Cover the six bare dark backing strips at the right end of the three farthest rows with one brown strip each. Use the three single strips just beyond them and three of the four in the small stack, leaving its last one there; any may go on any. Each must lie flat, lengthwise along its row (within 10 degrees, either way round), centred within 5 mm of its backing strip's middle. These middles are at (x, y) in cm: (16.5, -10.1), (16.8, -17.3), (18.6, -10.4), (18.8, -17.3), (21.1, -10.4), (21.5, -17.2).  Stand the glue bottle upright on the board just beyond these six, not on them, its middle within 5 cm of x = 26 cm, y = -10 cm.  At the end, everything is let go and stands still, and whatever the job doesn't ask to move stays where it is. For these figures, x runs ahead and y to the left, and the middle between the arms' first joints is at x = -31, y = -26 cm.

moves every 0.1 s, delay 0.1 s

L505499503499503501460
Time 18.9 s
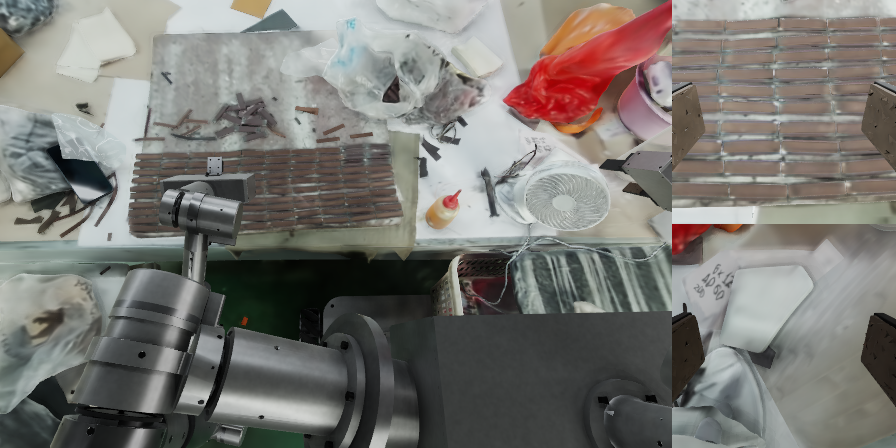C571 R671678341499583555579535449078e651668229 L447676335497583555600500504078e444667221

L513500507498506501460
L524500514496511503464
L533501520495516504480
L542501527494520505493
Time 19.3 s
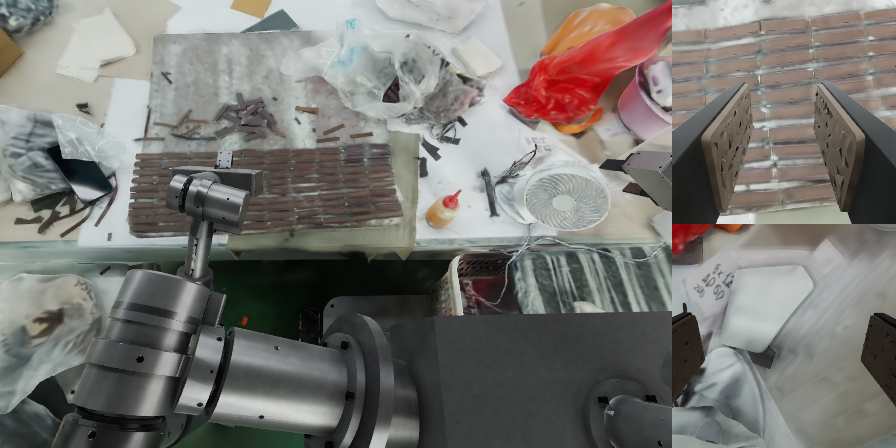C571 R671678341499583555579535449078e651668229 L453676339501586551600503493027e441668232

L548503530492523507500
L554502534492527507500
L558502537492529507500
L560503539491529508500
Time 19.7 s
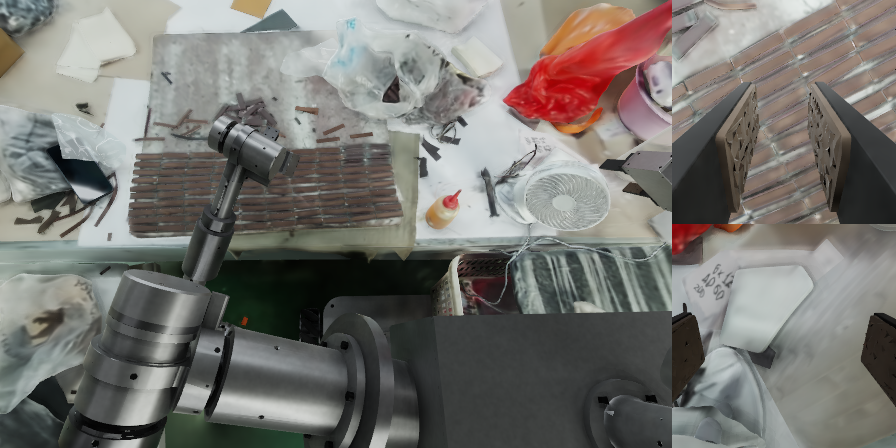C571 R671678341499583555579535449078e651668229 L474678352510592538589509456023e439667261

L562503539491530509500
L561502538492529508500
L559503537491528508500
L555503534492527507500
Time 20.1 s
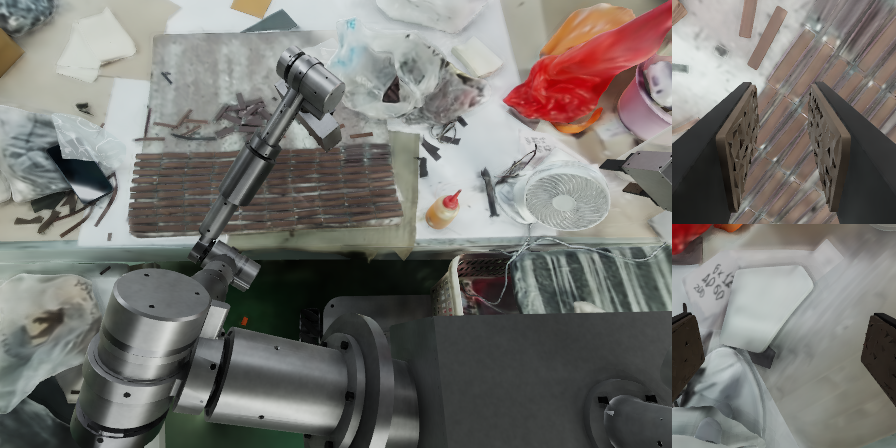C571 R671678341499583555579535449078e651668229 L499681368511598519560509420023e448658292

L552502532493525506500
L543503526493520506500
L537502522495517505500
L526502516497512504500
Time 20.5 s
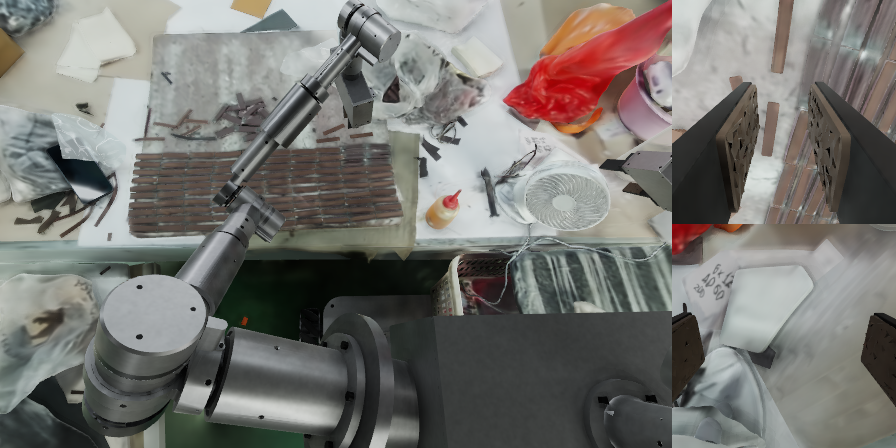C571 R671678341499583555579535449078e651668229 L518684381506600504528502404023e461643312

L517502510498507503500
L509506504499504501500
L503510500
L500509499
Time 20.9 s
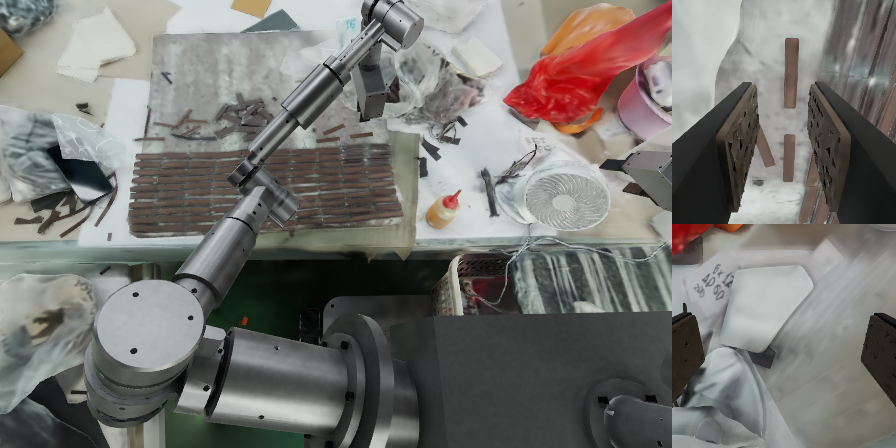C571 R671678341499583555579535449078e651668229 L524686386505600501519501402023e467637317

L500505499
L500502500
hold
hold
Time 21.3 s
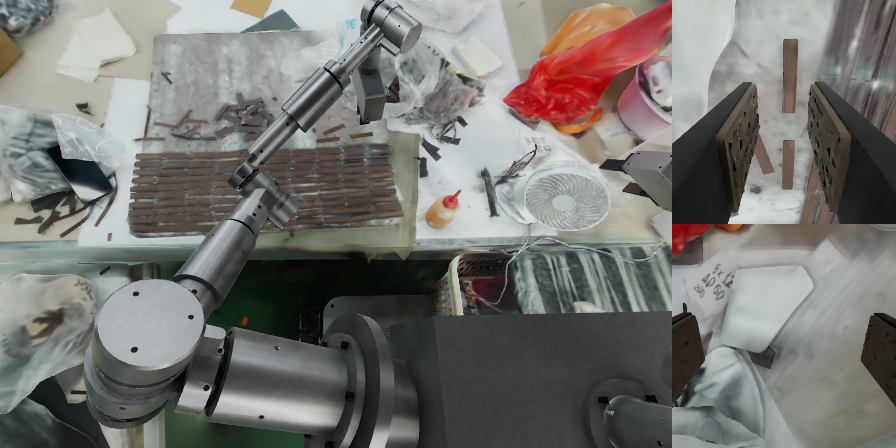C571 R671678341499583555579535449078e651668229 L524688385505600501518500402023e467638316

hold
L501506498
L501511498
L501515497500501501500
L501516497
L501517497
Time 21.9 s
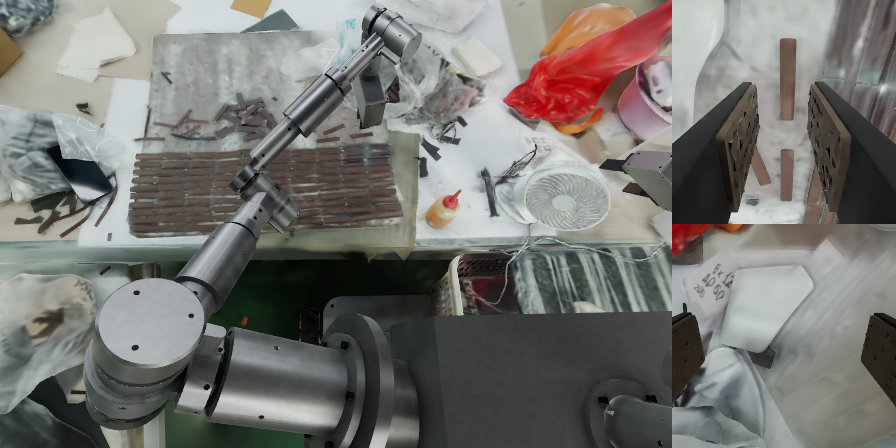C571 R671678341499583555579535449078e651668229 L525693385504600501518501402023e467639315

L500518498499501500500
L500516499
L500514499
L500510499
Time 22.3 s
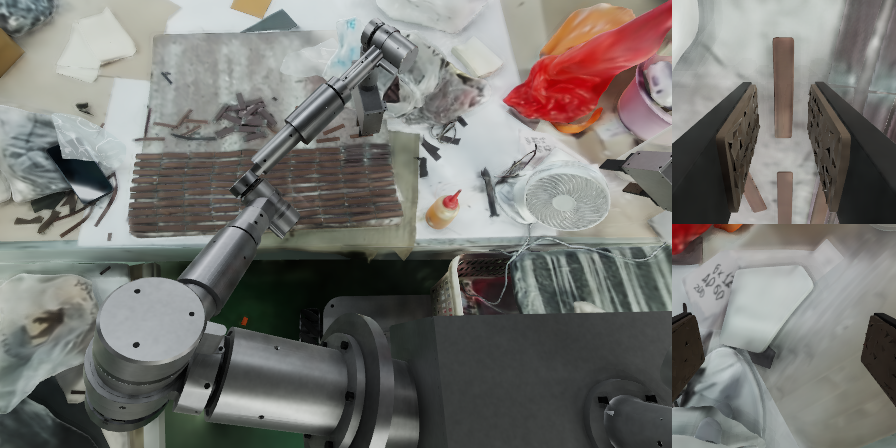C571 R671678341499583555579535449078e651668229 L525700384504600501517500401023e468641314

L499507500
L500504500
hold
hold
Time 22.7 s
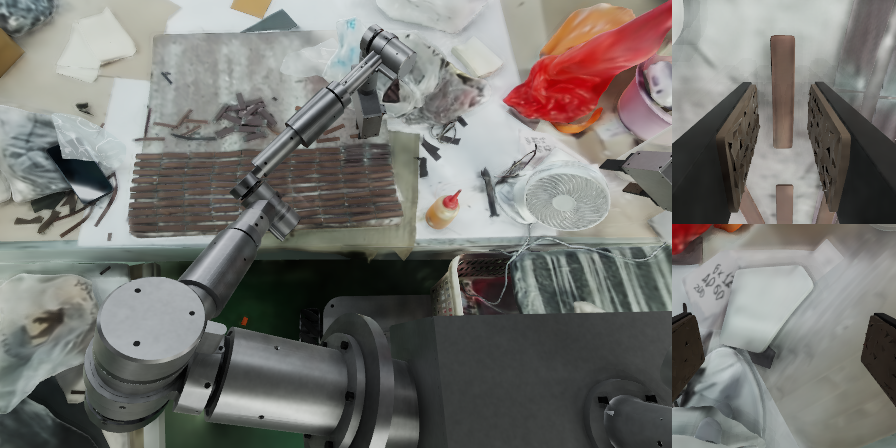C571 R671678341499583555579535449078e651668229 L525702384504600501517500401023e468642313

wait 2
L500503500
L501506500
L501507500
L500506500
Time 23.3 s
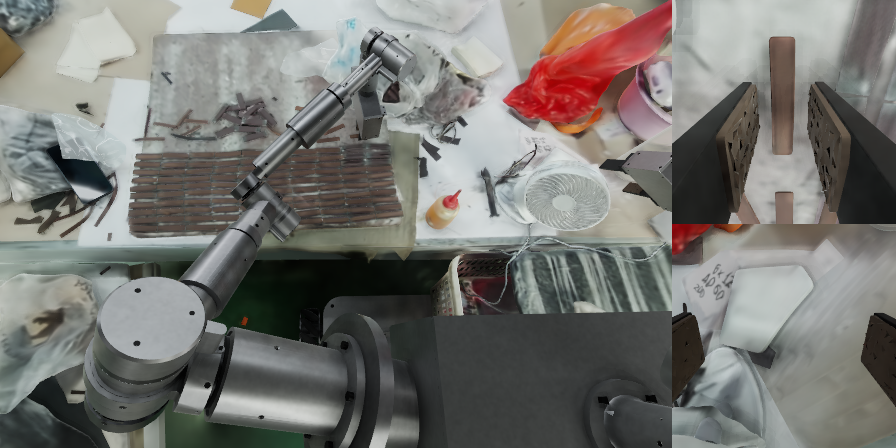C571 R671678341499583555579535449078e651668229 L525704384504600500517500401023e468642313

L500504500
L500503500
hold
hold
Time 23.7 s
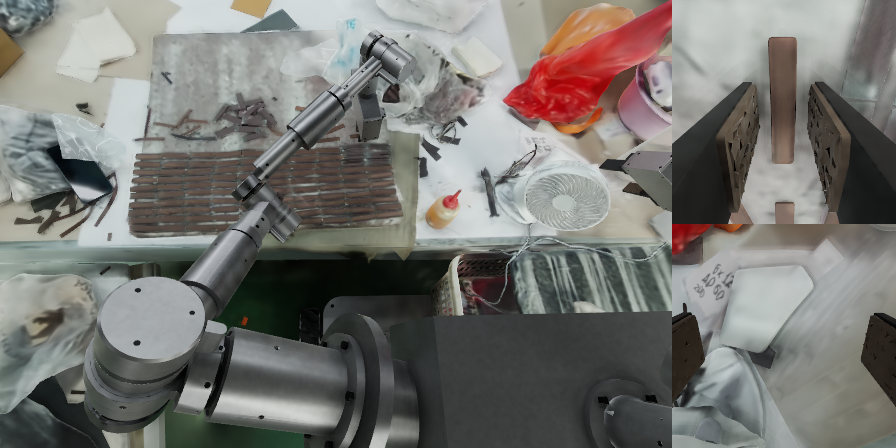C571 R671678341499583555579535449078e651668229 L525705384504600500517500401023e468642312

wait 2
L500500500501500500495
L500500500501500500495
L500501499500500500495
L500500500500500500495
L500500500500500500495
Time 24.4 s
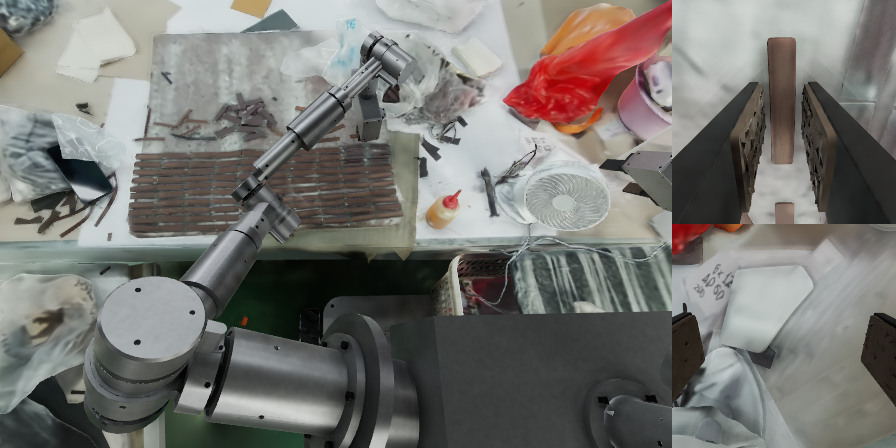C571 R671678341499583555579535449078e651668229 L525705384504600501516500401016e468643312

L499500500500500500495
L499500500500500500495
L500500500500500500495
L500500500500500500495
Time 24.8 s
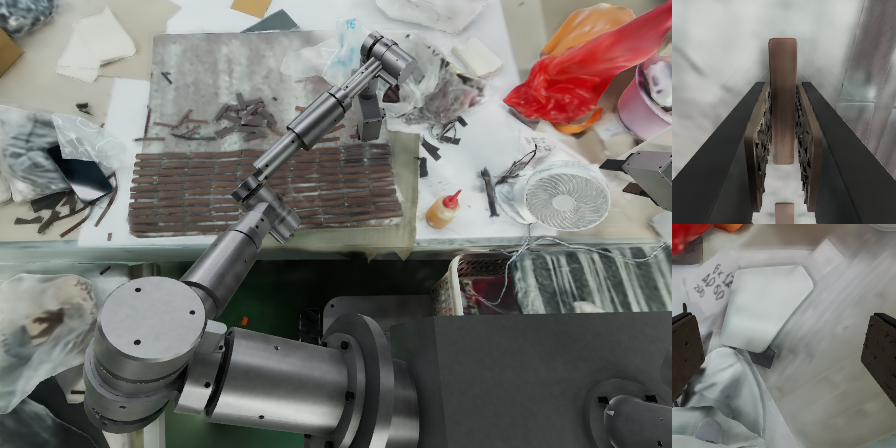C571 R671678341499583555579535449078e651668229 L525705384504600501516500401011e468643312

L500500500500500500495
L500500500500500500495
L500492500500500500508
L500486500
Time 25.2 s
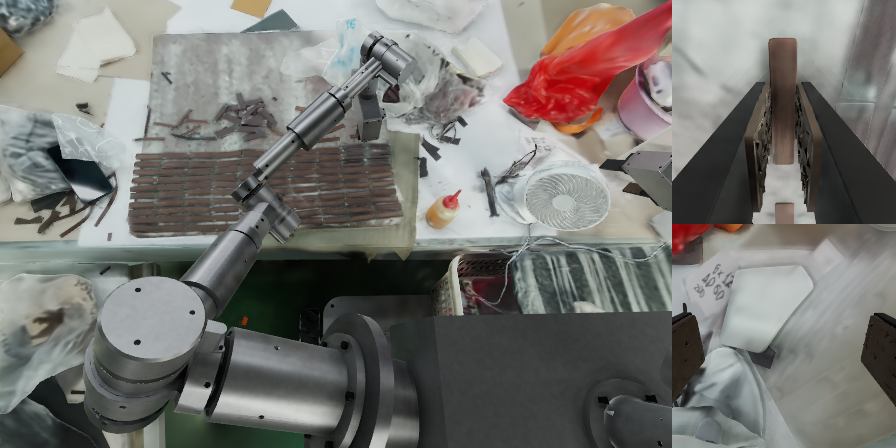C571 R671678341499583555579535449078e651668229 L525705384504600501516500401011e468643312

L503484494500501500500
L507483488
L512485478500503500500
L516488470500504500500
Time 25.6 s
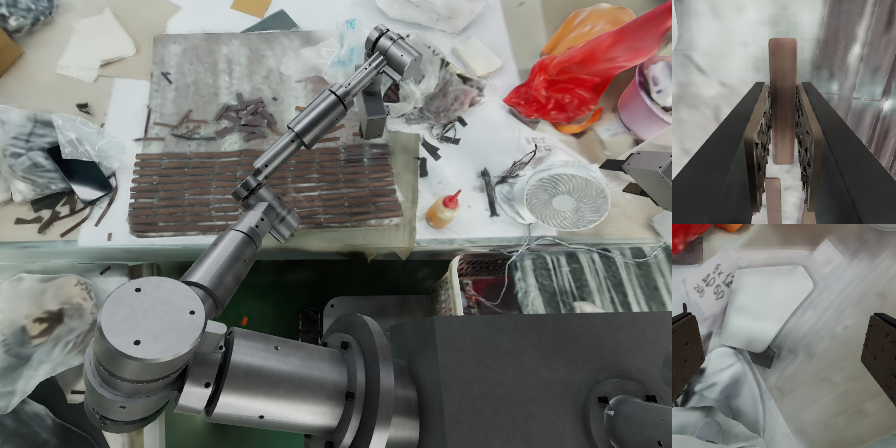C571 R671678341499583555579535449078e651668229 L527698380504600501515501401011e468643311

L517493467500504500500
L517497467500504500500
L513503475500503500500
L509509483
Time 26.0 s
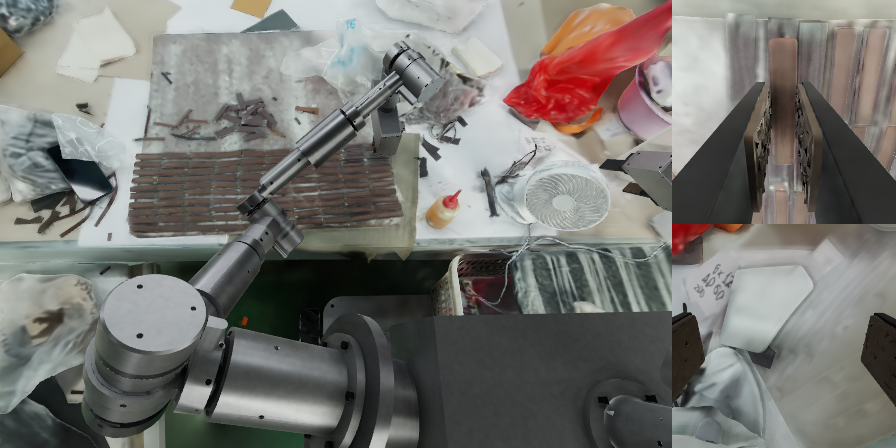C571 R671678341499583555579535449078e651668229 L535696367504600501509501400011e470648307

L504513492
L500515498
L499510500
L500506499
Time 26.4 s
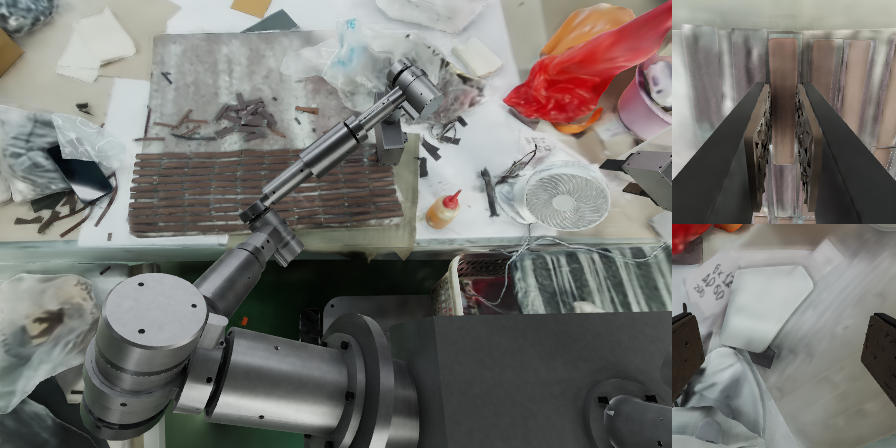C571 R671678341499583555579535449078e651668229 L536701364504600501509501400011e470650304

L500503500
hold
hold
hold
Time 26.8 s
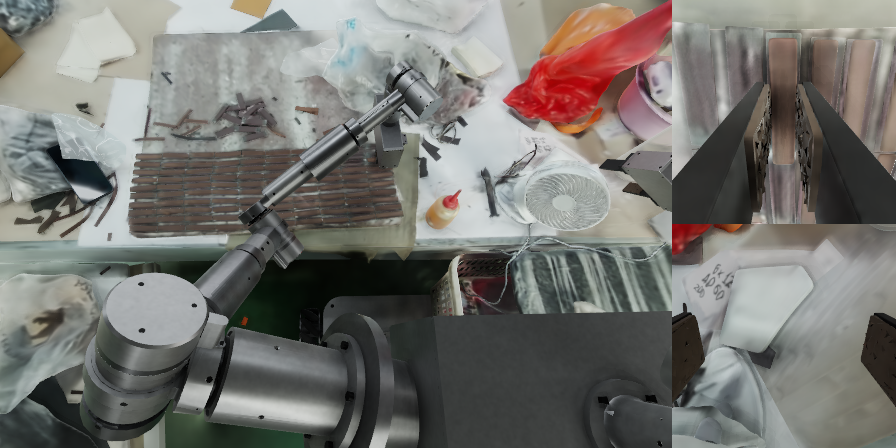C571 R671678341499583555579535449078e651668229 L536702364504600501509501400011e470651303

L501502500
L502505500500501500500
L502505499
L501504499
L500503500
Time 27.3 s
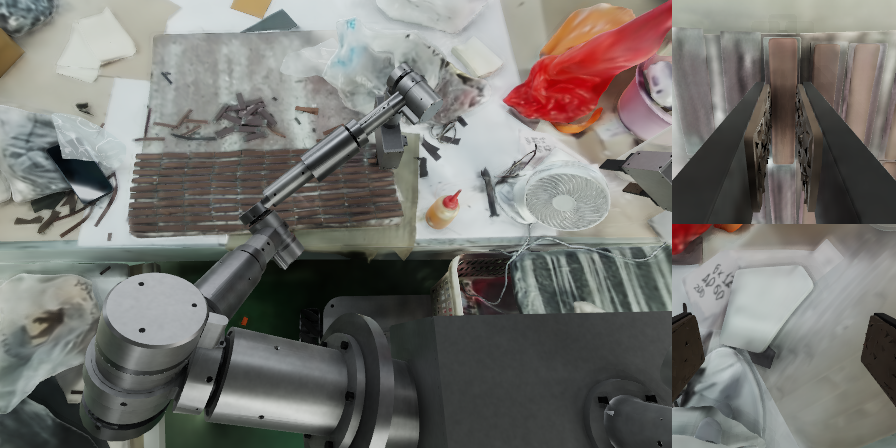C571 R671678341499583555579535449078e651668229 L537704364504600501508501400011e471651303

hold
hold
hold
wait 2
L500500500499500500514
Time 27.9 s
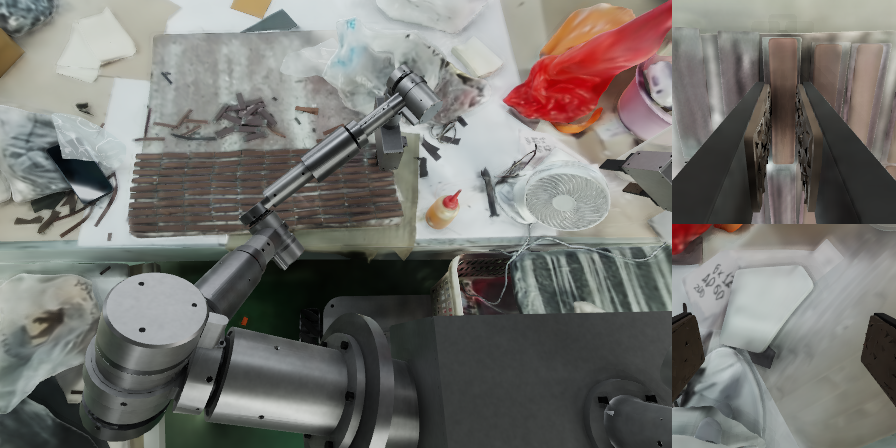C571 R671678341499583555579535449078e651668229 L537704364504600501508501400011e471651303

L500500500499500500506
hold
hold
hold
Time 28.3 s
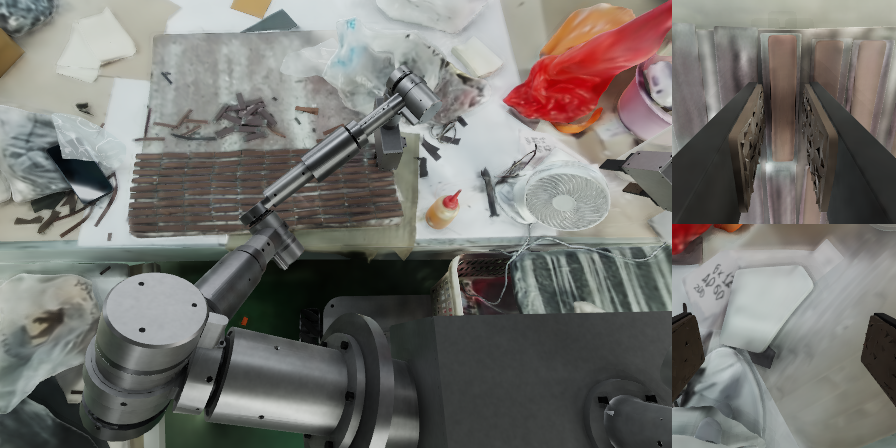C571 R671678341499583555579535449078e651668229 L537705364503600500508500400017e471651303

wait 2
L500493500
L500486500
L491485509501496500500
L481485517501493500500
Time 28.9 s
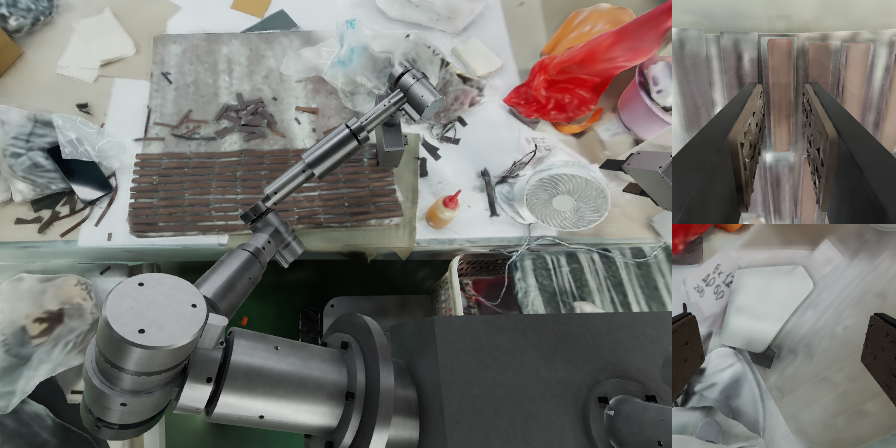C571 R671678341499583555579535449078e651668229 L537701364504600500508500400017e470650304

L467487530500487500500
L456490540500482500500
L452494543500482500500
L453498543500482500500
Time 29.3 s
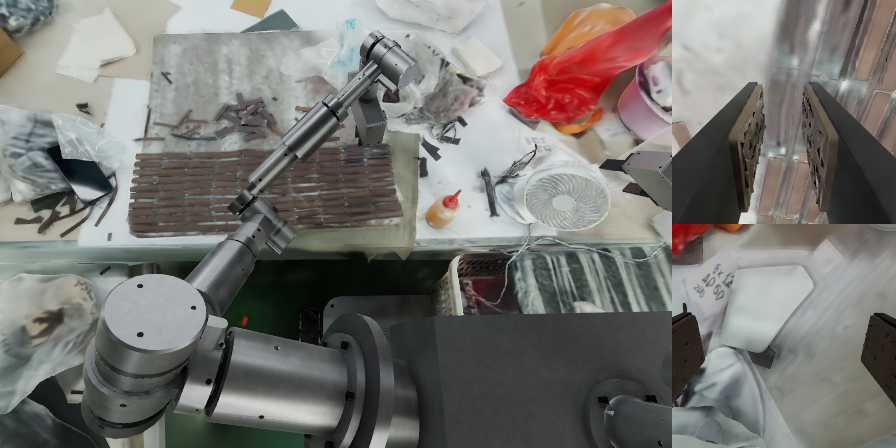C571 R671678341499583555579535449078e651668229 L521697377504600501529500404017e465647308

L464504533500486500500
L476508523500491500500
L488512511500495500500
L498515502
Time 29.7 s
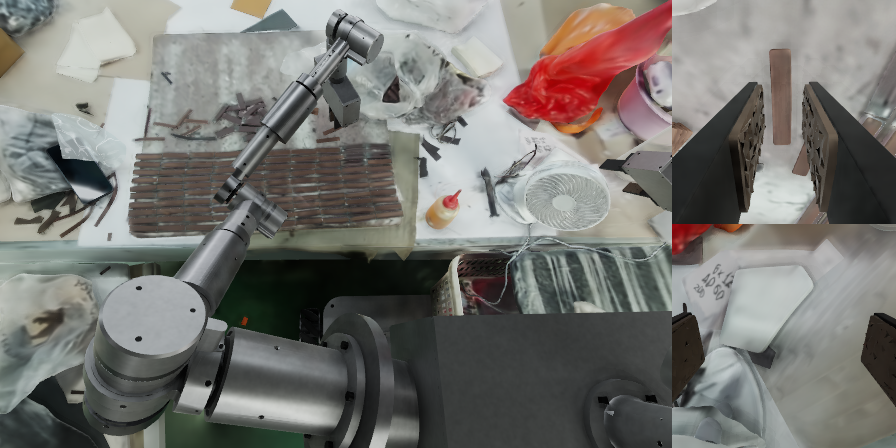C571 R671678341499583555579535449078e651668229 L507699389503600502546500411017e460643312

L500511500
L500507499
L500503500
hold
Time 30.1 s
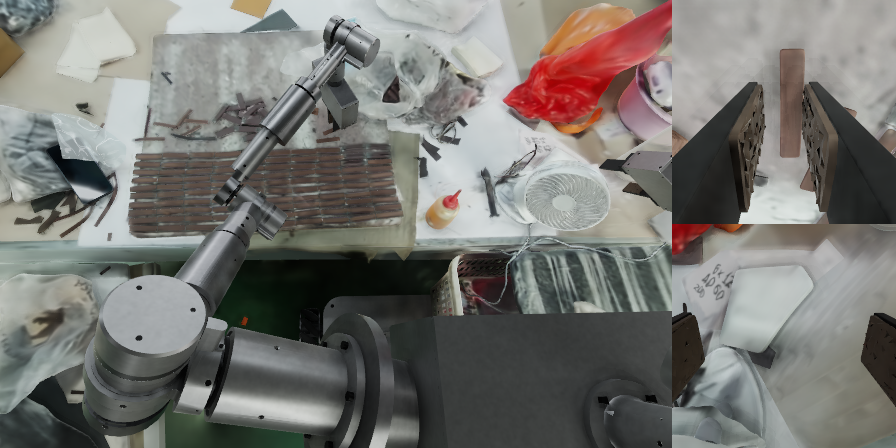C571 R671678341499583555579535449078e651668229 L507702390503600502547500412017e460644311

hold
hold
L501502498500500500505
L502504497500501500505
L501506498
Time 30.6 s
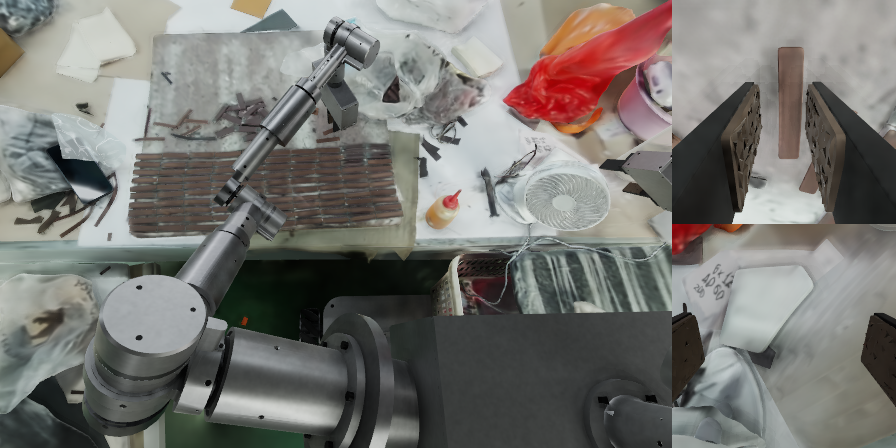C571 R671678341499583555579535449078e651668229 L507703390503600502547500412021e460644311

L501506499
L501505500
L500504500
L500502500
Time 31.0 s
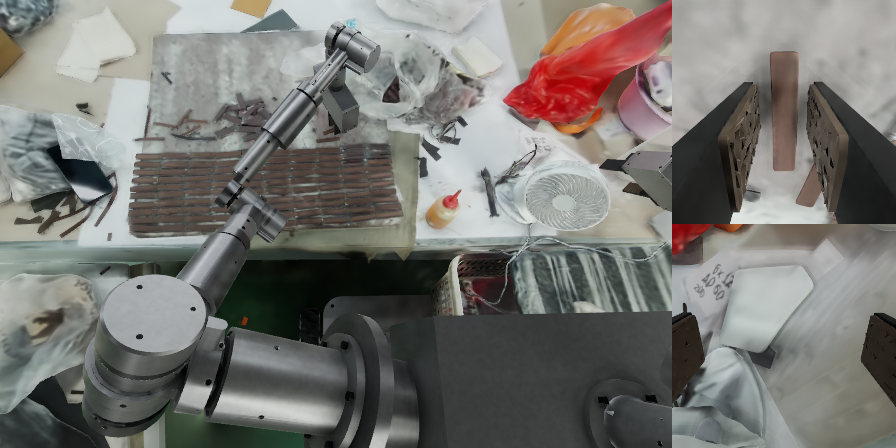C571 R671678341499583555579535449078e651668229 L507705389503600502546500411022e460645311

hold
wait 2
L500500500500500500495
L500500500500500500495
L500500500500500500495
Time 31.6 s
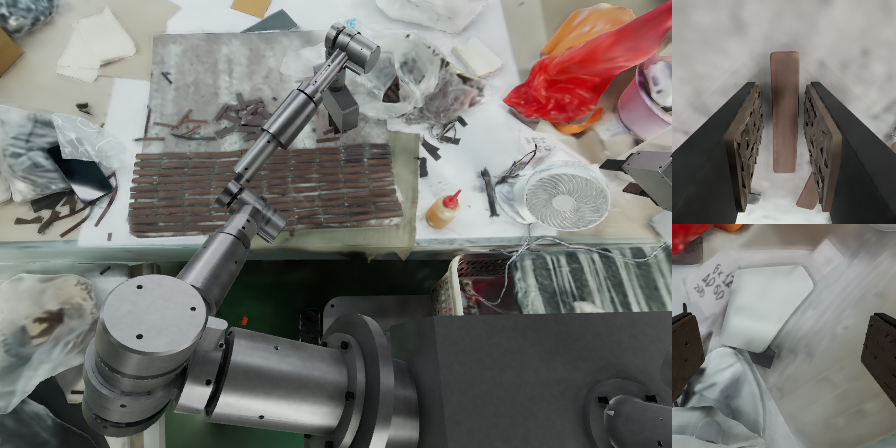C571 R671678341499583555579535449078e651668229 L507705389503600502546500411018e460645310

L500500500500500500495
L500500500500500500495
L500500500500500500495
L499500500500500500495
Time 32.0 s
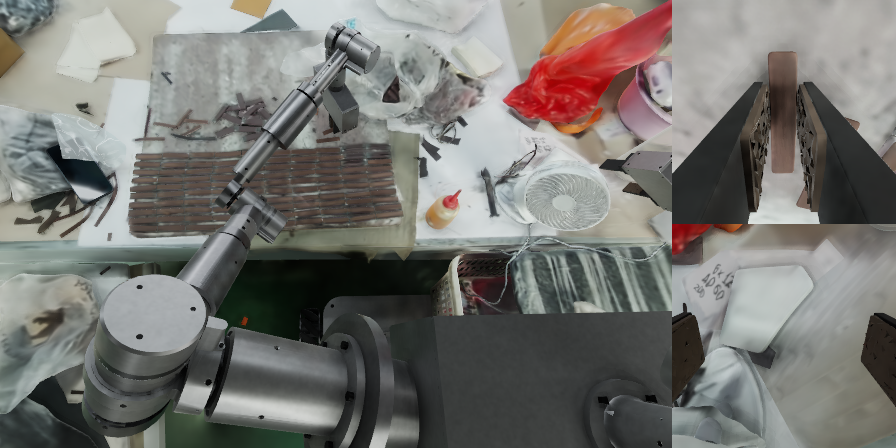C571 R671678341499583555579535449078e651668229 L507705389503600502546500411012e460645310

L500500500500500500495
L500500500500500500495
L500500500500500500495
L500493500500500500508
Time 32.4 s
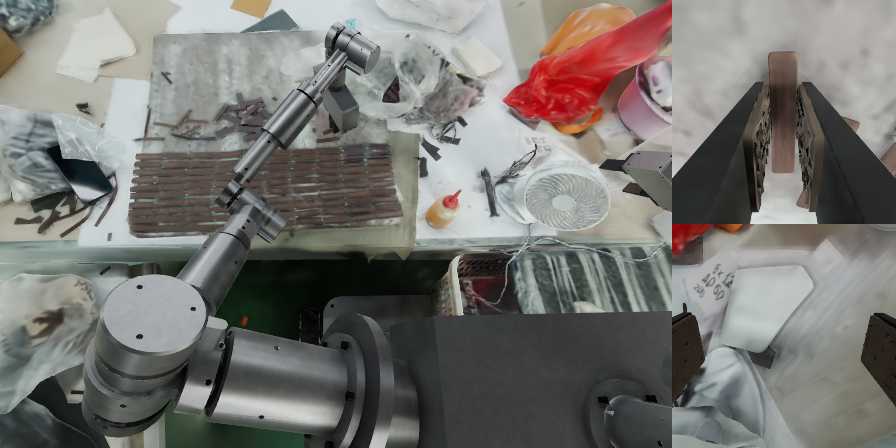C571 R671678341499583555579535449078e651668229 L507705389503600502546500411011e460645310

L500486500
L504483492500504500500
L508482483500507500500
L514487470500512500500
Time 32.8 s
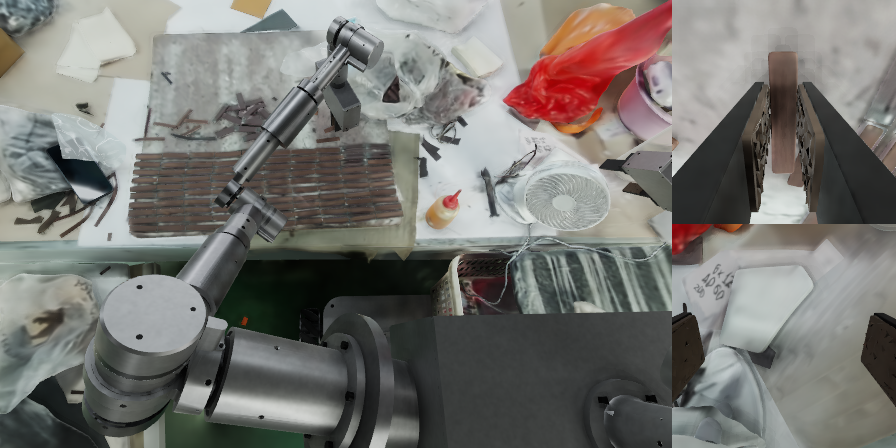C571 R671678341499583555579535449078e651668229 L509700387503600502543500410012e460645310

L517491461500517500500
L519497457500518500500
L519501457500517500500
L515508467499513500500
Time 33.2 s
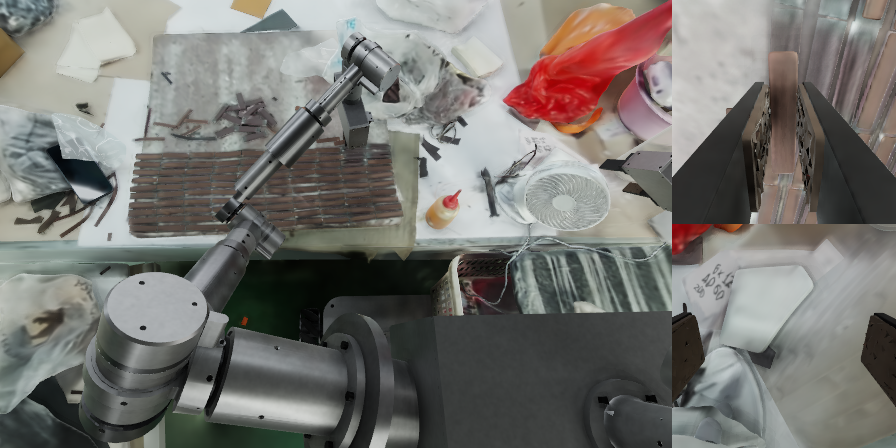C571 R671678341499583555579535449078e651668229 L517696371504600502519501402012e460650304

L510513477499509500500
L505516489500504500500
L501518497
L499513499
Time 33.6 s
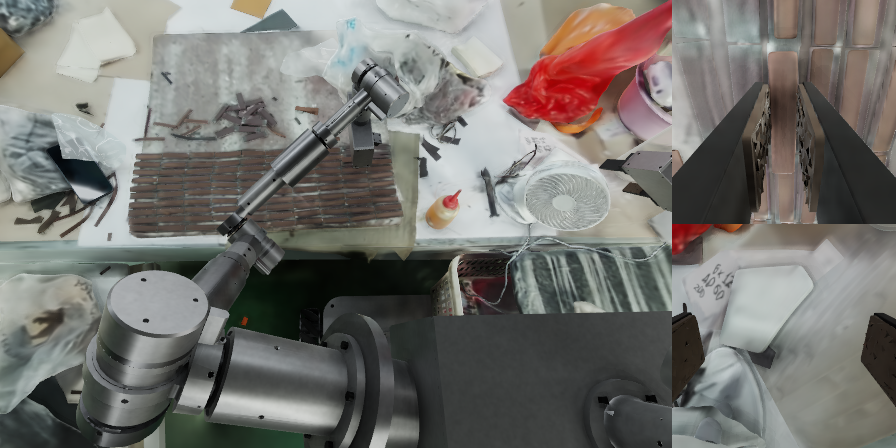C571 R671678341499583555579535449078e651668229 L521701363504600501508500400011e460654299

L500508499
L500503500
hold
hold
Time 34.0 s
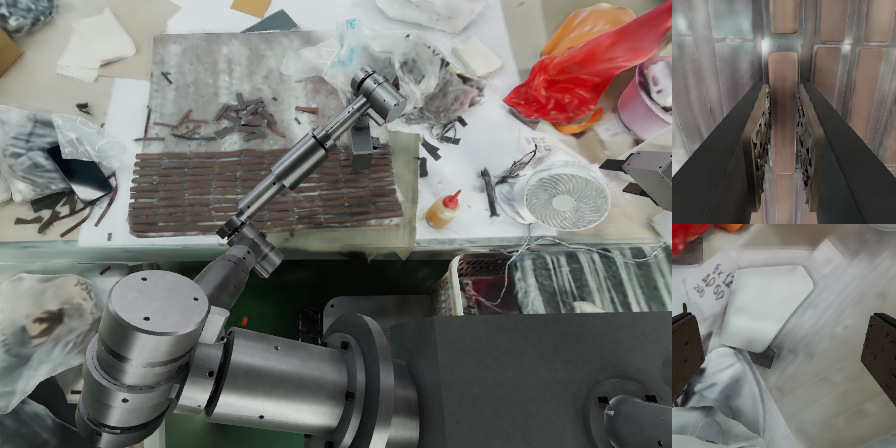C571 R671678341499583555579535449078e651668229 L521704363504600501508500400011e459655298

hold
L500500500500500500514
L500500500500500500506
L500500500500500500495
hold
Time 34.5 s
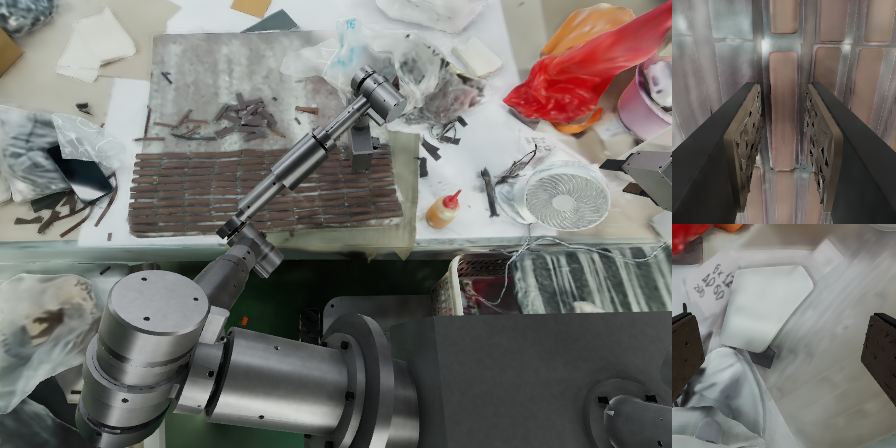C571 R671678341499583555579535449078e651668229 L521704363504600501508500400019e459655298

hold
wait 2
L500493500
L500486500
L494485506
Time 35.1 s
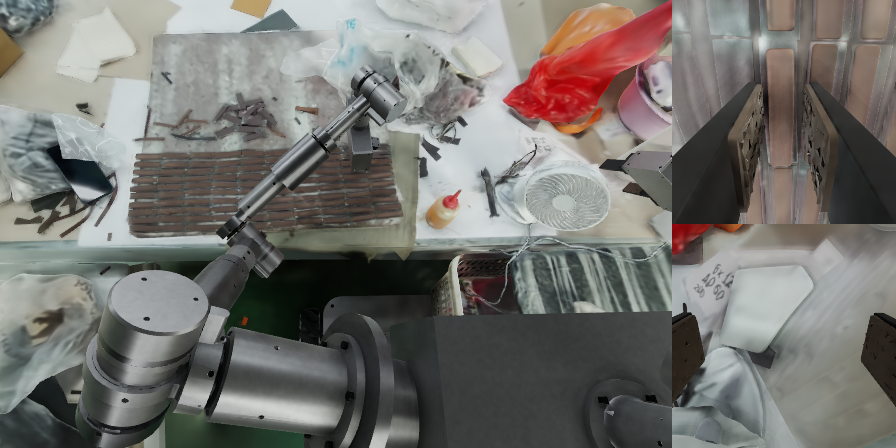C571 R671678341499583555579535449078e651668229 L520703362504600500508500400018e459655299

L489485512500499500500
L481487521500497500500
L474489528500496500500
L471494530500495500500
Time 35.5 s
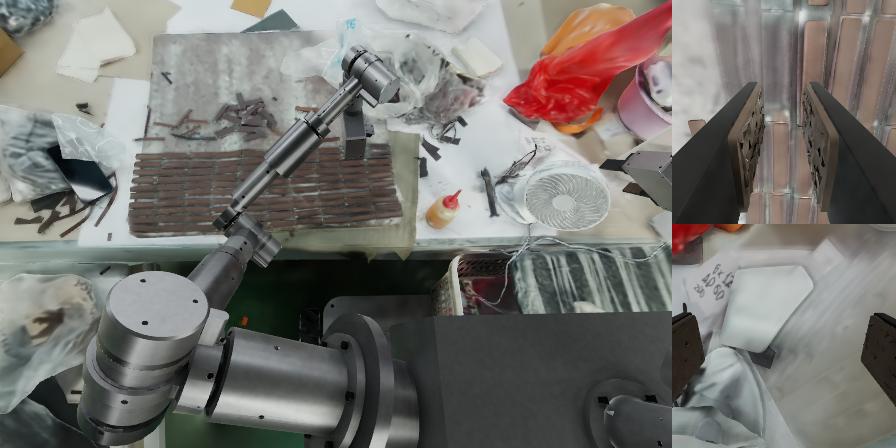C571 R671678341499583555579535449078e651668229 L514697369504600500511500401018e457652302

L472498530501495500500
L479504523501497500500
L485508516500498500500
L492512508
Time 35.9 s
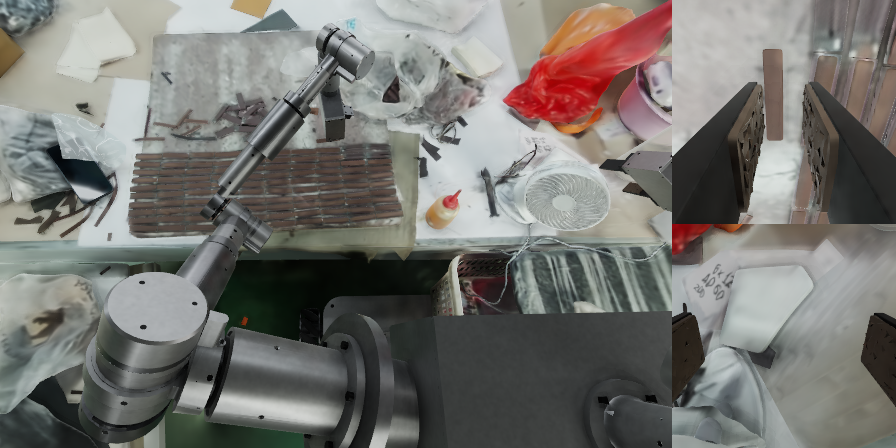C571 R671678341499583555579535449078e651668229 L503698379503600501516500401018e453648306

L498514502
L500511500
L500507500
L500503500
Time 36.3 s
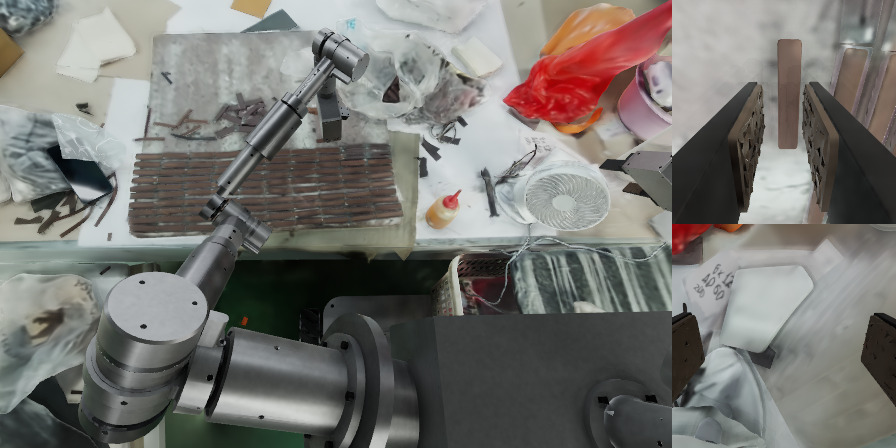C571 R671678341499583555579535449078e651668229 L502702381504600501517500402018e453649306

hold
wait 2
L500503498
L499505497
L499506498
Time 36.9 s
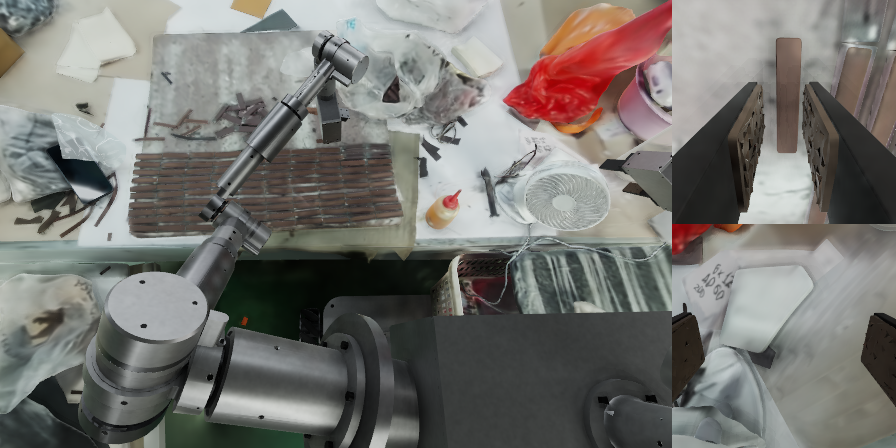C571 R671678341499583555579535449078e651668229 L502703380504600501517500402018e453649305

L500506499
L500505500
L500504500
hold
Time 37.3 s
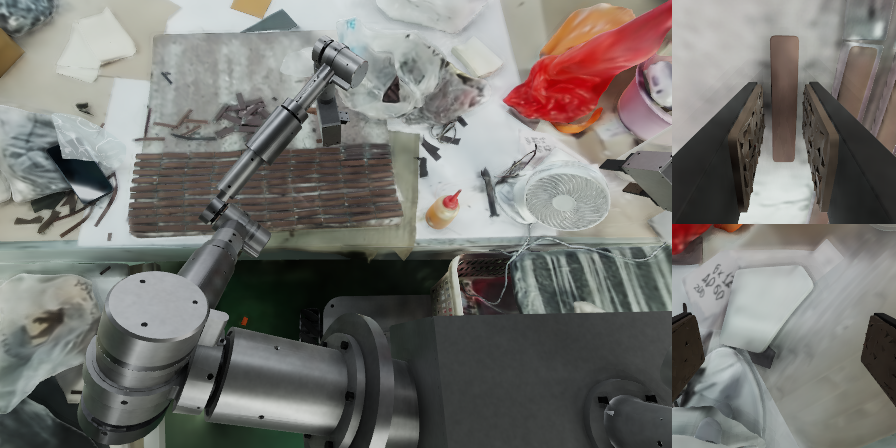C571 R671678341499583555579535449078e651668229 L502705380504600501517500402018e452650305

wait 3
L500500500500501500495
L500500500500501500495
L500500500500500500495
L500500500500500500495
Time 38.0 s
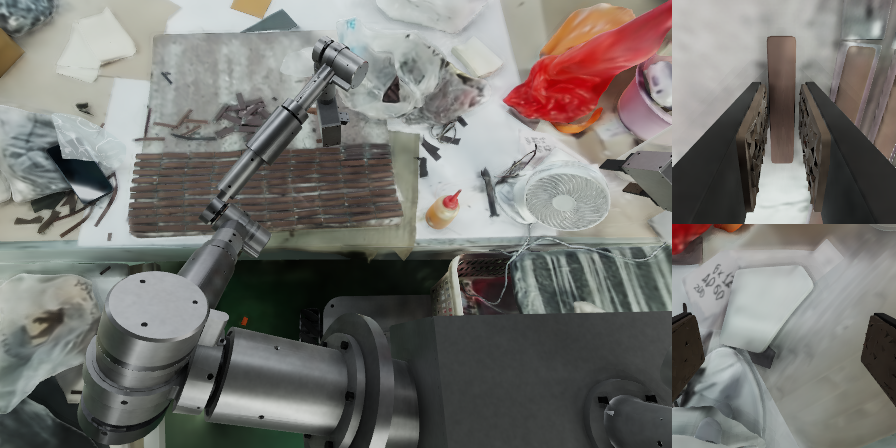C571 R671678341499583555579535449078e651668229 L502705380504600501516500401013e452650305

L500500500500500500495
L500500500500500500495
L500500500500500500495
L500500500500500500495
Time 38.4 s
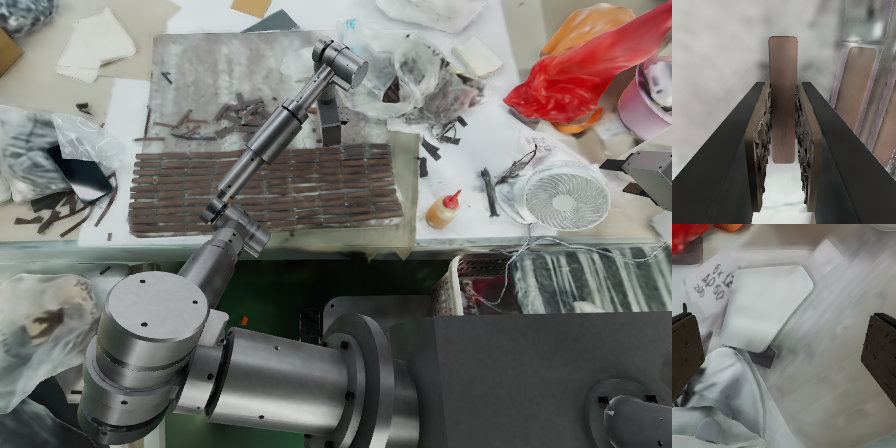C571 R671678341499583555579535449078e651668229 L502705380504600501516500401011e452650305

L499493500500500500508
L500486500
L511483496
L522482493500501500500
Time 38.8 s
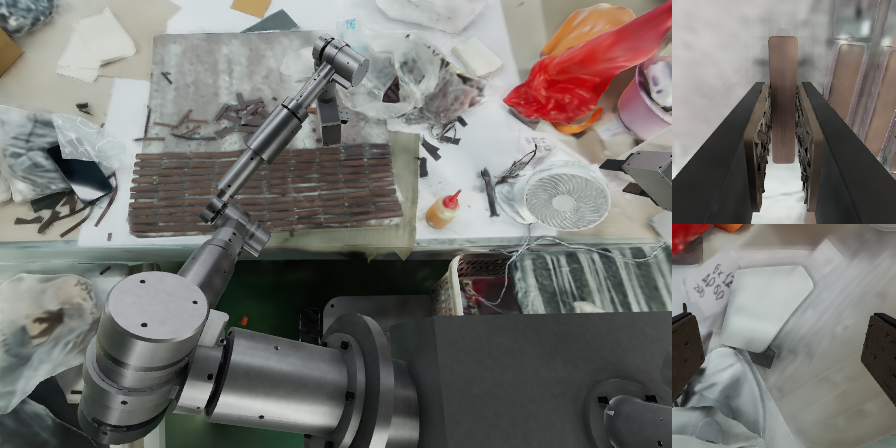C571 R671678341499583555579535449078e651668229 L503703379503600501516500401011e453649305

L538485488500503500500
L551489482500504500500
L556494480500505500500
L555498480500505500500
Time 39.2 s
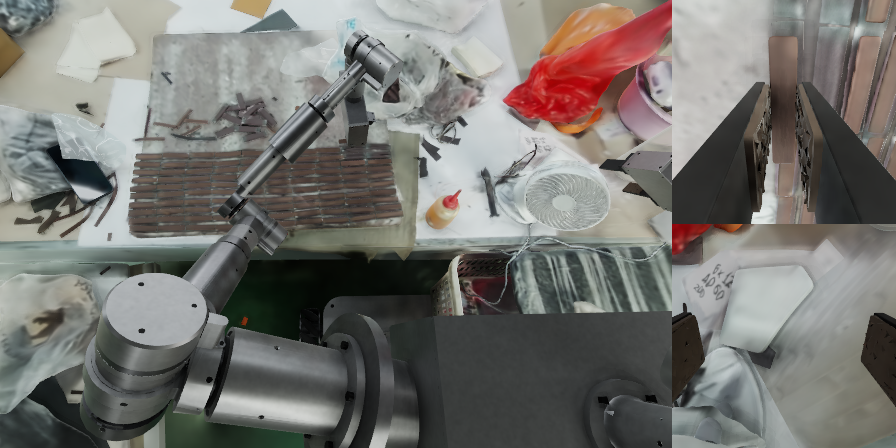C571 R671678341499583555579535449078e651668229 L520697374504600500512500401011e462648307

L543504485500503500500
L530511490500502500500
L514515495
L502517499
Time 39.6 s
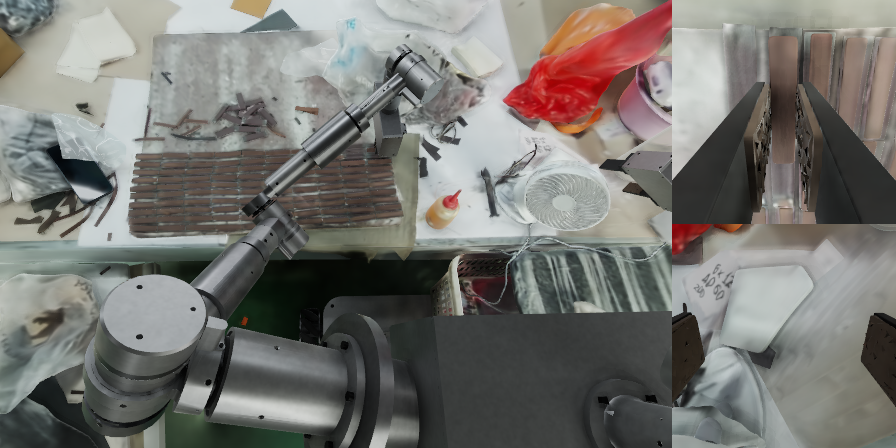C571 R671678341499583555579535449078e651668229 L536699369504600500508500400011e472648306

L500513499
L500507499
L500503500
hold
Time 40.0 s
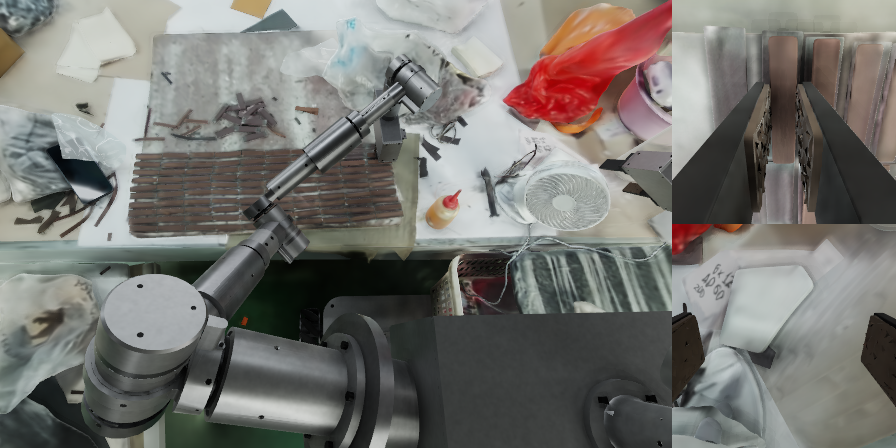C571 R671678341499583555579535449078e651668229 L537704369504600500508500400011e473649305

hold
hold
L500500500500500500514
L500500500500500500506
hold
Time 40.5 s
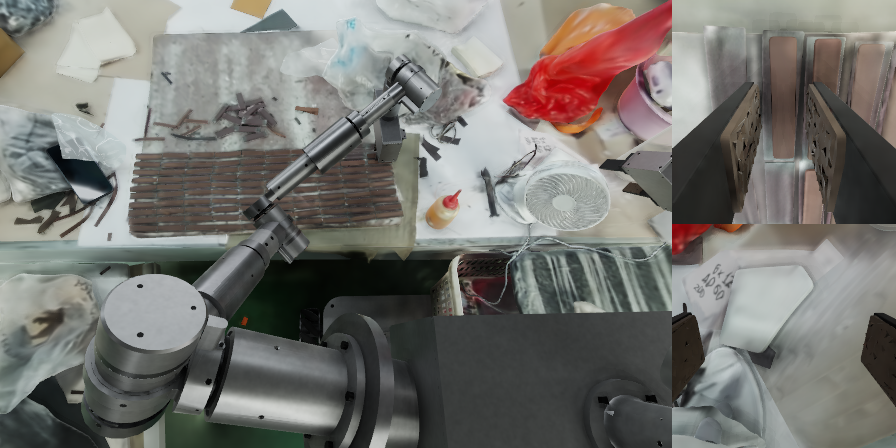C571 R671678341499583555579535449078e651668229 L537704369504600500508500400020e473649305

hold
hold
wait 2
L500493500
L500486500
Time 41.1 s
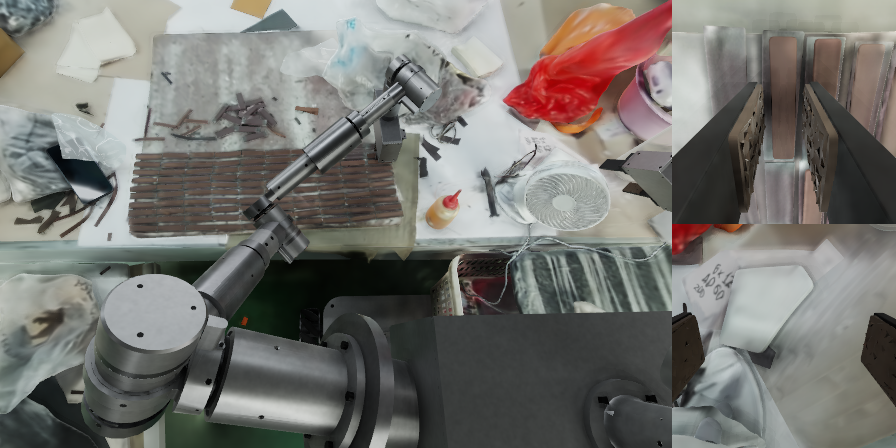C571 R671678341499583555579535449078e651668229 L537704369504600500508500400017e472649305

L493486505500502500500
L486488511
L471490522500503500500
L460490530500505500500
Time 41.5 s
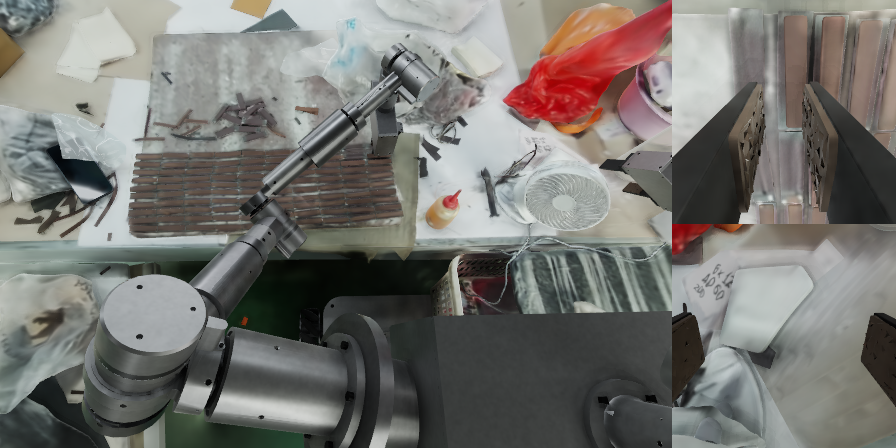C571 R671678341499583555579535449078e651668229 L532699372504600500505500400017e470647308

L451491536501505500500
L447492540500506500500
L445495541500505500500
L445495542501505500500
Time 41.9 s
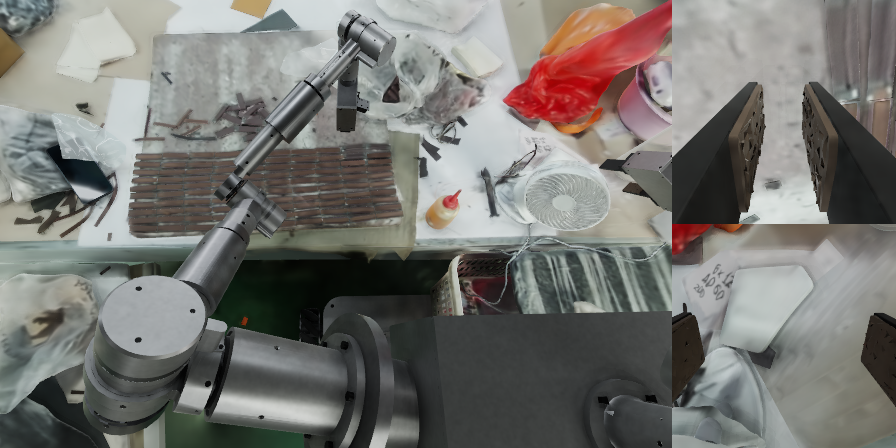C571 R671678341499583555579535449078e651668229 L511696387503600500495500400017e459641314

L450498538500504500500
L456500534500503500500
L469503524
L480505515500501500500
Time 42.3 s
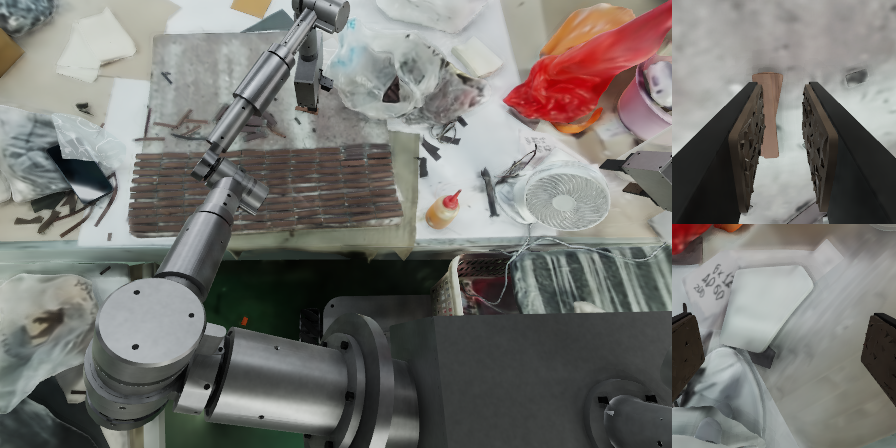C571 R671678341499583555579535449078e651668229 L490696401503600500488500401017e452634319

L491510507
L499514502
L500511500
L500507499
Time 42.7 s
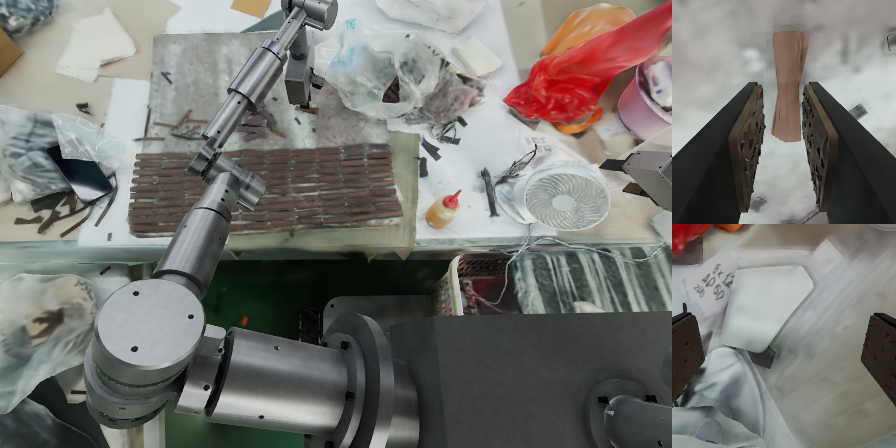C571 R671678341499583555579535449078e651668229 L487700405504600500488500401017e452632320

L500503500500499500500
L500500500500497500500
hold
hold
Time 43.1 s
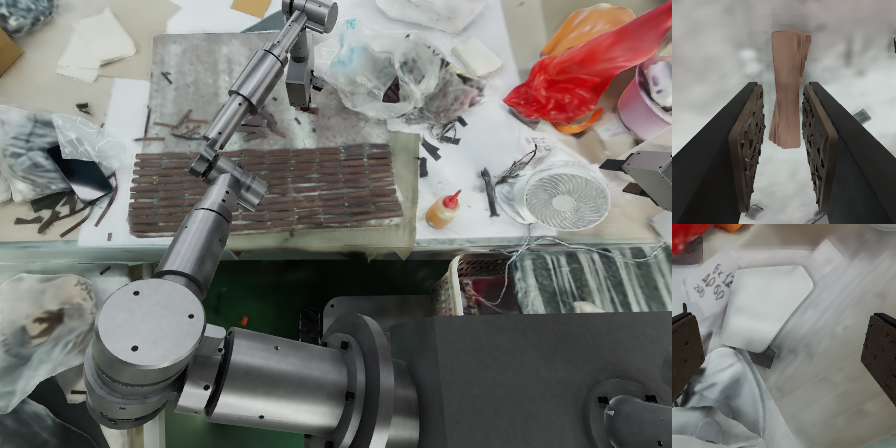C571 R671678341499583555579535449078e651668229 L486701404504600500489500401017e452633320

hold
hold
L501502499500499500506
L502504498500497500506
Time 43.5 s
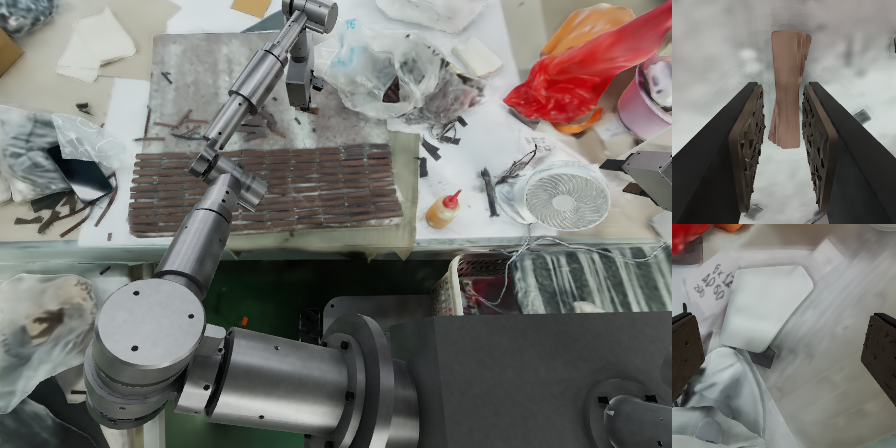C571 R671678341499583555579535449078e651668229 L486701404504600500490500401019e452633320

L501505498
L500505499
L500504500
L500503500
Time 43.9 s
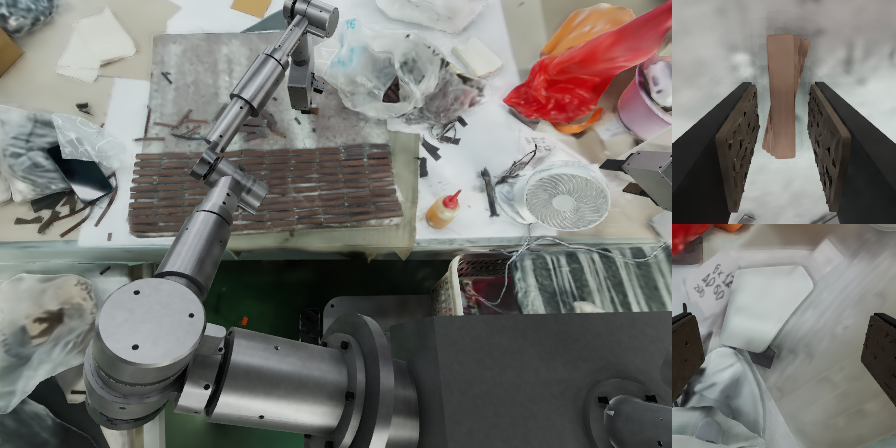C571 R671678341499583555579535449078e651668229 L487703404504600500492500400023e452634319

L500501500500498500500
L500500500500496500500
hold
hold
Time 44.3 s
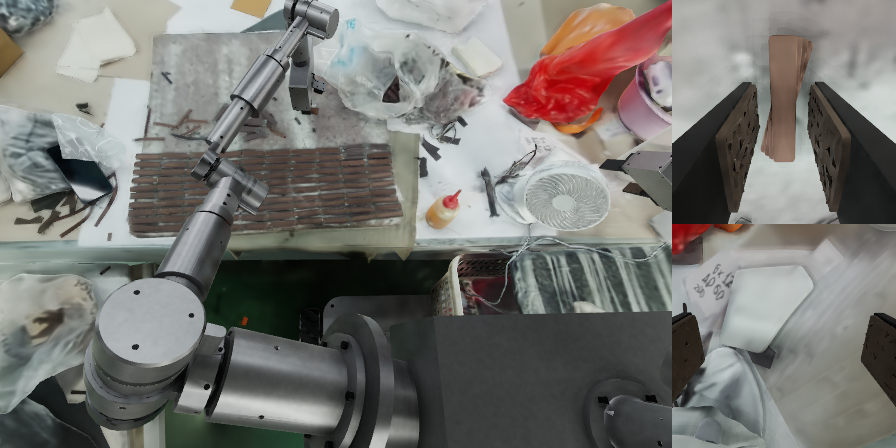C571 R671678341499583555579535449078e651668229 L487703404504600500495500400023e452634319

hold
hold
L500501500500502500500
L500501500500503500500
L501500500500500500500
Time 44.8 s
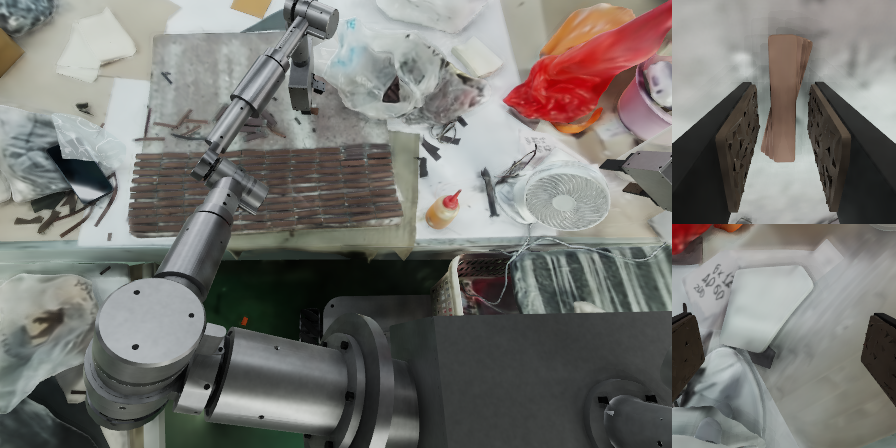C571 R671678341499583555579535449078e651668229 L487703404504600500494500400023e452634319

L500500500500498500500
hold
hold
hold
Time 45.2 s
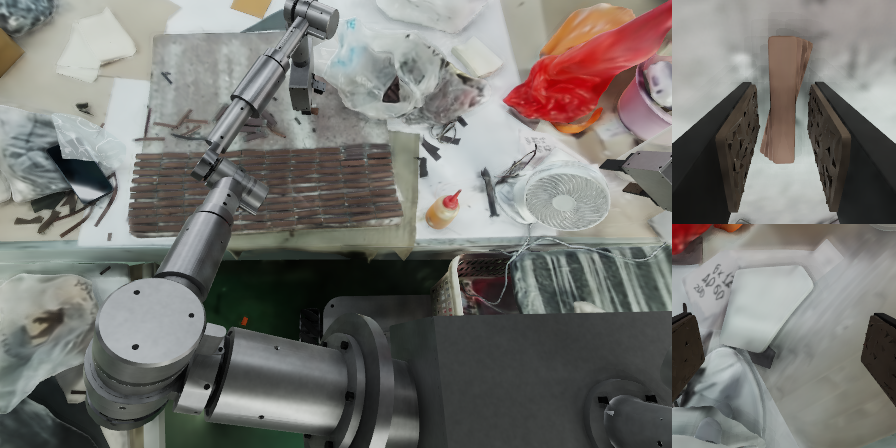C571 R671678341499583555579535449078e651668229 L487704404504600500495500400023e452634319

hold
L500500500500499500495
L500500500500500500495
L500500500500500500495
L500500500500500500495
L500500500500500500495
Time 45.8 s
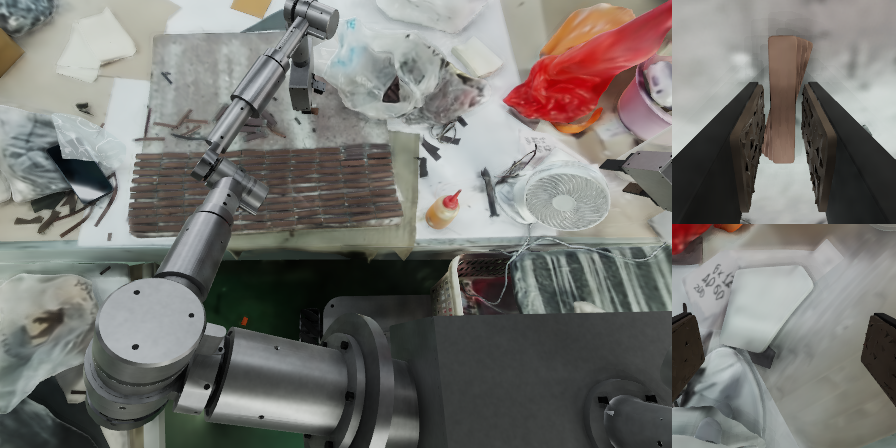C571 R671678341499583555579535449078e651668229 L487704404504600500495500400016e452634319

L500500500500500500495
L500500500500500500495
L500500500500500500495
L500500500500500500495
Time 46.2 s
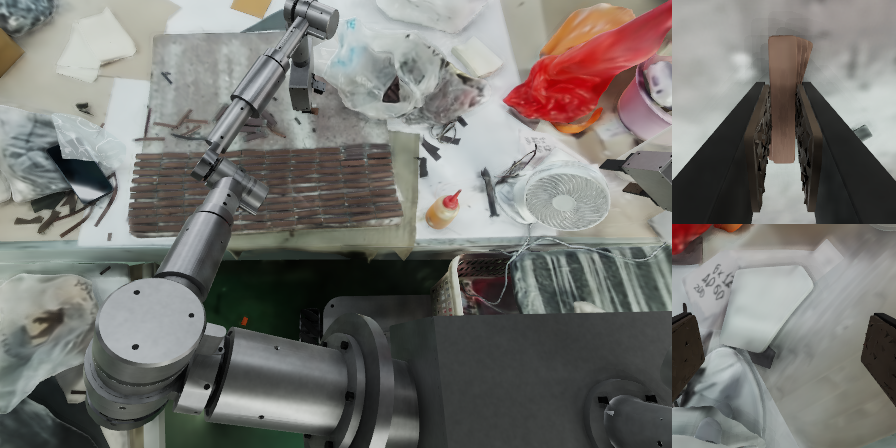C571 R671678341499583555579535449078e651668229 L487704404504600500495500400011e452634319

L500500500500500500495
L500500500500500500495
L500500500500500500508
hold
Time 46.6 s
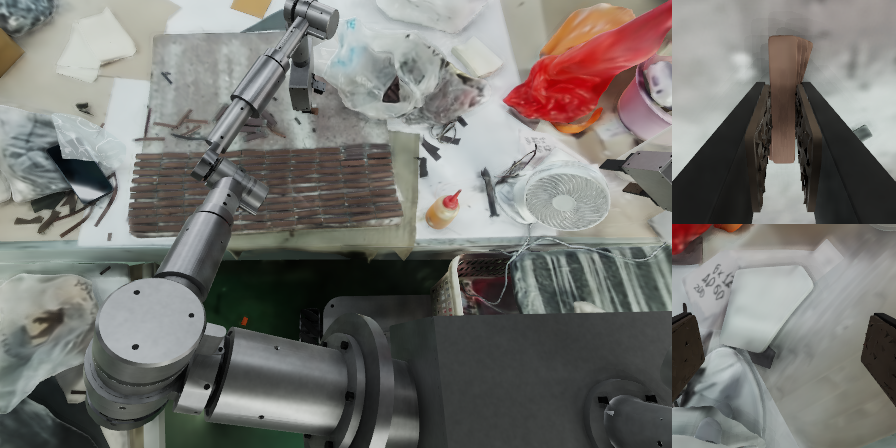C571 R671678341499583555579535449078e651668229 L487704404504600500495500400011e452634319

hold
hold
L500493500
L500486500
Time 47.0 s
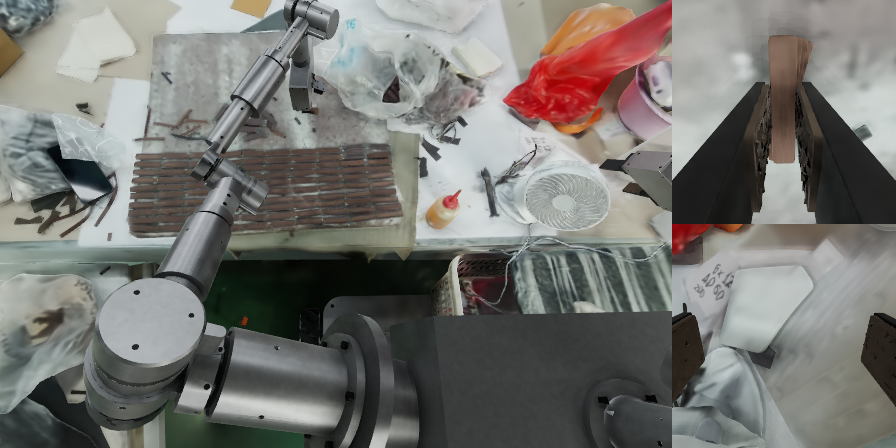C571 R671678341499583555579535449078e651668229 L487703404504600500495500400011e452634319

L507485493
L513486485500498500500
L523490472500497500500
L533493461500497500500
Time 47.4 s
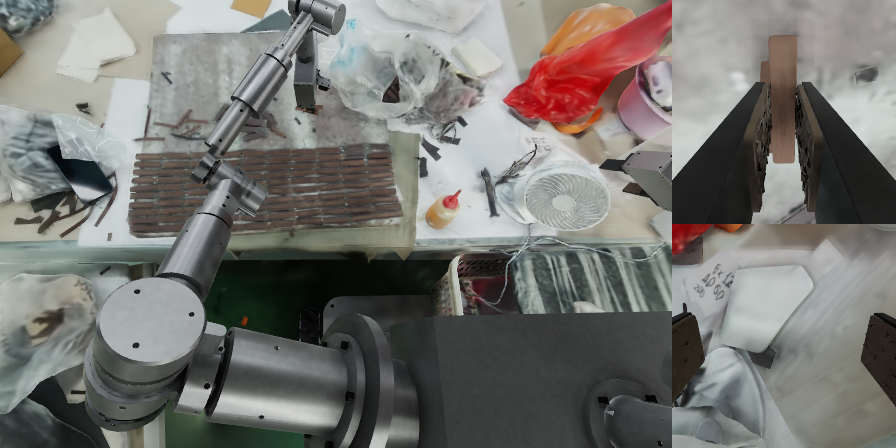C571 R671678341499583555579535449078e651668229 L492697399504600501497501400011e452636317

L539497454500496500500
L542499450500496500500
L540503453499497500500
L537506456499497500500
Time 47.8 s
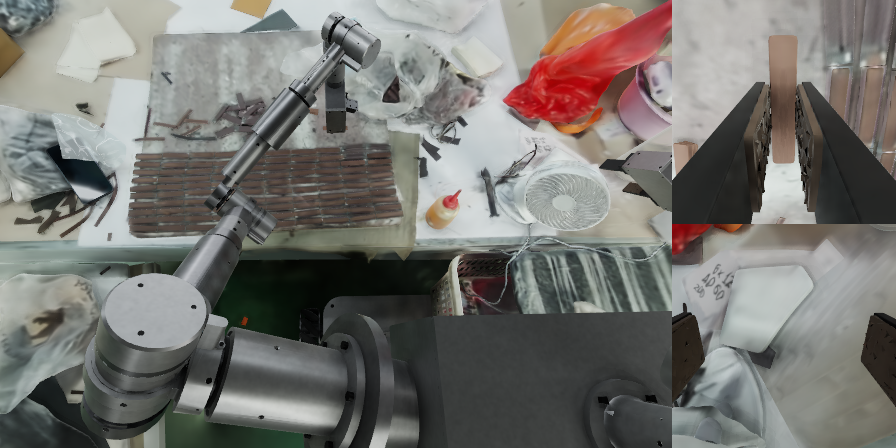C571 R671678341499583555579535449078e651668229 L509695380504600501504501400011e456646309

L527510468500497500500
L518513478
L508516489
L501518498
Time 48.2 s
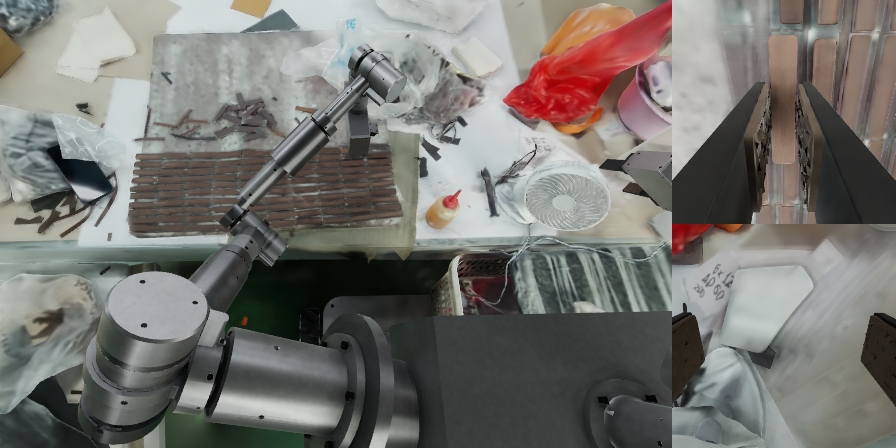C571 R671678341499583555579535449078e651668229 L519699368504600501507500400011e461652302

L500513500
L500508500
L500504500
hold
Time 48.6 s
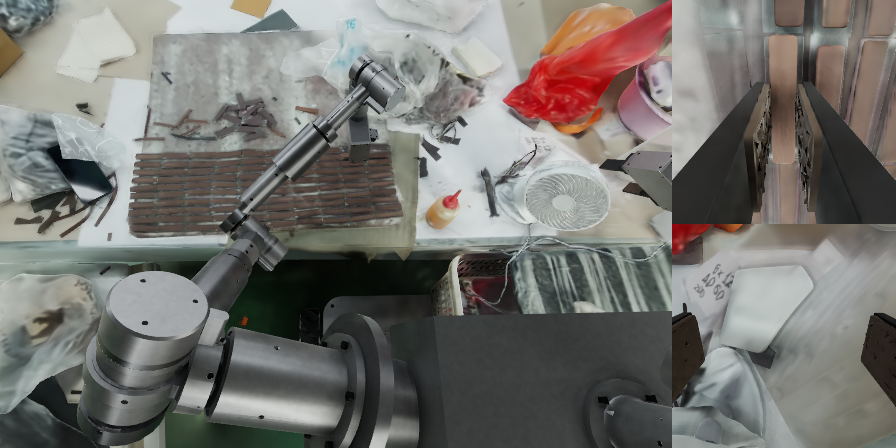C571 R671678341499583555579535449078e651668229 L519704368504600501508500400011e461653301

hold
hold
L500500500500500500514
L500500500500500500506
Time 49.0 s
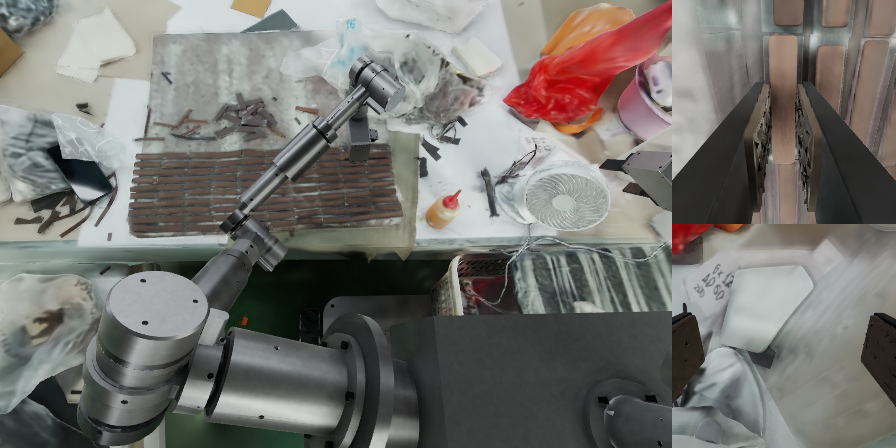C571 R671678341499583555579535449078e651668229 L519704368504600501508500400016e461653301

hold
hold
hold
hold
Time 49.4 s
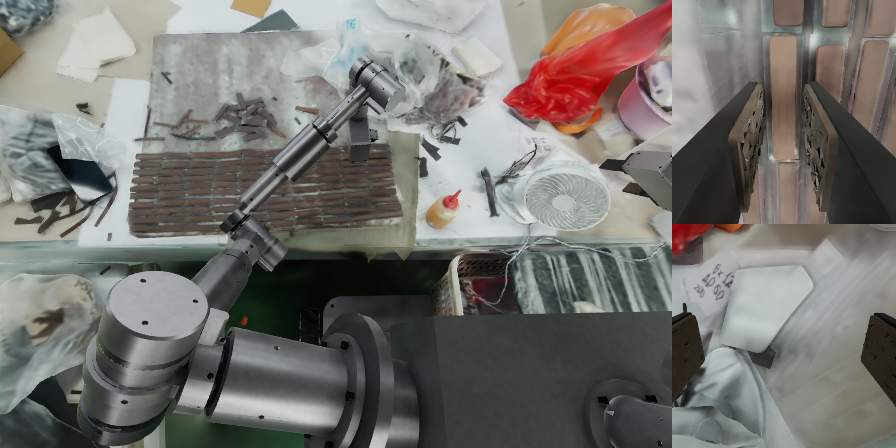C571 R671678341499583555579535449078e651668229 L519704368504600501508500400017e461653301

hold
L500493500
L500485500
L493485507500502500500
L487487515500504500500
L476488529500505500500
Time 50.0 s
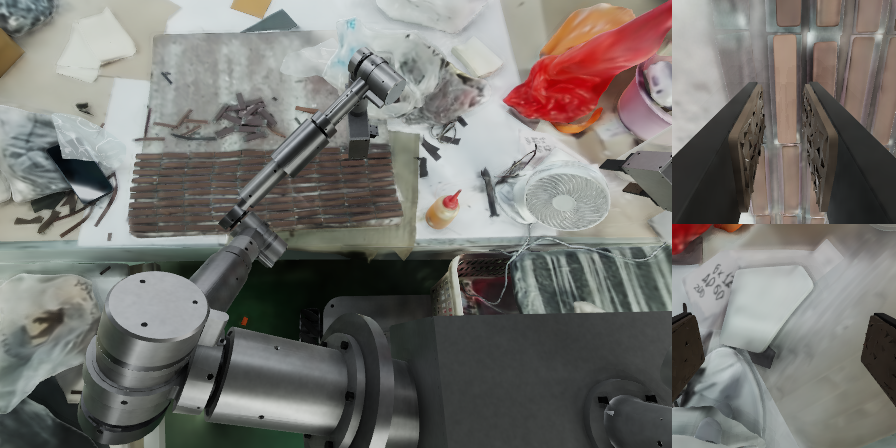C571 R671678341499583555579535449078e651668229 L518700369504600500505500400017e460651303

L467489540500506500500
L460490547501507500500
L458492550501508500500
L459495548500507500500
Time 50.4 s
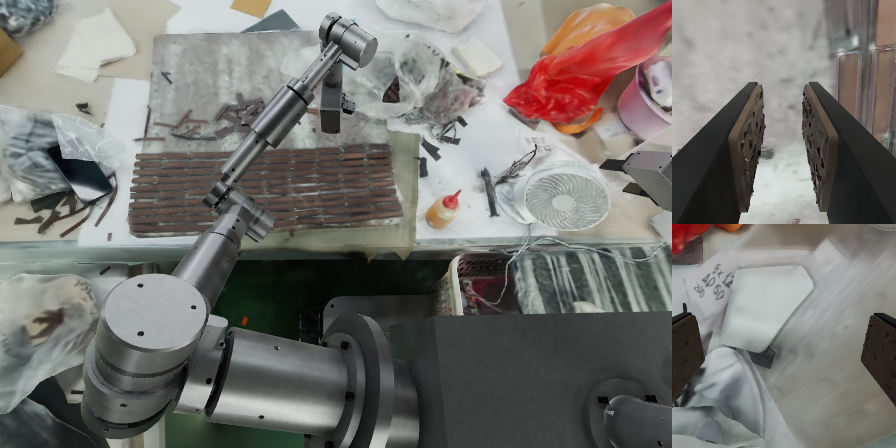C571 R671678341499583555579535449078e651668229 L503696386503600500493500400017e454643311

L463498544500506500500
L473502532501504500500
L483505521501503500500
L493510510
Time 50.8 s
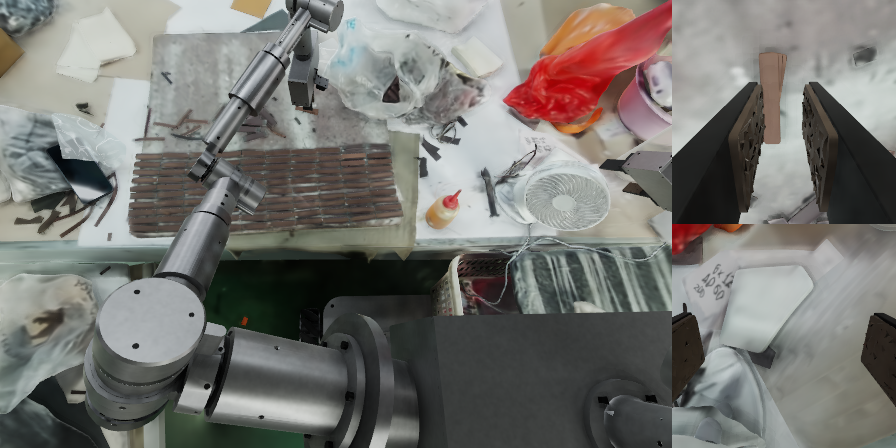C571 R671678341499583555579535449078e651668229 L488697402503600500485501401017e451634319

L499514502
L499511500
L500506500
L500503500500498500500
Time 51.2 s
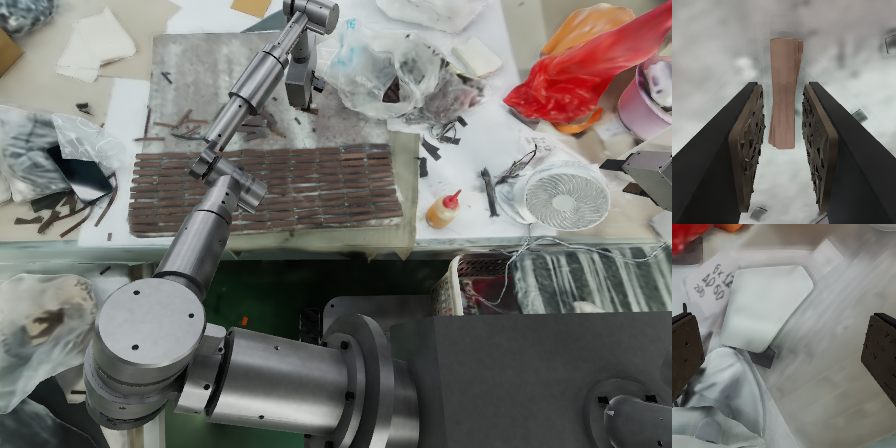C571 R671678341499583555579535449078e651668229 L487701404504600500484501401017e452633319

L500501500499497500500
hold
hold
hold
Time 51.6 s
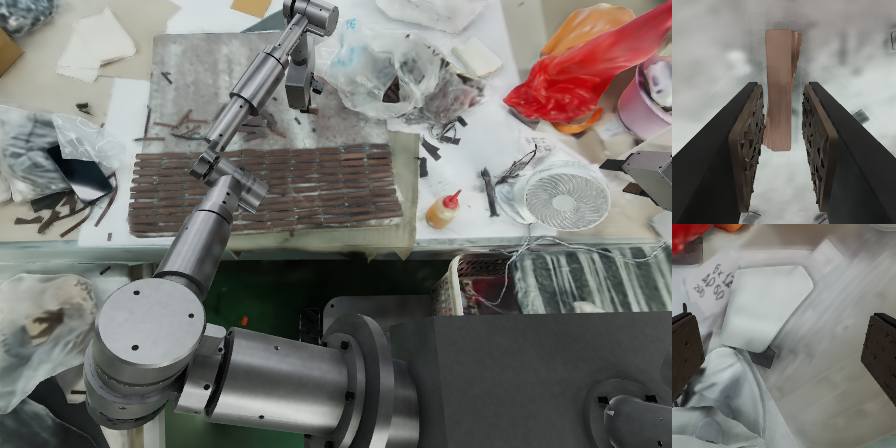C571 R671678341499583555579535449078e651668229 L486702403503600499486500401017e452633319

hold
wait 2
L501501501501500500506
L502503501501501500506
L502504500
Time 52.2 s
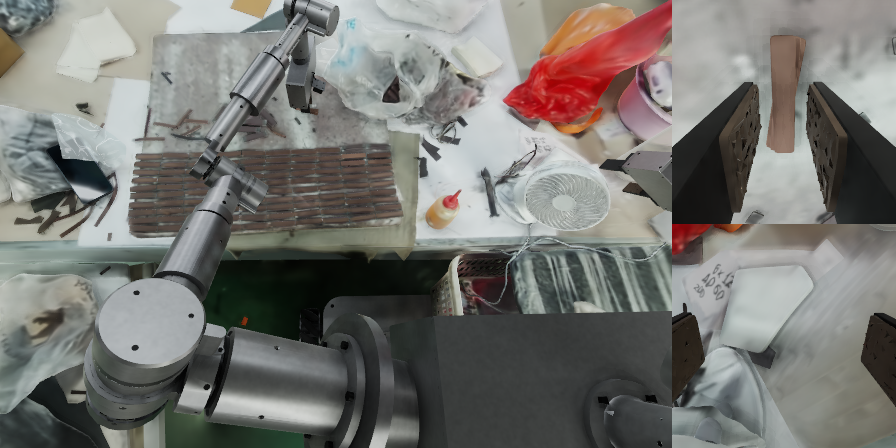C571 R671678341499583555579535449078e651668229 L487702404504600500486501401022e452634319

L501504500
L500504500
L500503500
hold
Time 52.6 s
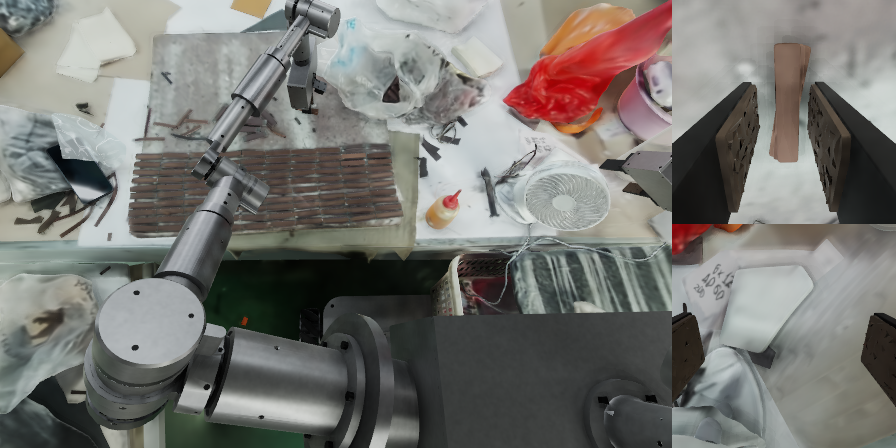C571 R671678341499583555579535449078e651668229 L488703404504600500486501401023e453634319

L500500500500498500500
hold
hold
hold
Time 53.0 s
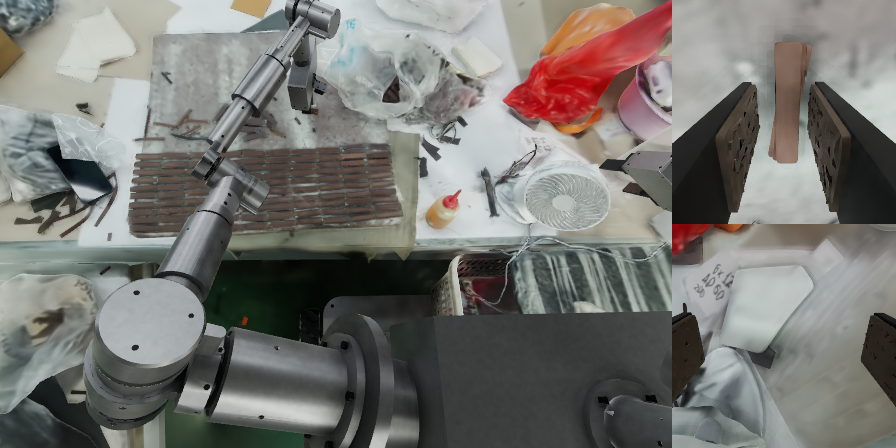C571 R671678341499583555579535449078e651668229 L488703404504600500487501401023e453634319

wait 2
L500501500500501500500
L501502500500503500500
L500502500
hold
L500500500500499500500
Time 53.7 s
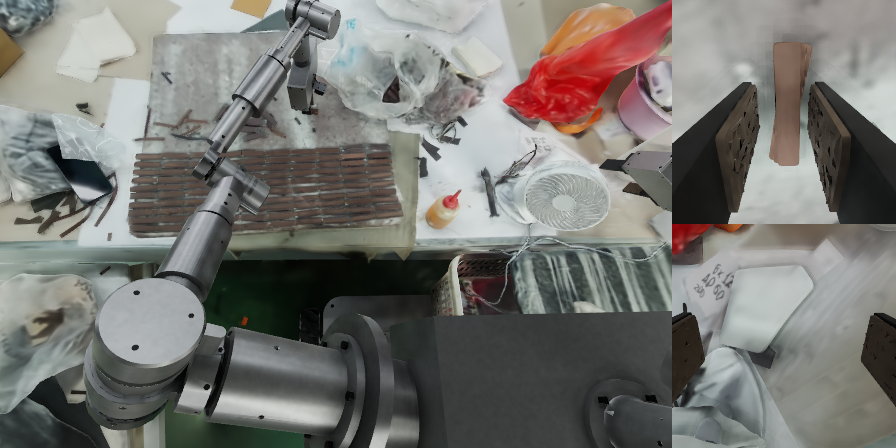C571 R671678341499583555579535449078e651668229 L488704404504600500485501401023e453634319

L500500500500497500500
hold
hold
hold
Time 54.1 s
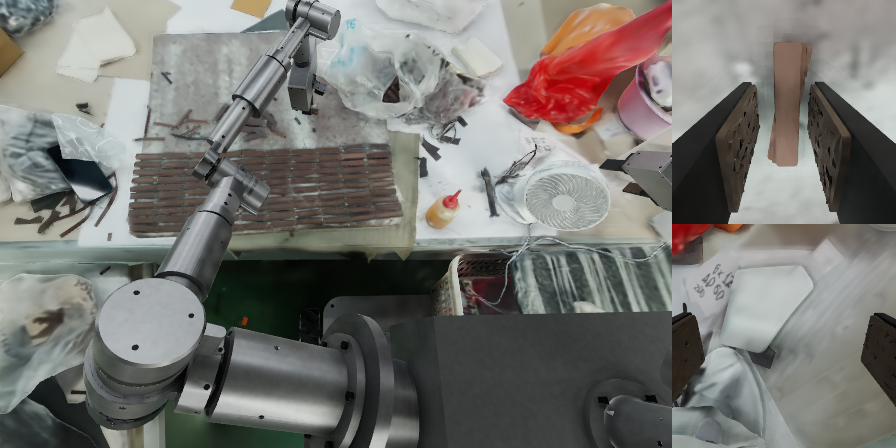C571 R671678341499583555579535449078e651668229 L488704404504600500487501401023e453634319

hold
L501500500500500500495
L500501500500500500495
L500500500500500500495
L500500500500500500495
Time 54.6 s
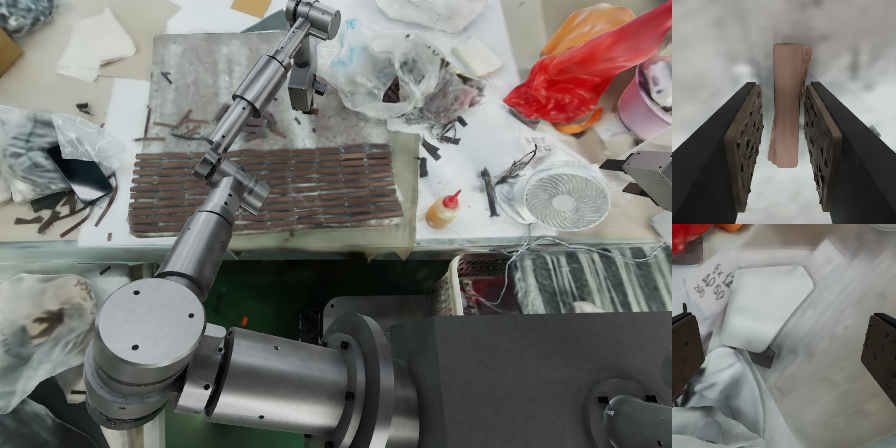C571 R671678341499583555579535449078e651668229 L488704404504600500487501401018e453634319

L500500500500500500495
L500500500500500500495
L500500500500500500495
L500500500500500500495
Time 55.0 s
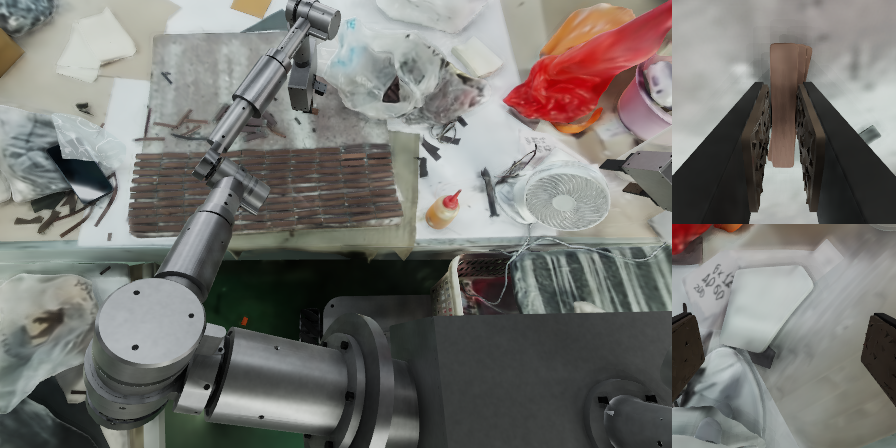C571 R671678341499583555579535449078e651668229 L488704404504600500487501401011e453634319

L500500500500500500495
L500500500500500500495
L500500500500500500495
L500500500500500500508
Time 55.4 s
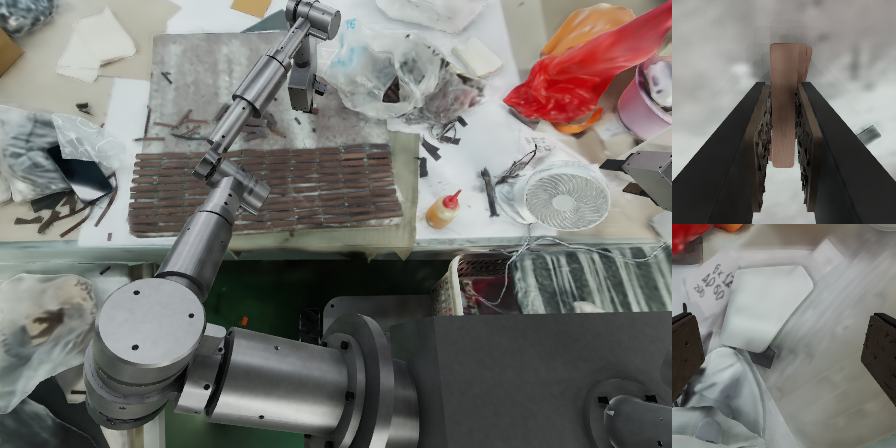C571 R671678341499583555579535449078e651668229 L488704404504600500487501401010e453634319

hold
hold
hold
L500493500
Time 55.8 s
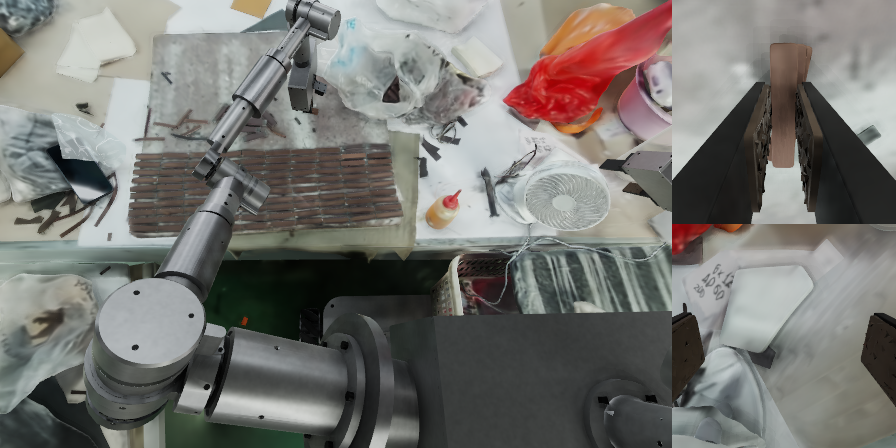C571 R671678341499583555579535449078e651668229 L488704404504600500487501401011e453634319

L500486500
L508486496500499500500
L515487492
L527489483500497500500
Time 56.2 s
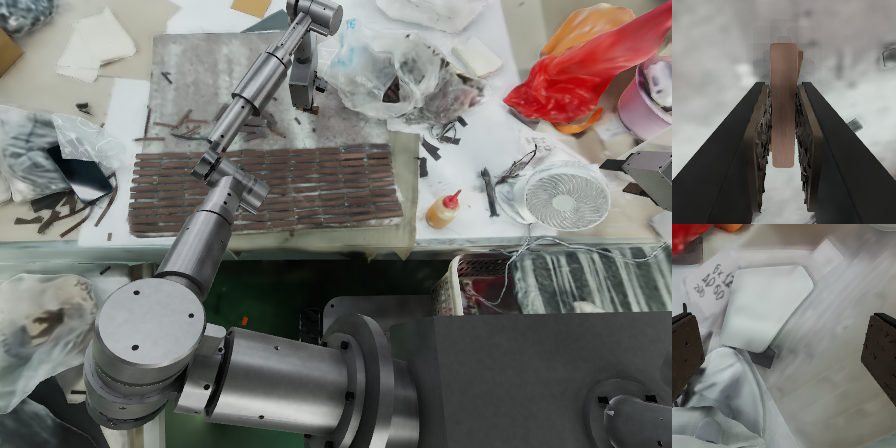C571 R671678341499583555579535449078e651668229 L489700403503600500488501401011e453634319

L538492476500495500500
L547495471499495499500
L553496468499495499500
L555498467500495500500
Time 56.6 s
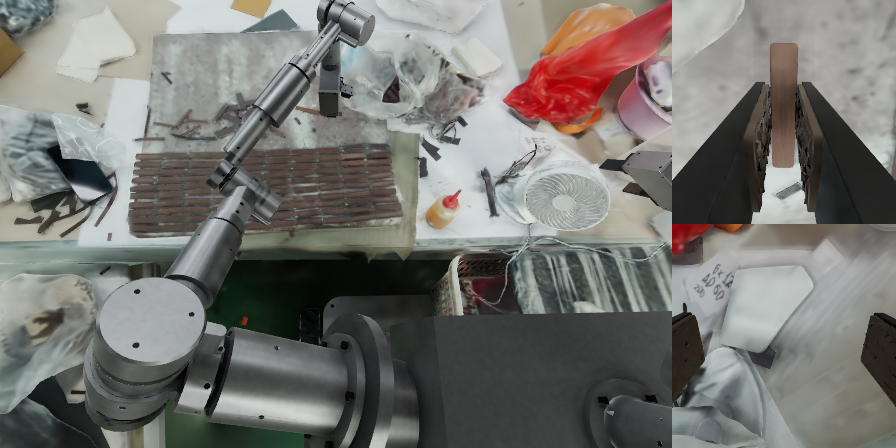C571 R671678341499583555579535449078e651668229 L507696393504600500496500400011e459638316

L555500466500494500500
L548503469500495500500
L543506473500496500500
L531509481500497500500
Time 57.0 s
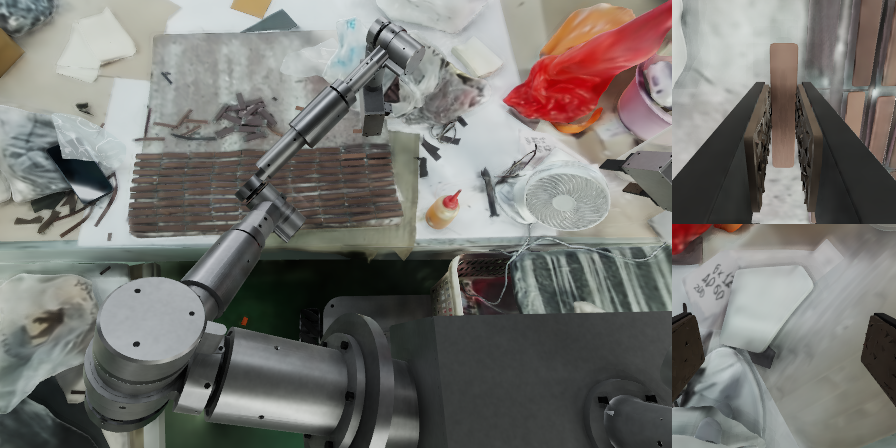C571 R671678341499583555579535449078e651668229 L530696380504600501505500400011e470643312

L521510488
L510513494
L502517498
L500513500
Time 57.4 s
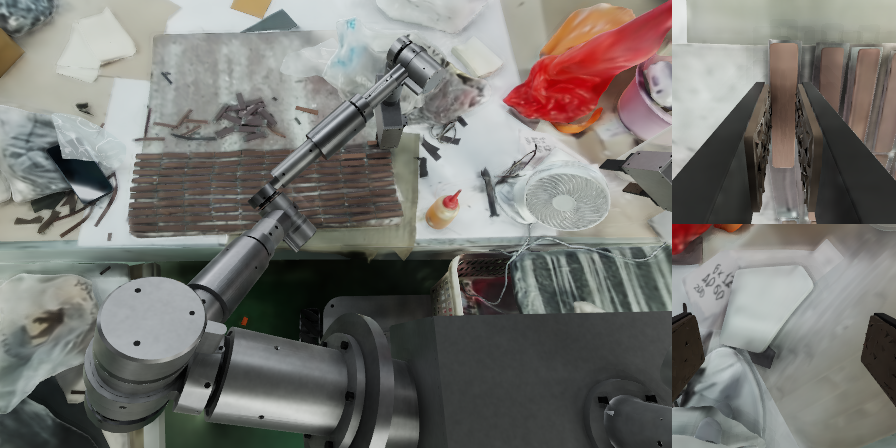C571 R671678341499583555579535449078e651668229 L537701376504600501507500400011e475645309

L500508500
L500504500
hold
hold
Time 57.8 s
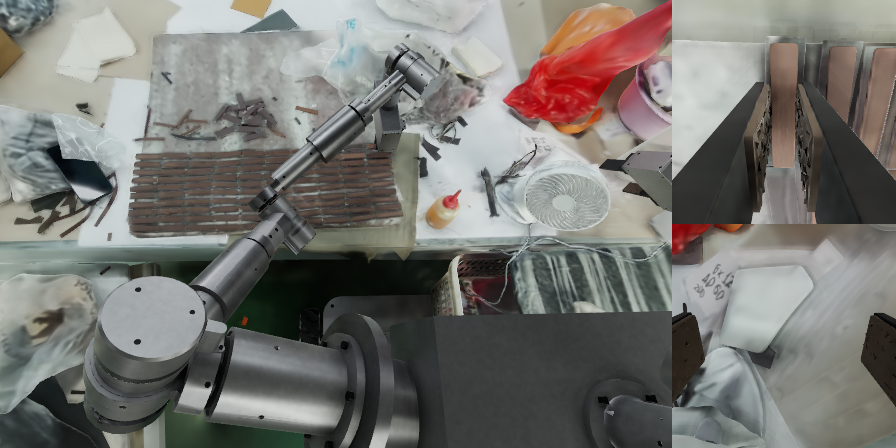C571 R671678341499583555579535449078e651668229 L537704376504600501508500400011e475645308

hold
L500500500500499500514
L500500500500499500506
hold
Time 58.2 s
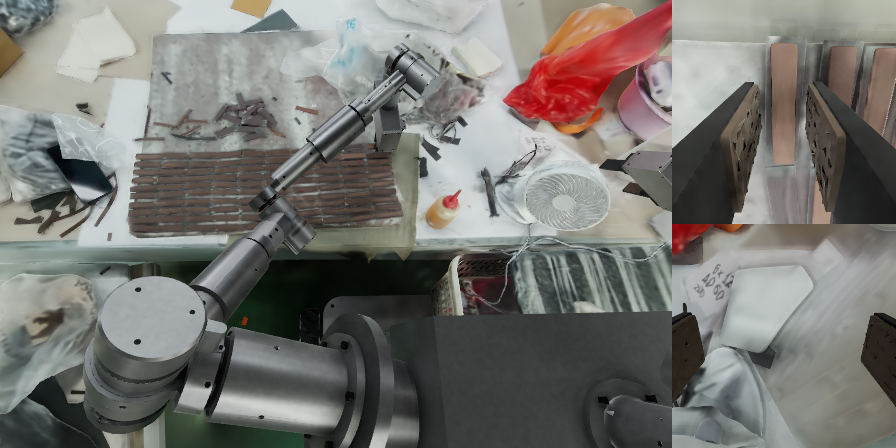C571 R671678341499583555579535449078e651668229 L537704376504600501507500400020e475645308

hold
hold
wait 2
L500493500
L500486500
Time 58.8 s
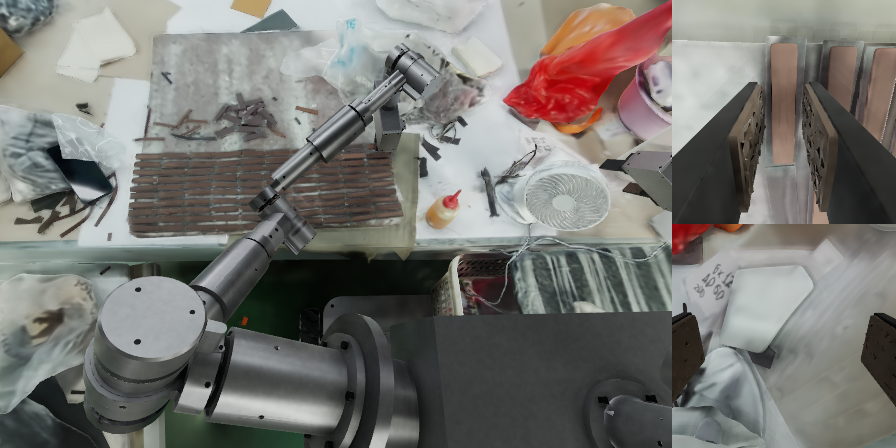C571 R671678341499583555579535449078e651668229 L537704376504600501508500400017e475645308

L493486504500502500500
L486488509500504500500
L472490518500506500500
L461491524500507500500
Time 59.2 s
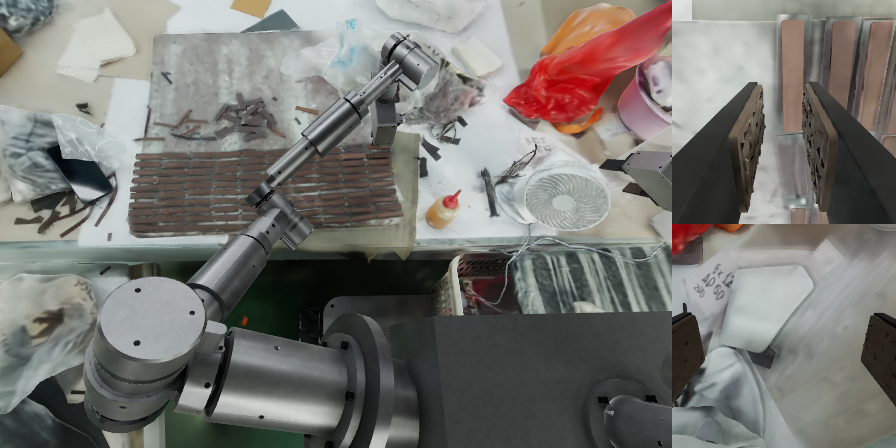C571 R671678341499583555579535449078e651668229 L533699378504600500503500400017e472644310

L451492529500507501500
L447493532500509500500
L446495534500509500500
L445497534500508500500
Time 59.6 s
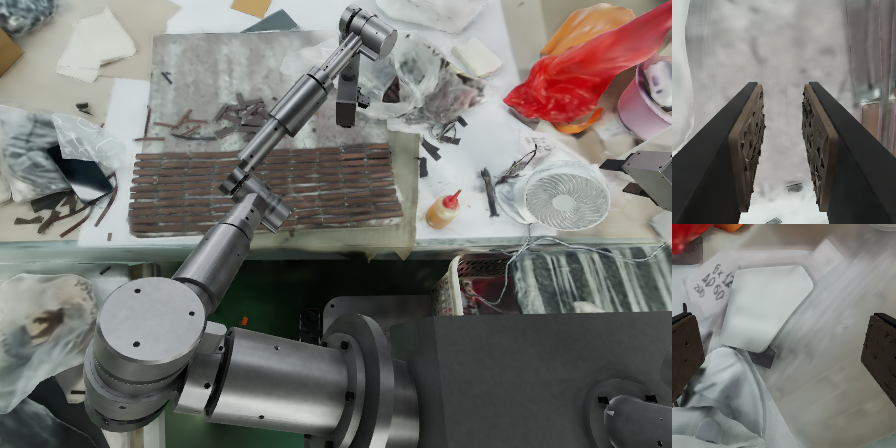C571 R671678341499583555579535449078e651668229 L511696390504600499489500401017e462640315

L451499530501507500500
L456501526501506500500
L469504519500505500500
L480507513
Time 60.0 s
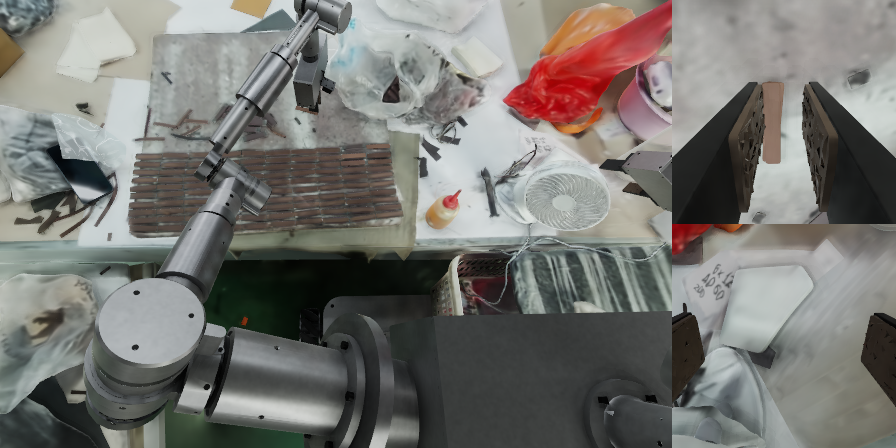C571 R671678341499583555579535449078e651668229 L491697401504600499478500402017e453634319

L491511506
L498514501
L500511500
L500506500
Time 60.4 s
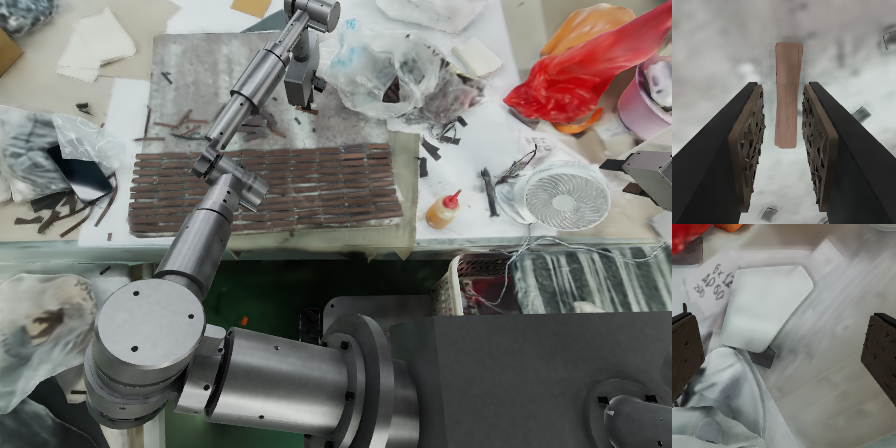C571 R671678341499583555579535449078e651668229 L488701404504600500477501403017e452633320

L500502500
L501501500500498500500
hold
hold
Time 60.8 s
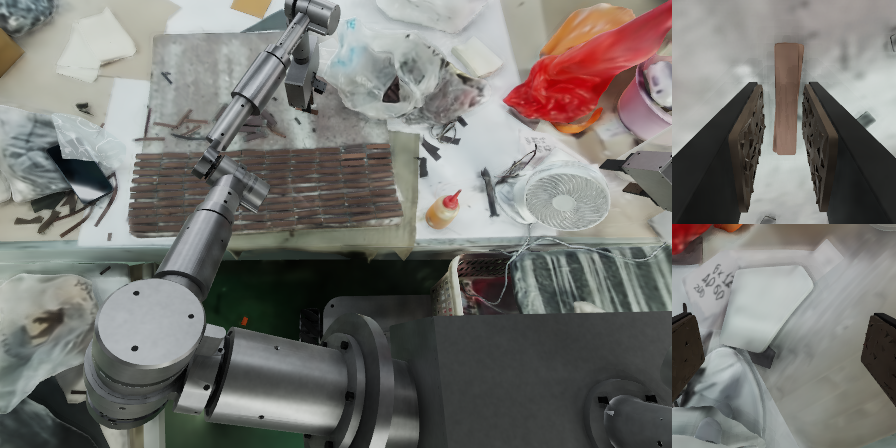C571 R671678341499583555579535449078e651668229 L488702404504600500478501402017e453633320

hold
hold
L498502500500501500506
L497504499500502500506
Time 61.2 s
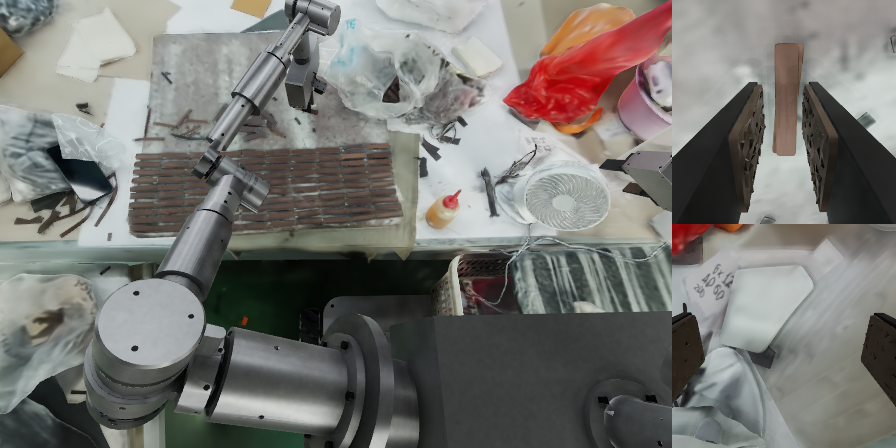C571 R671678341499583555579535449078e651668229 L488702404504600500478501402019e453633320

L498505499
L499505500500501500500
L500504500
L499503500
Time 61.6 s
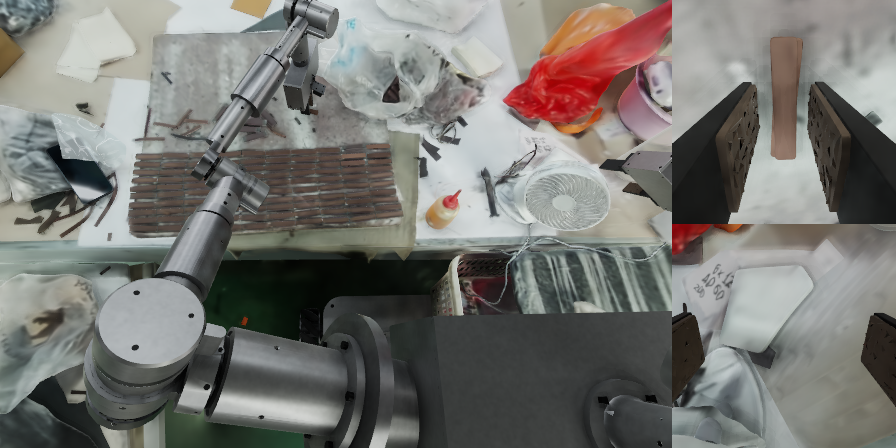C571 R671678341499583555579535449078e651668229 L487704404504600500477501403023e452634319

L500502500500499500500
L500501500500497500500
hold
hold
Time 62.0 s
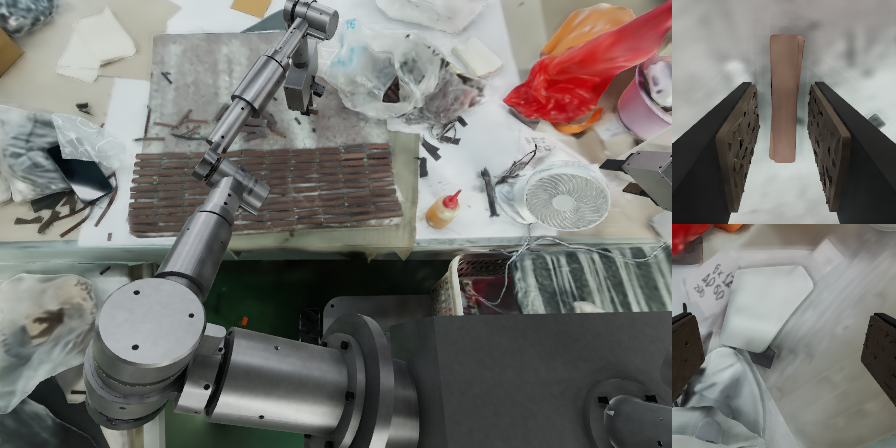C571 R671678341499583555579535449078e651668229 L487705404504600500478501402023e453634319

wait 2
L500500500500500500495
L500500499500500500495
L500500500500500500495
L500500500500500500495
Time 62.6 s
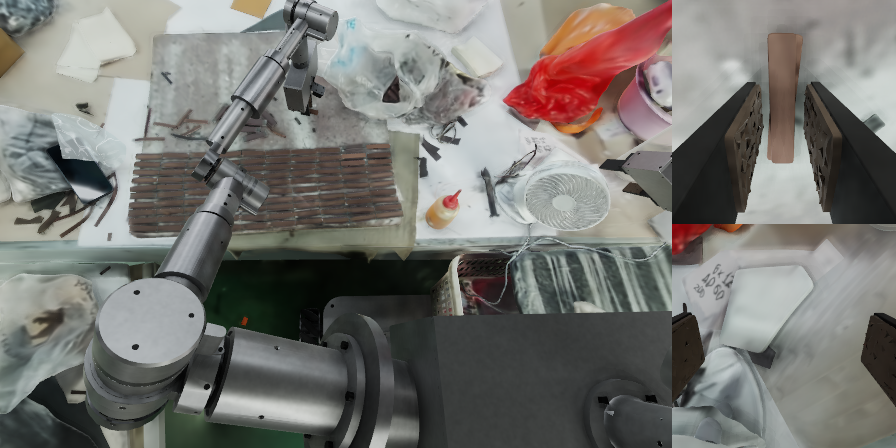C571 R671678341499583555579535449078e651668229 L487705404504600500478501402018e452634319

L500499500500500500495
L500500500500500500495
L500500500500500500495
L500500500500500500495
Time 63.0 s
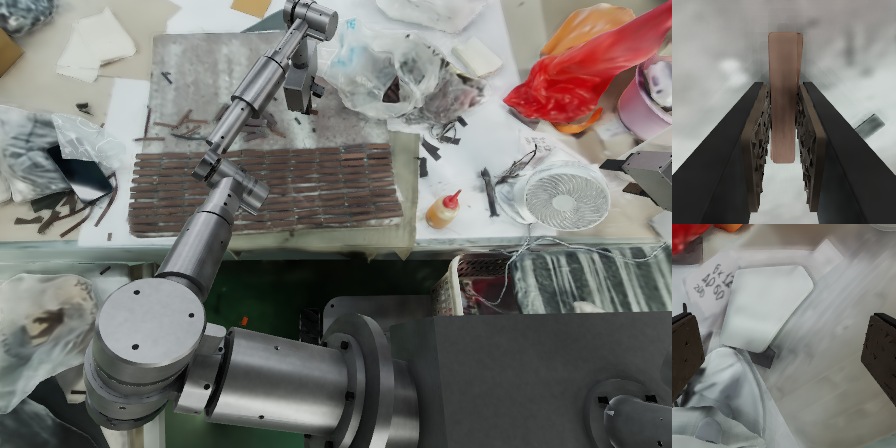C571 R671678341499583555579535449078e651668229 L487705404504600500479500402011e452634319

L500500500500500500495
L500500500500500500495
L500500500500500500495
L500500500500500500508
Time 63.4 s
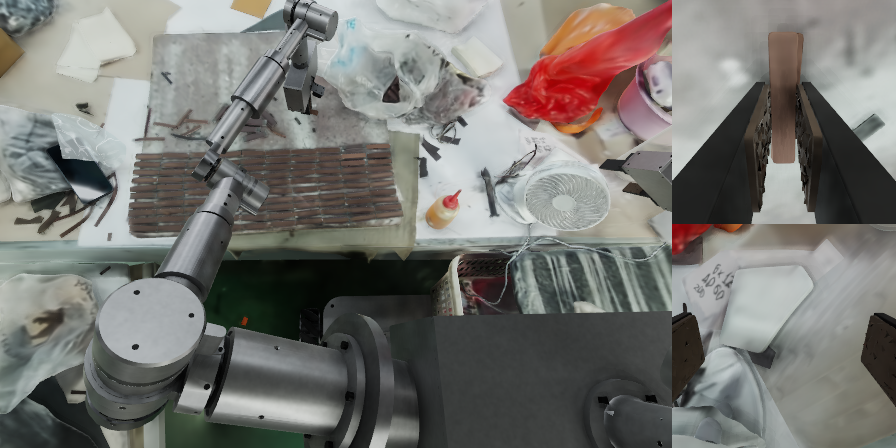C571 R671678341499583555579535449078e651668229 L487705404504600500478500402011e452634319

hold
hold
hold
L500500500500500500514
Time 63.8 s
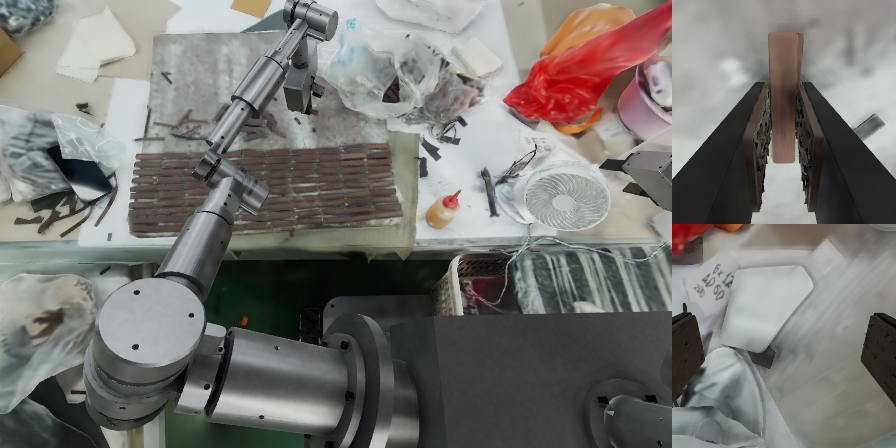C571 R671678341499583555579535449078e651668229 L487705404504600500478500402011e452634319

L500500500500500500512
hold
hold
hold
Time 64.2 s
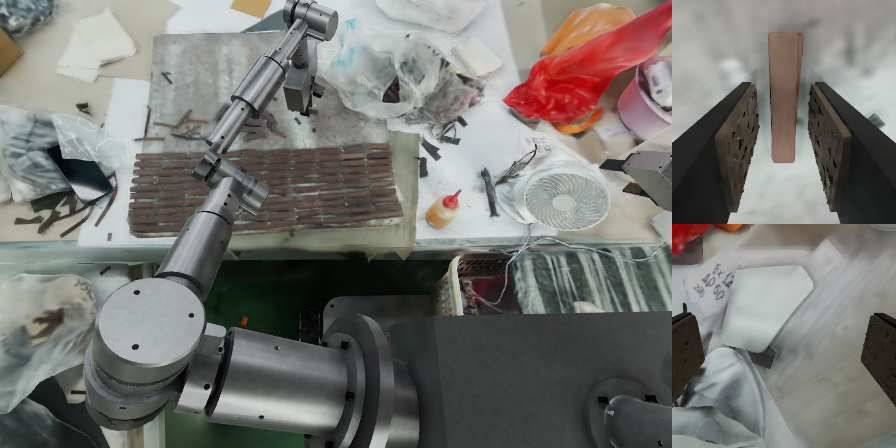C571 R671678341499583555579535449078e651668229 L487705404504600500478500402023e452634319

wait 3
L500497500500501500500
L500494500500502500500
L500498500
L500502500500501500500
L500502500
hold
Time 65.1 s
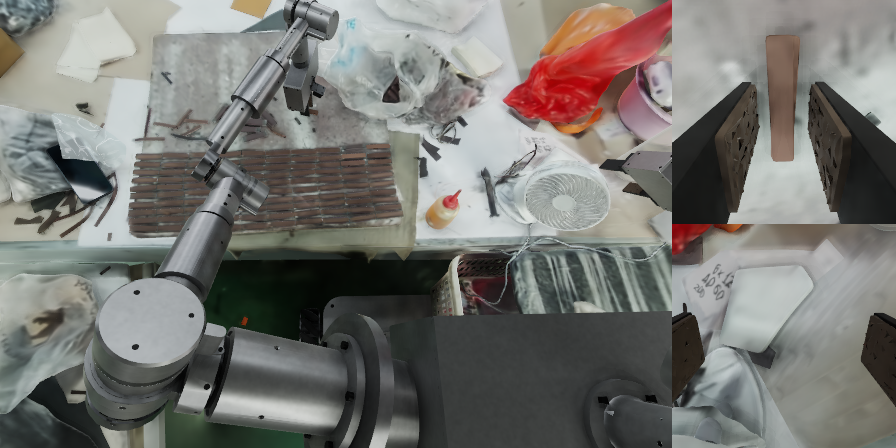C571 R671678341499583555579535449078e651668229 L487704403504600500477500403023e452634319

L500501500500499500500
L500501500500497500500
hold
hold
hold
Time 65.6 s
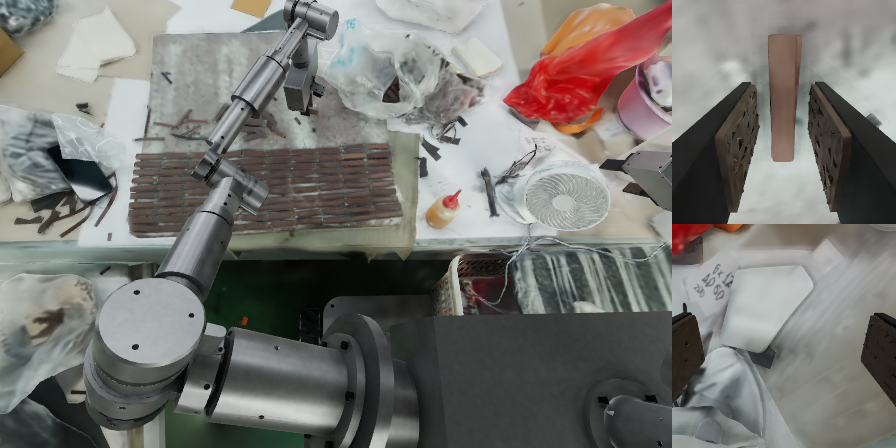C571 R671678341499583555579535449078e651668229 L487704404504600500478500402023e452634319

hold
L500500500500502500500
L499501500500503500500
L500501500500500500500
L500500500500498500500
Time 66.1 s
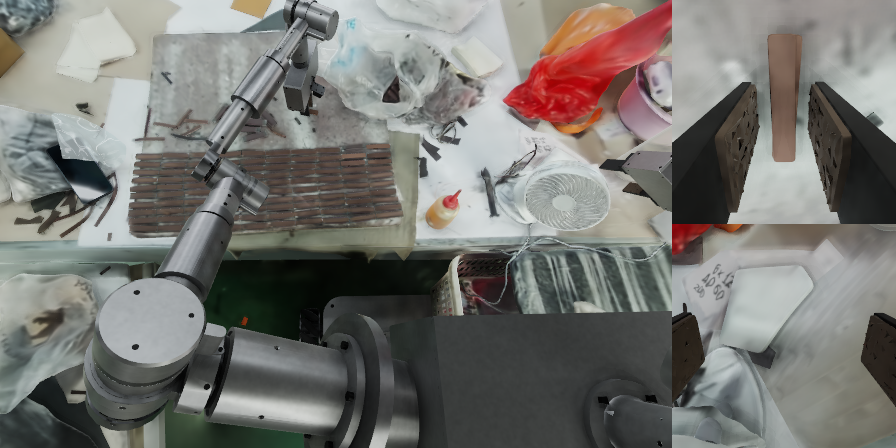C571 R671678341499583555579535449078e651668229 L487705404504600500477501403023e452634319

hold
hold
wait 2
L500500500500499500495
L500500500500500500495
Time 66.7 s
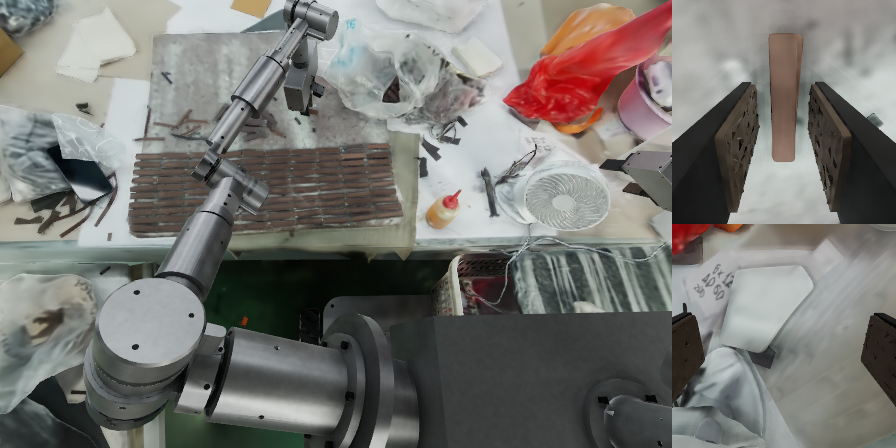C571 R671678341499583555579535449078e651668229 L487705404504600500478501402022e452634319

L500500500500500500495
L500500500500500500495
L500500500500500500495
L500500500500500500495
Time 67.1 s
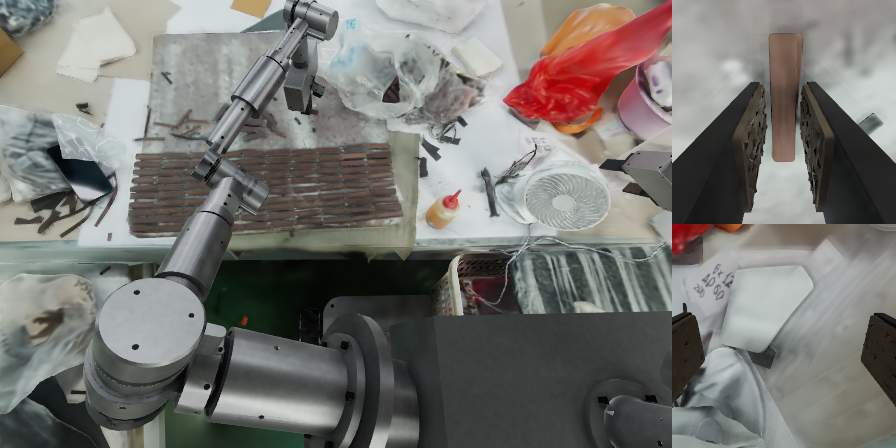C571 R671678341499583555579535449078e651668229 L487705404504600500478501402015e452634319

L500500500500500500495
L500500500500500500495
L500500500500500500495
L500500500500500500495
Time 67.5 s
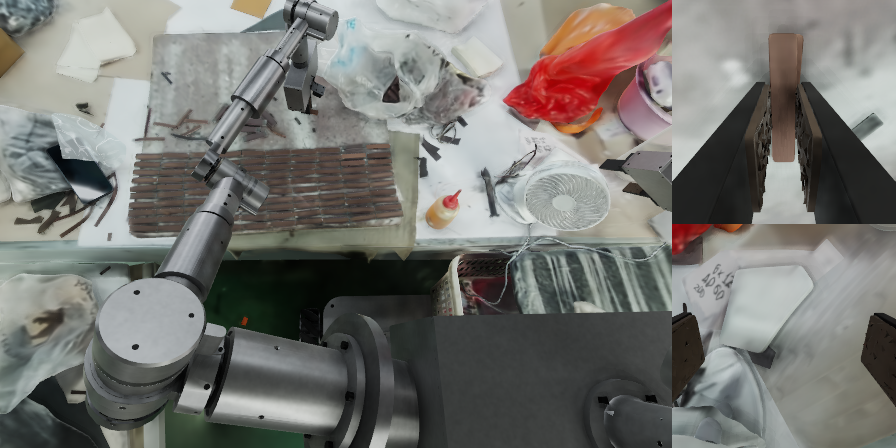C571 R671678341499583555579535449078e651668229 L487705404504600500478501402010e452634319

L500500500500500500495
L500500500500500500508
hold
hold
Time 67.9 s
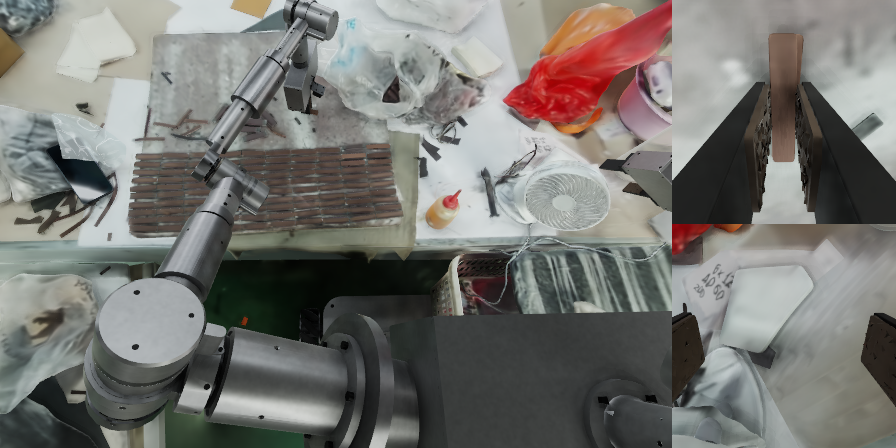C571 R671678341499583555579535449078e651668229 L487705404504600500478501402011e452634319

hold
L500493500
L500486500
L506485494500498500500
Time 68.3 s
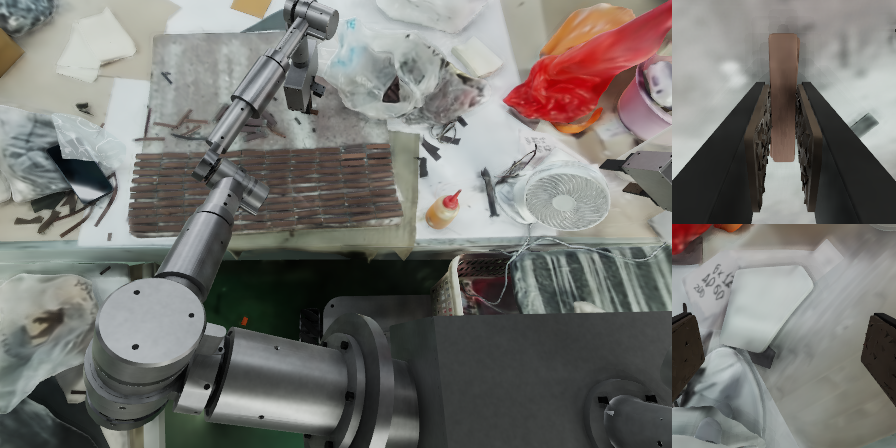C571 R671678341499583555579535449078e651668229 L487703403504600499478500402011e452635319

L513485488500496500500
L524489477500494500500
L533492467500492500500
L539496461499491500500
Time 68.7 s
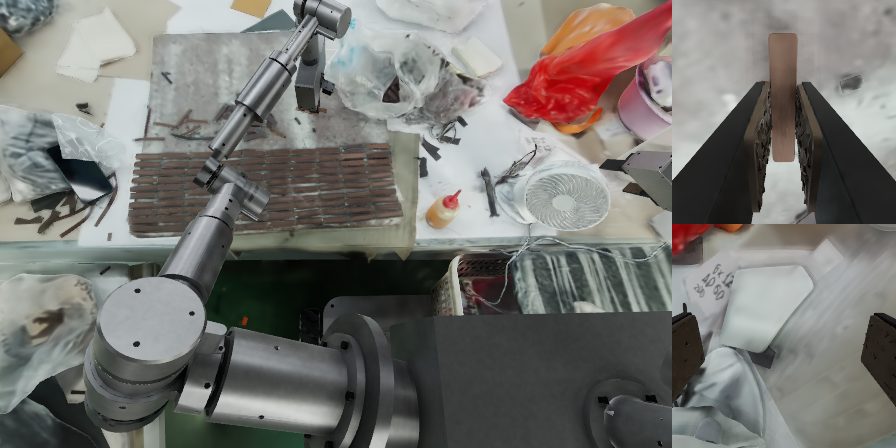C571 R671678341499583555579535449078e651668229 L495696397504600501487501401011e453638316

L542498459499490500500
L540501461500490500500
L537505464500491500500
L527509473500494500500
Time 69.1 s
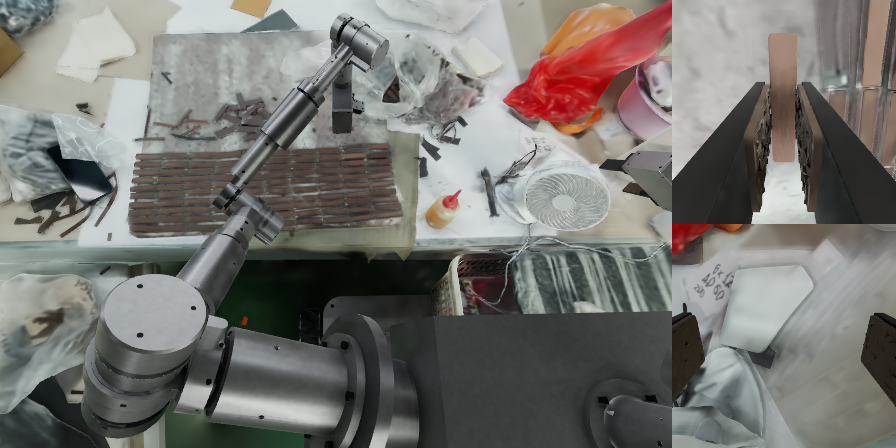C571 R671678341499583555579535449078e651668229 L513696381504600501503500400011e460646309

L518512482500496500500
L508516491
L500518498
L500513500
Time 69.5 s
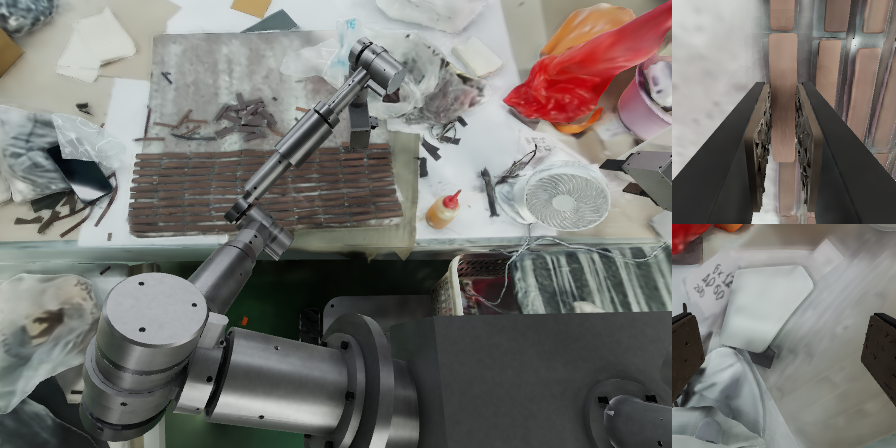C571 R671678341499583555579535449078e651668229 L519701374504600501508500400011e464650305

L500508500
L500503500
hold
hold
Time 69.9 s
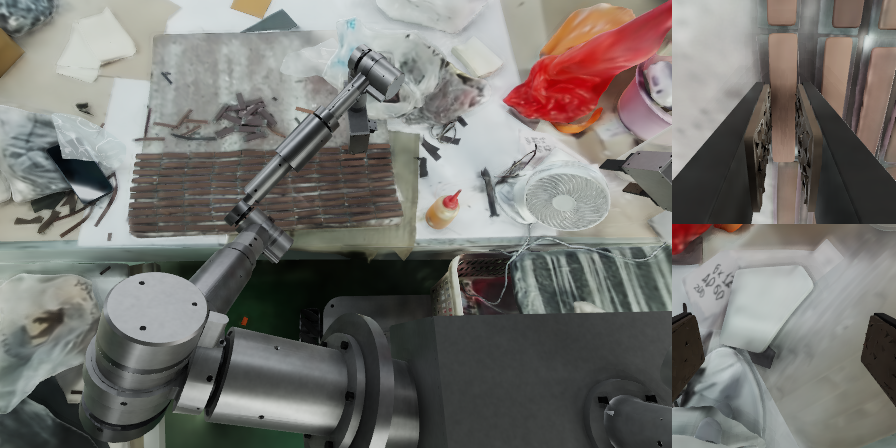C571 R671678341499583555579535449078e651668229 L519704374504600501509500400011e463651304

hold
L500500500500500500514
L500500500500500500507
hold
hold
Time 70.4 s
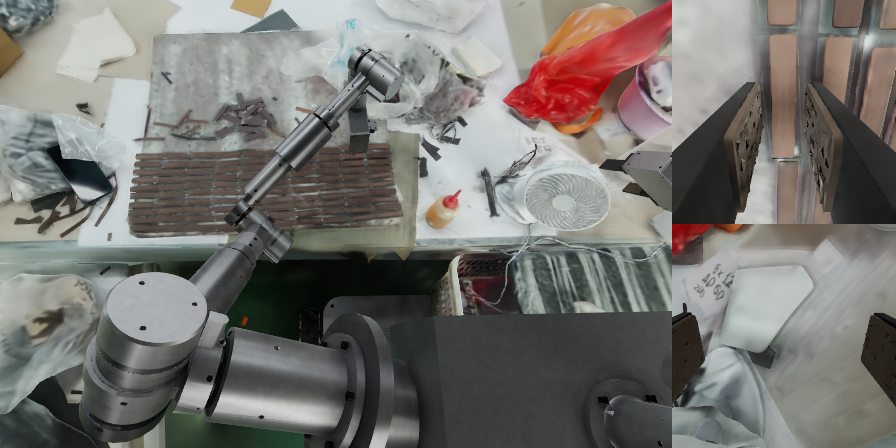C571 R671678341499583555579535449078e651668229 L519704374504600501509500400019e463651304

hold
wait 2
L500492500
L500484500
L498481497500500497500
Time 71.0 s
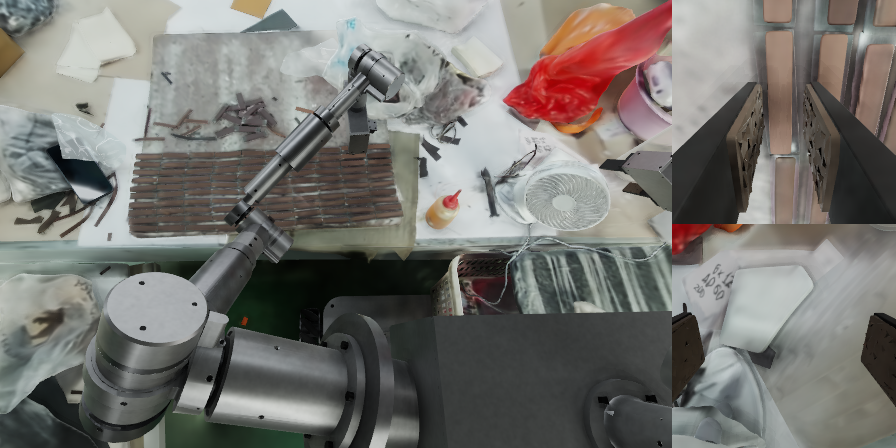C571 R671678341499583555579535449078e651668229 L519703374504600500508500400018e463651303

L497480494500499494500
L493476488501498489500
L491471484501498485500
L490473482501497485500
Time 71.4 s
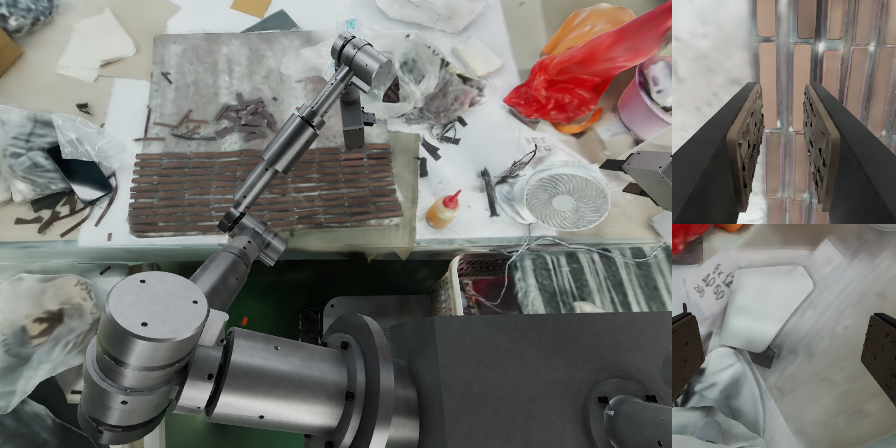C571 R671678341499583555579535449078e651668229 L518691370517599502509501400018e459654300

L490475482501497485500
L492485486501498488500
L494494491500499492500
L496499495500499496500
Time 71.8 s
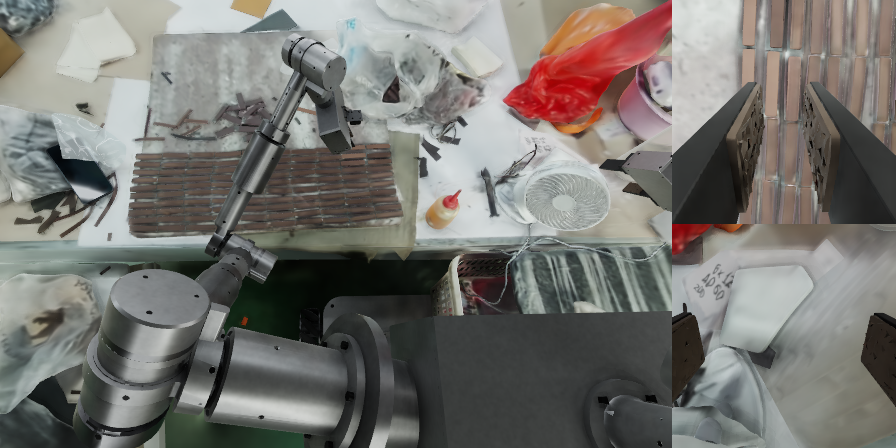C571 R671678341499583555579535449078e651668229 L514682364535593505513500401018e453659292

hold
hold
hold
hold
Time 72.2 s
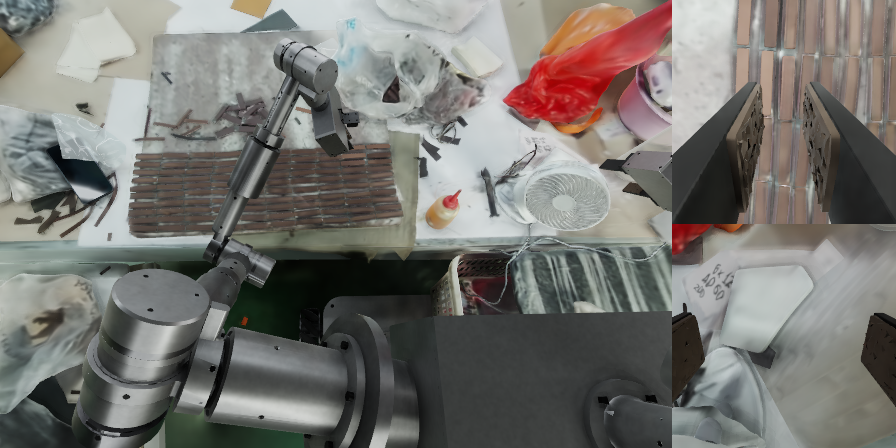C571 R671678341499583555579535449078e651668229 L514682363537593505513500401018e453660290

L507497494500500498540
L513495488500500496540
L525495475501499493540
L535495465502498489520
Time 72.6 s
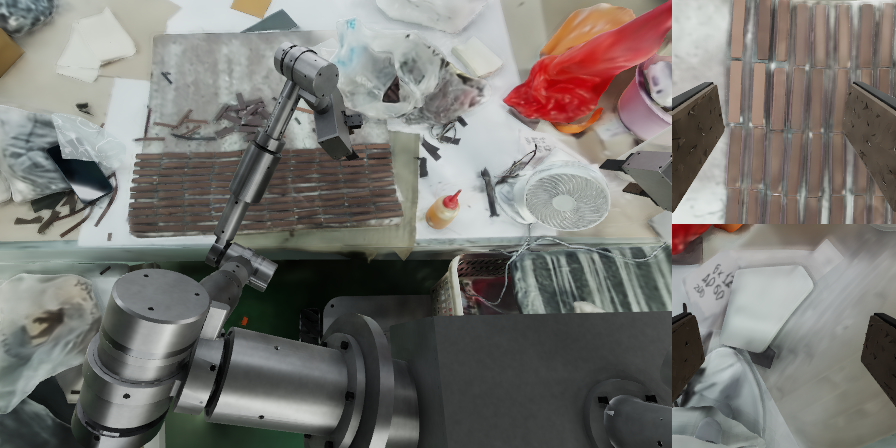C571 R671678341499583555579535449078e651668229 L518681359541591507514501401066e454662286

L542497457501498486500
L546498452501498485500
L548499450502498485500
L548500450501498485500
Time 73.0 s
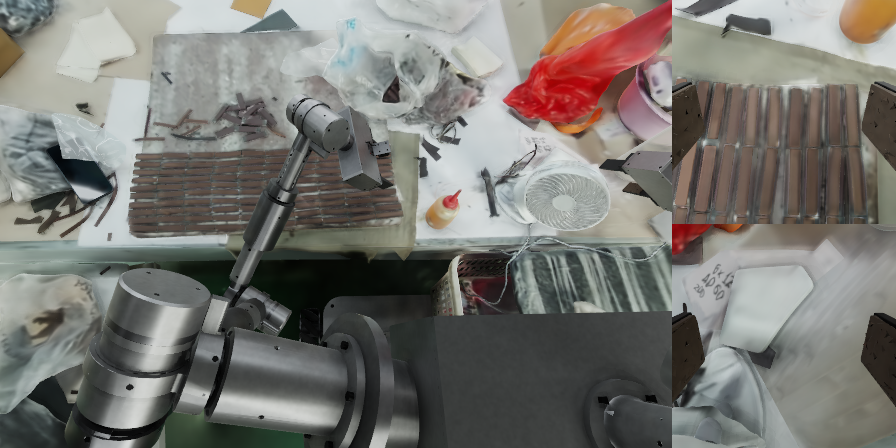C571 R671678341499583555579535449078e651668229 L537679341559580511517502401078e461669266

L543501455500498487500e497505445
L538502459501498488500e487501453
L525504471501499492500
L515506480500499495500
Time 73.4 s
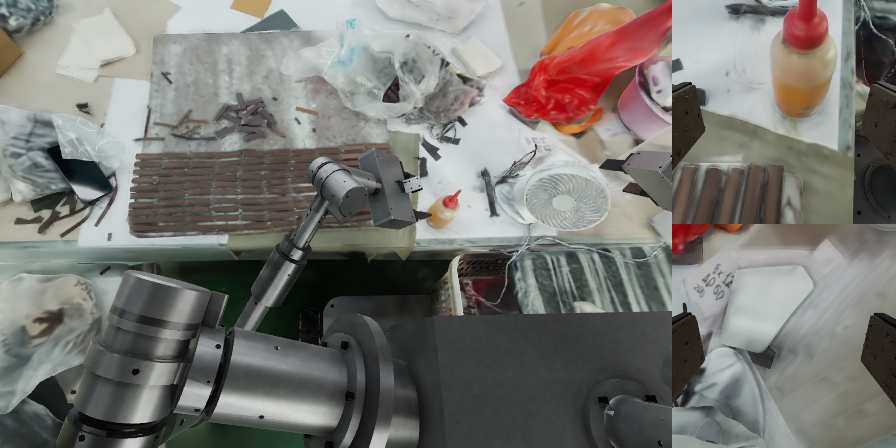C571 R671678341499583555579535449078e651668229 L556679324573567515520500402078e462671244

L507503491e490499492
L501502497e489500503
hold
hold
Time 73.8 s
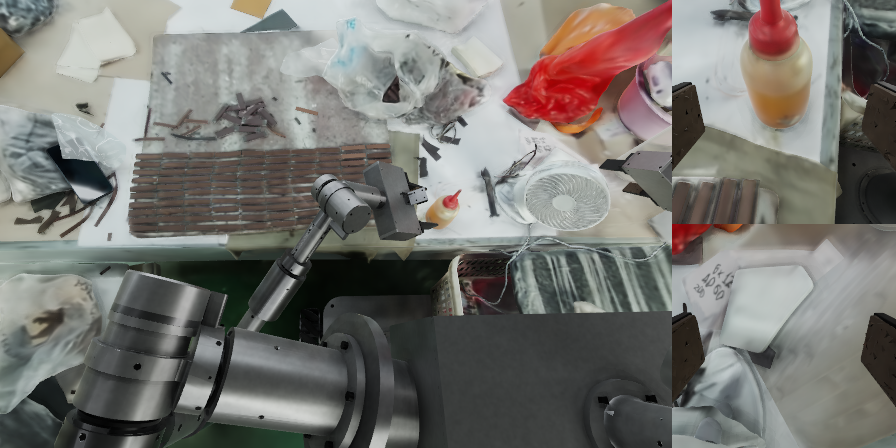C571 R671678341499583555579535449078e651668229 L558680320575565516520500402078e460671239

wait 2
L504503502
L507506504
L513511506e493500514
L518515507e492500517
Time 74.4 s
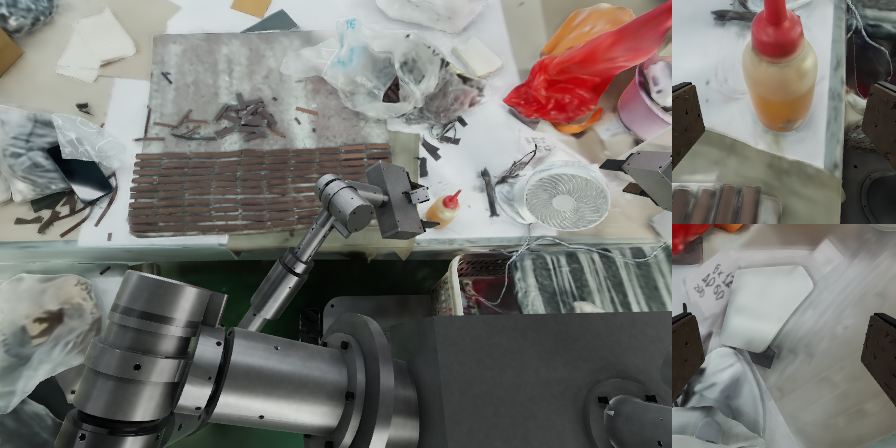C571 R671678341499583555579535449078e651668229 L561682322575564516521500402078e460671240

L520518505
L523518504
L522517504
L520516504e498500515
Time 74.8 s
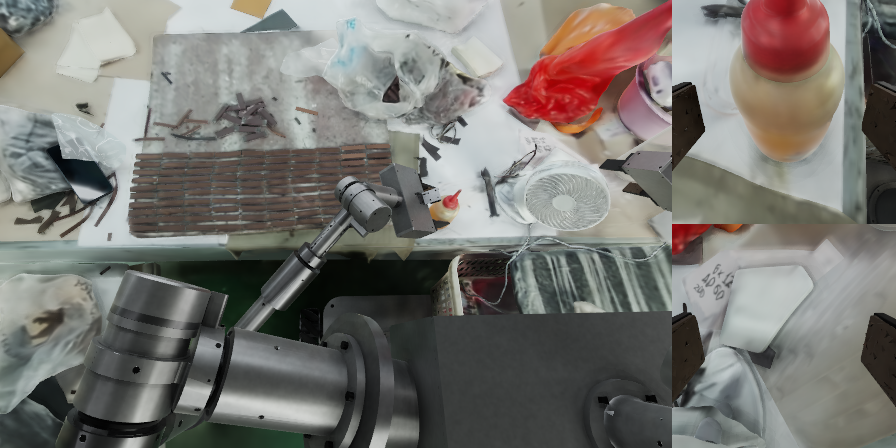C571 R671678341499583555579535449078e651668229 L569690325575565516521500402078e460671245

L515512502e493500517
L509508502
L505504501
hold
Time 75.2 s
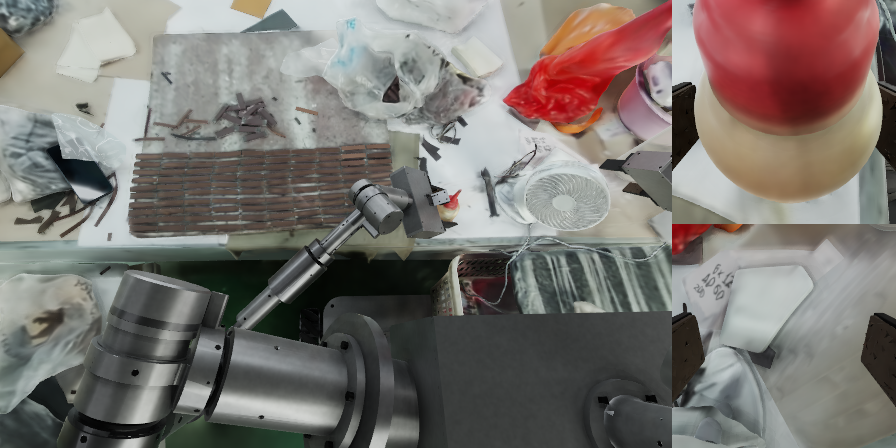C571 R671678341499583555579535449078e651668229 L575694326575564516520500402078e460671249

hold
hold
hold
L500500500500500500476
L500500500500500500476
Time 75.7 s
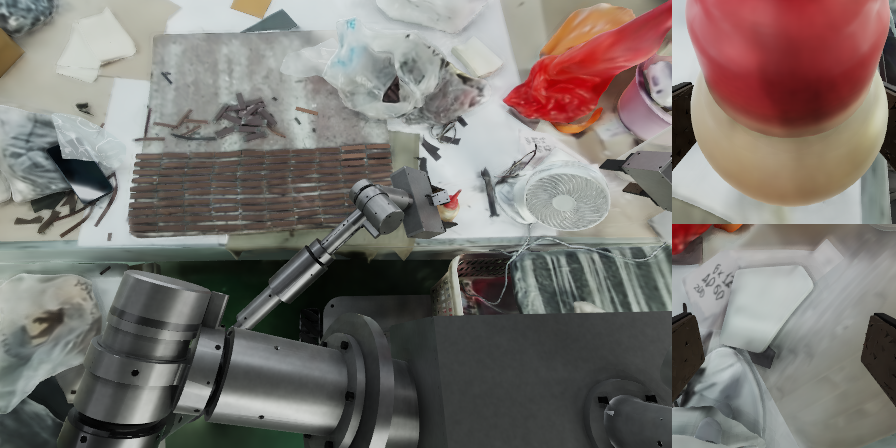C571 R671678341499583555579535449078e651668229 L575694326575564516520500402070e460671249

L500500500500500500492
L500500500500500500494
L500500500500500500494
L500500500500500500494
L500500500500500500504
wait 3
L500487500
L500475500
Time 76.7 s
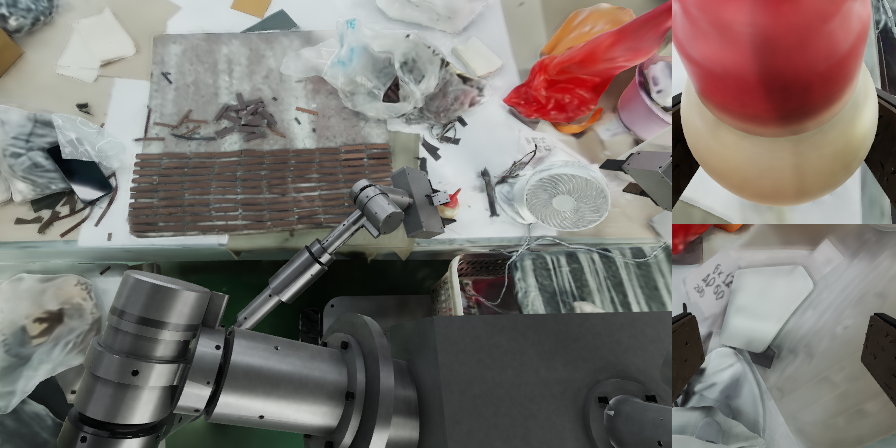C571 R671678341499583555579535449078e651668229 L575694326574565516520500402060e460671250

L497480504
L494489507e489499517
L487492514e484498521
L481493522
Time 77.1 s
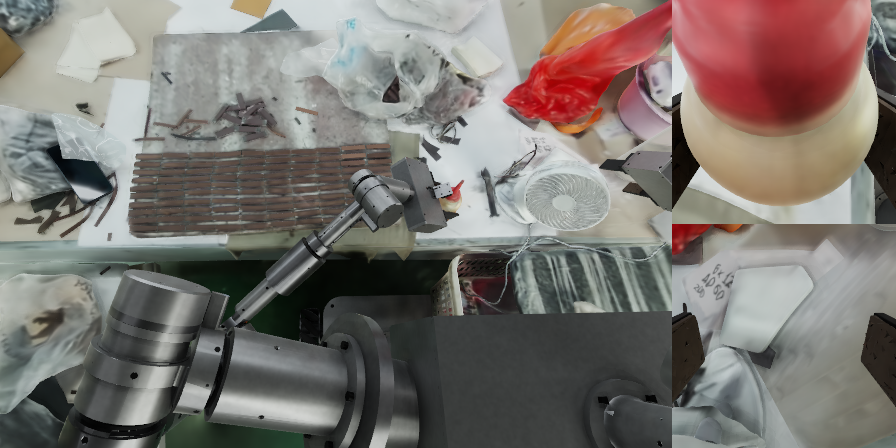C571 R671678341499583555579535449078e651668229 L573687327575565515520500402060e458671254

L477493527
L472495532
L468496536
L465495539
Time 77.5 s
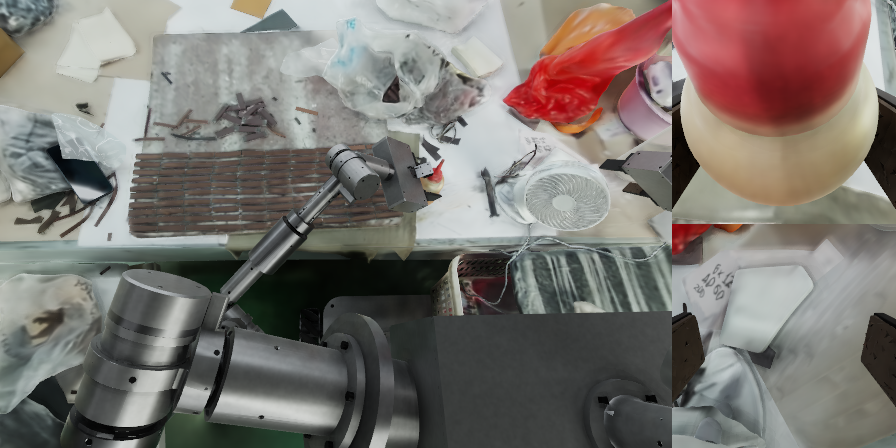C571 R671678341499583555579535449078e651668229 L562684339575565515520500402060e452669263

L463496542
L462497543
L461498544
L461499544
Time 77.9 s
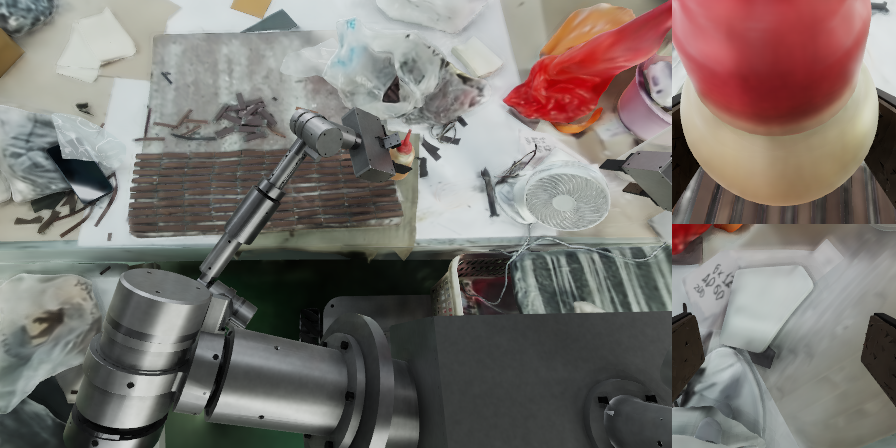C571 R671678341499583555579535449078e651668229 L546683357575565515520500402060e444666273

L463499541
L464499540
L467501537
L470502534
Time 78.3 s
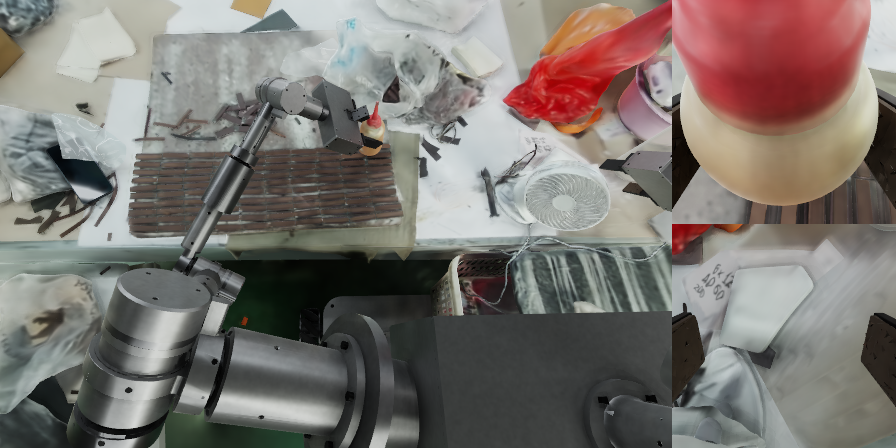C571 R671678341499583555579535449078e651668229 L529684373575565515520500402060e438661282

L476502528
L480503524
L486505516
L491506510
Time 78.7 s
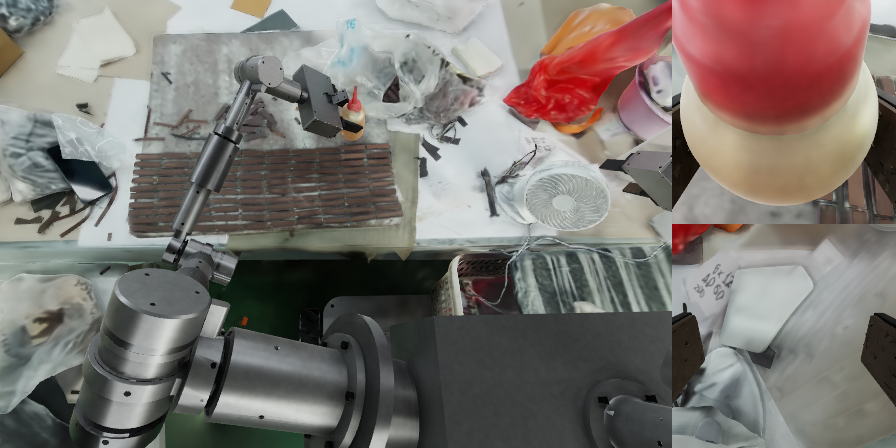C571 R671678341499583555579535449078e651668229 L519686384575565515520500402060e435657288

L496509505
L499512502
L500510500
L500506500
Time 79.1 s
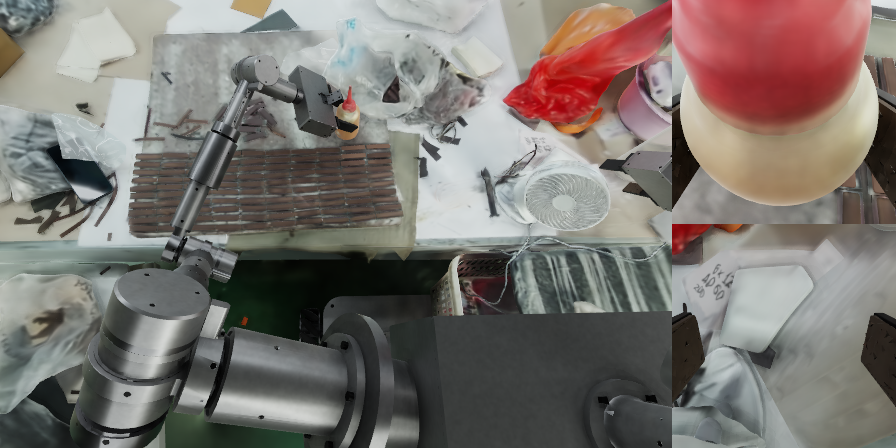C571 R671678341499583555579535449078e651668229 L517690387574565516521500402060e435657289

L500502500
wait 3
L500501500
L500502500
L500503500
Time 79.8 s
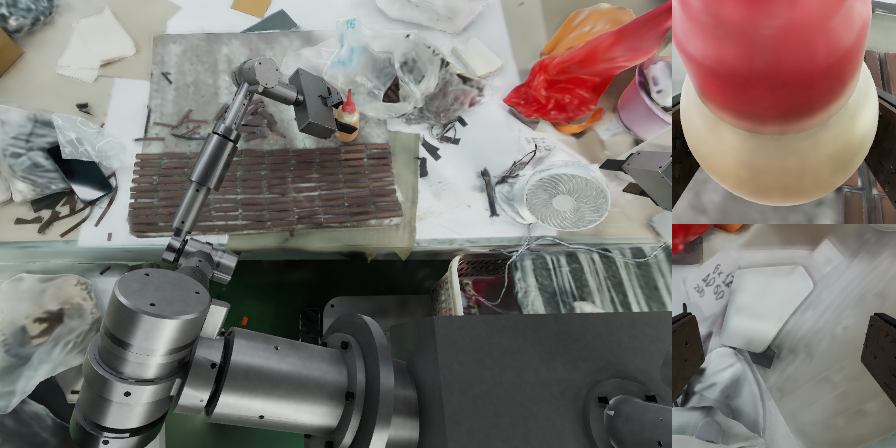C571 R671678341499583555579535449078e651668229 L517691387574565516521500402060e435657289

L500503500
L500503500
L500503500
L500503500
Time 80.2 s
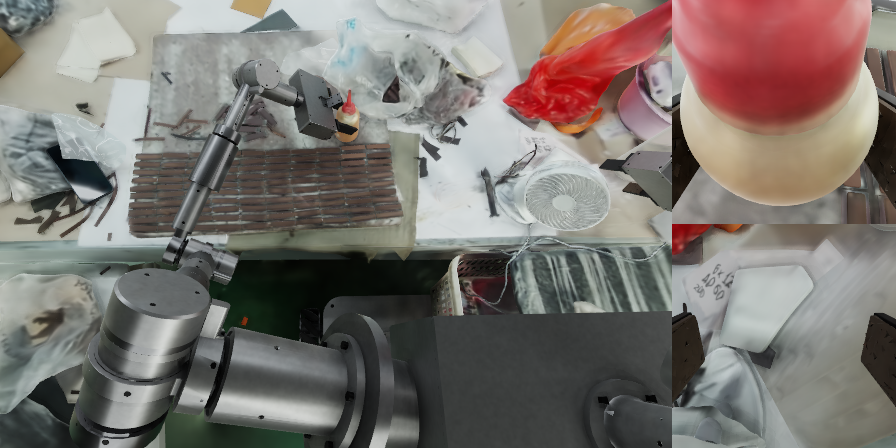C571 R671678341499583555579535449078e651668229 L517692387575565516521500402060e435657288

L500503500
L500502500
L500500500
hold
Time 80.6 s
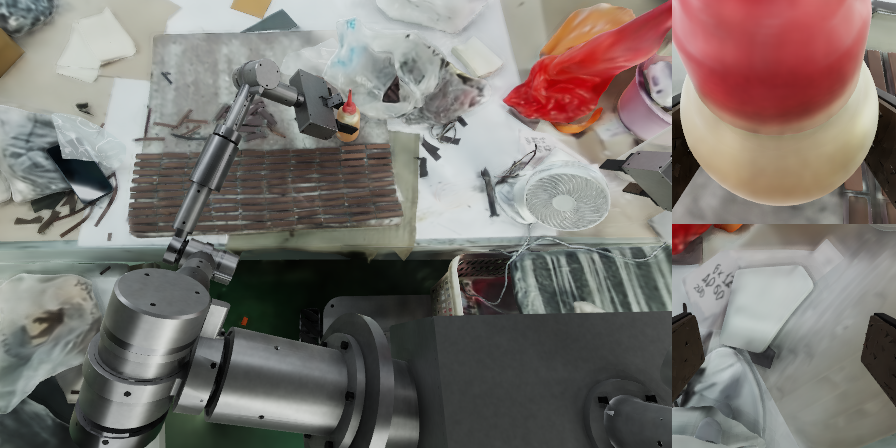C571 R671678341499583555579535449078e651668229 L517692387575564516521500402060e435657288

hold
hold
L500500500500500500516
L500500500500500500516
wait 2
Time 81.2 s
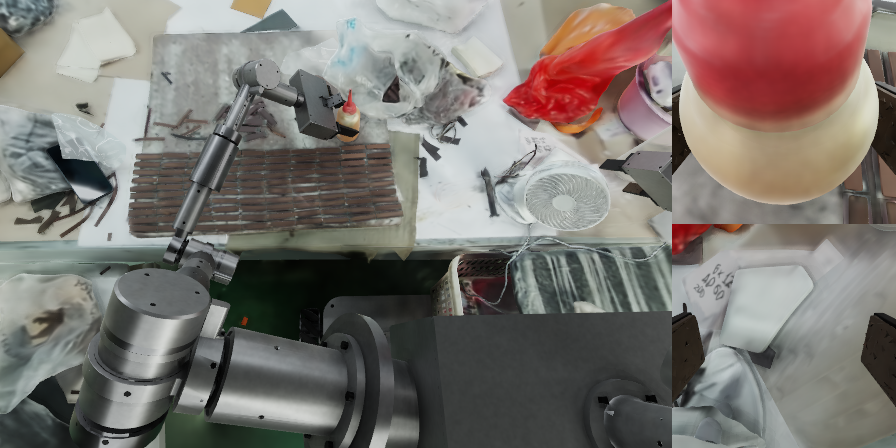C571 R671678341499583555579535449078e651668229 L517692387575564516520500402075e435657288

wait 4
L496496499
L491493498
L483486497
L477481496
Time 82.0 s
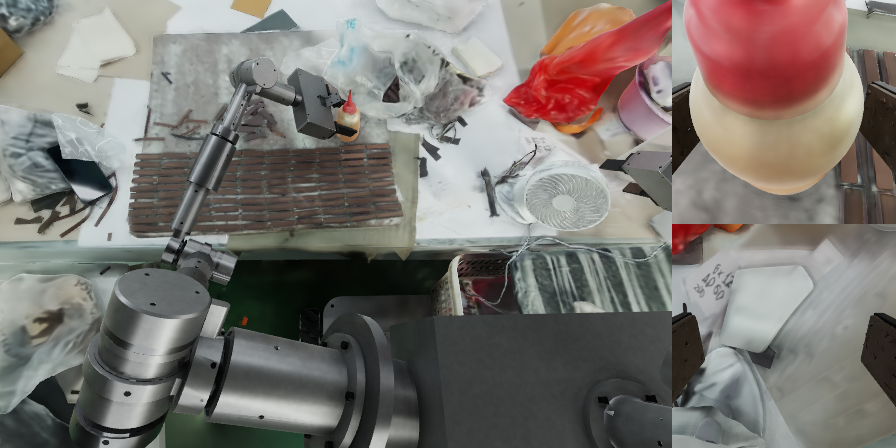C571 R671678341499583555579535449078e651668229 L515690386575564516520501402075e434657288

L473478496
L470476495
L471477496
L474479496
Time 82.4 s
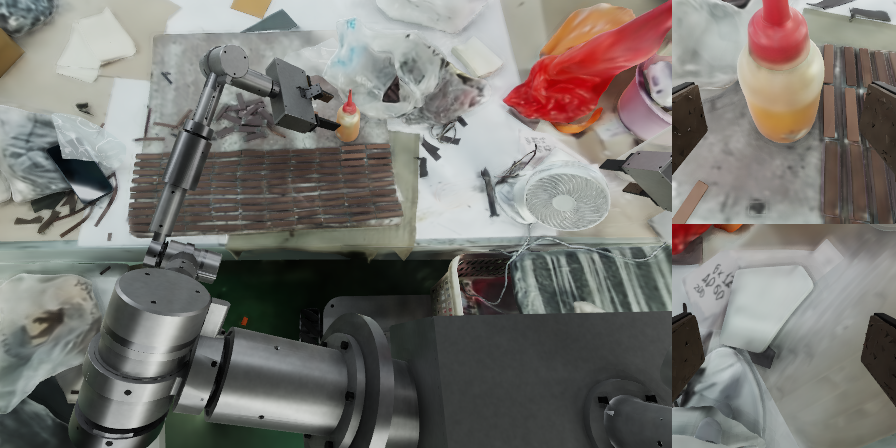C571 R671678341499583555579535449078e651668229 L504680384575564516520501402075e427655287

L481485497
L487490498
L493495499
L498499500
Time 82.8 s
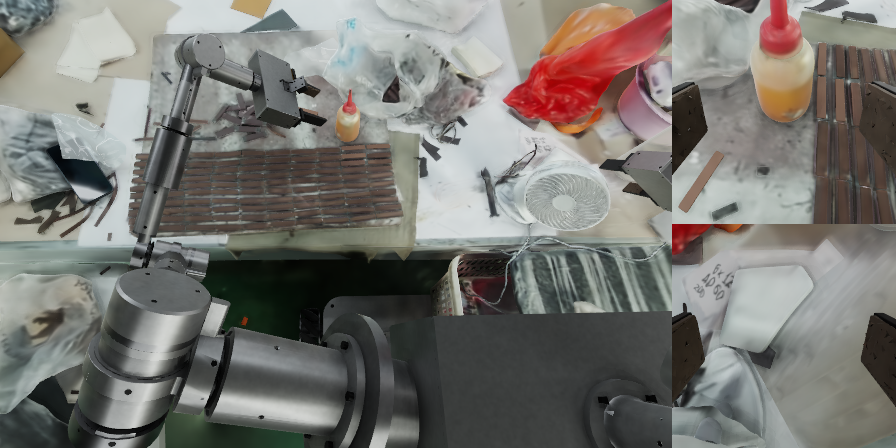C571 R671678341499583555579535449078e651668229 L497674383575564516520501402075e422653286

hold
hold
hold
hold
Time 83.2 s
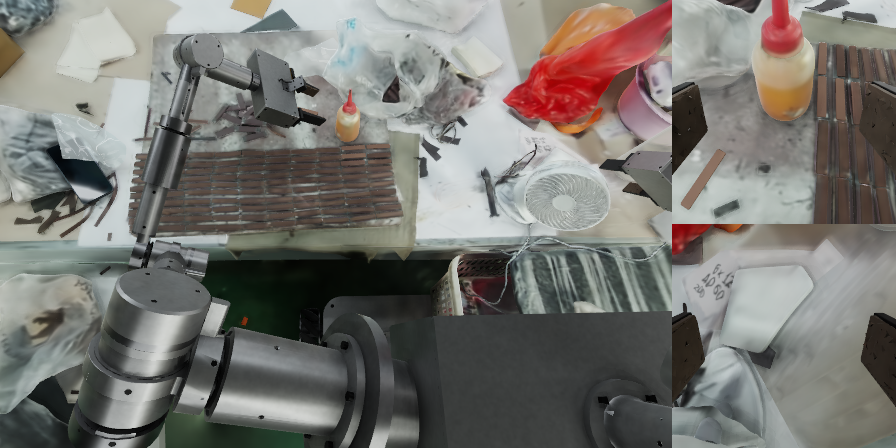C571 R671678341499583555579535449078e651668229 L496674383575564516520501402075e422653286

hold
hold
hold
hold
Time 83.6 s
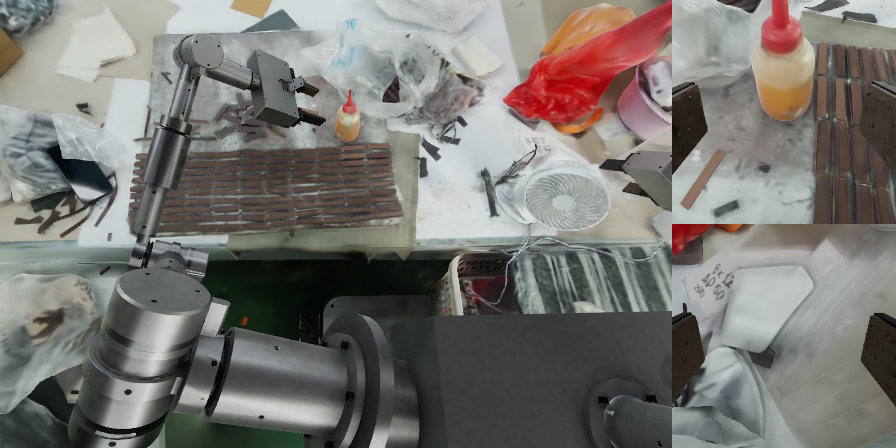C571 R671678341499583555579535449078e651668229 L496674383575564516520501402075e422653286

hold
hold
hold
hold
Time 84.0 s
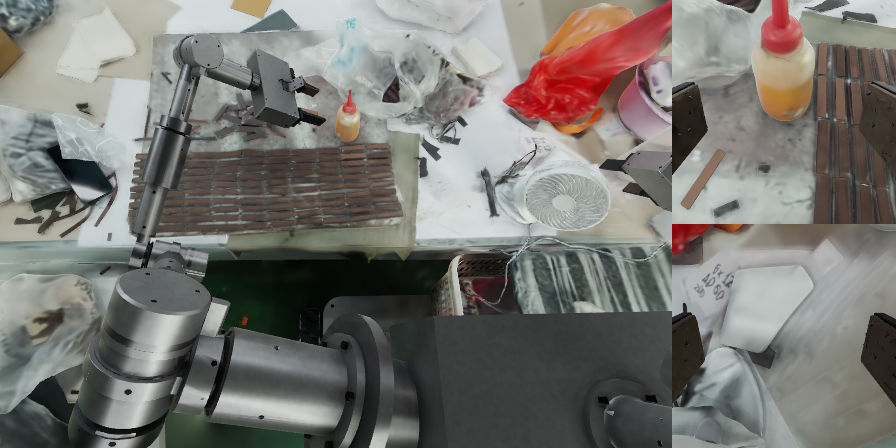C571 R671678341499583555579535449078e651668229 L496674383575564516520501402075e422653286

done
